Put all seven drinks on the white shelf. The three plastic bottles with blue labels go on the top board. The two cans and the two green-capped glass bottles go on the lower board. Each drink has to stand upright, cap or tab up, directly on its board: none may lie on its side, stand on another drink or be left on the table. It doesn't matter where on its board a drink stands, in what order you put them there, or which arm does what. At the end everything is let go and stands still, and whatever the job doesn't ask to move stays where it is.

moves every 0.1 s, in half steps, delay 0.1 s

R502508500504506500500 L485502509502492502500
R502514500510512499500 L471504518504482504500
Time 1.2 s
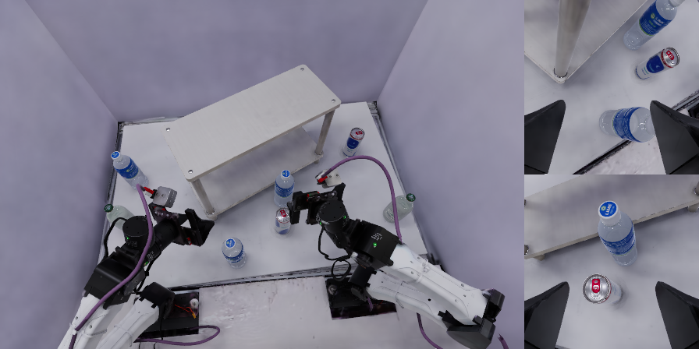C561 R526684333464542583593520530088 L454681319547544577587461469088

R499534490518518499500 L439508536509466509500
R493542483526522502500 L416508550513452513500
R484558469534524506500 L387502566521436515500
R481564463539528511500 L372492579529428520500
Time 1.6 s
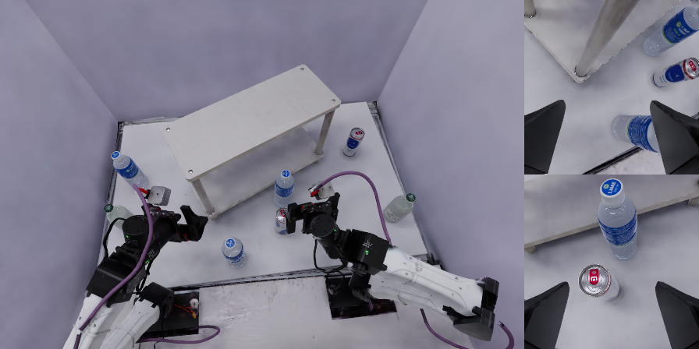C561 R523694328466539586594513531088 L444686324529546584593466486088

R479570458538524509500 L362486591533422522500
R481572461536522508500 L359480597534420524500
R488560471532518506500 L363480603534420526500
R494554474528514504500 L367480605534420526500
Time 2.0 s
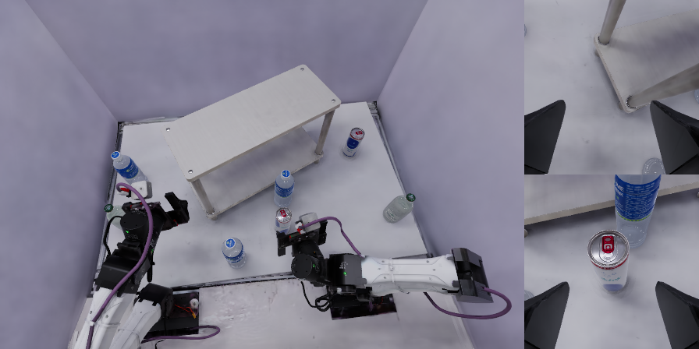C561 R519709319467530590594504533088 L428688334496541591596476516088

R501534484522510503500 L371480601534422528500
R505524490516508501500 L373474598534422530500
R510510499512508503500 L378470590534424530500
R510500503510508503500 L380470584532424532500
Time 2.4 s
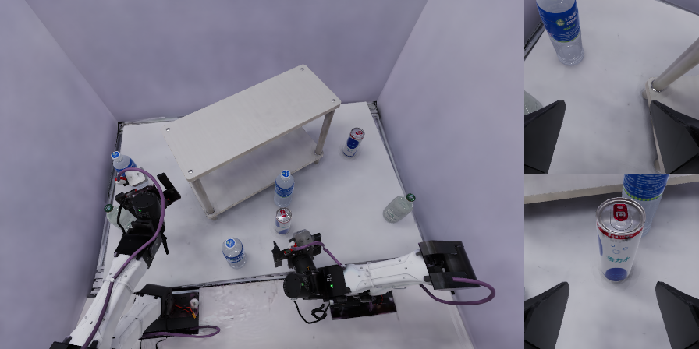C561 R517717315468524592594498534088 L409696351454532583586491551088

R512494507508508505500 L391472573530432530500
R512494507508508503500 L401470565526438528500
R512496507508508501500 L422462557524450524500
R512496507508508501500 L436452554525458520500
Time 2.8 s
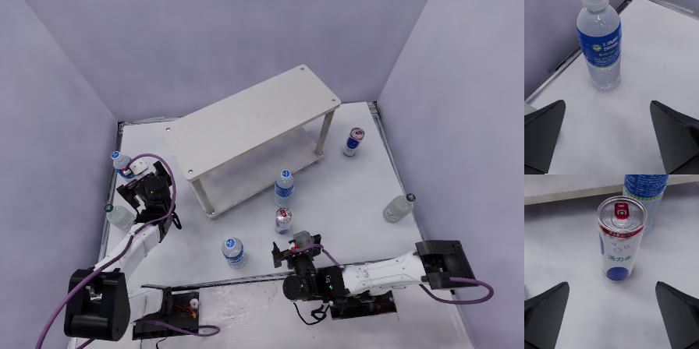C561 R517717315468523592594499533088 L396703360431525568571503570088

R512498505506506500500 L455454541521470515500
R508500503 L466464530515480511500
R504500502 L477466516514486507500
L485464511514492503500
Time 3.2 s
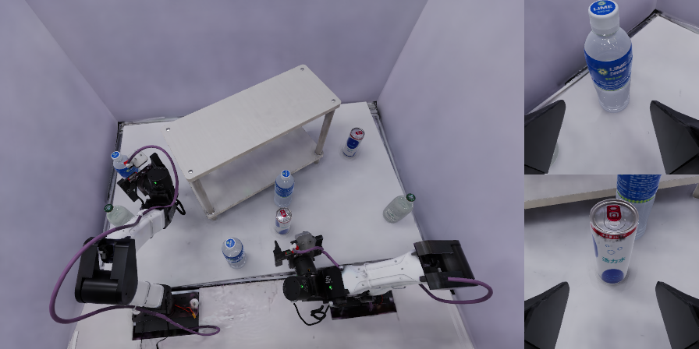C561 R518717315471520594595498530088 L390704365422517560561506579088

L489460511514494503500
L491462511512494503500
L491464509510494503500
L491466509510494501500
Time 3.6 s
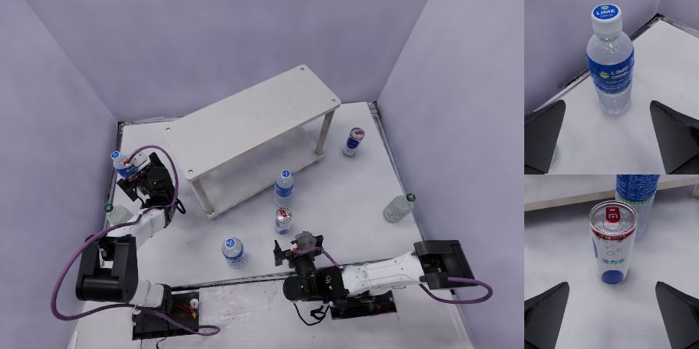C561 R518716315471519594595499530088 L390702366421515559560505580088

L493472508508496501500
L496484504
L498494500
hold
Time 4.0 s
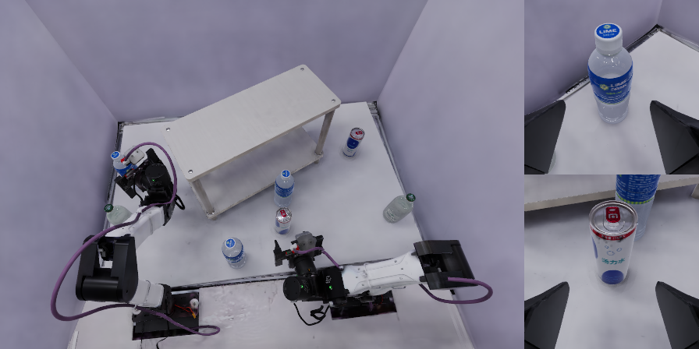C561 R518716315471519594595499530088 L389699367420513558559502581088

hold
R494500502500498502500
R486500503500496504500
R479504509499494508500
R471506514499492510500
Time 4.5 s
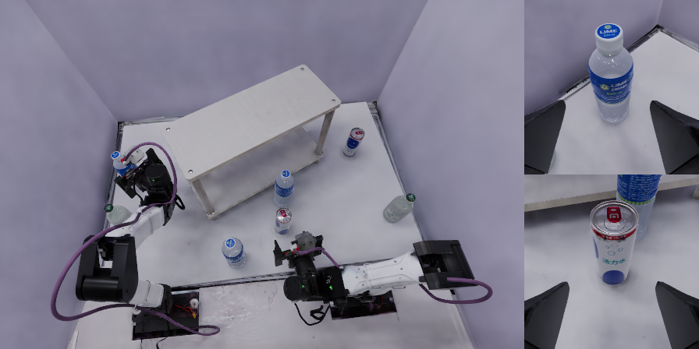C561 R518717316470518594595500531088 L389699367419513558559502581088

R468512528499492510500
R461514537499490510500
R459514545499490510500
R456512551499488510500
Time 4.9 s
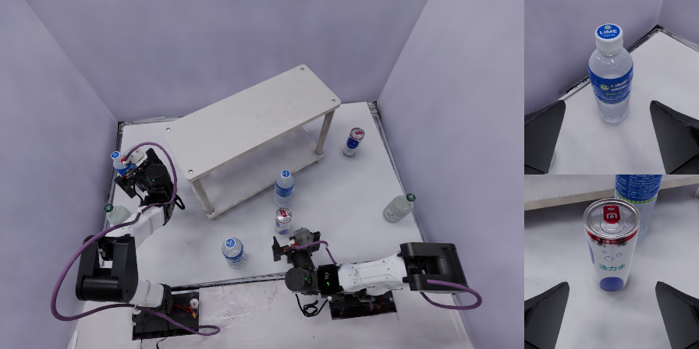C561 R517722322472519594596498529088 L389699367419513558559502581088

R457506549499488510500
R459504547499488510500
R461504539499490510500
R465504536499490508500
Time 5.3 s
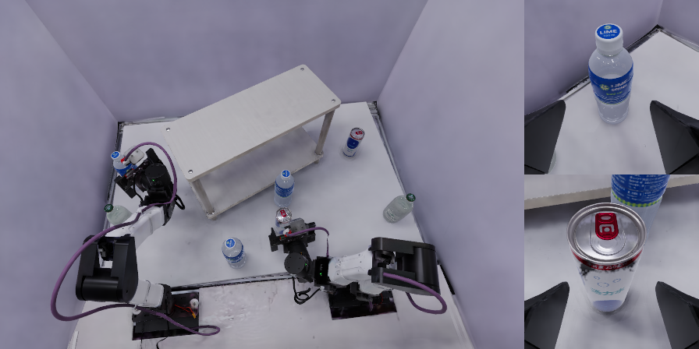C561 R516726329473520594596497528088 L389699367419513558559502581088

R470504528500492506500
R474500522500494506500
R473492512501494508500
R471486508501494510500
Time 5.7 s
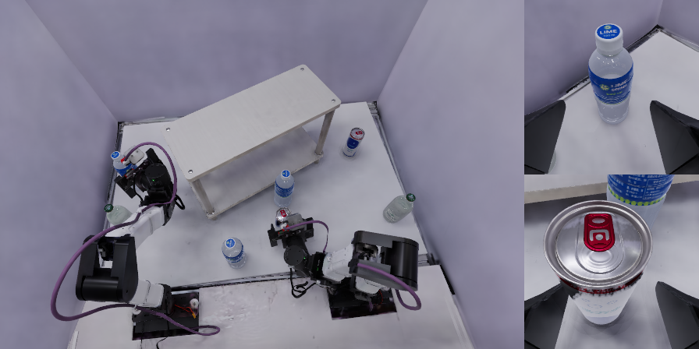C561 R516730334474522594596494528088 L389699367419513558559502581088

R472482506501494510500
R472482504501494510500
R474482504501494510500
R474482504501494510500
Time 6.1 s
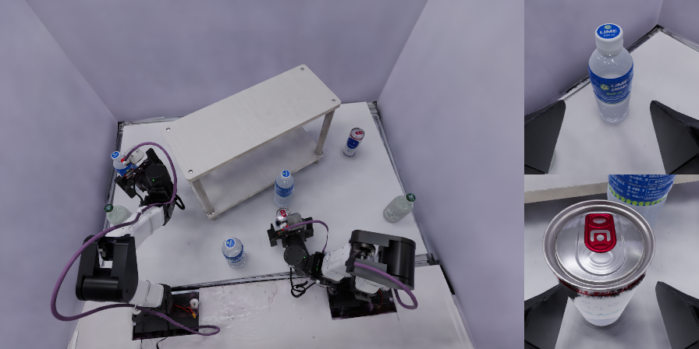C561 R515730334473521594596495528088 L389699367419513558559502581088

R476484504499494508500
R484490503500496506500
R492494501
hold
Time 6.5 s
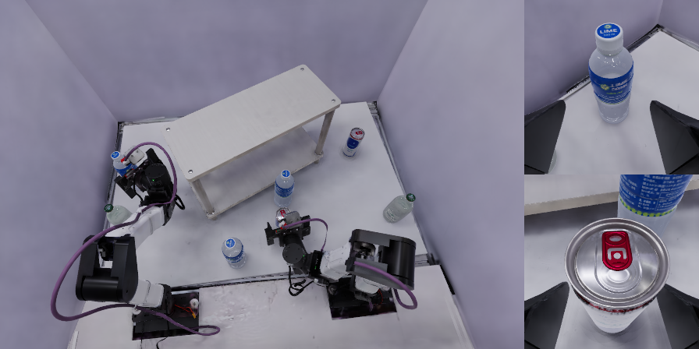C561 R512728334471520593595498530088 L389699367419513558559502581088

hold
hold
hold
R502498500500502500460
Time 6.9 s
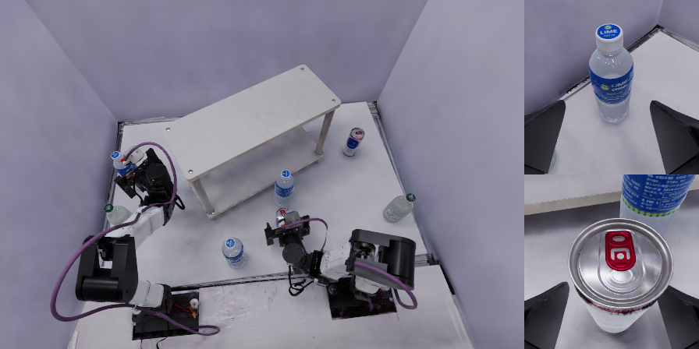C561 R512728334470521593595498531088 L389699367419513558559502581088

R502498500500502500460
R502500500500502500460
R502500500500500500460
R502500500500500500460
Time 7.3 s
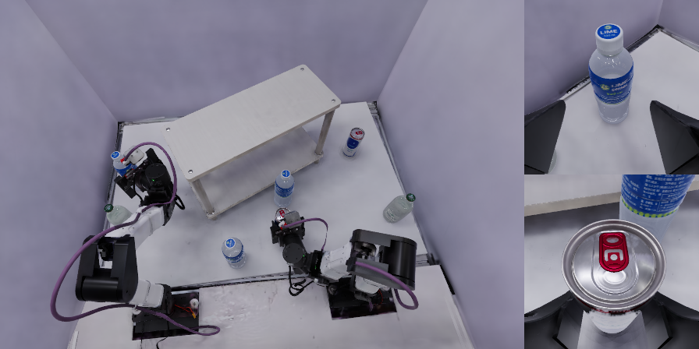C561 R512728334470520593595498531052 L389699367419513558559502581088

R502500500500500500460
R498490502502502506490
R494480504505502512490
R496472504503502508490
R498464504502502502490
R496446502
R488430503502498502490
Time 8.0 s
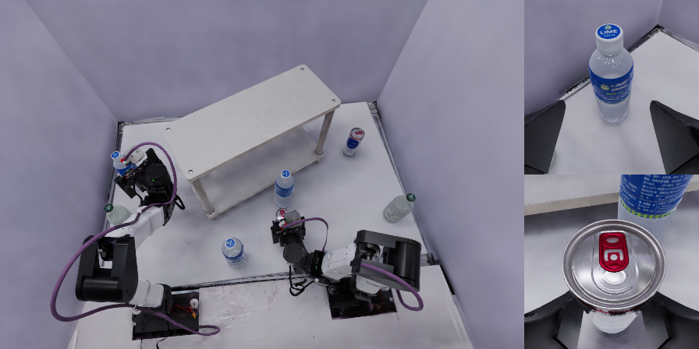C561 R513725334470521593595498531052 L389699367419513558559502581088

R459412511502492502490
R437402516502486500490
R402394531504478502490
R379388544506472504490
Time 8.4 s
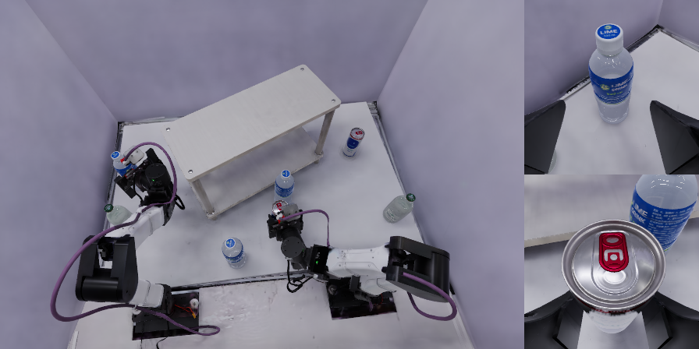C561 R505711336466519592594500534052 L389699367419513558559502581088

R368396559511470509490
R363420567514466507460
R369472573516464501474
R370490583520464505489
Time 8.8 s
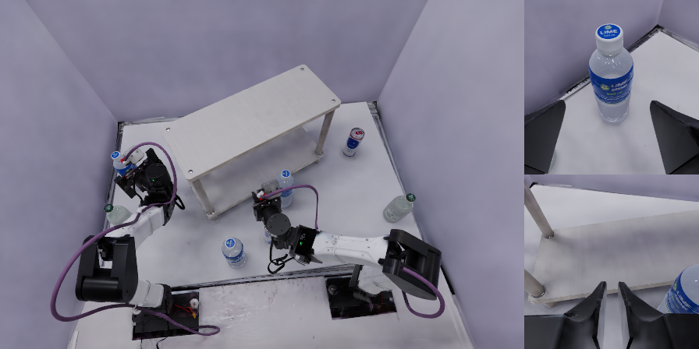C561 R489695346457511590590505543008 L389699367419513558559502581088

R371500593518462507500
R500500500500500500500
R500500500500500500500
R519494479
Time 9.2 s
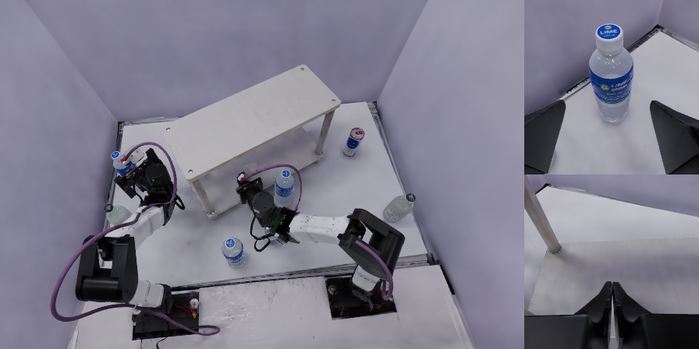C561 R479698358450510586587502550000 L389699367419513558559502581088

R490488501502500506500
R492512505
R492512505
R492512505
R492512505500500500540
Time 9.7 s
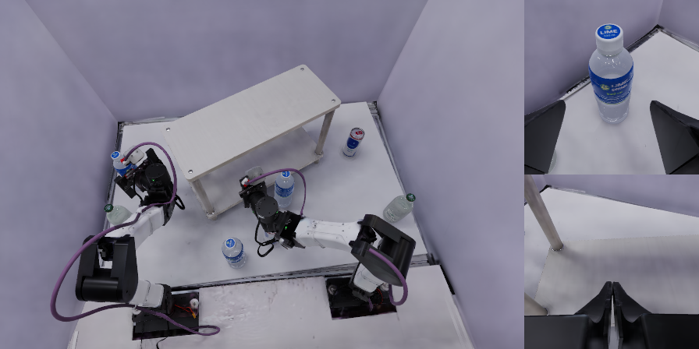C561 R480696355450509586587503550000 L389699367419513558559502581088

R494510506500500500540
R496502504500500502540
R498492504502500504540
R498488502502500506540
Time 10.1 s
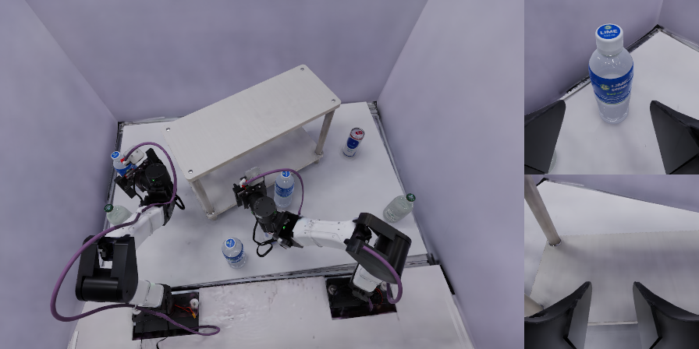C561 R479698356451511586587502549054 L389699367419513558559502581088

R498490500502500504533
R498496500502500502511
R500498498500500500505
hold
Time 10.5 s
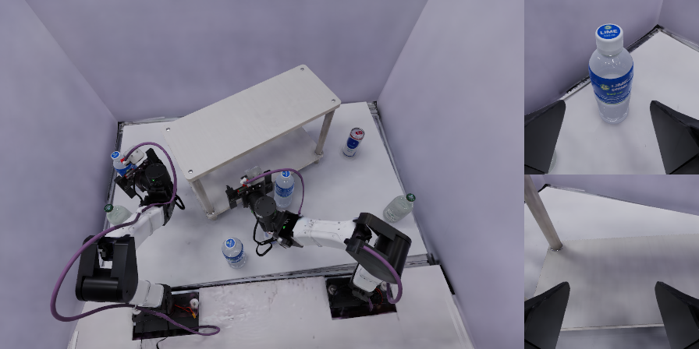C561 R479697356451509587587503549087 L389699367419513558559502581088

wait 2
R513506489496504496500
R526512478494506494500
R549518451489510491500
R573520427487514487500
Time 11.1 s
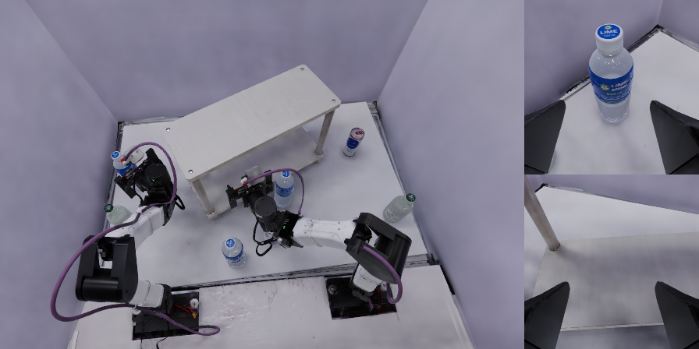C561 R480697356452510587588503548087 L389699367419513558559502581088

R601526395485516485500
R618530382485520485500
R629546374487520483500
R629556374491520483500
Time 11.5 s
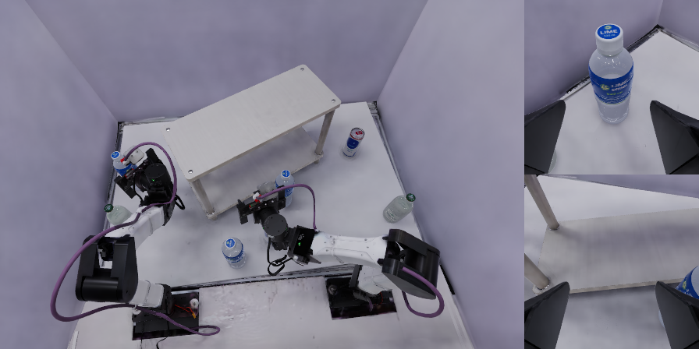C561 R493696338456515589590505544087 L389699367419513558559502581088

R614570382493518483500
R602580391497514486500
R580592411499512488500
R569600427499508490500
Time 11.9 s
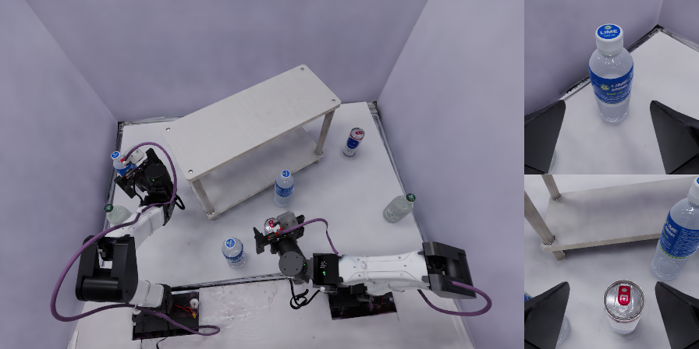C561 R503702317456518588590506544087 L389699367419513558559502581088

R558594450501508490500
R551586463503506488500
R544572479505504484500
R539562487507502480500
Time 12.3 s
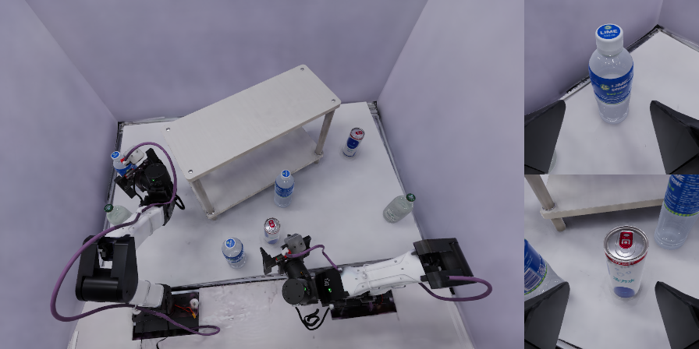C561 R507713308454519587589507545087 L389699367419513558559502581088

R534542498507502482500
R532532502507504484500
R532526508507504484500
R532526508507504484500
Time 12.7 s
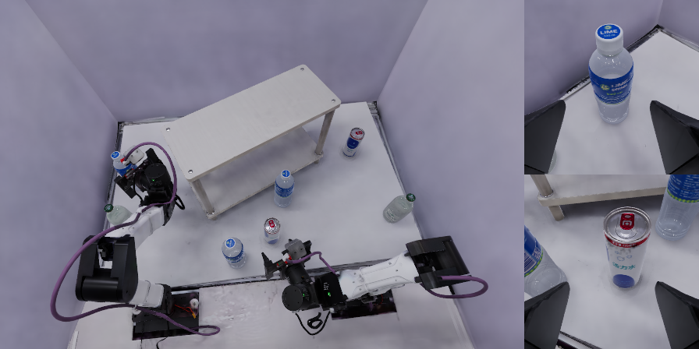C561 R507715307454520587589506546087 L389699367419513558559502581088

R532526508507504484500
R532526508507504484500
R528522506507504486500
R518512503505502490500
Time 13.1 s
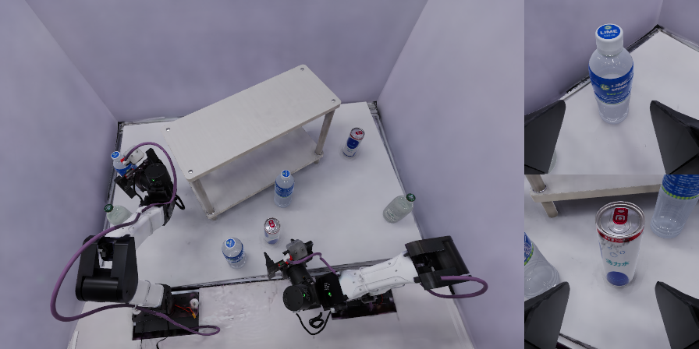C561 R510717308456520587589501545087 L389699367419513558559502581088

R508504503504502494500
hold
hold
hold
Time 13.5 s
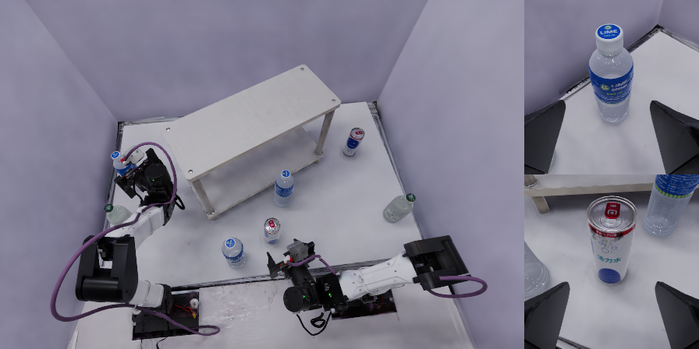C561 R511718308457520588590498544087 L389699367419513558559502581088

hold
hold
R488498499498496504500
R478496500497494508500
R467500510497492512500
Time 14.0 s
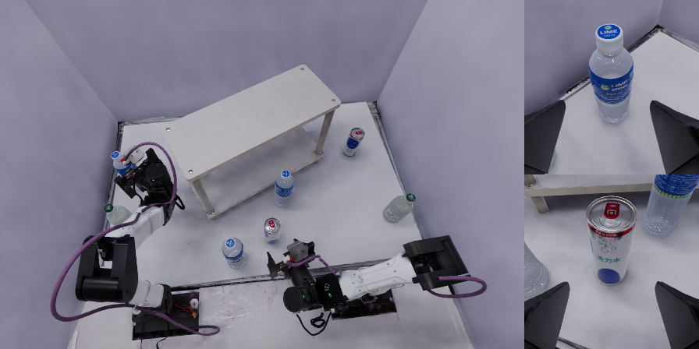C561 R511718308457519588590498544087 L389699367419513558559502581088

R459502517497488514500
R451510537497488512500
R445510544497486512500
R440510550497488512500
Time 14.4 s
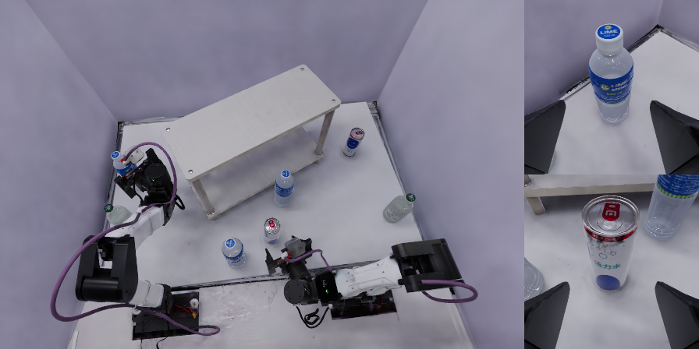C561 R510722313458519589590498543087 L389699367419513558559502581088

R442508550499486512500
R447506544499488512500
R451504541499488510500
R460500529499490510500
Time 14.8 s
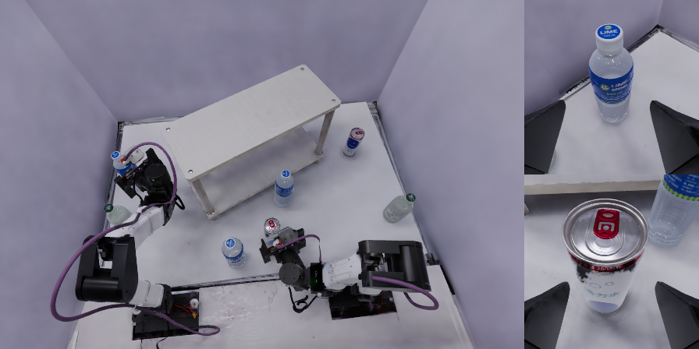C561 R506729323460521589591495542087 L389699367419513558559502581088

R464494524497492510500
R465486514499492512500
R463480508499492514500
R464478504499490514500
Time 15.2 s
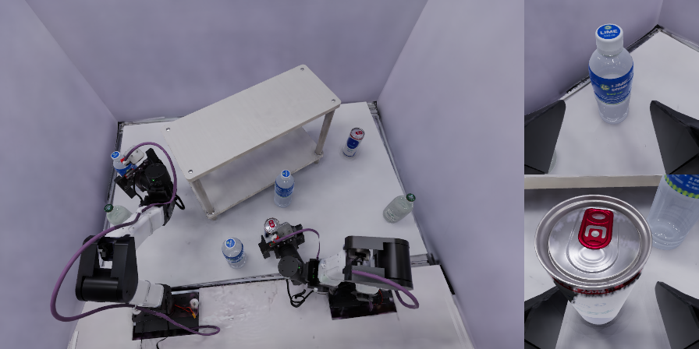C561 R506731325460523589591494542087 L389699367419513558559502581088

R464478502499492512500
R466476502499492512500
R468476502499492512500
R474480502499494510500
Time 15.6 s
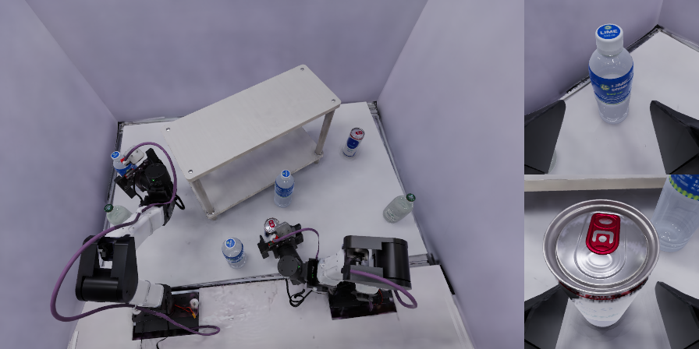C561 R504730325458522588590496543087 L389699367419513558559502581088

R484486501499496508500
R490490499500496506500
R494492500
R498494500
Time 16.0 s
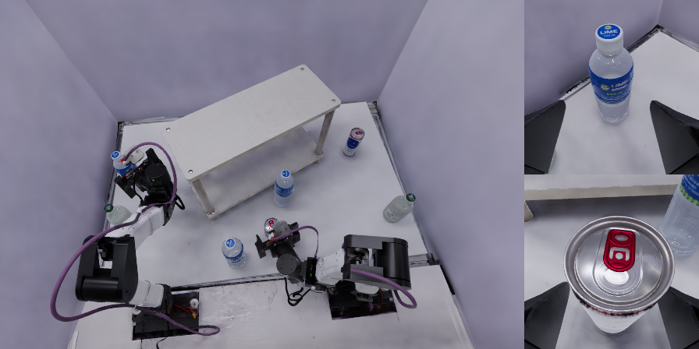C561 R502729325456522587589498546087 L389699367419513558559502581088

R500494500
R502496500
hold
hold
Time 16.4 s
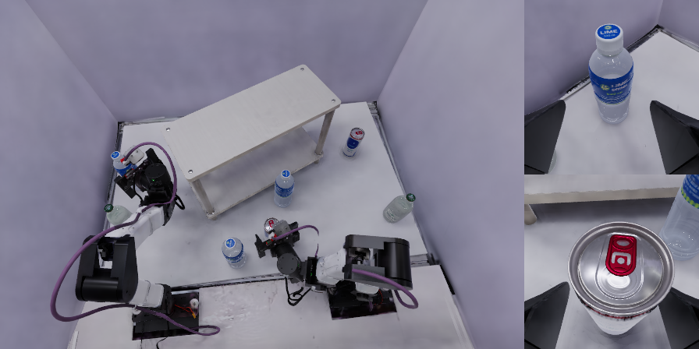C561 R502728325455521587589499546087 L389699367419513558559502581088

hold
R502502500
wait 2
R502502500
hold
R502502500500502498460
R502502500500502498460
R502502500500502498460
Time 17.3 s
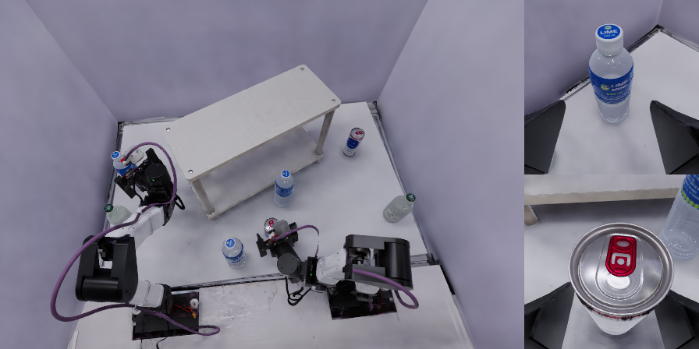C561 R502728326455521587589499546052 L389699367419513558559502581088

R502502500500502500460
R502502500500500500460
R502502500500502500460
R496492502502502506490
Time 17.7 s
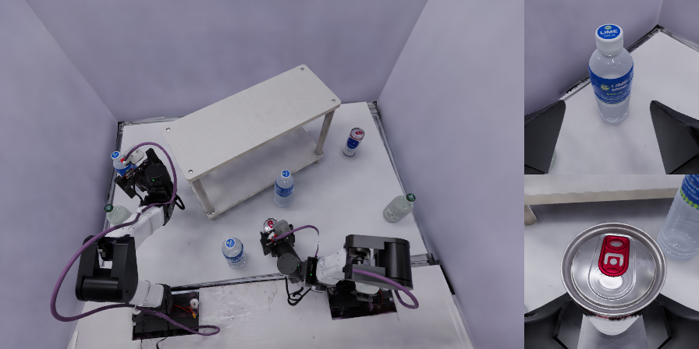C561 R502728326455521587589499546052 L389699367419513558559502581088

R492480503503502512490
R496472506503504508490
R498462506502504504490
R494442504502500502490
R490426503502498502490
R469402520502492506490
R453392539502484504490
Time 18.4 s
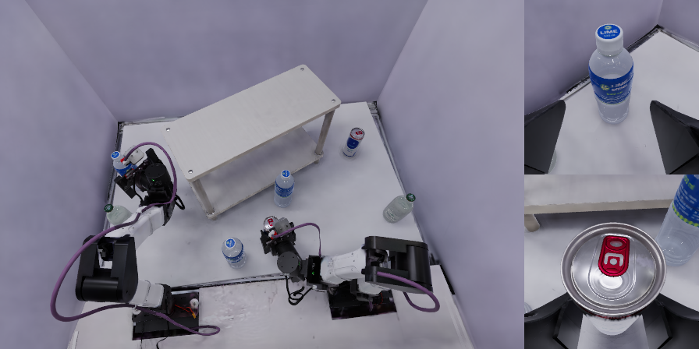C561 R502721326455521587589499546052 L389699367419513558559502581088

R431384567506480504490
R414378584510476507490
R398386591515474513490
R387398593519474517490
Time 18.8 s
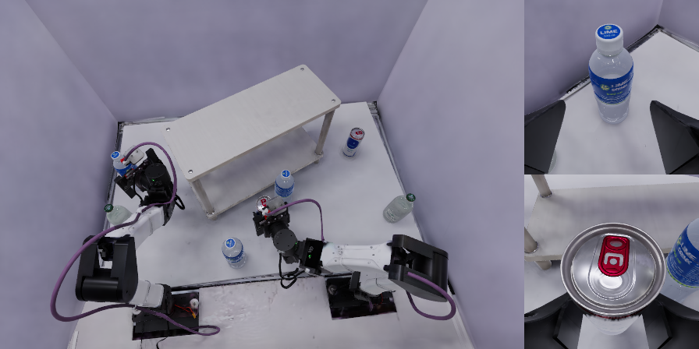C561 R495704337453518587588501548052 L389699367419513558559502581088

R381430594523474520490
R377444598526472526490
R377456604524472526490
R378458610522472526490
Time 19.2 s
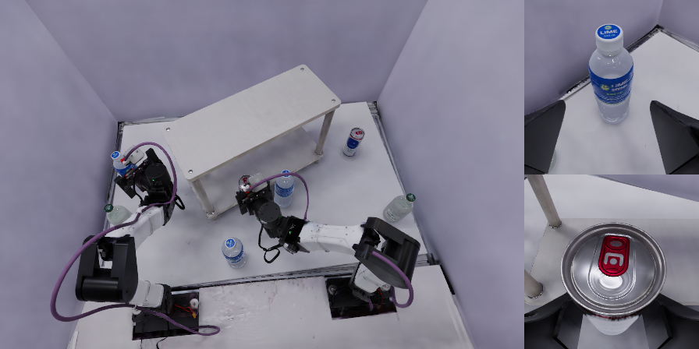C561 R479704355447515583584499554052 L389699367419513558559502581088

R388454607517474519490
R397454601511474513490
R414448588506476506490
R425452577502478502490
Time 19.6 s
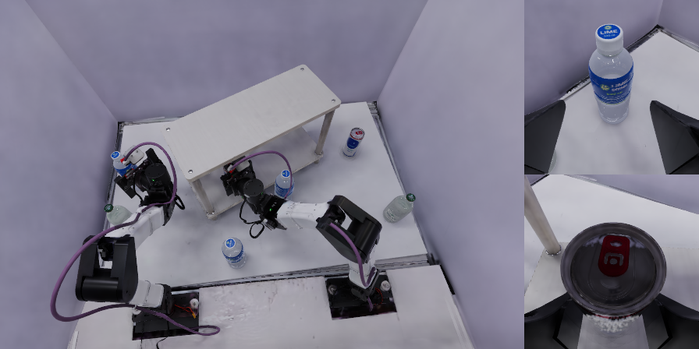C561 R467705371442514580581500559052 L389699367419513558559502581088

R442462560500482498490
R453472547498484498490
R464478534504488502490
R470476528509490511490
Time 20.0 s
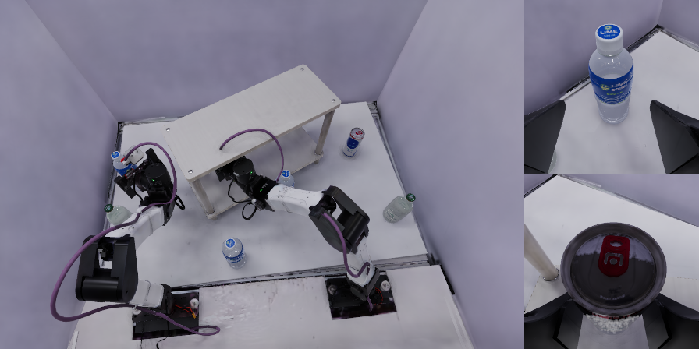C561 R460703381439520576578500563052 L389699367419513558559502581088

R479496519511492511490
R483512511509492509490
R487512507508494507490
R492510503504494504490
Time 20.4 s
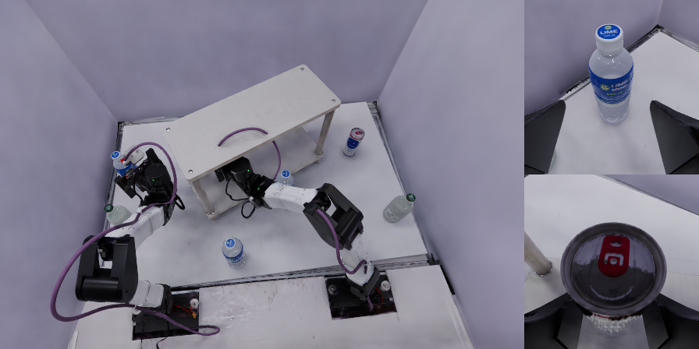C561 R459711382439524575577498563052 L389699367419513558559502581088

R494502502504494504490
R494504502504494504490
R494502502504494504490
R494502502504494504490
R494502502504494504490
R494502502504494504490
R494502502504494504490
R494502502504494504490
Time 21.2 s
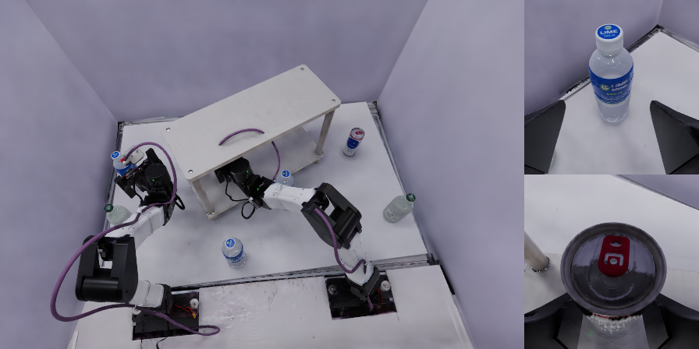C561 R459711382439524575577498564052 L389699367419513558559502581088

R494502502504496504490
R496502500
hold
hold
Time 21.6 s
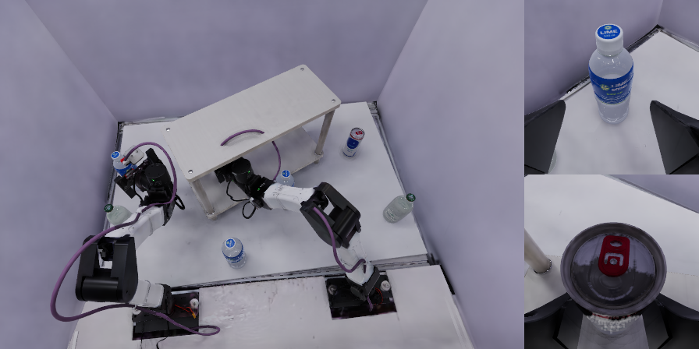C561 R459711382437522574576499565052 L389699367419513558559502581088

hold
hold
R500502500500500500537 L493508510504502500500
R500502500500500500537 L489516521506504500500
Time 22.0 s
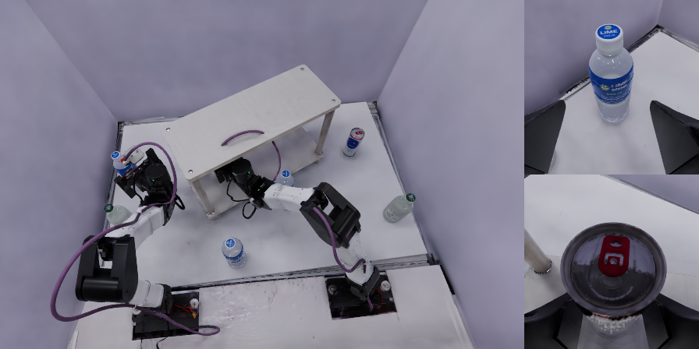C561 R459711382437522574576499565053 L389699367419513558559502581088

R500502500500500500534 L467536538508504501500
R502508498 L452558553506506502500
R509504491 L440568560500506502500
R515500483498500498500 L434560564500506502500
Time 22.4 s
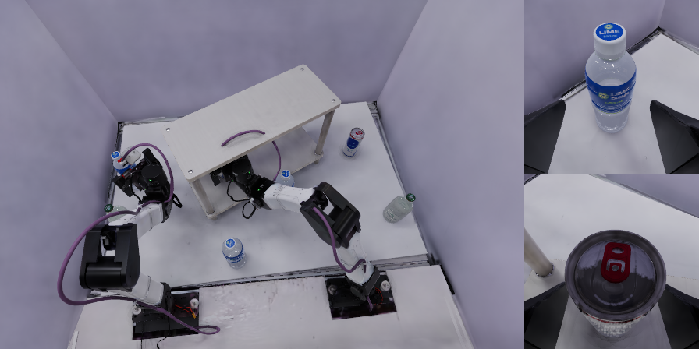C561 R458711382436520574576499565088 L382707371419513557558501582088

R535494462500502498500 L442534560502506502500
R548478447 L448520555504504502500
R557450436508506505500 L463516538
R557416436515510509500 L474516526500502502500
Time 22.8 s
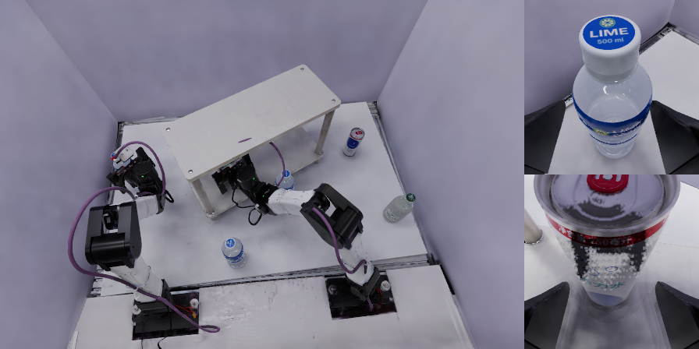C561 R466720375438529573576497565088 L372713378419514557558501582088

R540406439519512511500 L487514515
R532420442519512509500 L493510512
R519440455514510505500 L497506510
R516458467510508503500 L497504508
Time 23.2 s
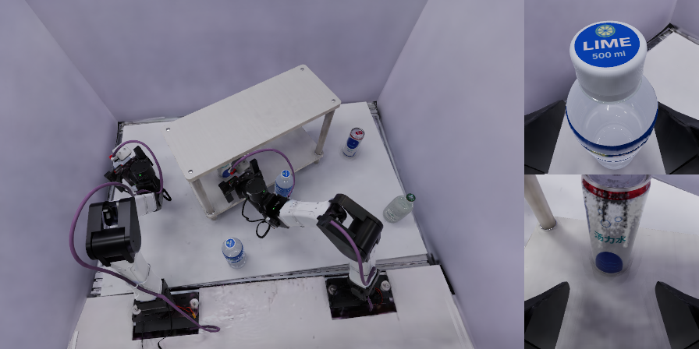C561 R471713367439523576577495564088 L371714379419514557558501582088

R511464483508508503500 L497504508
R509464491506506504500 L497506508
R506462496506506504500 L498506506
R506462496506504506500 L498504504
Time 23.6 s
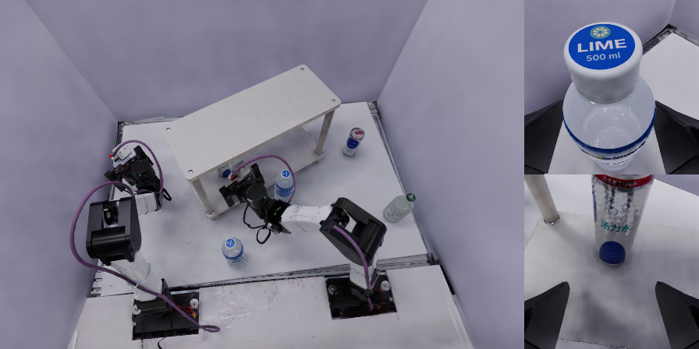C561 R472713364440523577578494563088 L371714380419514558558502581088

R504462496506504506500
R504462496506504506500
R502464496506504506500
R500474496
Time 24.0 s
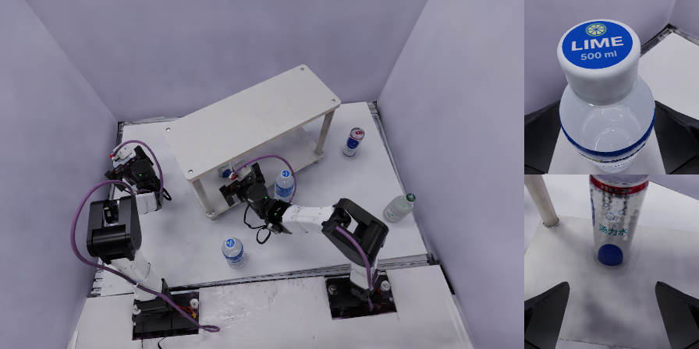C561 R472709364441520578579494561088 L370714380419513558558502581088

R500492498
R502506500
R502510502
R500510500
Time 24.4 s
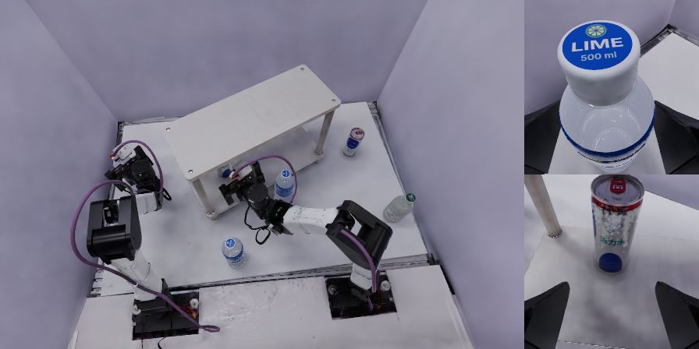C561 R472706363441518579579494561088 L370714380419513558558502581088

R500510500
R500510500
R500510500
R500510500
R500510500
R500508500
R500508500 L502500498500500500460
R500508500 L502500498500500500460
R500508500 L500500498500500500460
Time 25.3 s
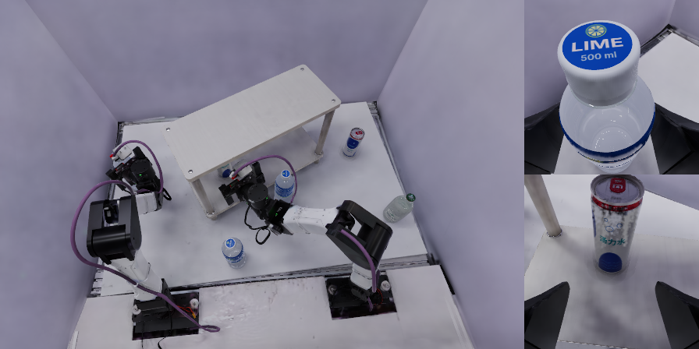C561 R472706363441518579579494561088 L371714380420513558559502581068

R500508500 L500500498500498500460
R500508500 L500502498500498500460
R500508500 L500502498500498500460
R500508500 L500500498500498500460
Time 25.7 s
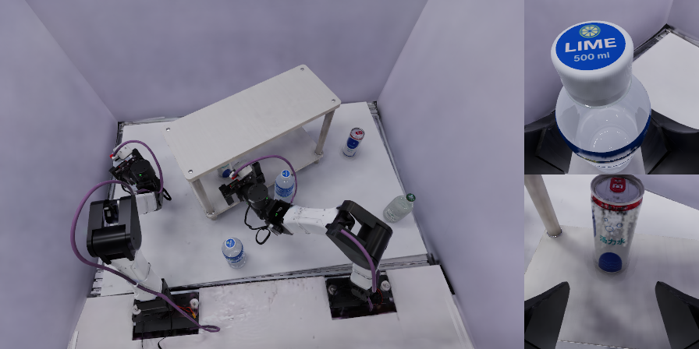C561 R472707363441518579579494561088 L371714381420513559559502581055

R500506500
R513496491502506496500 L498488500504498500490
R525486482507514492500 L498474504510498501490
R555472458511524487500 L495452508520498503490
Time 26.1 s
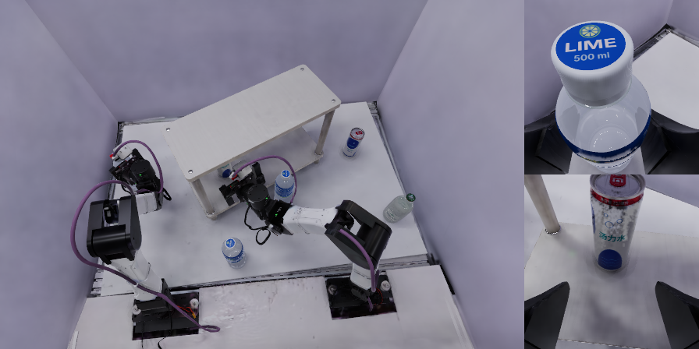C561 R473708363442519579580494560088 L371714381420513559559502581055

R577450435515530483500 L495432512528498504490
R608422417517532487500 L497410512526498504490
R630404415517532493500 L497390510522498503490
R645418428510530503500 L508356507518506503490
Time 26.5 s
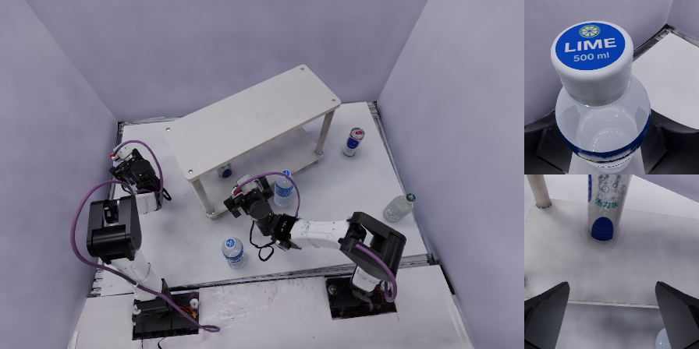C561 R485704349452520585584484551088 L371714381420514558559502581055

R650440442506526506500 L518322501516512503490
R643472468499522514500 L538280495522524503490
R633496483495518518500 L553250494526534506490
R612510500493516520500 L569244487528542506490
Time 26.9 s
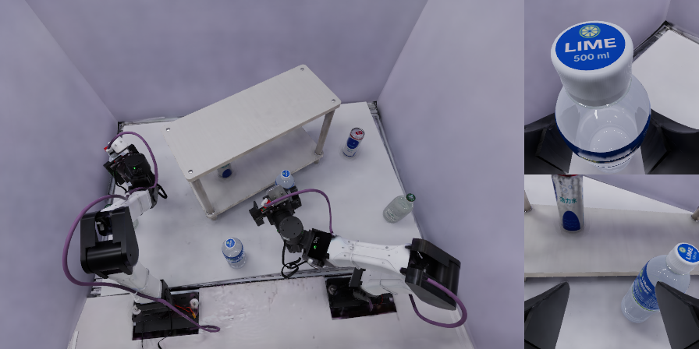C561 R503696342458514590589487544088 L372703378423519561563506578055

R599514513493514520500 L581252481526548506490
R569512513493510516500 L590268478522552505490
R549510509495506512500 L592278472520554505490
R522504501495502508500 L594282468518556505490
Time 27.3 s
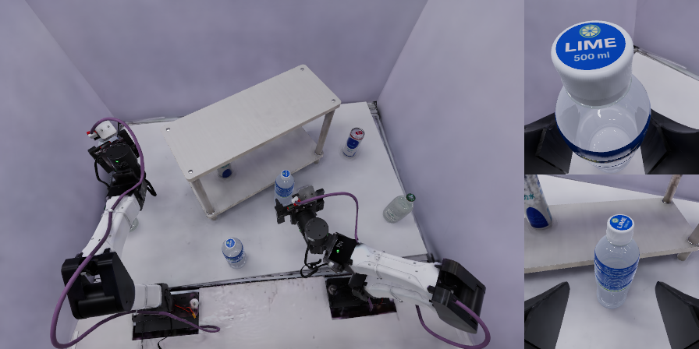C561 R520698344467513593594496534088 L383673375437516576578502563055

R508502499 L599280463520558505490
L603278457522558505490
L607278453522560505490
L610282449522560505490
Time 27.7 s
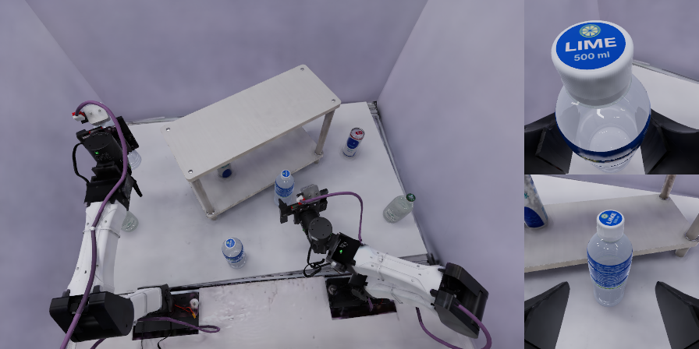C561 R521699344466513593594497535088 L395650371457518589590501543055

R502498498 L612288449522560505490
R502496498 L616300452522558505490
R502496500 L617316462522556507490
L626346481522554505490
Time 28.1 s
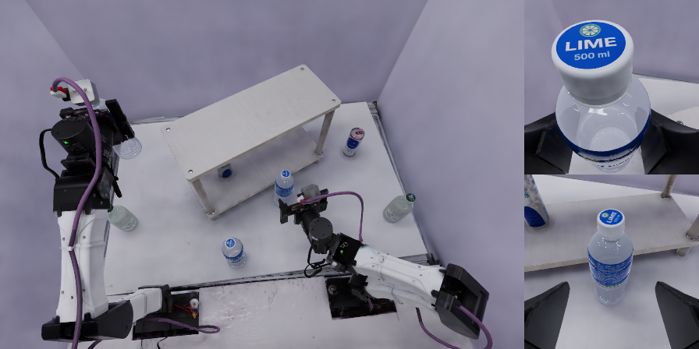C561 R521699344466514593594498535088 L407627366477515596597500523055

L631370493522552503490
L648392502522552500490
L662394505524552496490
L674396508528552494490
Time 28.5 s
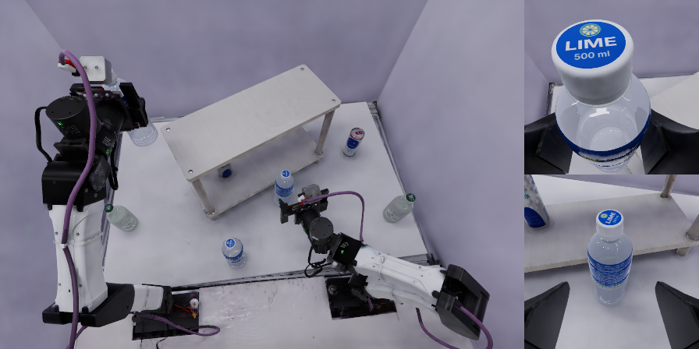C561 R521698344466514593594499535088 L429614368503515599600501497055

L678394506531552492490
L672398506535550488490
L666398503535548486490
L650404502537544484490
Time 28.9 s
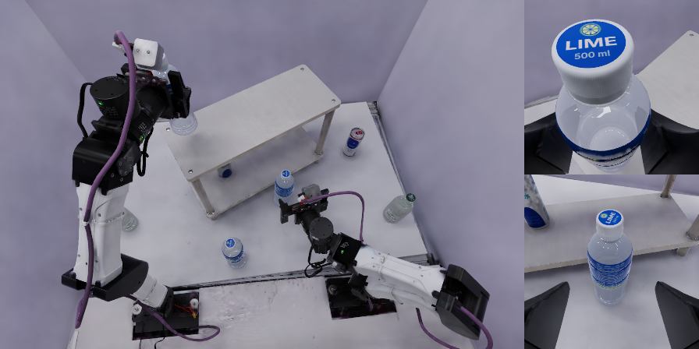C561 R521698344466514593594499535088 L454611372525514596597501475055

L638400499541540481490
L613410496539534481490
L593406492542528477490
L567406493544520475490
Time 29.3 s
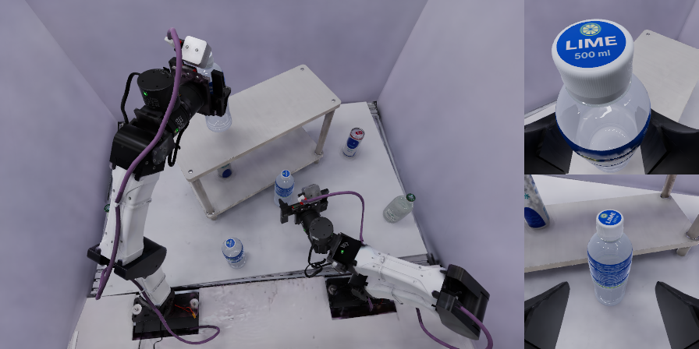C561 R521698344466514593594499535088 L477615376542515589590501457055

L547414491544516473490
L527430484540512475490
L508422468542510475490
L497402456542508475490
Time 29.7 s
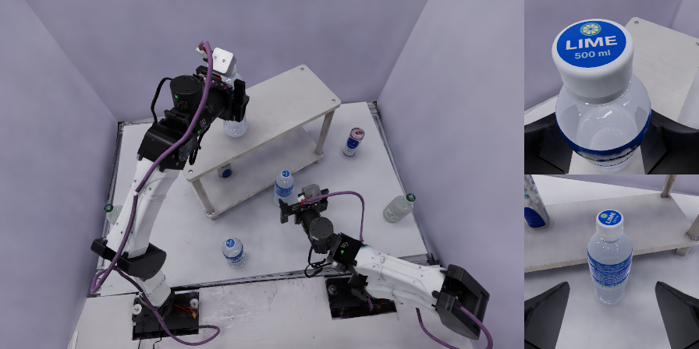C561 R521698344466514593594499535088 L484627381545518587589501454055

L495418456534508478490
L502436468523508484490
L508454476517508489490
L511472481509508493490
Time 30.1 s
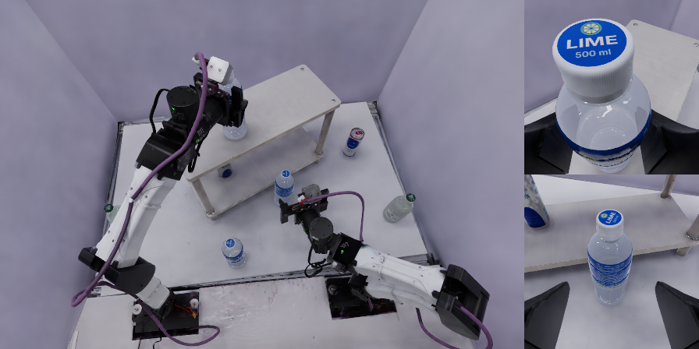C561 R521699344466514593594498535088 L482627379546514588589501454055

L511490483502508496490
L511496485500508498490
L511502485500508498490
L511502485500508498490
L511502485500508498490
L511502485500508498490
L513502485498508498490
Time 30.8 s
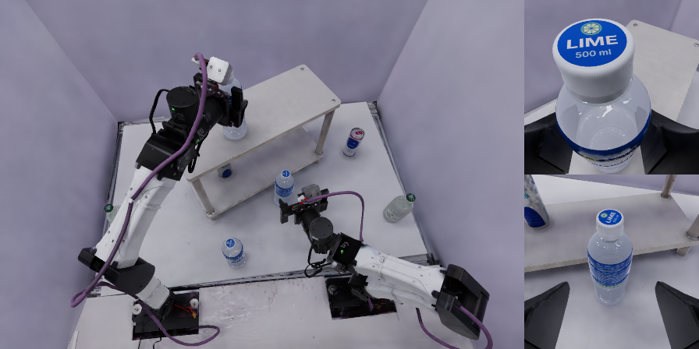C561 R521699344466514593594498535088 L482627379546514588589501454055

L513502485498508498490
L513502487498508500490
L511502487498506500490
L511502489498506500490
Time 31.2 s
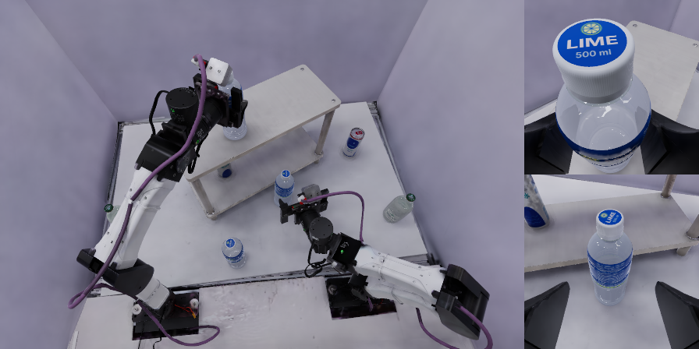C561 R521699344466514593594498535088 L482627378546513588588501453055

L511502489498506500490
L509502491
L504502494
hold
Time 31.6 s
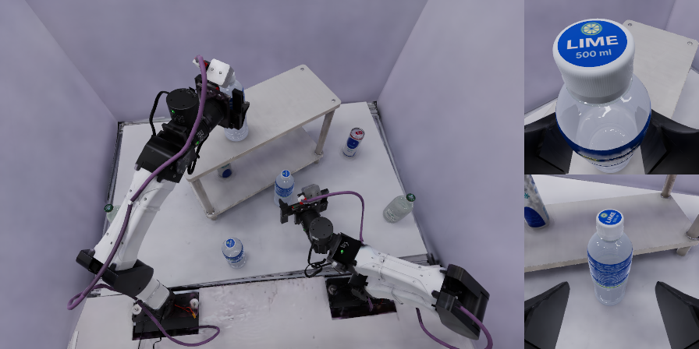C561 R521699344466514593594498535088 L484627377549514586587500451055

hold
hold
hold
R494496504506500504500 L498502502498498500534
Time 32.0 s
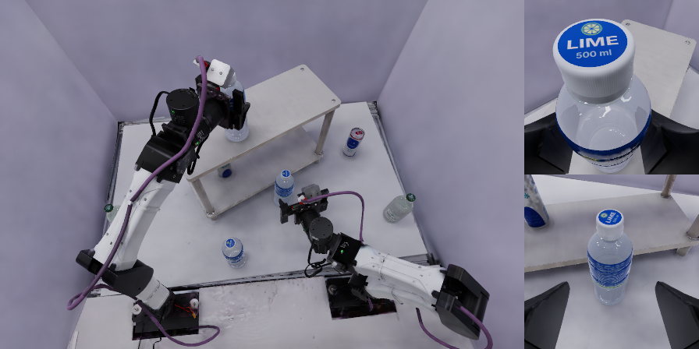C561 R521699344466514593594498535088 L484627377549514586587500450055

R489496509509498509500 L498500500498498498534
R481508519511498513500 L498500500498498500532
R478522527513496513500 L491494507
R473536544509496509500 L480486499504494500500
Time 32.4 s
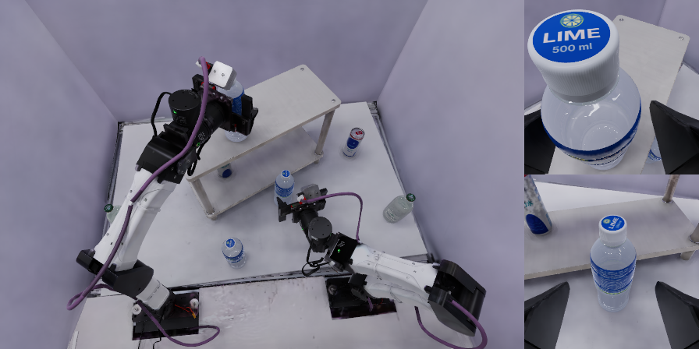C561 R519701346466510594594501534088 L486629375551516584586498448088

R468540558508494507500 L473480486506494498500
R469532566506494504500 L462482463504494500500
R467524568506494502500 L452486443502494502500
R466502562508494505500 L449492430502498504500
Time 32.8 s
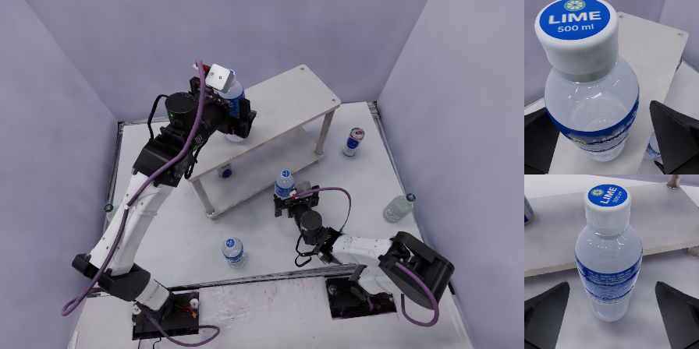C561 R518714355468515594595498533088 L483628371551516584586498448088

R464488556510494507500 L451502424502502506500
R473488540508496505500 L460514435502504506500
R482492529506496502500 L471520448501506508500
R487490517 L482518469501504508500
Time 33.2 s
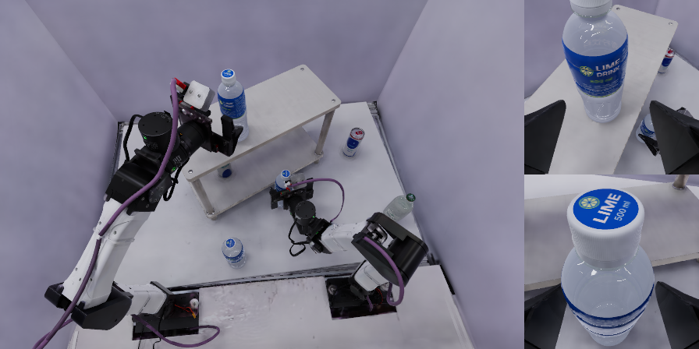C561 R515716363468514594594499533088 L476626357553515583585498447088

R489488511 L489518483501502508500
R489484507 L494516498501500508500
R490484505 L498516506501500508500
R492486505 L499512510501500508500
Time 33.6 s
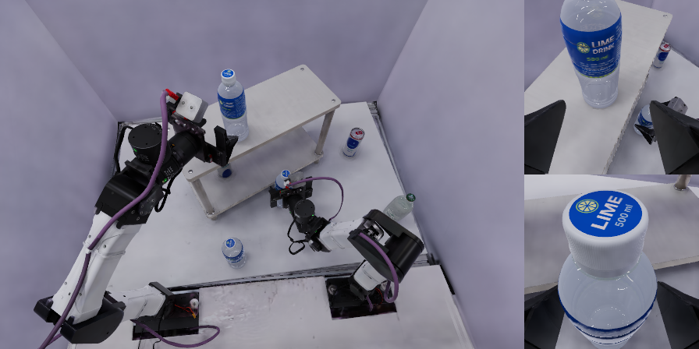C561 R514716363467513594594499533088 L474627354554516583584498446088

R492486505 L499510510501500508500
R494488506 L499510510501500508500
R496492504 L499508512502500506500
L499506512502498506500
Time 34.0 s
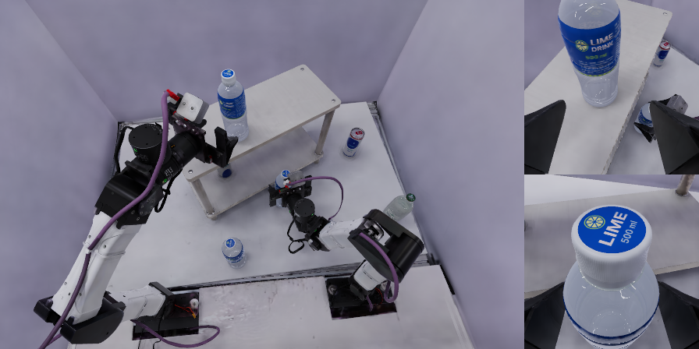C561 R513714364466512593594499534088 L475628354554516582584499445088

L499506510
L499506510
L499506510
L499504508
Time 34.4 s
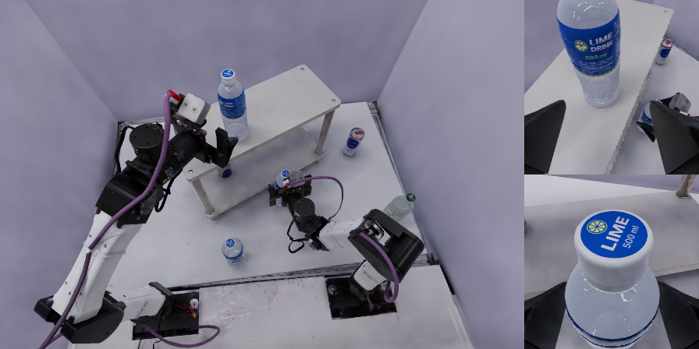C561 R513714364466511593594499535088 L475628354554517582583501445088

L500500506
L498498502
L496496502
L496494500
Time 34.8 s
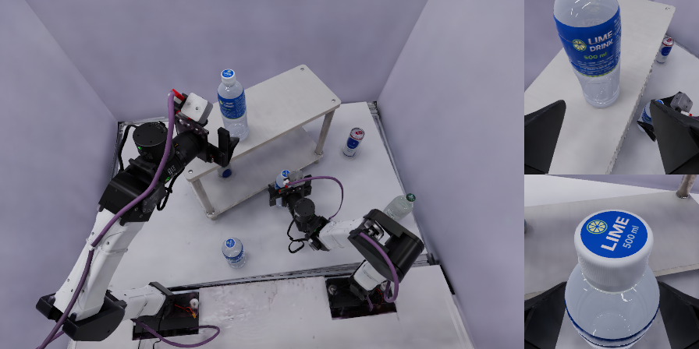C561 R513714364466511593594499535088 L475629355554518582583501445088

L498494500
L498494498
L500494498
L498494498
L498494498
L498494498
R500502498498502500460 L500494498
R500500498498500500460 L500494498
R500500500498500500460 L500494498
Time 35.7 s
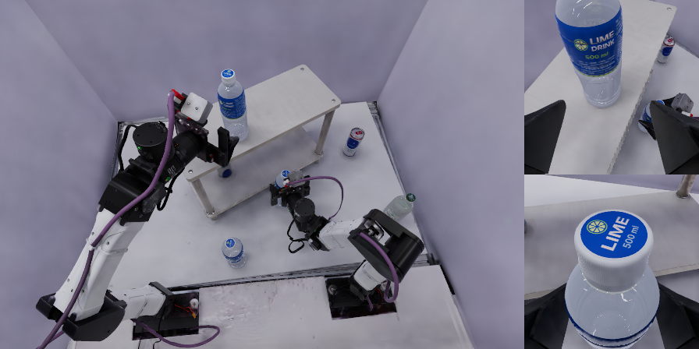C561 R513714364466511593594499535057 L475629355554518582584501445088

R500502498498500500460 L498496498
R500502498500500500460 L500496498
R500502498500500500460 L500496498
R500502498500500500460 L500496498
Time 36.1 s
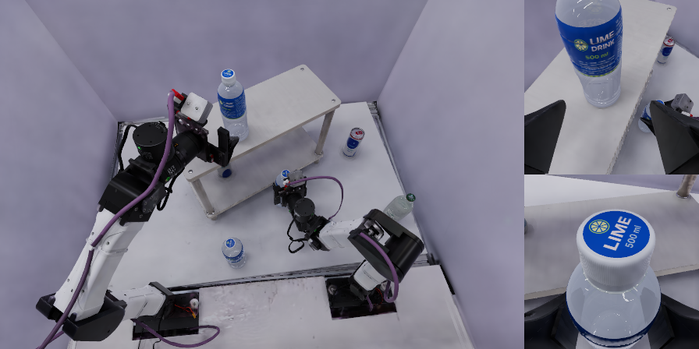C561 R513714364466512593594499535055 L475629355554518582584501445088

L498496498
R498486502504500504490 L499504484502506502500
R496472504506500506490 L500512470502512504500
R491452507513502515490 L500532440501522510500
R487430511521502521490 L500556416499532514500
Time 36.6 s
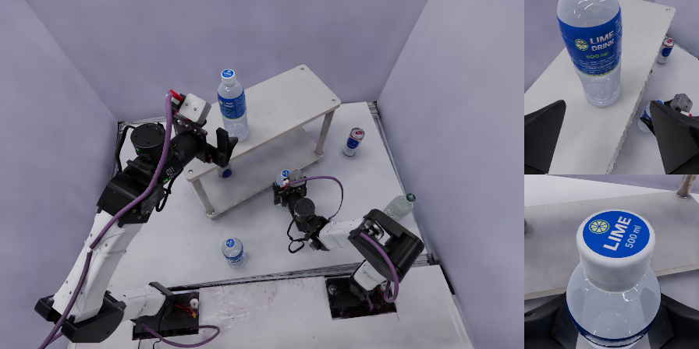C561 R513714364466512593594499535055 L474629353554517582583502445088

R489420509517502517490 L501584390499542520500
R493412510513502515490 L503600372499550522500
R500396506511504513490 L504618360499556522500
R504380498509504511490 L504626354497560522500
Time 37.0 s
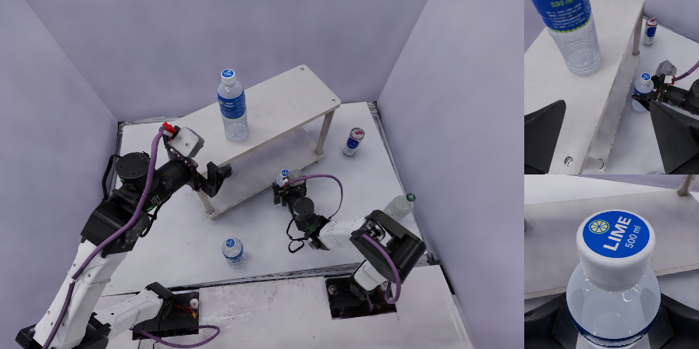C561 R513714364466514593594497535055 L471637338565520574574507433088

R515366479509502511490 L501638362495562518500
R527358464507504511490 L499646370493562516500
R542354443507502511490 L492660387489558513500
R549356429504502506490 L485666401487554509500
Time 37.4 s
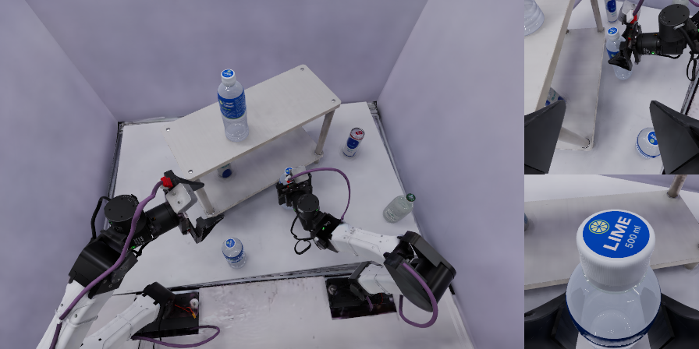C561 R518703358467520592593495535055 L468656315581524554553511416088

R549350427505500508490 L482666413486550505500
R549344429509500511490 L483664419484548501500
R540330445515498519490 L487652425484542499500
R531318458520498525490 L493638429484536495500
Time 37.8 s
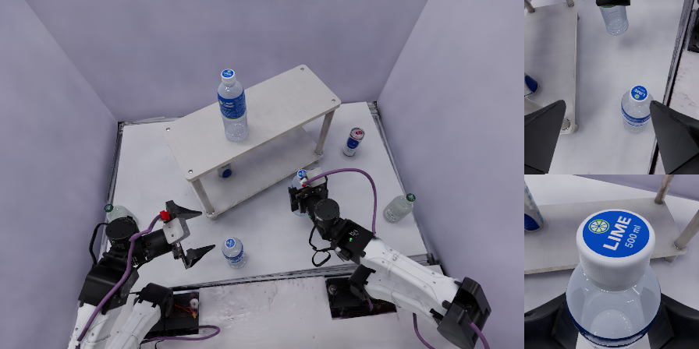C561 R526686346464521591592494538055 L462678306586527542542509410088

R515304483524496528490 L498616438487530491500
R502290500528494530490 L502600446485524491500
R488280523528492528490 L503578458485518491500
R483276539526490524490 L504562466482514493500
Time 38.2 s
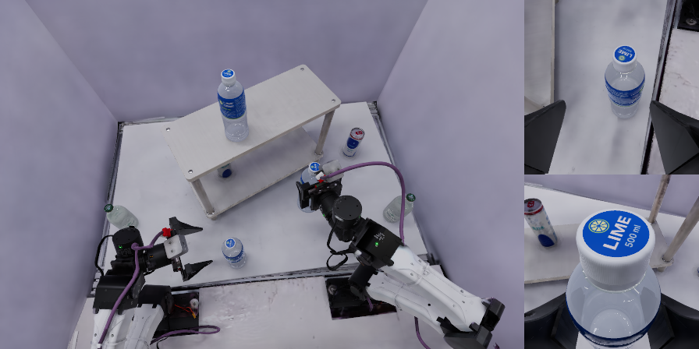C561 R528664344461515591592498539055 L459692301589527537537506407088

R479280551525490518490 L506546472484512493500
R476286553523488514490 L508534474484512493500
R475294550521486511490 L510528477486510493500
R477302551519486509490 L510526477486510493500
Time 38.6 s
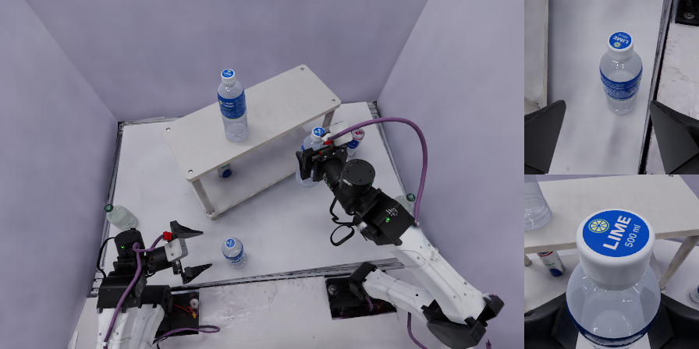C561 R526642353460513591592500540055 L459694301589527536536505407088

R474314556519486509490 L509526479484510493500
R474326560519486509490 L509524479484510493500
R467342570523486510490 L507522482486508495500
R463352578525488512490 L505514488488506495500
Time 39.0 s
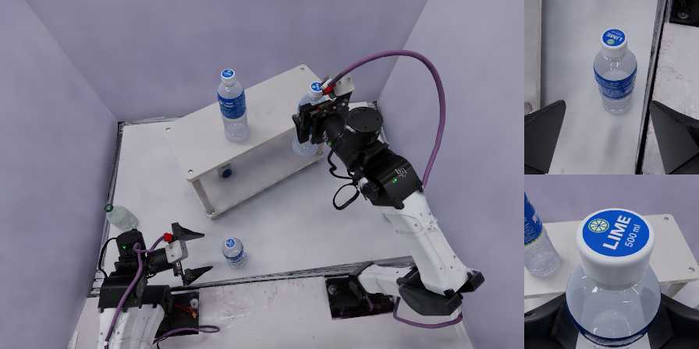C561 R522622364457513589590500543055 L460696299591526533534502406088

R456366585531488514490 L502508494494502498500
R456374587535490516490 L502504498
R458396583537490519490
R465408576539492519490
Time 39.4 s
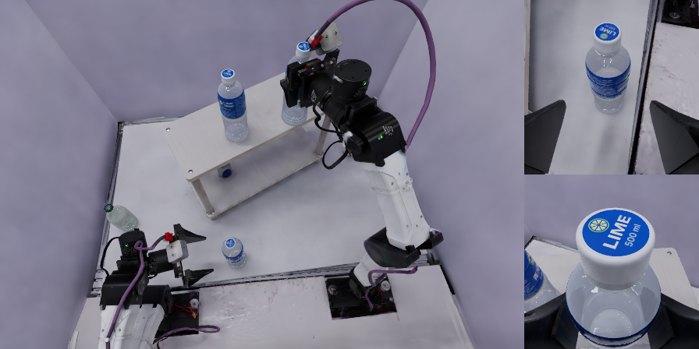C561 R514612380454510588589501546055 L460698298592526530532498405088

R474422556537494517490 L498496502
R481418543537496519490 L498494502
R488408525541496519490 L500496502
R495396514547496523490
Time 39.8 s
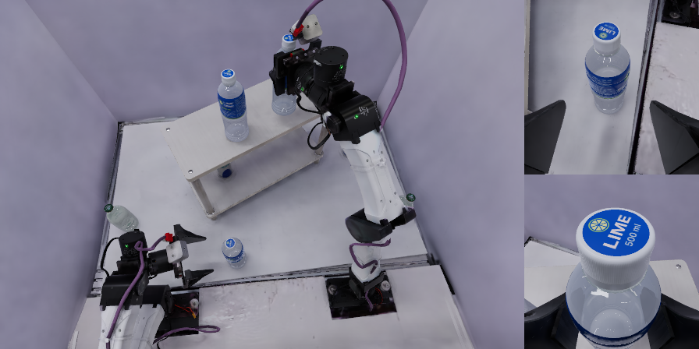C561 R508619393452514587588501548054 L460698298592526530532498405088

R502398500547498523490 L500496502
R509408489545498521490 L498498504
R518402471541498521490 L498500504
R523404461537498519490 L498500504
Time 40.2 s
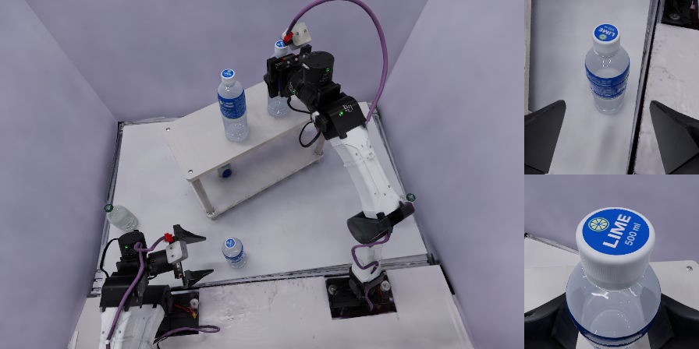C561 R506627397452514587588501548054 L460697298592526531532498405088

R518422471527498512490 L498500504
R511444483519498509490 L498500504
R509462491514500505490
R506480494508500503490
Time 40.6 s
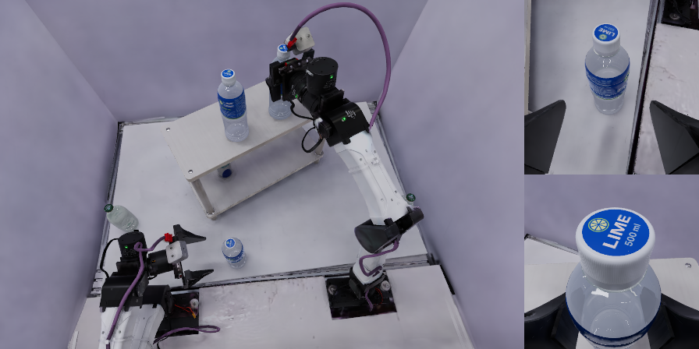C561 R507627396452513587587501548054 L460697298592526531532498405088

R506486494506500500490
R506492494504498500490
R506492494
R504492494
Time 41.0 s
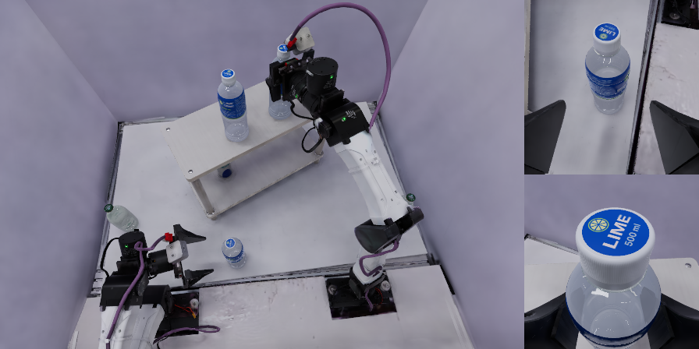C561 R507627396452513587587500549054 L460698298592526531532498405088

R506492494
R506492496
R506492496
R506492496
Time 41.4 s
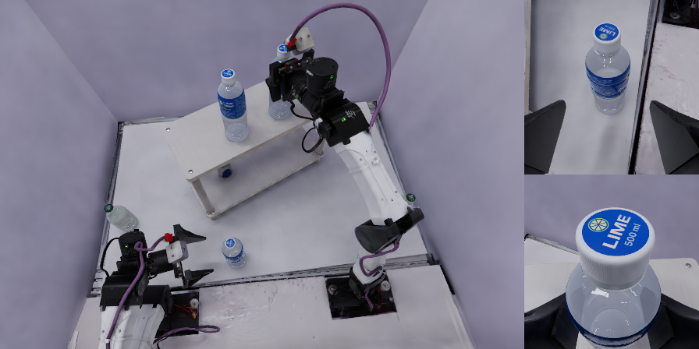C561 R507627396451513586587500549054 L460698298592526531532499405088

R506492496
R506492496
R506492498
R504492498
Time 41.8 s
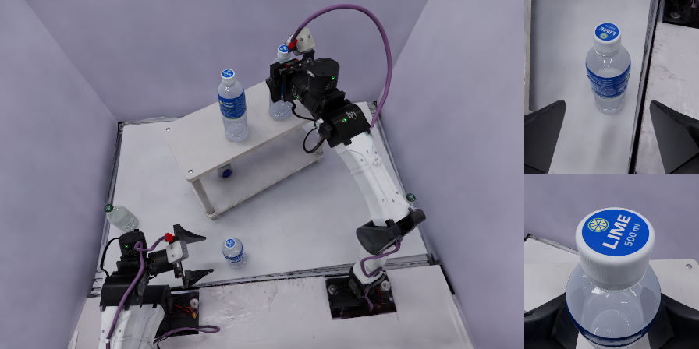C561 R507627395450512586587500550054 L460698298592526531532499405088

R504492498
R504492498
R504492498
R504492498
R504494498
R502494498
R502494498
R502494498
R502494498
R502494498502502500534 L501508510498496502500
R502494498502502500534 L501514520500490502500
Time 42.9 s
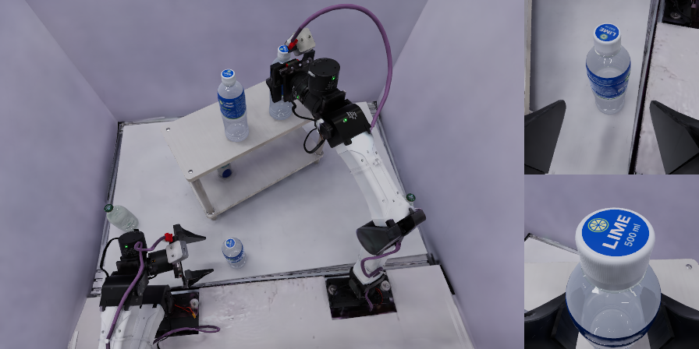C561 R507627395450512586587500550055 L460697298591526531532499405088

R502494500502502500532 L510526533504484500500
L519538539508482499500
R498506496 L543544543508486495500
R503506486498500500500 L559534552509488489500
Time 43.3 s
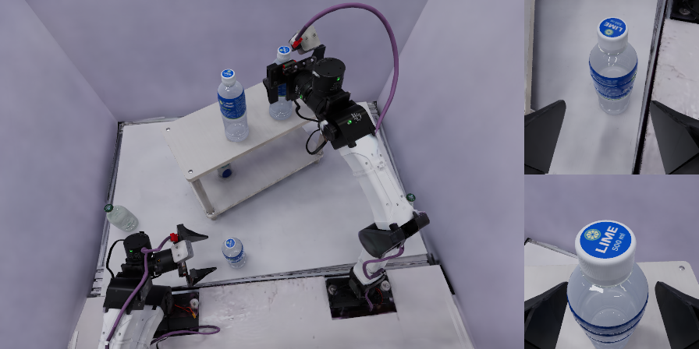C561 R509623394451510587587499549087 L462702300590527533534501406088

R516510465496500500500 L569526553507490488500
R530514444494500498500 L571522551507490488500
R541514431494504498500 L565518547505488490500
R549512427494510500500 L560516538507490490500
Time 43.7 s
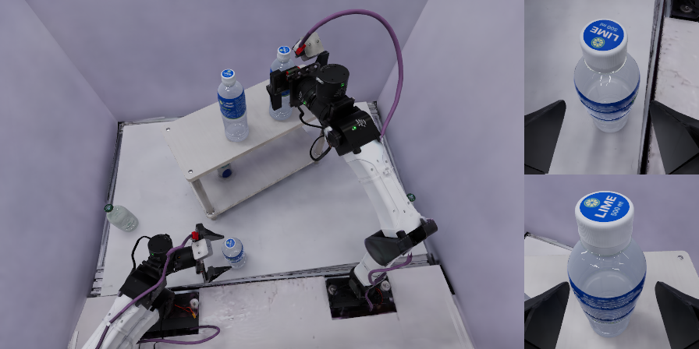C561 R512625388452512587588499548087 L473710302591529529531499405088

R544522441492512499500 L546510531507490490500
R535534454490514499500 L538508525507492490500
R518540475488510499500 L527508516505494492500
R505548488486506499500 L520510507502498494500
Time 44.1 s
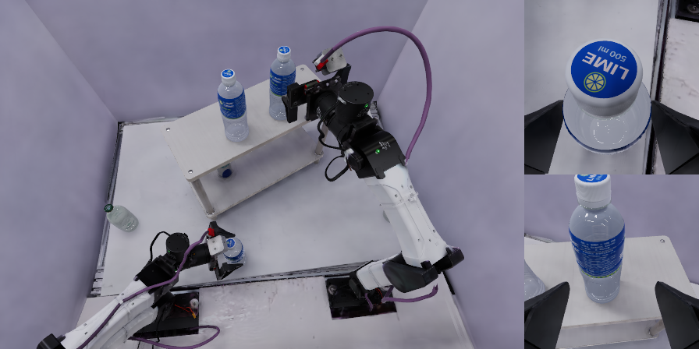C561 R522623377459510590591498542087 L480714305591530529531498405088

R492542497486502499500 L510506503
R486538501486500499500 L504502500502498494500
R484532503488498499500 L502498500502498494500
R482532501488498499500 L502498498502498494500
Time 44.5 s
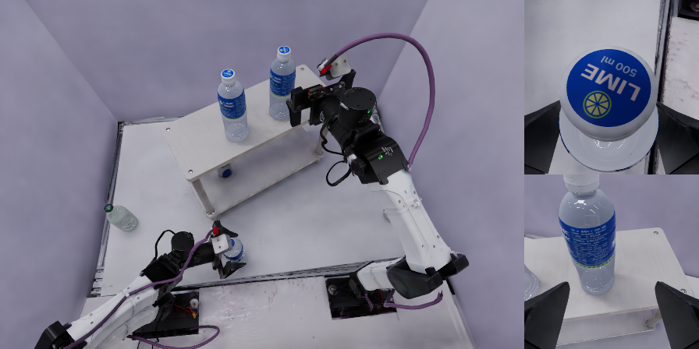C561 R524624376461511591592499540087 L481716306590532529531497405088

R482532501488496499500 L502498498502498494500
R482532501488496499500 L502498498502498494500
R484530503490496499500 L500498498502498494500
R488526505492498497500
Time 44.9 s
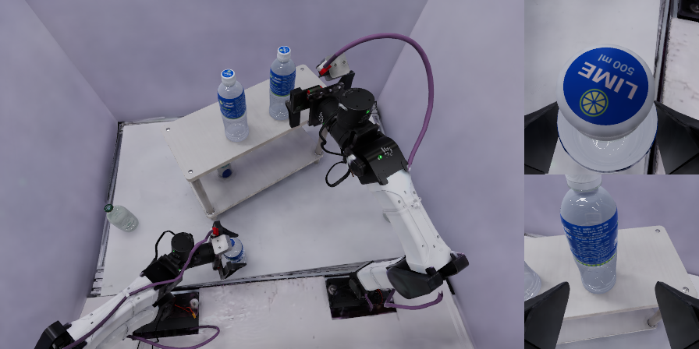C561 R523625375460512591592500540087 L481716305591530529532497405088

R489522507494498498500
R491518507494498498500
R493516508
R496510506
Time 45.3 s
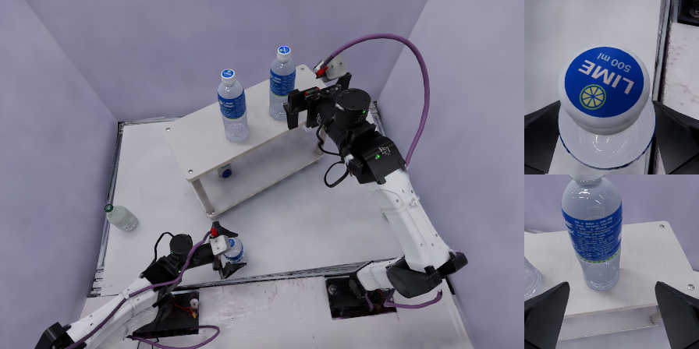C561 R522627376460515590591500540087 L482715306591528530532498405088

L500504500
R500494498 L500504500
R502494498 L500504500
R502494498
R502494498
R502494498
R502494498
R502494498
R502494498
R500494498
R500494498 L500500500500500500460
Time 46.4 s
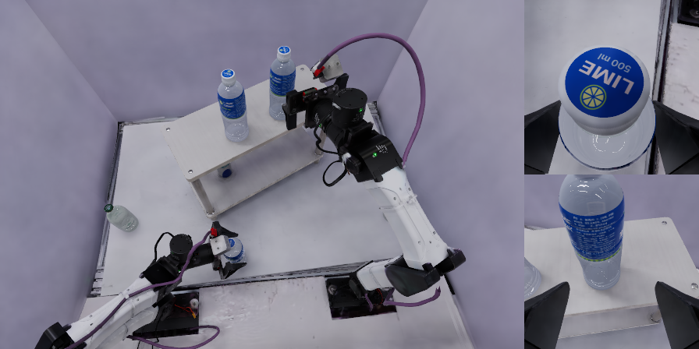C561 R521629376460517590591500541087 L482715306591528530532498405088

R500494498 L500500500500500500460
R502494500 L500500500500500500460
R502494500 L500500500500500500460
R502494500 L500500500502500500460
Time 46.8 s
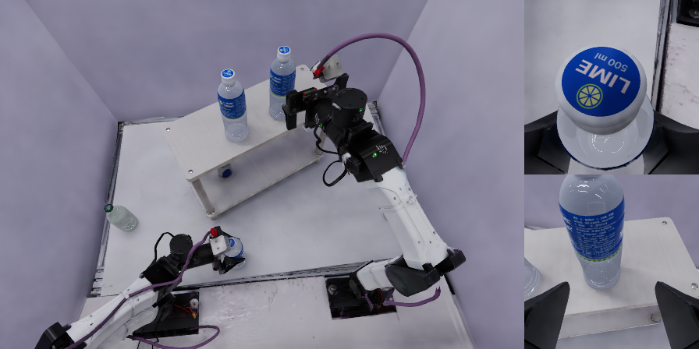C561 R521629376460517590591500541087 L482715305591528530532497405056

R500496498 L500500500502500500460
R500496498 L500500500500500500460
R500496498
R518506497500510500500 L502488504504500498490
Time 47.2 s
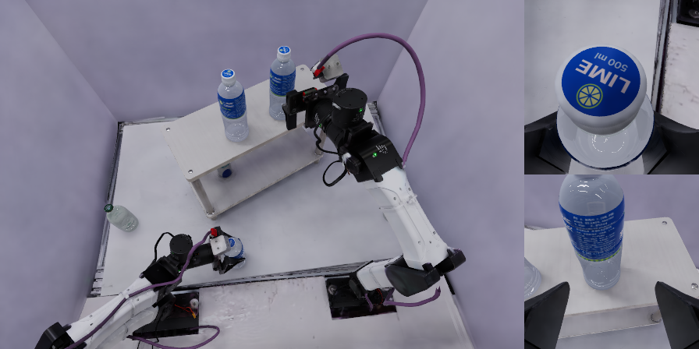C561 R521629376460517590591500541087 L482715305591528530532497405055

R532516494496520502500 L506474506508500495490
R557540486492534501500 L511454511515500487490
R580558477488546501500 L517436517521502483490
R601582465486560503500 L513426513517502485490
R613590456486568505500 L509414509511500489490
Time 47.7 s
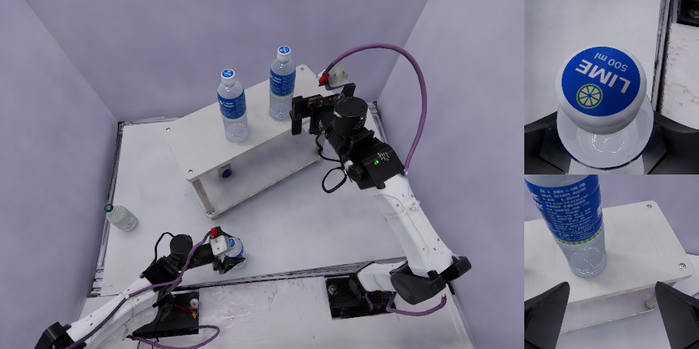C561 R528634374471521594596501529087 L482715306591528530532498405055

R620604450488574505500 L510382507505496488490
R624606448489576507500 L510352507503494486490
R626612448492576505500 L511310517509488483490
R626612448494578506500 L506286524515484483490
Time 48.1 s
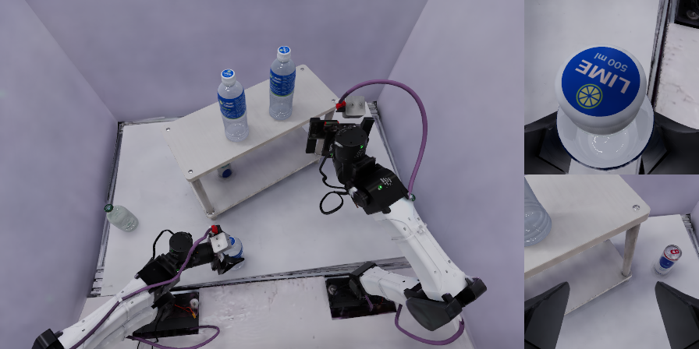C561 R544650365500527596600503499087 L481710305590532531534494406055

R624612446498578506500 L500272534517480485490
R624612444500578504500 L493268538517476485490
R624614442502578500500 L487270543515472485490
R624614440504578498500 L483276543513472487490
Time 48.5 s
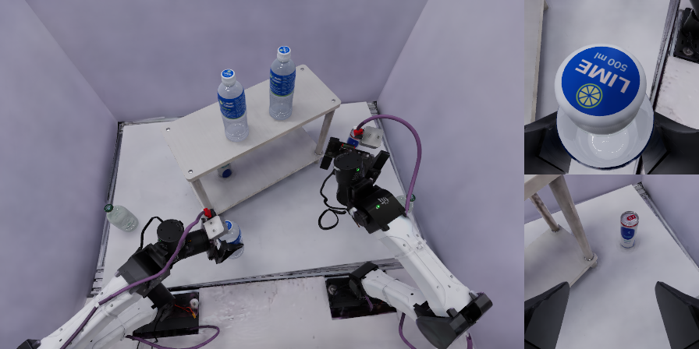C561 R562668356533530589593505463087 L481681311586530541544498410055

R626616438506578494500 L479280543511472487490
R631616435509578493500 L477280543511470485490
R629612433509576489500 L473284542511470485490
R623606432511574487500 L469288540511470485490
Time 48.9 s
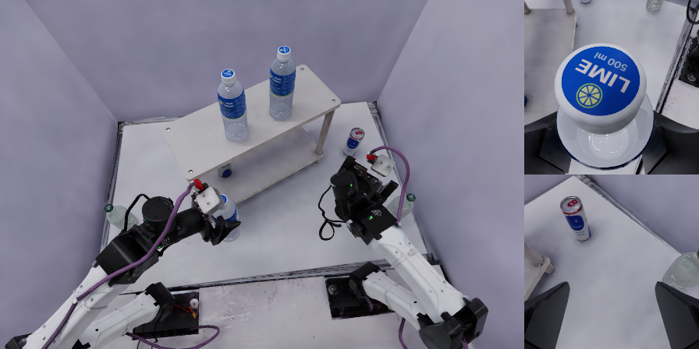C561 R576684349557529576579505439087 L481659316580532550553498415055

R611594437511568485500 L465296542511472483490
R600588439509562483500 L461302543511472483490
R584572448505550482500 L459316547511474481490
R572562451503542482500 L461324547511474479490
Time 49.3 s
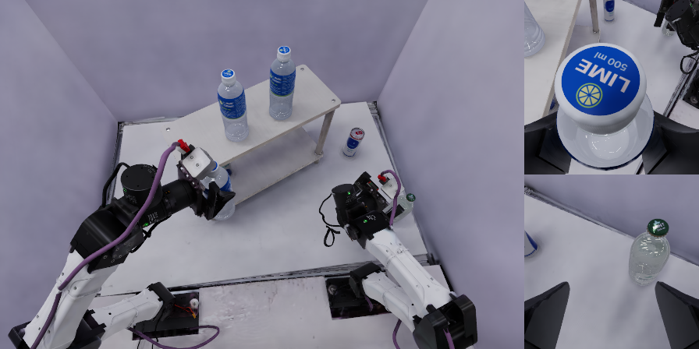C561 R592701340580525555555504417087 L478633326572532561565497424055

R555544460499532484500 L458344555515476479490
R544534465495524484500 L456360561519480481490
R532520472493518485500 L445378578527482484490
R526512476493512485500 L438386592533484486490
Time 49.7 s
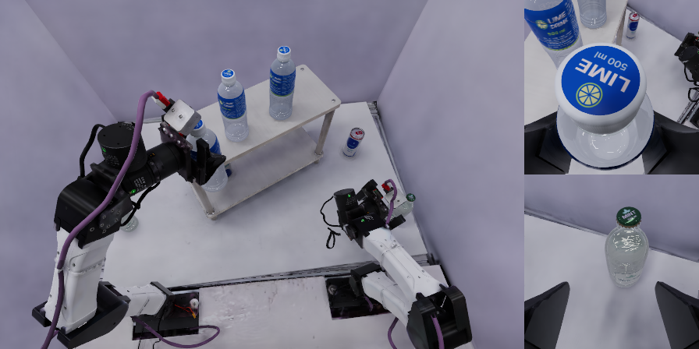C561 R597707337585524546547504412087 L472619340563530572576496435055

R519506479493510485500 L437398600537486488490
R519504479493510485500 L439400600541490491490
R520504477493510485500 L448416589539494493490
R520506477491508485500 L455424577536496494490
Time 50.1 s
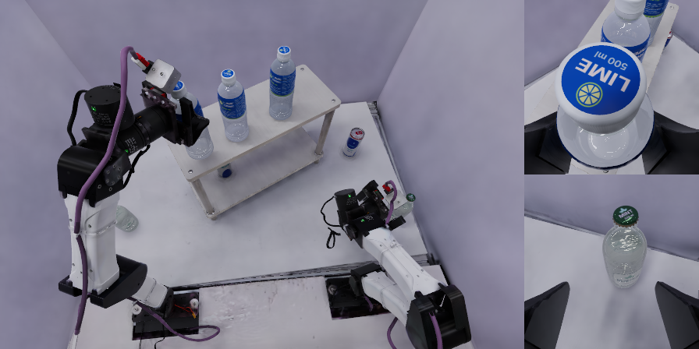C561 R597707338586523546546505411087 L462617358554528579583496444055

R518506477491508487500 L468432554534500498490
R513504483493506489500 L479426539536504498490
R507500490494504494500 L489424519538506499490
R502500494 L493422508540506497490
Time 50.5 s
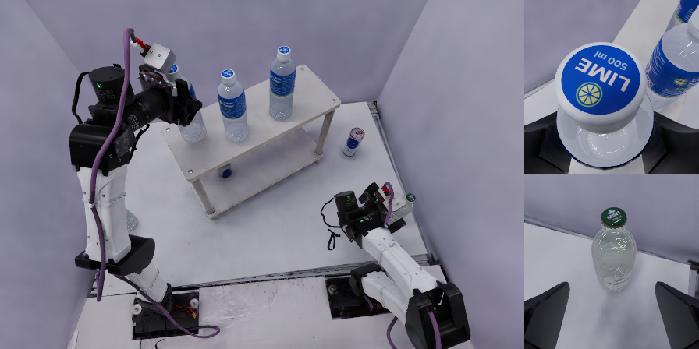C561 R599708335588520542543500410087 L456621372550530582586497449055

L496422496542506495490
L497414486547506493490
R498496504 L494402464549506491490
R498496506 L493416453541506493490
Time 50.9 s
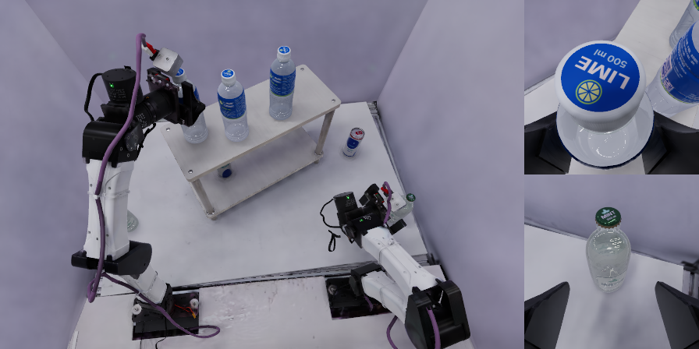C561 R600708334589519541542498409087 L456628376550532581586497448055

R498496506 L495438462528504496490
R498496506 L496458468518504497490
R498496506 L498476478508504499490
R498496506 L495492482502504500490
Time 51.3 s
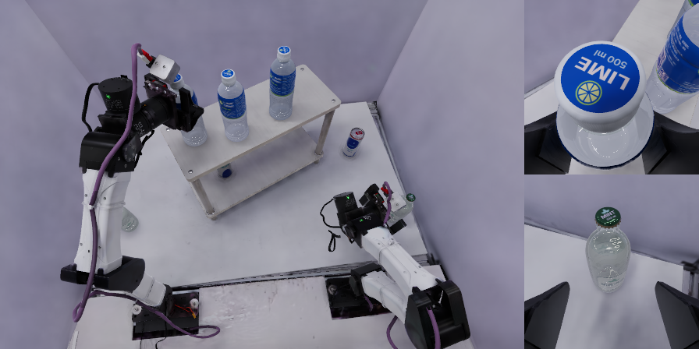C561 R600708334589519541542498409087 L456628373550529582586498448055

R498496506 L495498484498502500490
R498496504 L497504482496504502490
R498498504 L497504482
R498498502 L497502482
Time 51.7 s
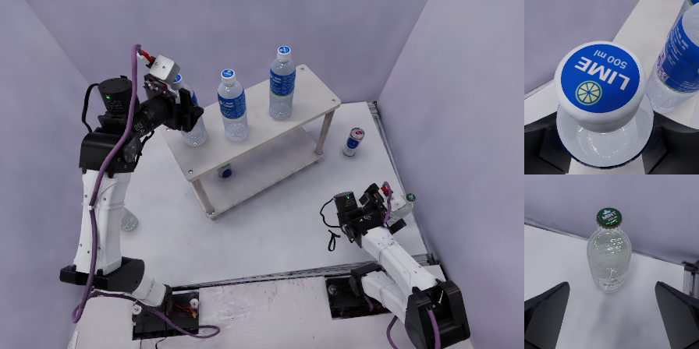C561 R599708334589519541542498409087 L456628373550528582586498448055

L497502482
L497502482
L495502482
L497502482
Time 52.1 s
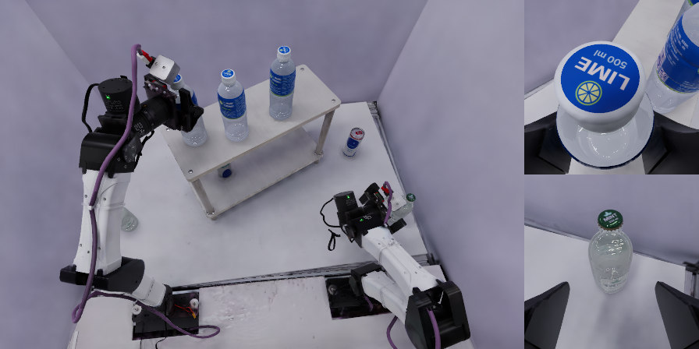C561 R599708335589519541542499409087 L456628373550528582585498448055

L497502482
L497502484
L497502484
L497502484
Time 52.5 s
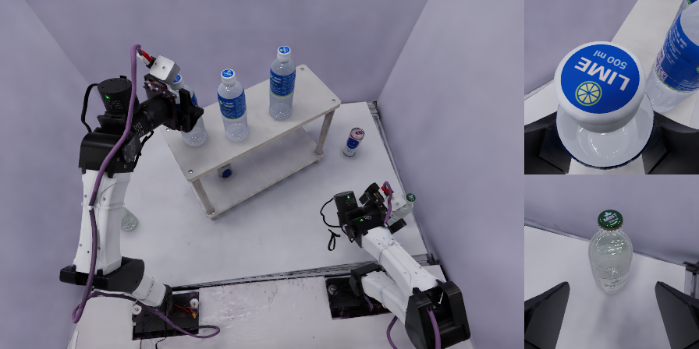C561 R599708335589519541542499409087 L456628373551528581585499447055

L499502486
L499502490
L500502494
hold
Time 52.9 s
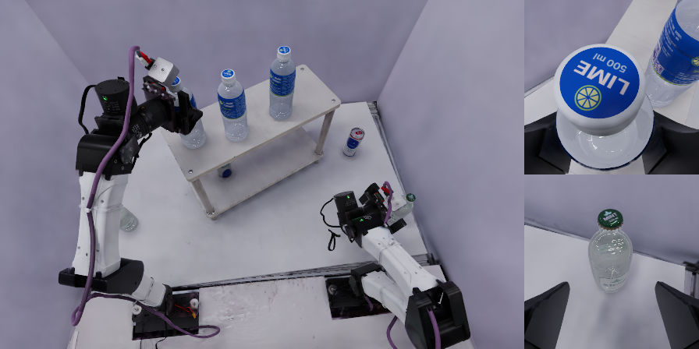C561 R599708335589519541542499409087 L455628371552530580584499446055

hold
hold
hold
R499504508504498500500 L502500502500498498534
R497506516506496500500 L502500502500498498534
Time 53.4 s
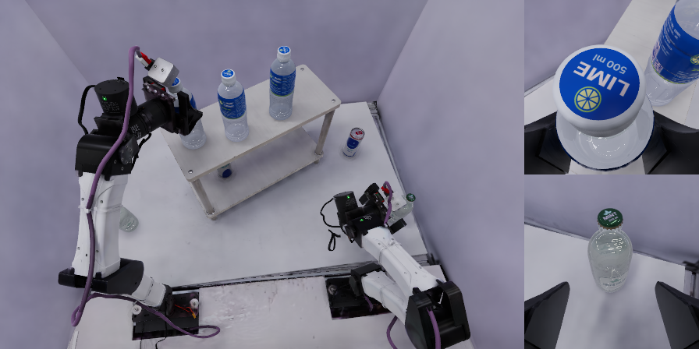C561 R599708335589520541543499410087 L455628371552530580584499446056

R499518522510494499500 L500500502500498498532
R502532522510494497500 L499490510506498498500
R510546523508494497500 L492482497508500497500
R516544529510492499500 L489478483508502499500
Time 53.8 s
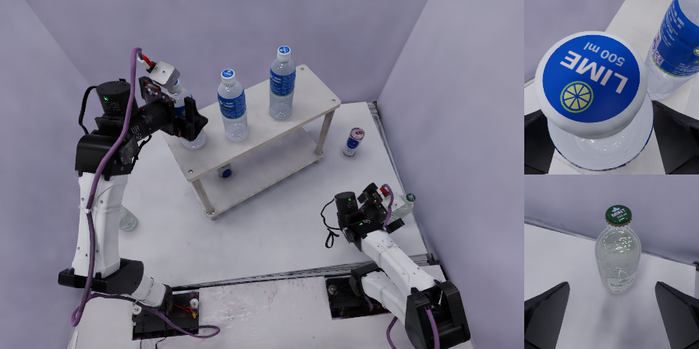C561 R599711337588517544545502411087 L455630370551534579584497447088

R530540536508492501500 L477478460508502499500
R539538541506492500500 L466478444506504498500
R549530543506494500500 L452490435504502500500
R553524544506492500500 L448498434506500500500
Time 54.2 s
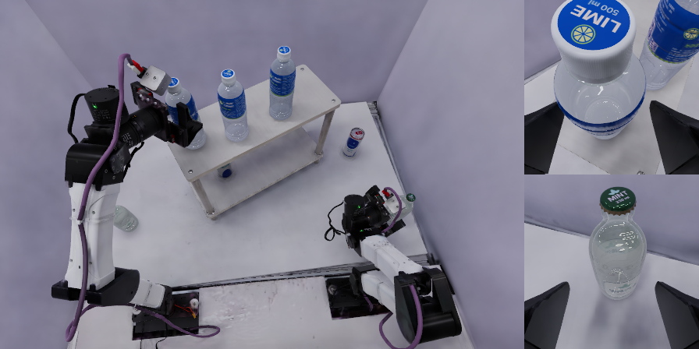C561 R606720340589519543543502410087 L450628362552532580585495447088

R552518538506492498500 L453512451504500504500
R548512533506492496500 L458520463504500504500
R540514527504492496500 L469514484506500504500
R535514520502494496500 L474520496502498504500
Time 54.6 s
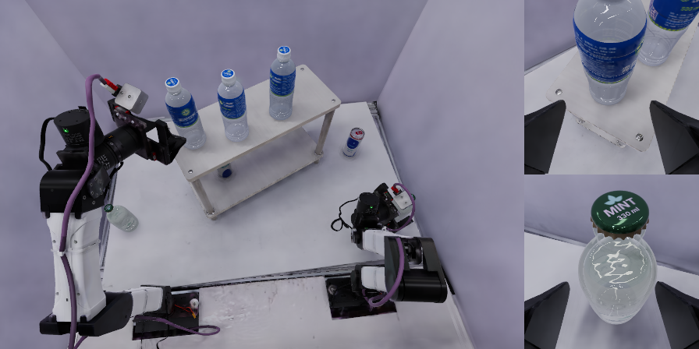C561 R614724343589520541542500409087 L443629353549532581586495449088

R527512510500496498500 L487508507504500504500
R520510505500498498500 L493500512506502504500
R512502503 L497498514508502505500
R506500504 L497498514508502505500
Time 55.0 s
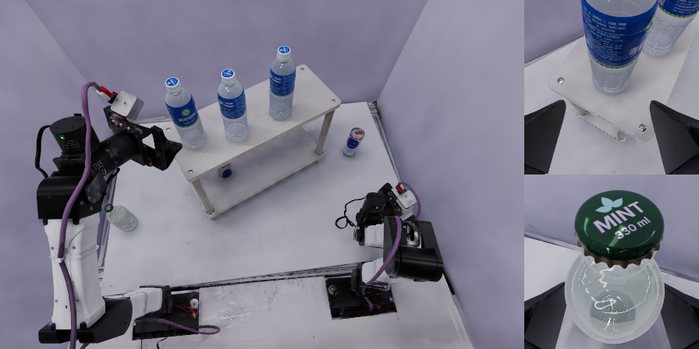C561 R618728344589521540541498409087 L441631351548533581587494451088

R502496504 L497496514508502505500
R502496504 L497492514508502505500
R502496502 L497490514508502505500
R502496502 L497492512506502502500
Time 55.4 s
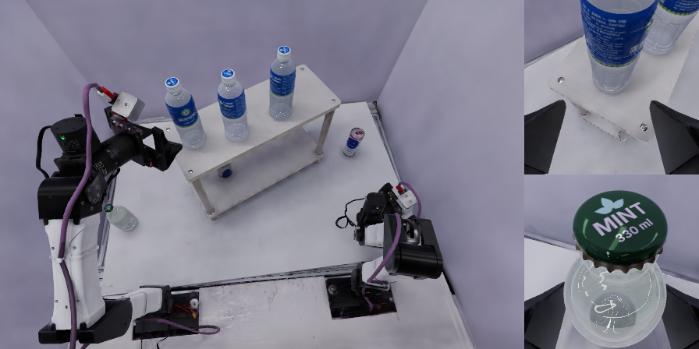C561 R619728344589521540542499409087 L441632352548532581587495450088

L499494510
L501498510
R500502496 L501500508
R498506494 L502502504
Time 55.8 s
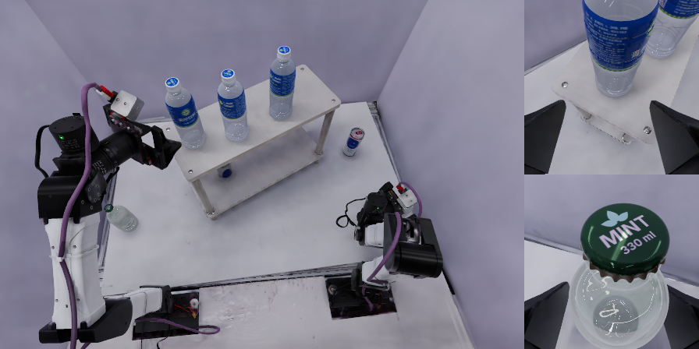C561 R619727345589519542542500409087 L441631353549531582586497450088

R498506494
R500504496 L500496496
L500496496
L500496496
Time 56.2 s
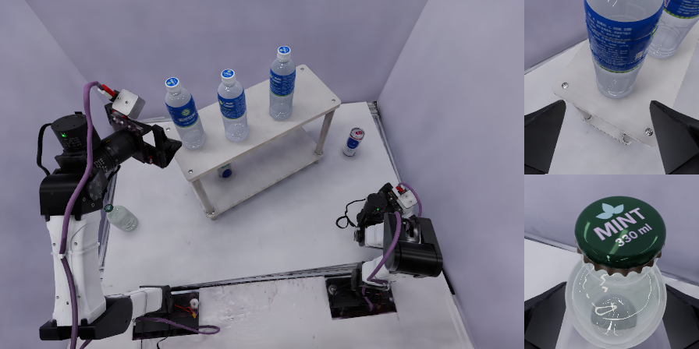C561 R619727345589519542542499409087 L441632353549532581586497449088

L500496496
L500496496
L500496496
L500496496
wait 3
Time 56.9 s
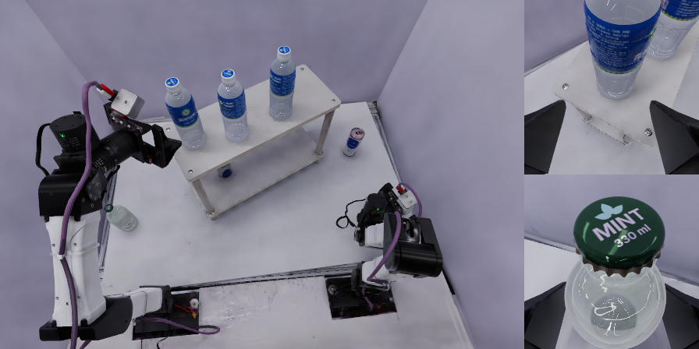C561 R619727345589520541542499409087 L441631353549531582586497449088

hold
hold
hold
hold
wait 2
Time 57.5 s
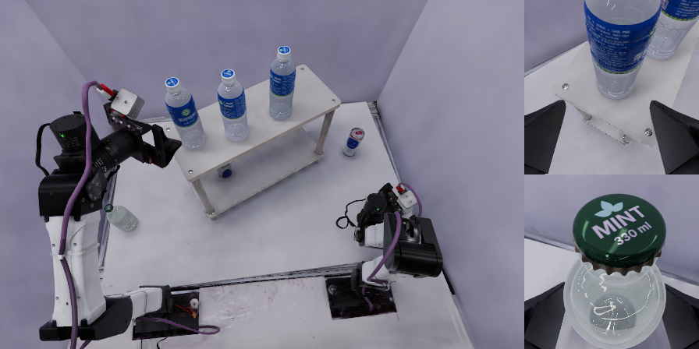C561 R619728344589520541542499409087 L441631353549531582586497449088

R500498500500500500460
R500498502500500500460
R500498502502500500460
R500498502502498500460
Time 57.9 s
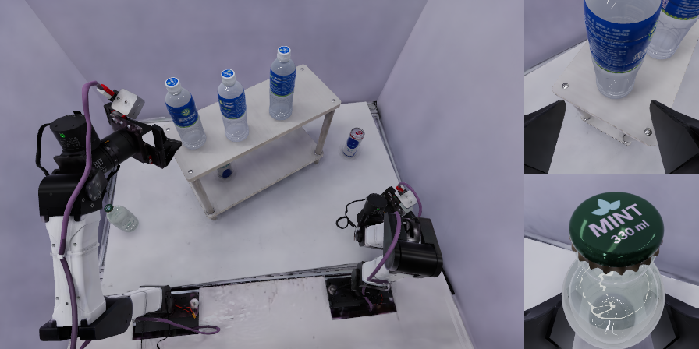C561 R619728344589520541542498409060 L441631353549531581586497449088

R500498502502498500460
R500498502502500500460
R502486506506500498490 L492508495
R503476510512502497490 L487514491502500502500
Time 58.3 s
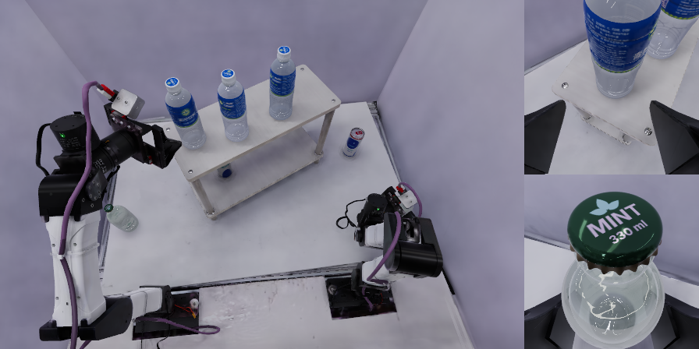C561 R619728344589520541543499410060 L441631353549531581586497449088

R505458516520504495490 L467536482502498502500
R507440520528506494490 L453556477502496504500
R507436517522504496490 L432580471504492504500
R505432510514504497490 L420590468508490507500
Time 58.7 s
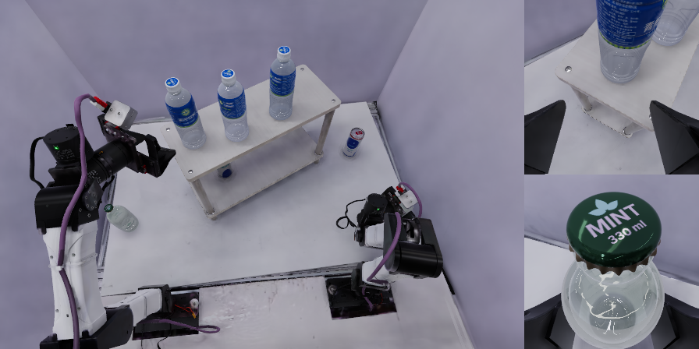C561 R619727344589520541543498410060 L434638348545533583588495453088

R503418514514502497490 L412602466510488507500
R501406518514502497490 L410604464512488507500
R479398537518494497490 L408608464514488507500
R459394547520488497490 L408610464515488509500
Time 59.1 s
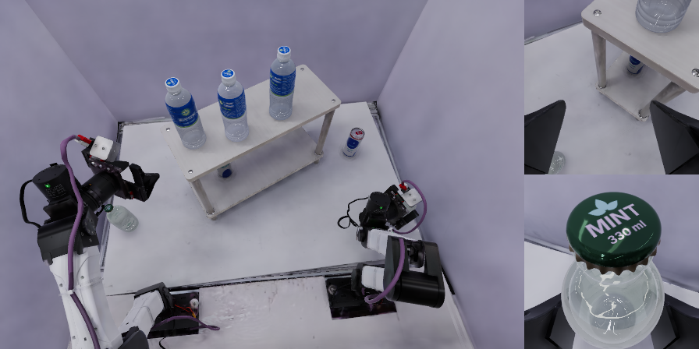C561 R619720343588520542543498410060 L418655339534532588594496466088

R421394569522474498490 L408614464515488509500
R392394583524466498490 L408614462517488511500
R373394592526460500490 L408616462517488511500
R363392593528458502490 L407616460517488511500
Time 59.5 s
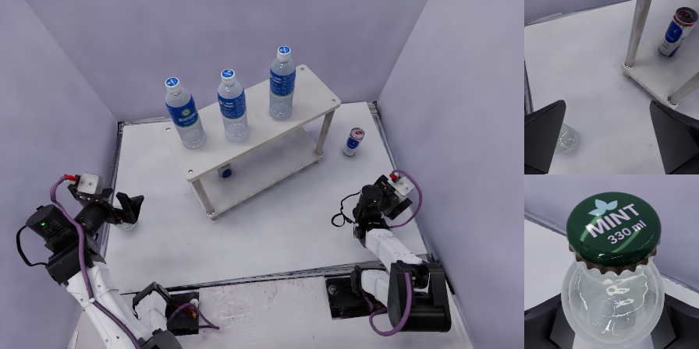C561 R603711353577520561562498422060 L402673331519528594598498481088

R362390591530458502490 L409616458517488513500
R355388592530458504490 L411616458517486513500
R349390594530458506490 L422612461515488511500
R343394598526454506490 L432608465512490507500
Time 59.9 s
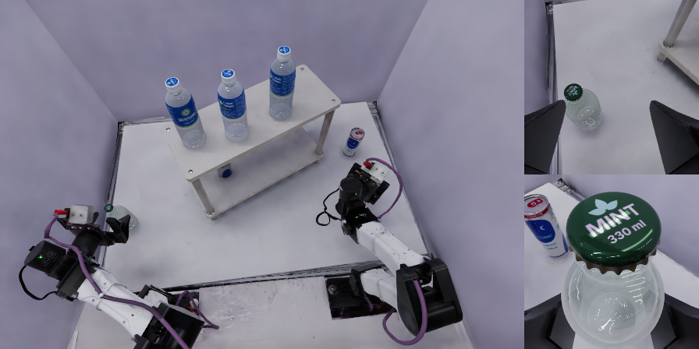C561 R584704363561518577578501438060 L388689323506524597600501494088

R339394595530454508490 L448592472508494505500
R337392595534454508490 L460582475506494500500
R337398595539456515490 L479564481504498498500
R339398597547460521490 L493552485504498496500
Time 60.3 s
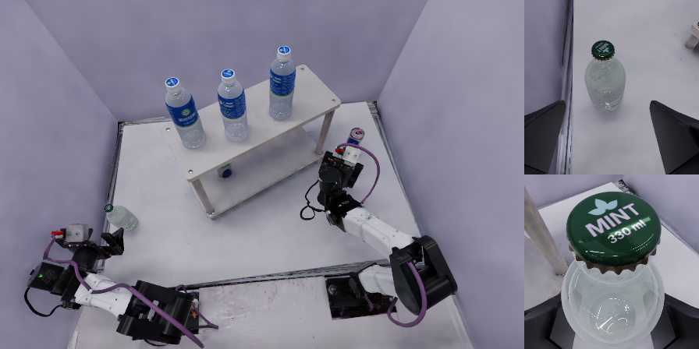C561 R558699376538518591592500462060 L377704318497522597600499504088

R351408600546466525490 L504536494502502496500
R361416603546472527490 L512528499502504494500
R381424602535478520490 L514522501502504494500
R395428599525482514490 L514520501502504494500
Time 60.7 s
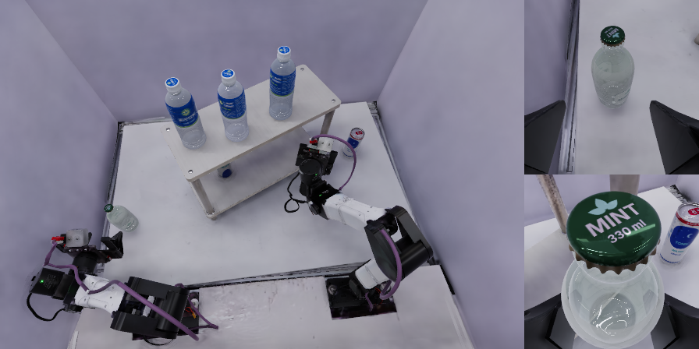C561 R539702389522516596597504477060 L376706317495522598600500505088

R414420588521486509490 L514522501502504494500
R428418579518490505490 L516522499503504492500
R443422564522494507490 L514520499501504492500
R456428553525496512490 L508510501500504494500
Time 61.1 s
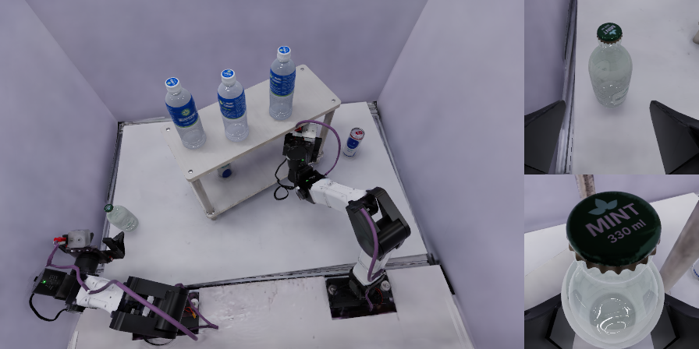C561 R530702400517518597598502482060 L378708317497521598600498504088

R470456534525498512490 L504504500
R476474522523498514490
R481478517519498509490
R483482511514498507490
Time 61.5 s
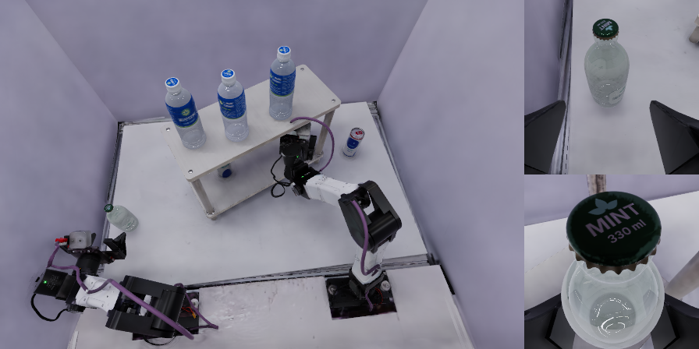C561 R529708402516521597599499484060 L378709317498521598600497502088

R487482507510498505490
R487486507506498502490
R488486505508500503490 L498496500
R489486507510500505490 L496496500
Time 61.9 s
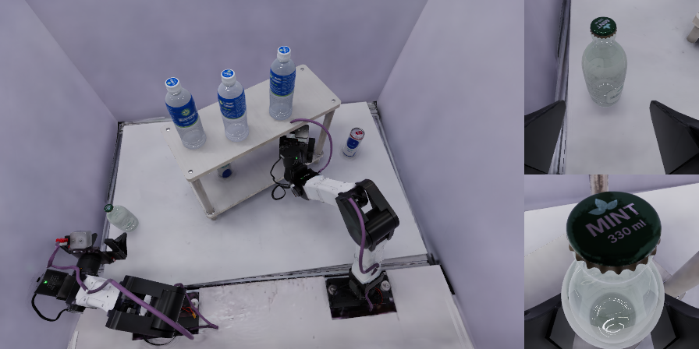C561 R529711401516524596599496485060 L379709317499521598600496502088

R489484507510500505490 L496496500
R489484507510500505490 L496496500
R489484507510500505490 L496494500
R489484507510500505490 L496496500
R489484507510500505490 L496494500
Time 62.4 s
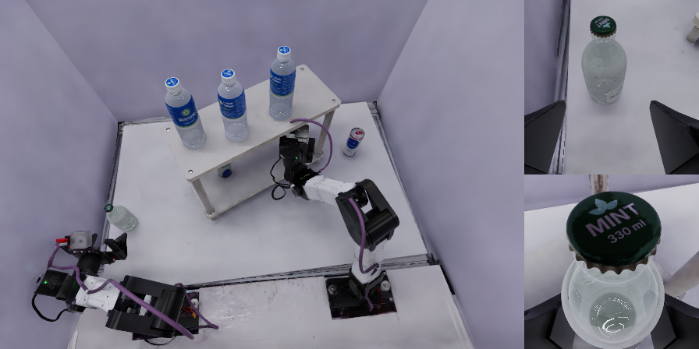C561 R529711401516524596599496485060 L379709317499521598600496502088

R489484507510500505490 L496496502
R490484505510500505490 L498496502
R492486503508500503490
R494486504506500502490
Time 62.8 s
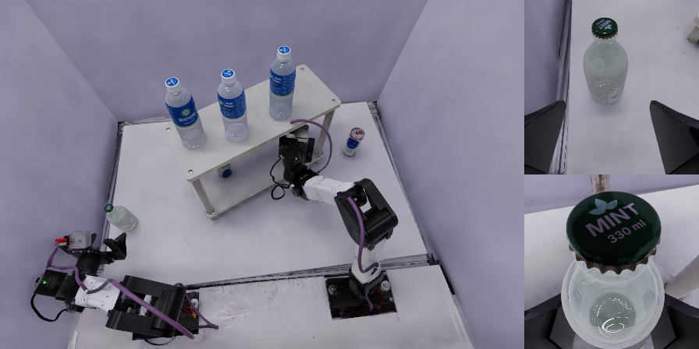C561 R528711401515522596599497485060 L378709317498521598600497502088

R496486502
R498486502
R500486502
R500486502
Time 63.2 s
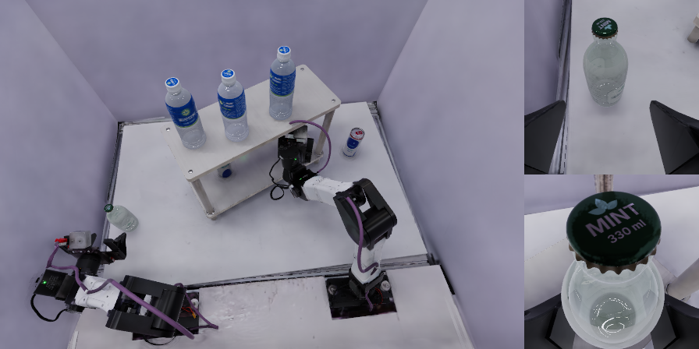C561 R527711401515522597599497486060 L378709317498521598600497502088

R502486504
R502488504
R502488504
R502488504
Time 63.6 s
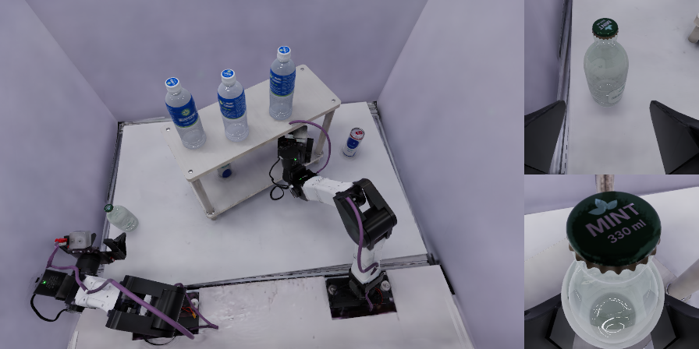C561 R527711401515522597599497486060 L378708317498521598600497502088

R502488504
R502488502
R502488502
R502490502
R502490502
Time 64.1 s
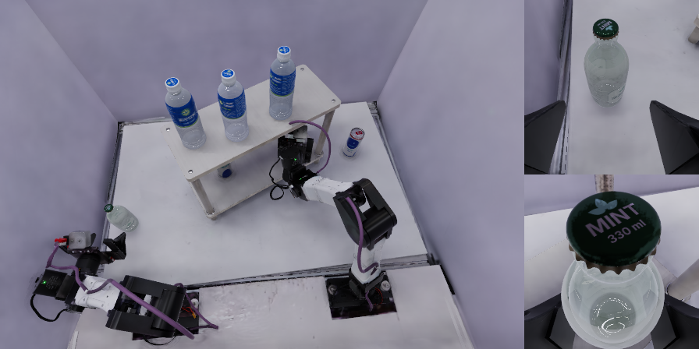C561 R527711401515521597599497485060 L378708317498521598600497503088

R502490502
R500492502
R500492502
R500492502
R500492502
R498492502
R498492502
R498492502
R498492502
R498492502
R498494502
R500494500
R500496500
hold
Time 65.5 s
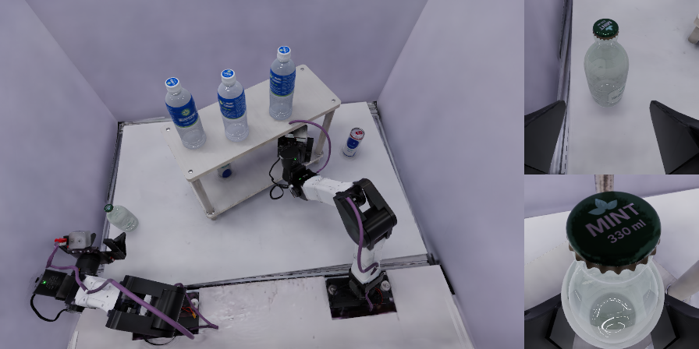C561 R527710402515521597599498485060 L378708317498521598600497503088

hold
R500498500500500500529 L492504503502498504500
R500498500502500500529 L485506507503496508500
R500498500502500500527 L479516513505494512500
R505528490490500493500 L479534519505492510500
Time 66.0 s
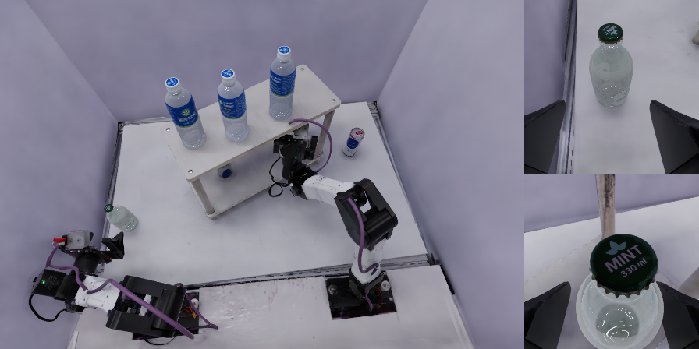C561 R526701404515512598599506485088 L376707317496518598600502504088

R508566470479500487500 L482552533504492506500
R507576456475500484500 L479558543504490506500
R505570428477502484500 L482554559502490504500
R501560404477500486500 L483548569500490504500
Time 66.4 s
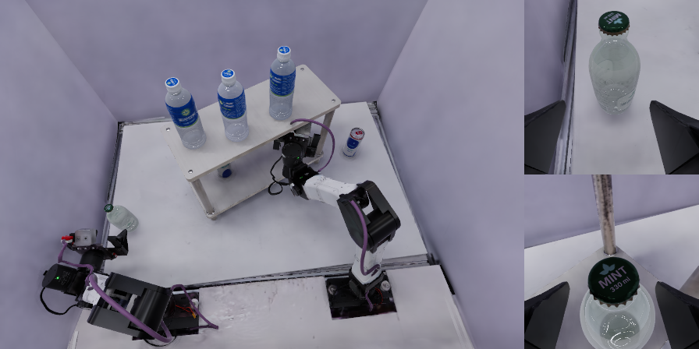C561 R527702401516513598599504483088 L376717323497518598600500503088

R503546392481494489500 L485536573500490504500
R509540392483488491500 L487532571502490504500
R528548410483488489500 L490530559500490502500
R535558426481488489500 L492526552500490502500
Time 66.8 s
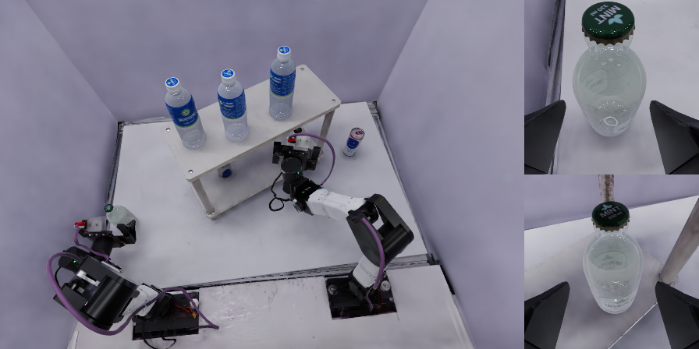C561 R526701388513513598599503487088 L377723333499520598600498501088

R533564450481490489500 L493518538500492502500
R531566464481492489500 L494512530500494502500
R518562475481492489500 L489504517502494504500
R513560483483494489500 L487498511502494504500
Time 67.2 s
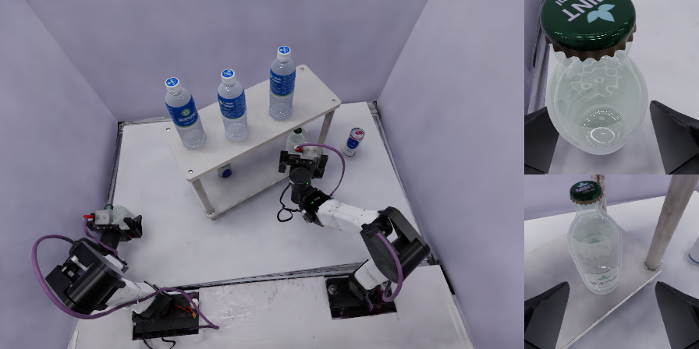C561 R531702381510515598599502489088 L378728339500523597600495501088

R509554487483494489500 L488494505502494506500
R507556486483494489500 L490496505502496504500
R509556487483496489500 L490496503502496504500
R509556487483496489500 L490496505502496504500
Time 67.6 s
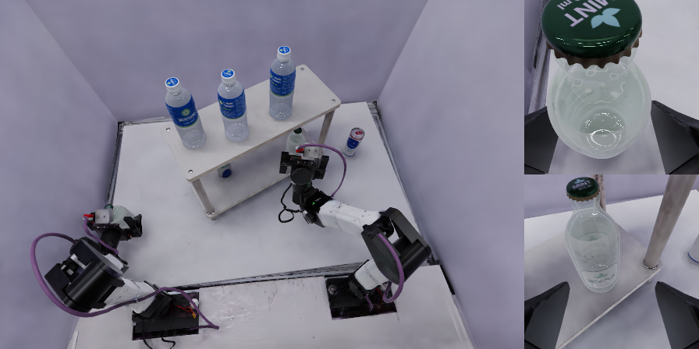C561 R531702381510515598599502490088 L378728339500522598600496501088

R509552489485496489500 L492496503
R507540490487498491500 L494500502
R502528494490498493500 L498500502
R500518498494500496500
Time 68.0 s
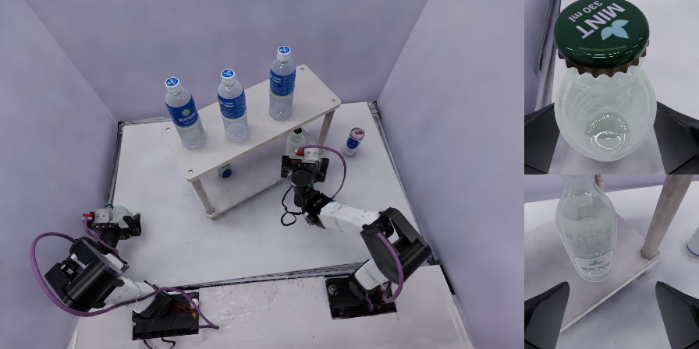C561 R532707379509520598600498491088 L376727340497521598600498503088

R500512500
R500508502
R500506502
hold
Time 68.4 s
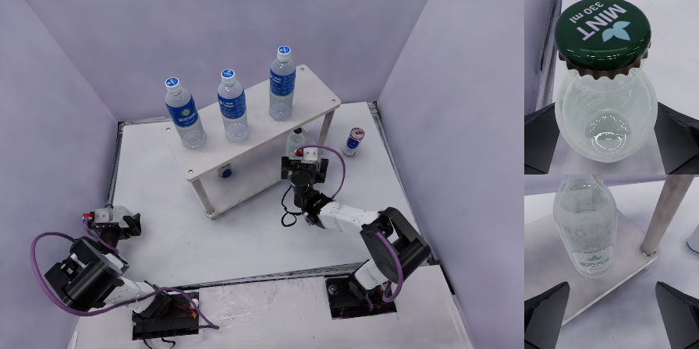C561 R532708379509521597600497492088 L376727340497522598600498503088

hold
hold
R500496500
R500496500
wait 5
L500502498500500500460
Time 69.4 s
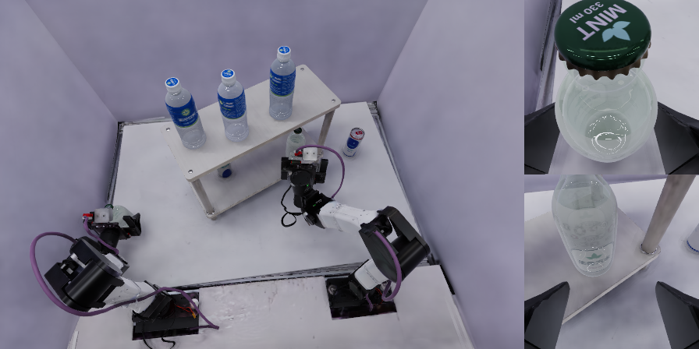C561 R532709379509522597600496492088 L376727340497522598600498503088

L500500500500500500460
L500500500500500500460
L500500498500500500460
L500500498500500500460
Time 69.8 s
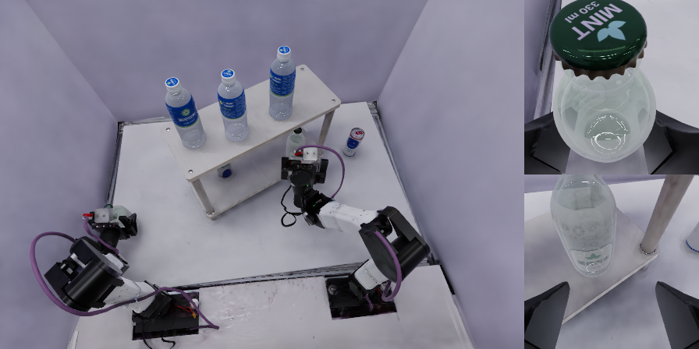C561 R532709379509522597600496491088 L377727340497522598600497503061

L500500500500500500460
R508498501502494502500 L498488504504502504490
R518500501500490500500 L493476508507502511490
R546504503500484500500 L489456511513504517490
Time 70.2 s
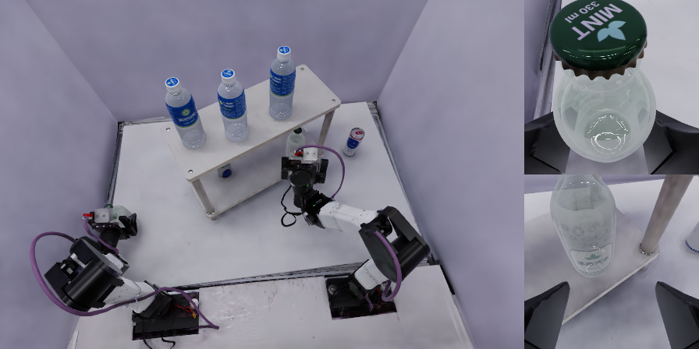C561 R533709379509522597600497491088 L377727340497522598600497503061

R568502507502480500500 L485438517518504523490
R597496523506480504500 L489432513515504517490
R608490537510480505500 L495426510509504511490
R617492554512484505500 L503406508507504509490
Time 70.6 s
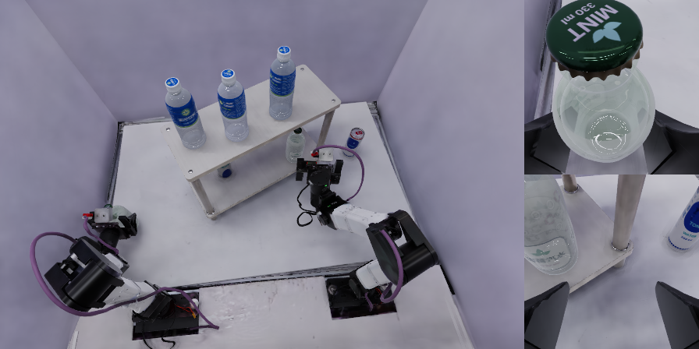C561 R551713382509524597600496492088 L377727340498522597600496503060

R616498560510484503500 L512392507507504509490
R602504561510484503500 L538388505507502511490
R592514558506486502500 L562396498505500508490
R571502553508486503500 L595406492506500506490
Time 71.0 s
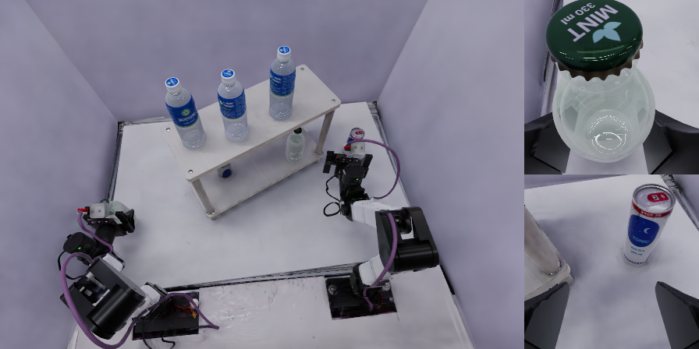C561 R574718389513525596599498487088 L382714340499522598600498502060

R558484554512488501500 L613416486508498505490
R539476543512490501500 L626432479508498503490
R530480534510492499500 L628448473506498498490
R510482523508492499500 L620452470508498497490
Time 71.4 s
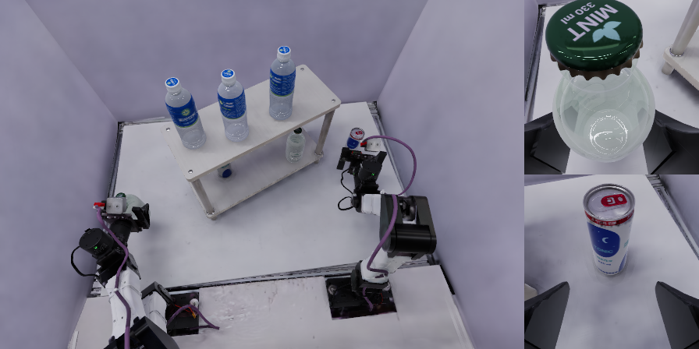C561 R584719394513524596599500486088 L400702339503518598600502496060

R501480518508492499500 L610448469510496497490
R493478516508492499500 L600442469515496493490
R493476516508492499500 L592434470517496491490
R493478516508492499500 L584422474521496485490
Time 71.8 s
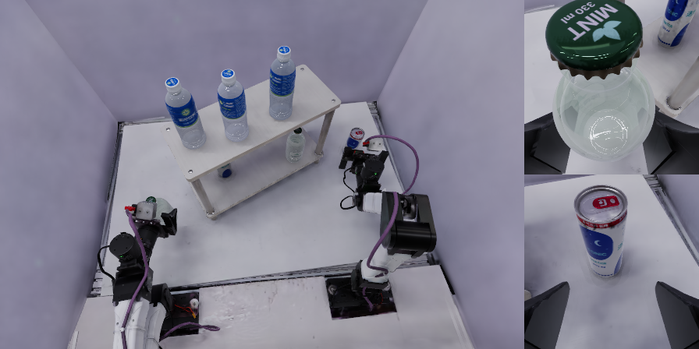C561 R586720394513524596599500487088 L425699333516518597599501484060

R493478516508492499500 L580404477525494482490
R495480514506494498500 L585388482530496474490
R497488508 L593370488532496466490
R500496504 L606368501531496462490
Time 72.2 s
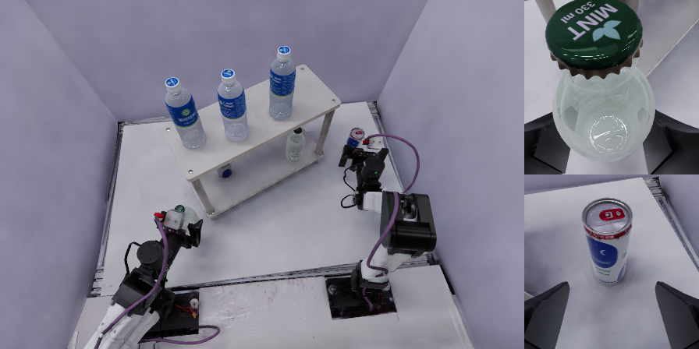C561 R585717396510521597599500490088 L449699325532522592594500467060

L619370514529496458490
L628370541529494456490
L630366561531494454490
L628362593533492454490
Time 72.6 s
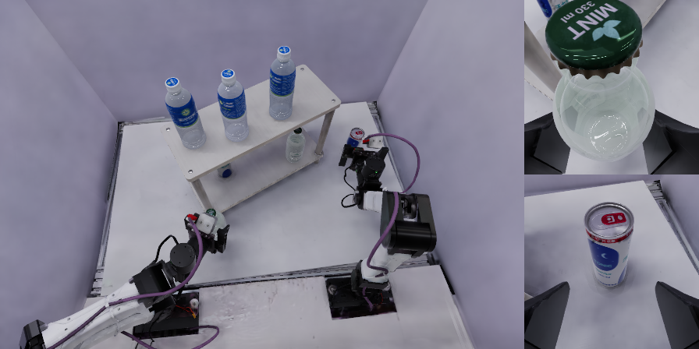C561 R585717397510520597600500490088 L467700324539526588591503459060

L627358613533490454490
L628354629537492452490
R502504498 L629356637539494455490
R502504498 L624364645545496461490
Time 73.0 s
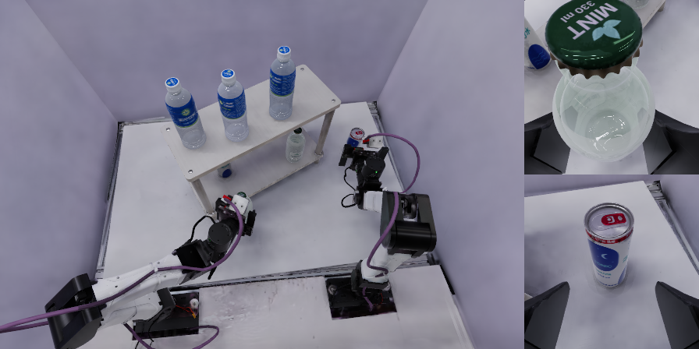C561 R585717397510520597600500490088 L486700338538526589592503460060

R502504498 L620372647550498469490
L608378650556506474490
L596382651558510474490
L568390645544516473490
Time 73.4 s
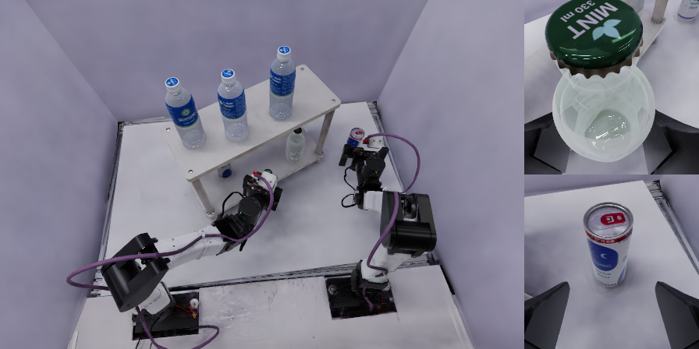C561 R585717397510520597600500490088 L506703361540519590591507458060

L551396638532520472490
L530388620520518471490
L521384608514516471490
L514388585514512473490
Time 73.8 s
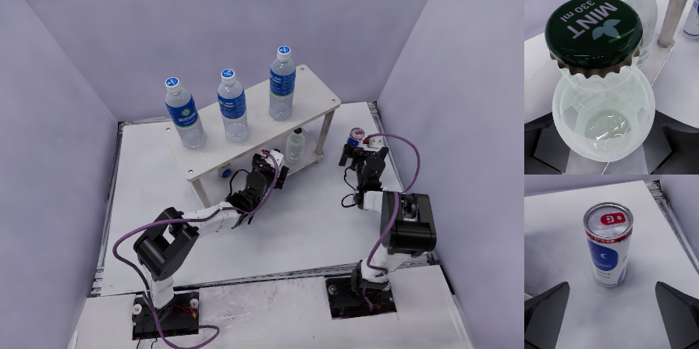C561 R585717397510520597600500490088 L509705381544519588589504454060

L515398569516510473490
L511416545522504475490
L508426531526500476490
L505442520523500480490
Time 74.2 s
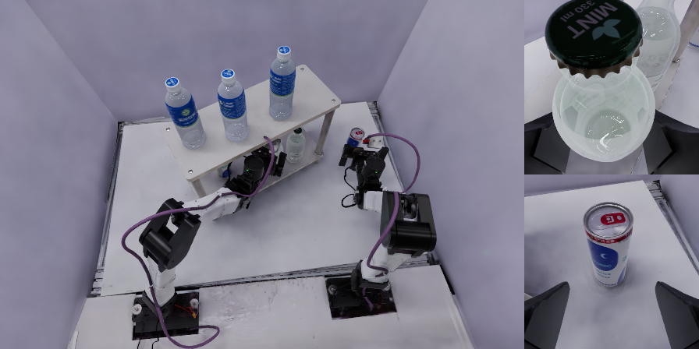C561 R585717397510520597600500490088 L510706387547521586588500452060

L503448514521500481490
L501452512517500485490
L497458512513498489490
L495470510509498493490
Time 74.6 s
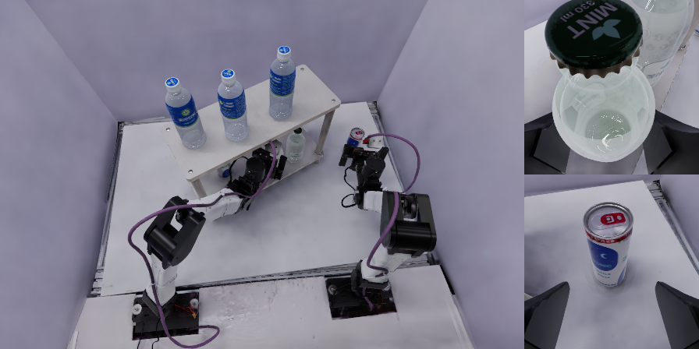C561 R585717397510520597600500490088 L510711387547525585588501452060

L492488505502498496490
L492496503
L492502503502498498490
L492502503
L492502503
L492500503
L492502503
L492502503
L492502503
L492500503
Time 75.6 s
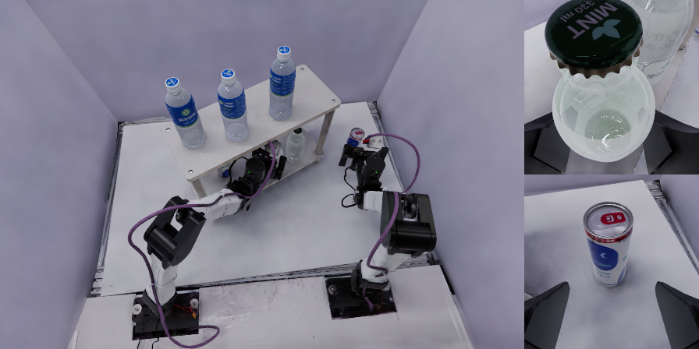C561 R585717397510521597600500490088 L510711387547524585588500452060

L494502504
L494502504
L494500502
L494502502
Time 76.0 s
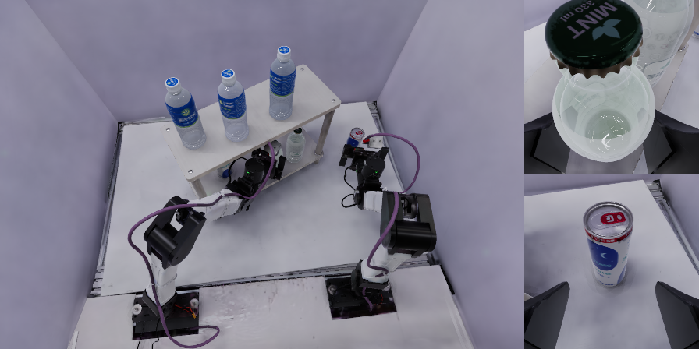C561 R585717397510521597600500490088 L510711387547523585587500451060

L496500502
hold
hold
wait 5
R499508508 L498500502500500502529
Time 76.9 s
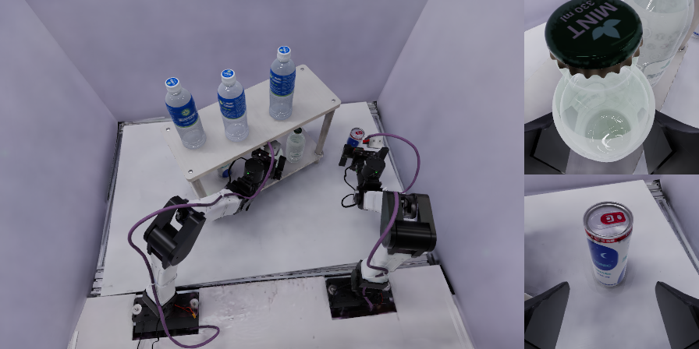C561 R585717397510521597600500490088 L510711387547523585587499451060

R499516518502500500500 L498502500500500502529
R499528542 L498500500500500502527
R499526568506498500500 L504500496
R500508588510498499500 L506494476
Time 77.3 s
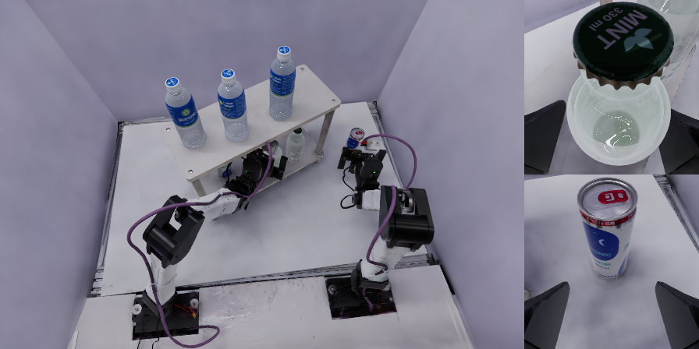C561 R585727398510527596600500490088 L507711389545523586588500453088

R501494596514498499500 L498488464502502498500
R500482586516498499500 L476488434500500500500
R501482576514498499500 L462472409
R498480558512498499500 L464448403506500496500
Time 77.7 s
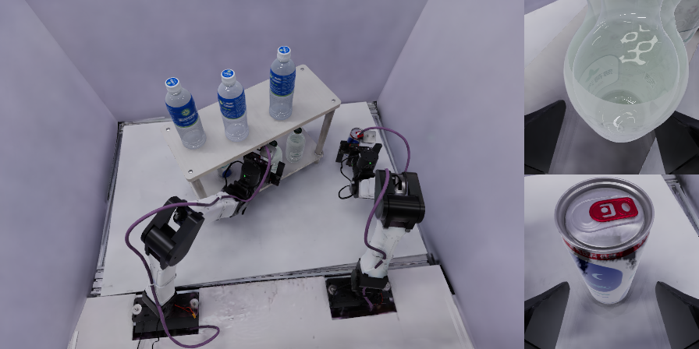C561 R586731410510527596599500490088 L502719381543531585589502454088

R495476546512498499500 L470434412511500493500
R494474532512498499500 L486438435511500493500
R494474524510498499500 L494458447508502495500
R495472520510500499500 L502470470506502494500
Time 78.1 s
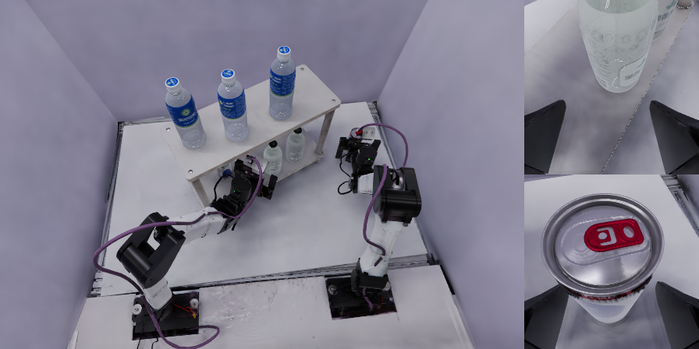C561 R586732413510526596599500490088 L497713371543529585589502454088

R495468520510500499500 L505476482504502494500
R495468520510500499500 L509474491504502494500
R497468520512498499500 L511472491506502494500
R497472518510498499500 L511472491506502494500
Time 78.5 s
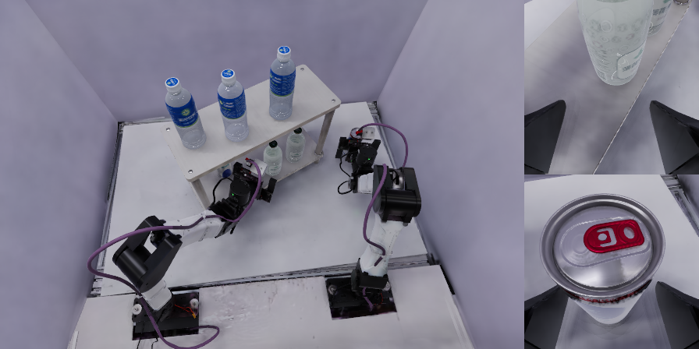C561 R587731414510525596599500490088 L497713369543529585589503454088

R495480512508500499500 L511472491506502494500
R496490506 L511474493504504494500
R496496502 L506480494504502494500
L502490498
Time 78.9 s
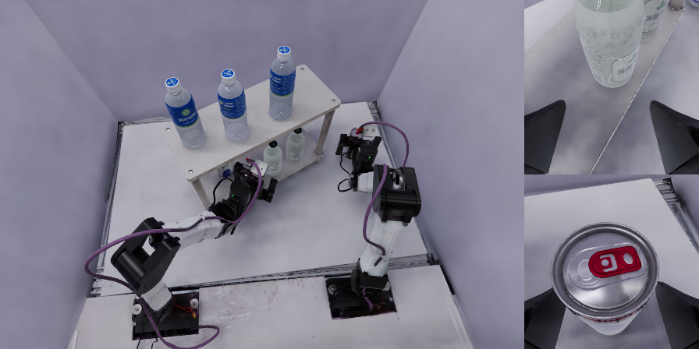C561 R586728416510521597600500490088 L498710368544527586589502454088

hold
L502504500
R500504498
R500504498
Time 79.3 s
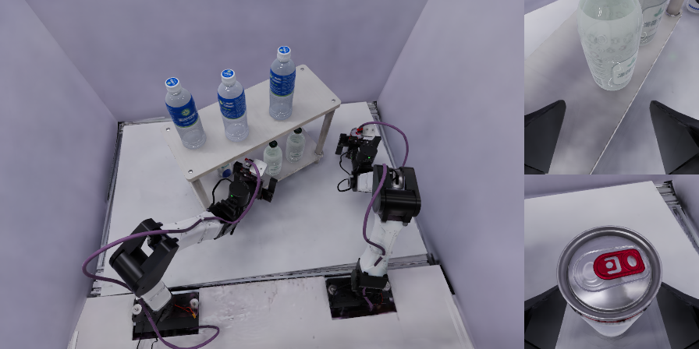C561 R586728416509521597600500490088 L498709368544526586589502454088

R500504498 L502504500
R500504498
hold
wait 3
R500502500498498500460
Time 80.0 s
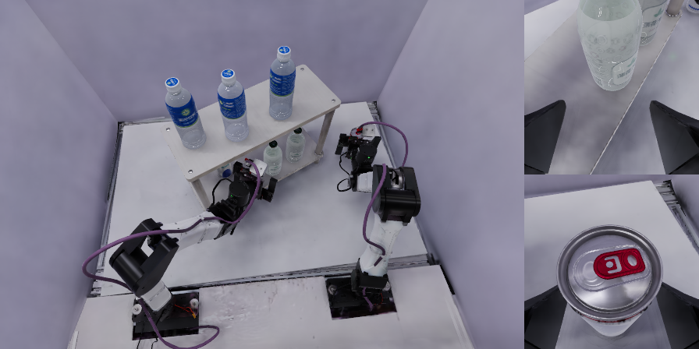C561 R586728416510521597599500490088 L498709368544525586589502454088

R500502500498498500460
R500502500498498500460
R500502500498500500460
R500502500498500500460
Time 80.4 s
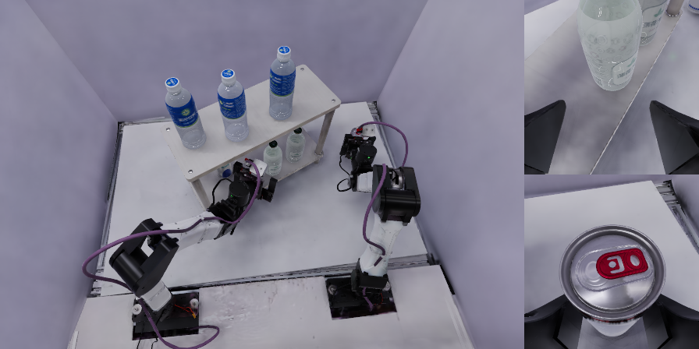C561 R586728416510521597599500490052 L498709368544525586589502454088

R500502500498500500460
R502488504504500500490 L489508485496496504500
R501474508508500499490 L478512468493494508500
R501450512514500499490 L456518433487488513500
R503424516520500497490 L434514403485484519500
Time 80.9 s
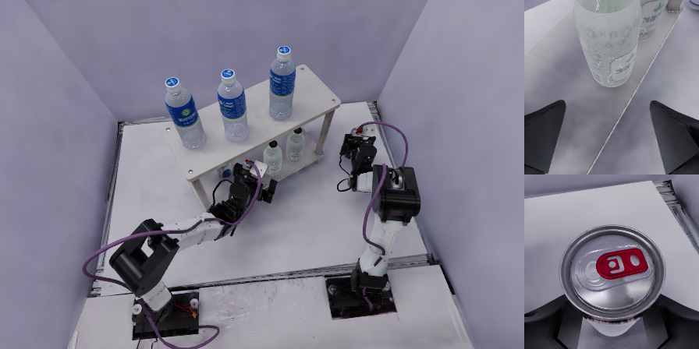C561 R586728416510521597599500490052 L497711365544528586589503454088

R503406512514498497490 L413502372485482521500
R504390506508496497490 L400500355484482523500
R498362496512492495490 L386512348481486521500
R493334487519486493490 L378524347477490520500
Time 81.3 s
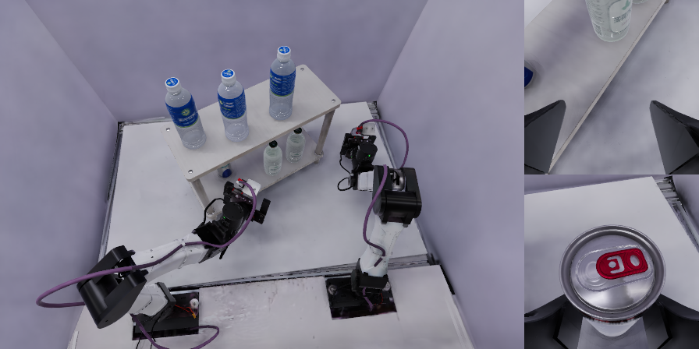C561 R586727415509525596600499490052 L488709346539534585590506456088

R472322466526482498490 L373532369475496516500
R460330443526478500490 L373536387473502514500
R432356409522476501490 L379536426477510512500
R410384386518474501490 L391536450479518511500
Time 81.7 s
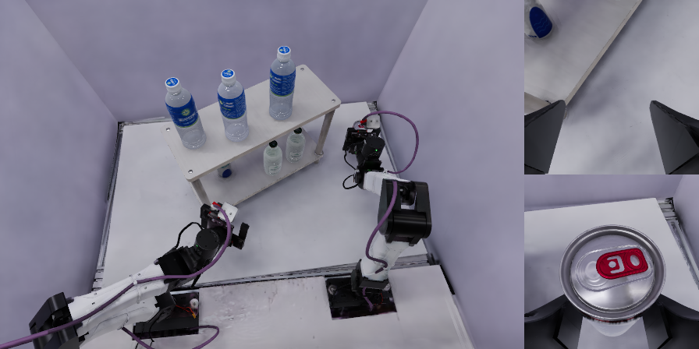C561 R582708408502522598600499498052 L471705325541538583589503455088

R383408386516472501490 L393532487485522513500
R361420392518470503490 L403528507491528515500
R348430409520472505490 L406520524499530516500
R349442418520476507490 L413516534505532514500
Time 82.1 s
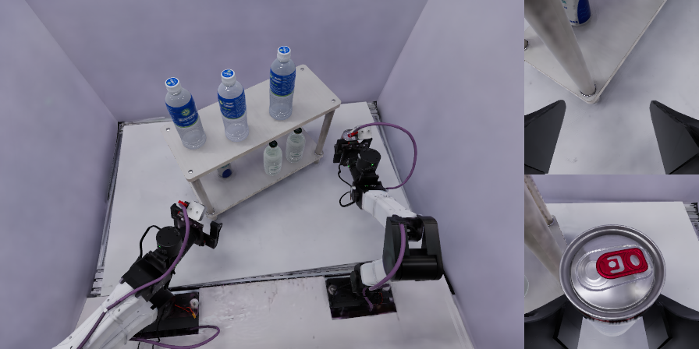C561 R561701390485520597599498515052 L450703330538538584591502458088

R351450424515478509490 L417504546509530509500
R357452426515482509490 L420494561514528505500
R361446424515482511490 L436482588518524497500
R361442424515482513490 L448462611525518492500
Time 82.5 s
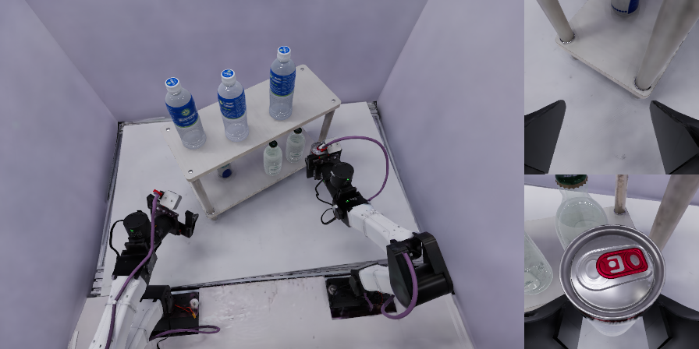C561 R534700377468521592594498533052 L431709339537541584591501459088

R359440426517482517490 L471446628529516490500
R356438430519482519490 L485438635531512490500
R351436446522480524490 L494442618529510490500
R346434463524478528490 L497452604525506490500
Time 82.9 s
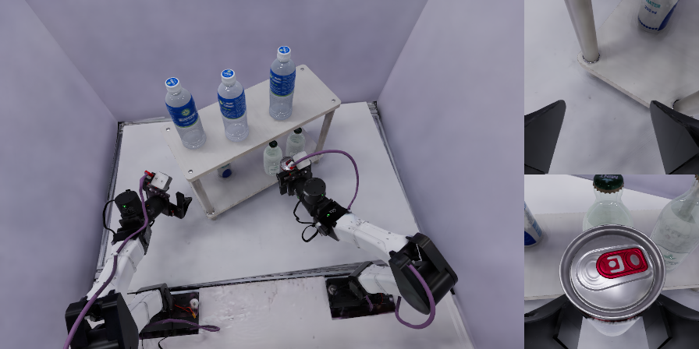C561 R512700364454520586588497548052 L428709355542536583590498456088

R344436495526478530490 L503466572517504491500
R345432513528478534490 L507476551510504495500
R359438533520482529490 L506476528508504497500
R373444541512484523490 L507474519506504498500
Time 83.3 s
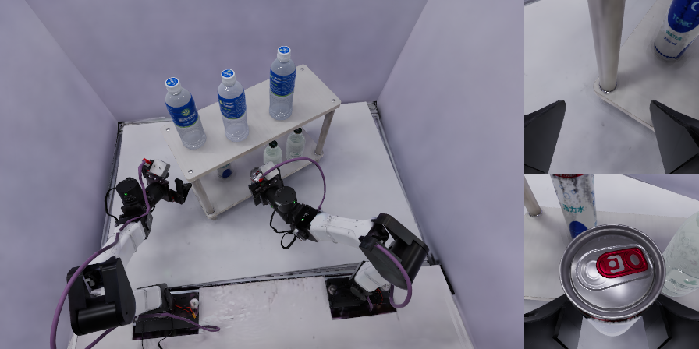C561 R486707361441520578579497561052 L427708365543530585590497456088

R397438545507486517490 L503478512506504498500
R413436544505488514490 L503480510504504498500
R433440536507490517490 L503484508
R450448531511494521490 L503484508
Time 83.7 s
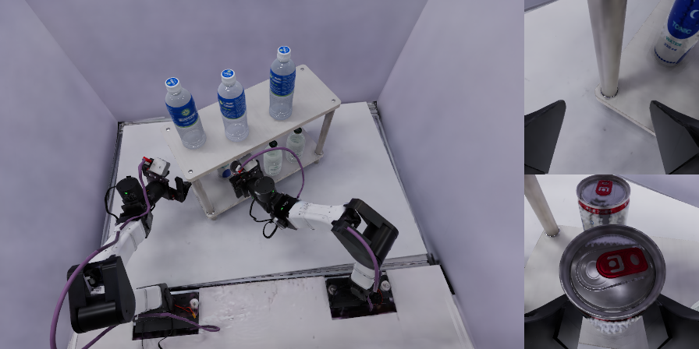C561 R474705367437519575576498565052 L427707366543529586590498456088

R473480516509496517490 L504486506
R485500507507498515490 L504492502
R492496503505500512490
R496494500503500508490 L502504496
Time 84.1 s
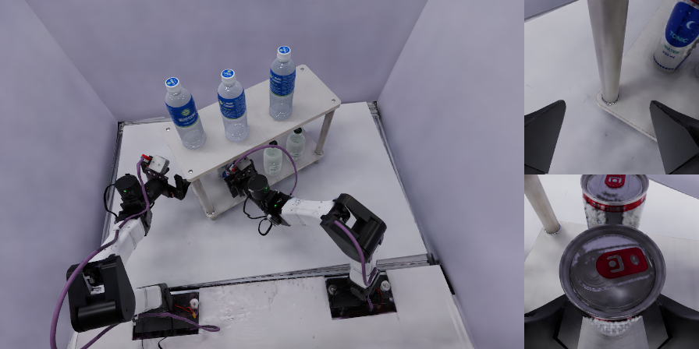C561 R470711368436523574575498566052 L427705367544527585589499454088

R500496498502500506490 L500504498
R504502498 L500504498
R504502498 L498504498
R504502498 L498504498
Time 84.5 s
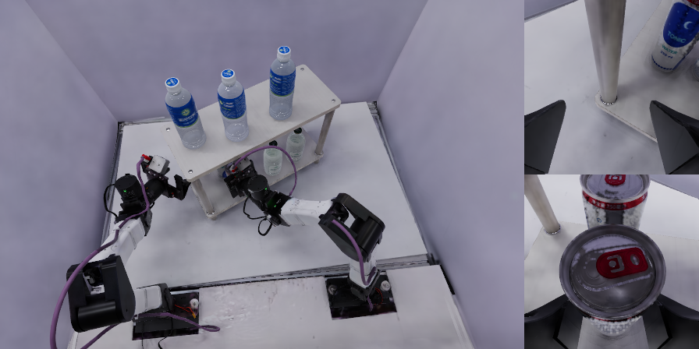C561 R470711368436522574575498566052 L427705367545527585589498454088

L498504498
L498504498
L498504498
L500504498
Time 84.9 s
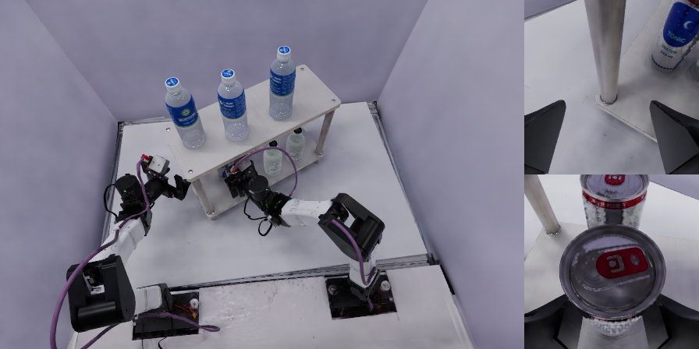C561 R470711368436521574575498566052 L427705367545527585589498454088

hold
hold
hold
hold
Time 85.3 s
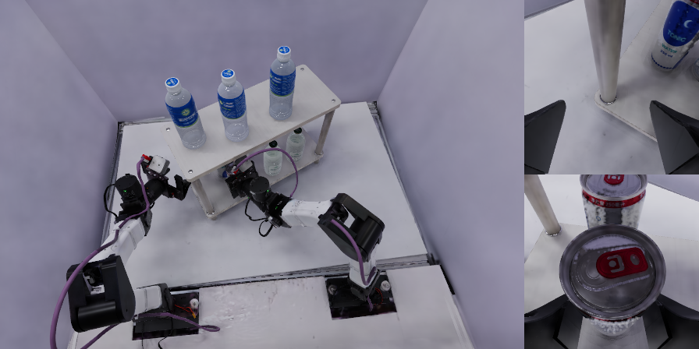C561 R471711368436520574575499566052 L427705367545528585589498454088

R498502500498500500537
R498502500498498498537
R500502500498498498535
hold
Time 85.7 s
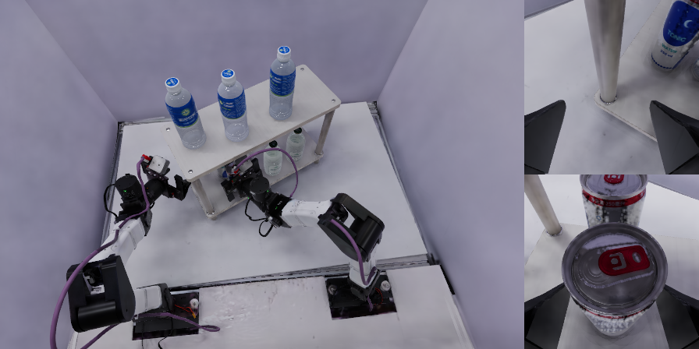C561 R470711368435520573575500566088 L427705367545528585589498454088

hold
hold
hold
R510496495
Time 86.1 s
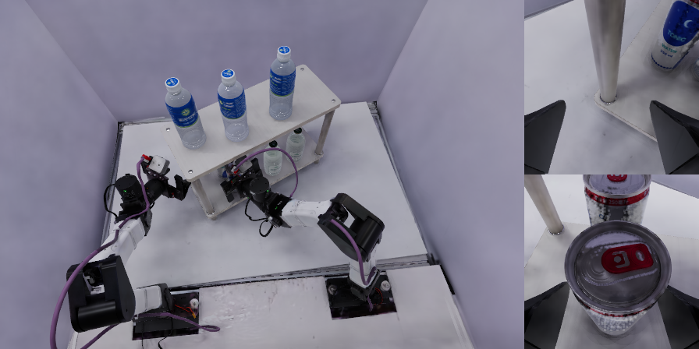C561 R470712367435521573574500567088 L427705367545528585589498454088

R517490487502502500500
R536484466
R554478448
R561458434506502504500
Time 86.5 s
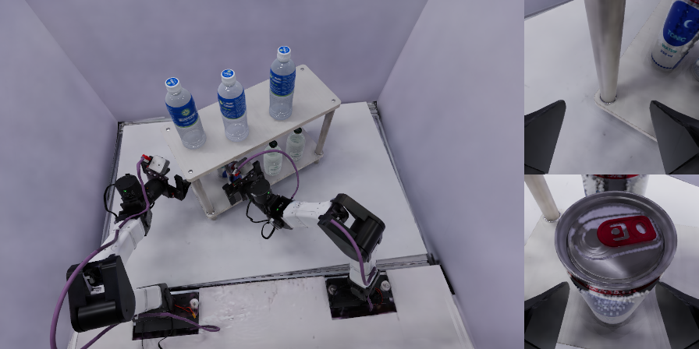C561 R474716365436525572574499567088 L427705367545528585589498454088

R561440432507504509500
R550442437507504509500
R546456443506504506500
R535472460504504504500
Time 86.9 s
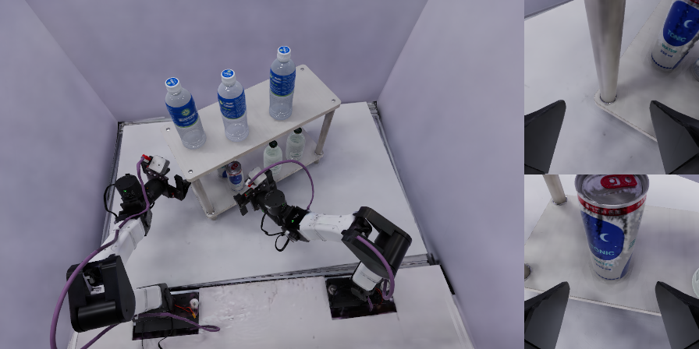C561 R483710354435522572574499567088 L427705367545528585589498454088

R528482472
R517488483
R511488489
R509488493
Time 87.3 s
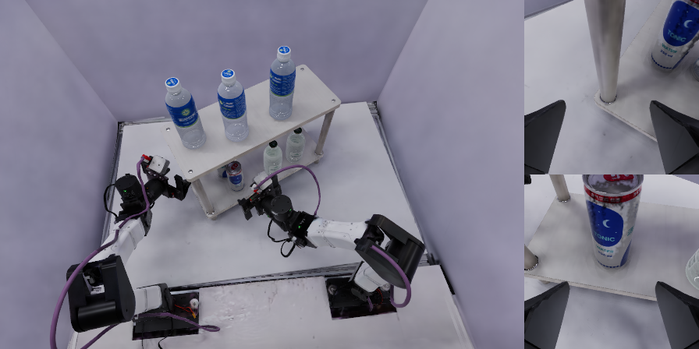C561 R485709351435522572574499567088 L427705367545528585589498454088

R509488493
R508486495
R506486494
R504486494
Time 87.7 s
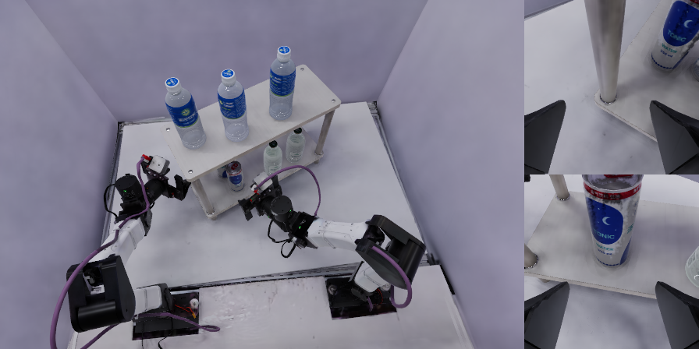C561 R486709351435522573575499567088 L427705367545528585589498454088

R502488498
hold
hold
hold
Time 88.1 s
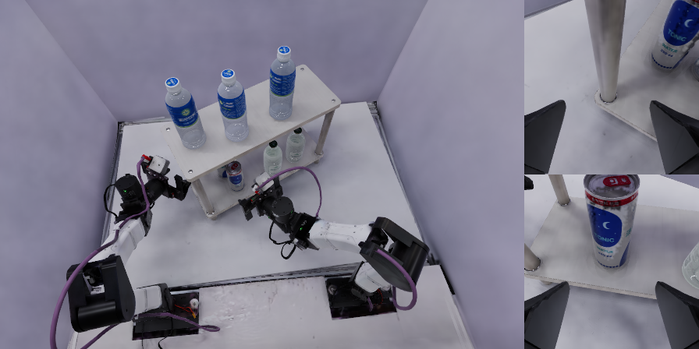C561 R486707350436521574575499566088 L427705367545528585589498454088

hold
hold
hold
hold
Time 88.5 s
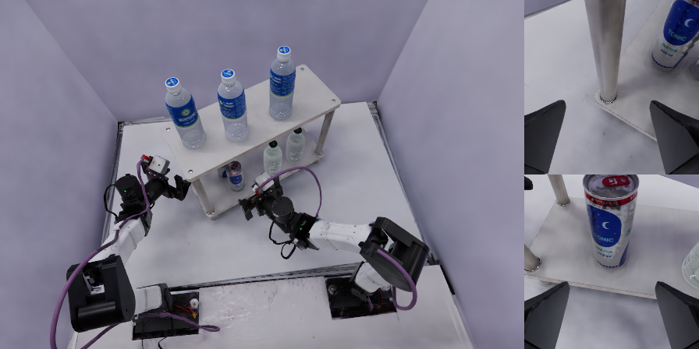C561 R486707350436521574575499566088 L427705367545528585589498454088

hold
hold
hold
hold
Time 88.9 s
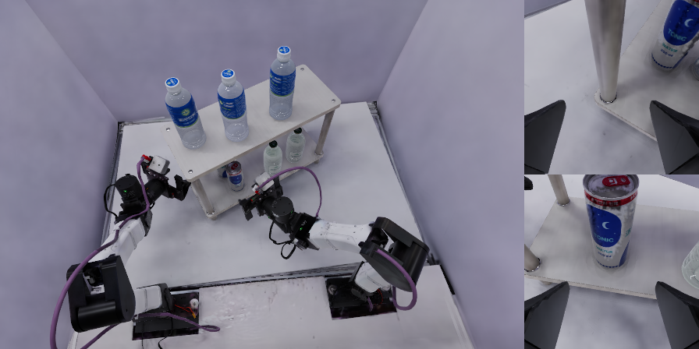C561 R486707350436521574575499566088 L427705367545528585589498454088

hold
hold
hold
hold
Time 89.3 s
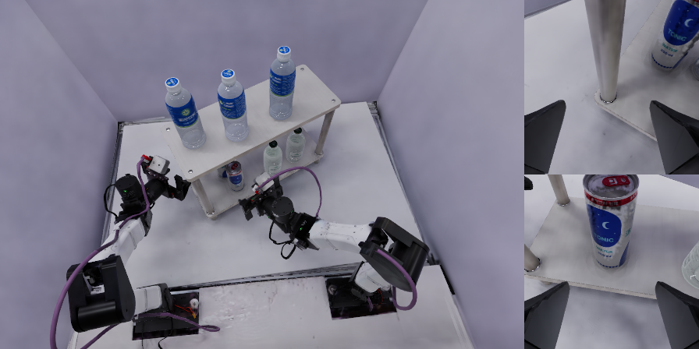C561 R486707350436521574575499566088 L427705367545528585589498454088

done
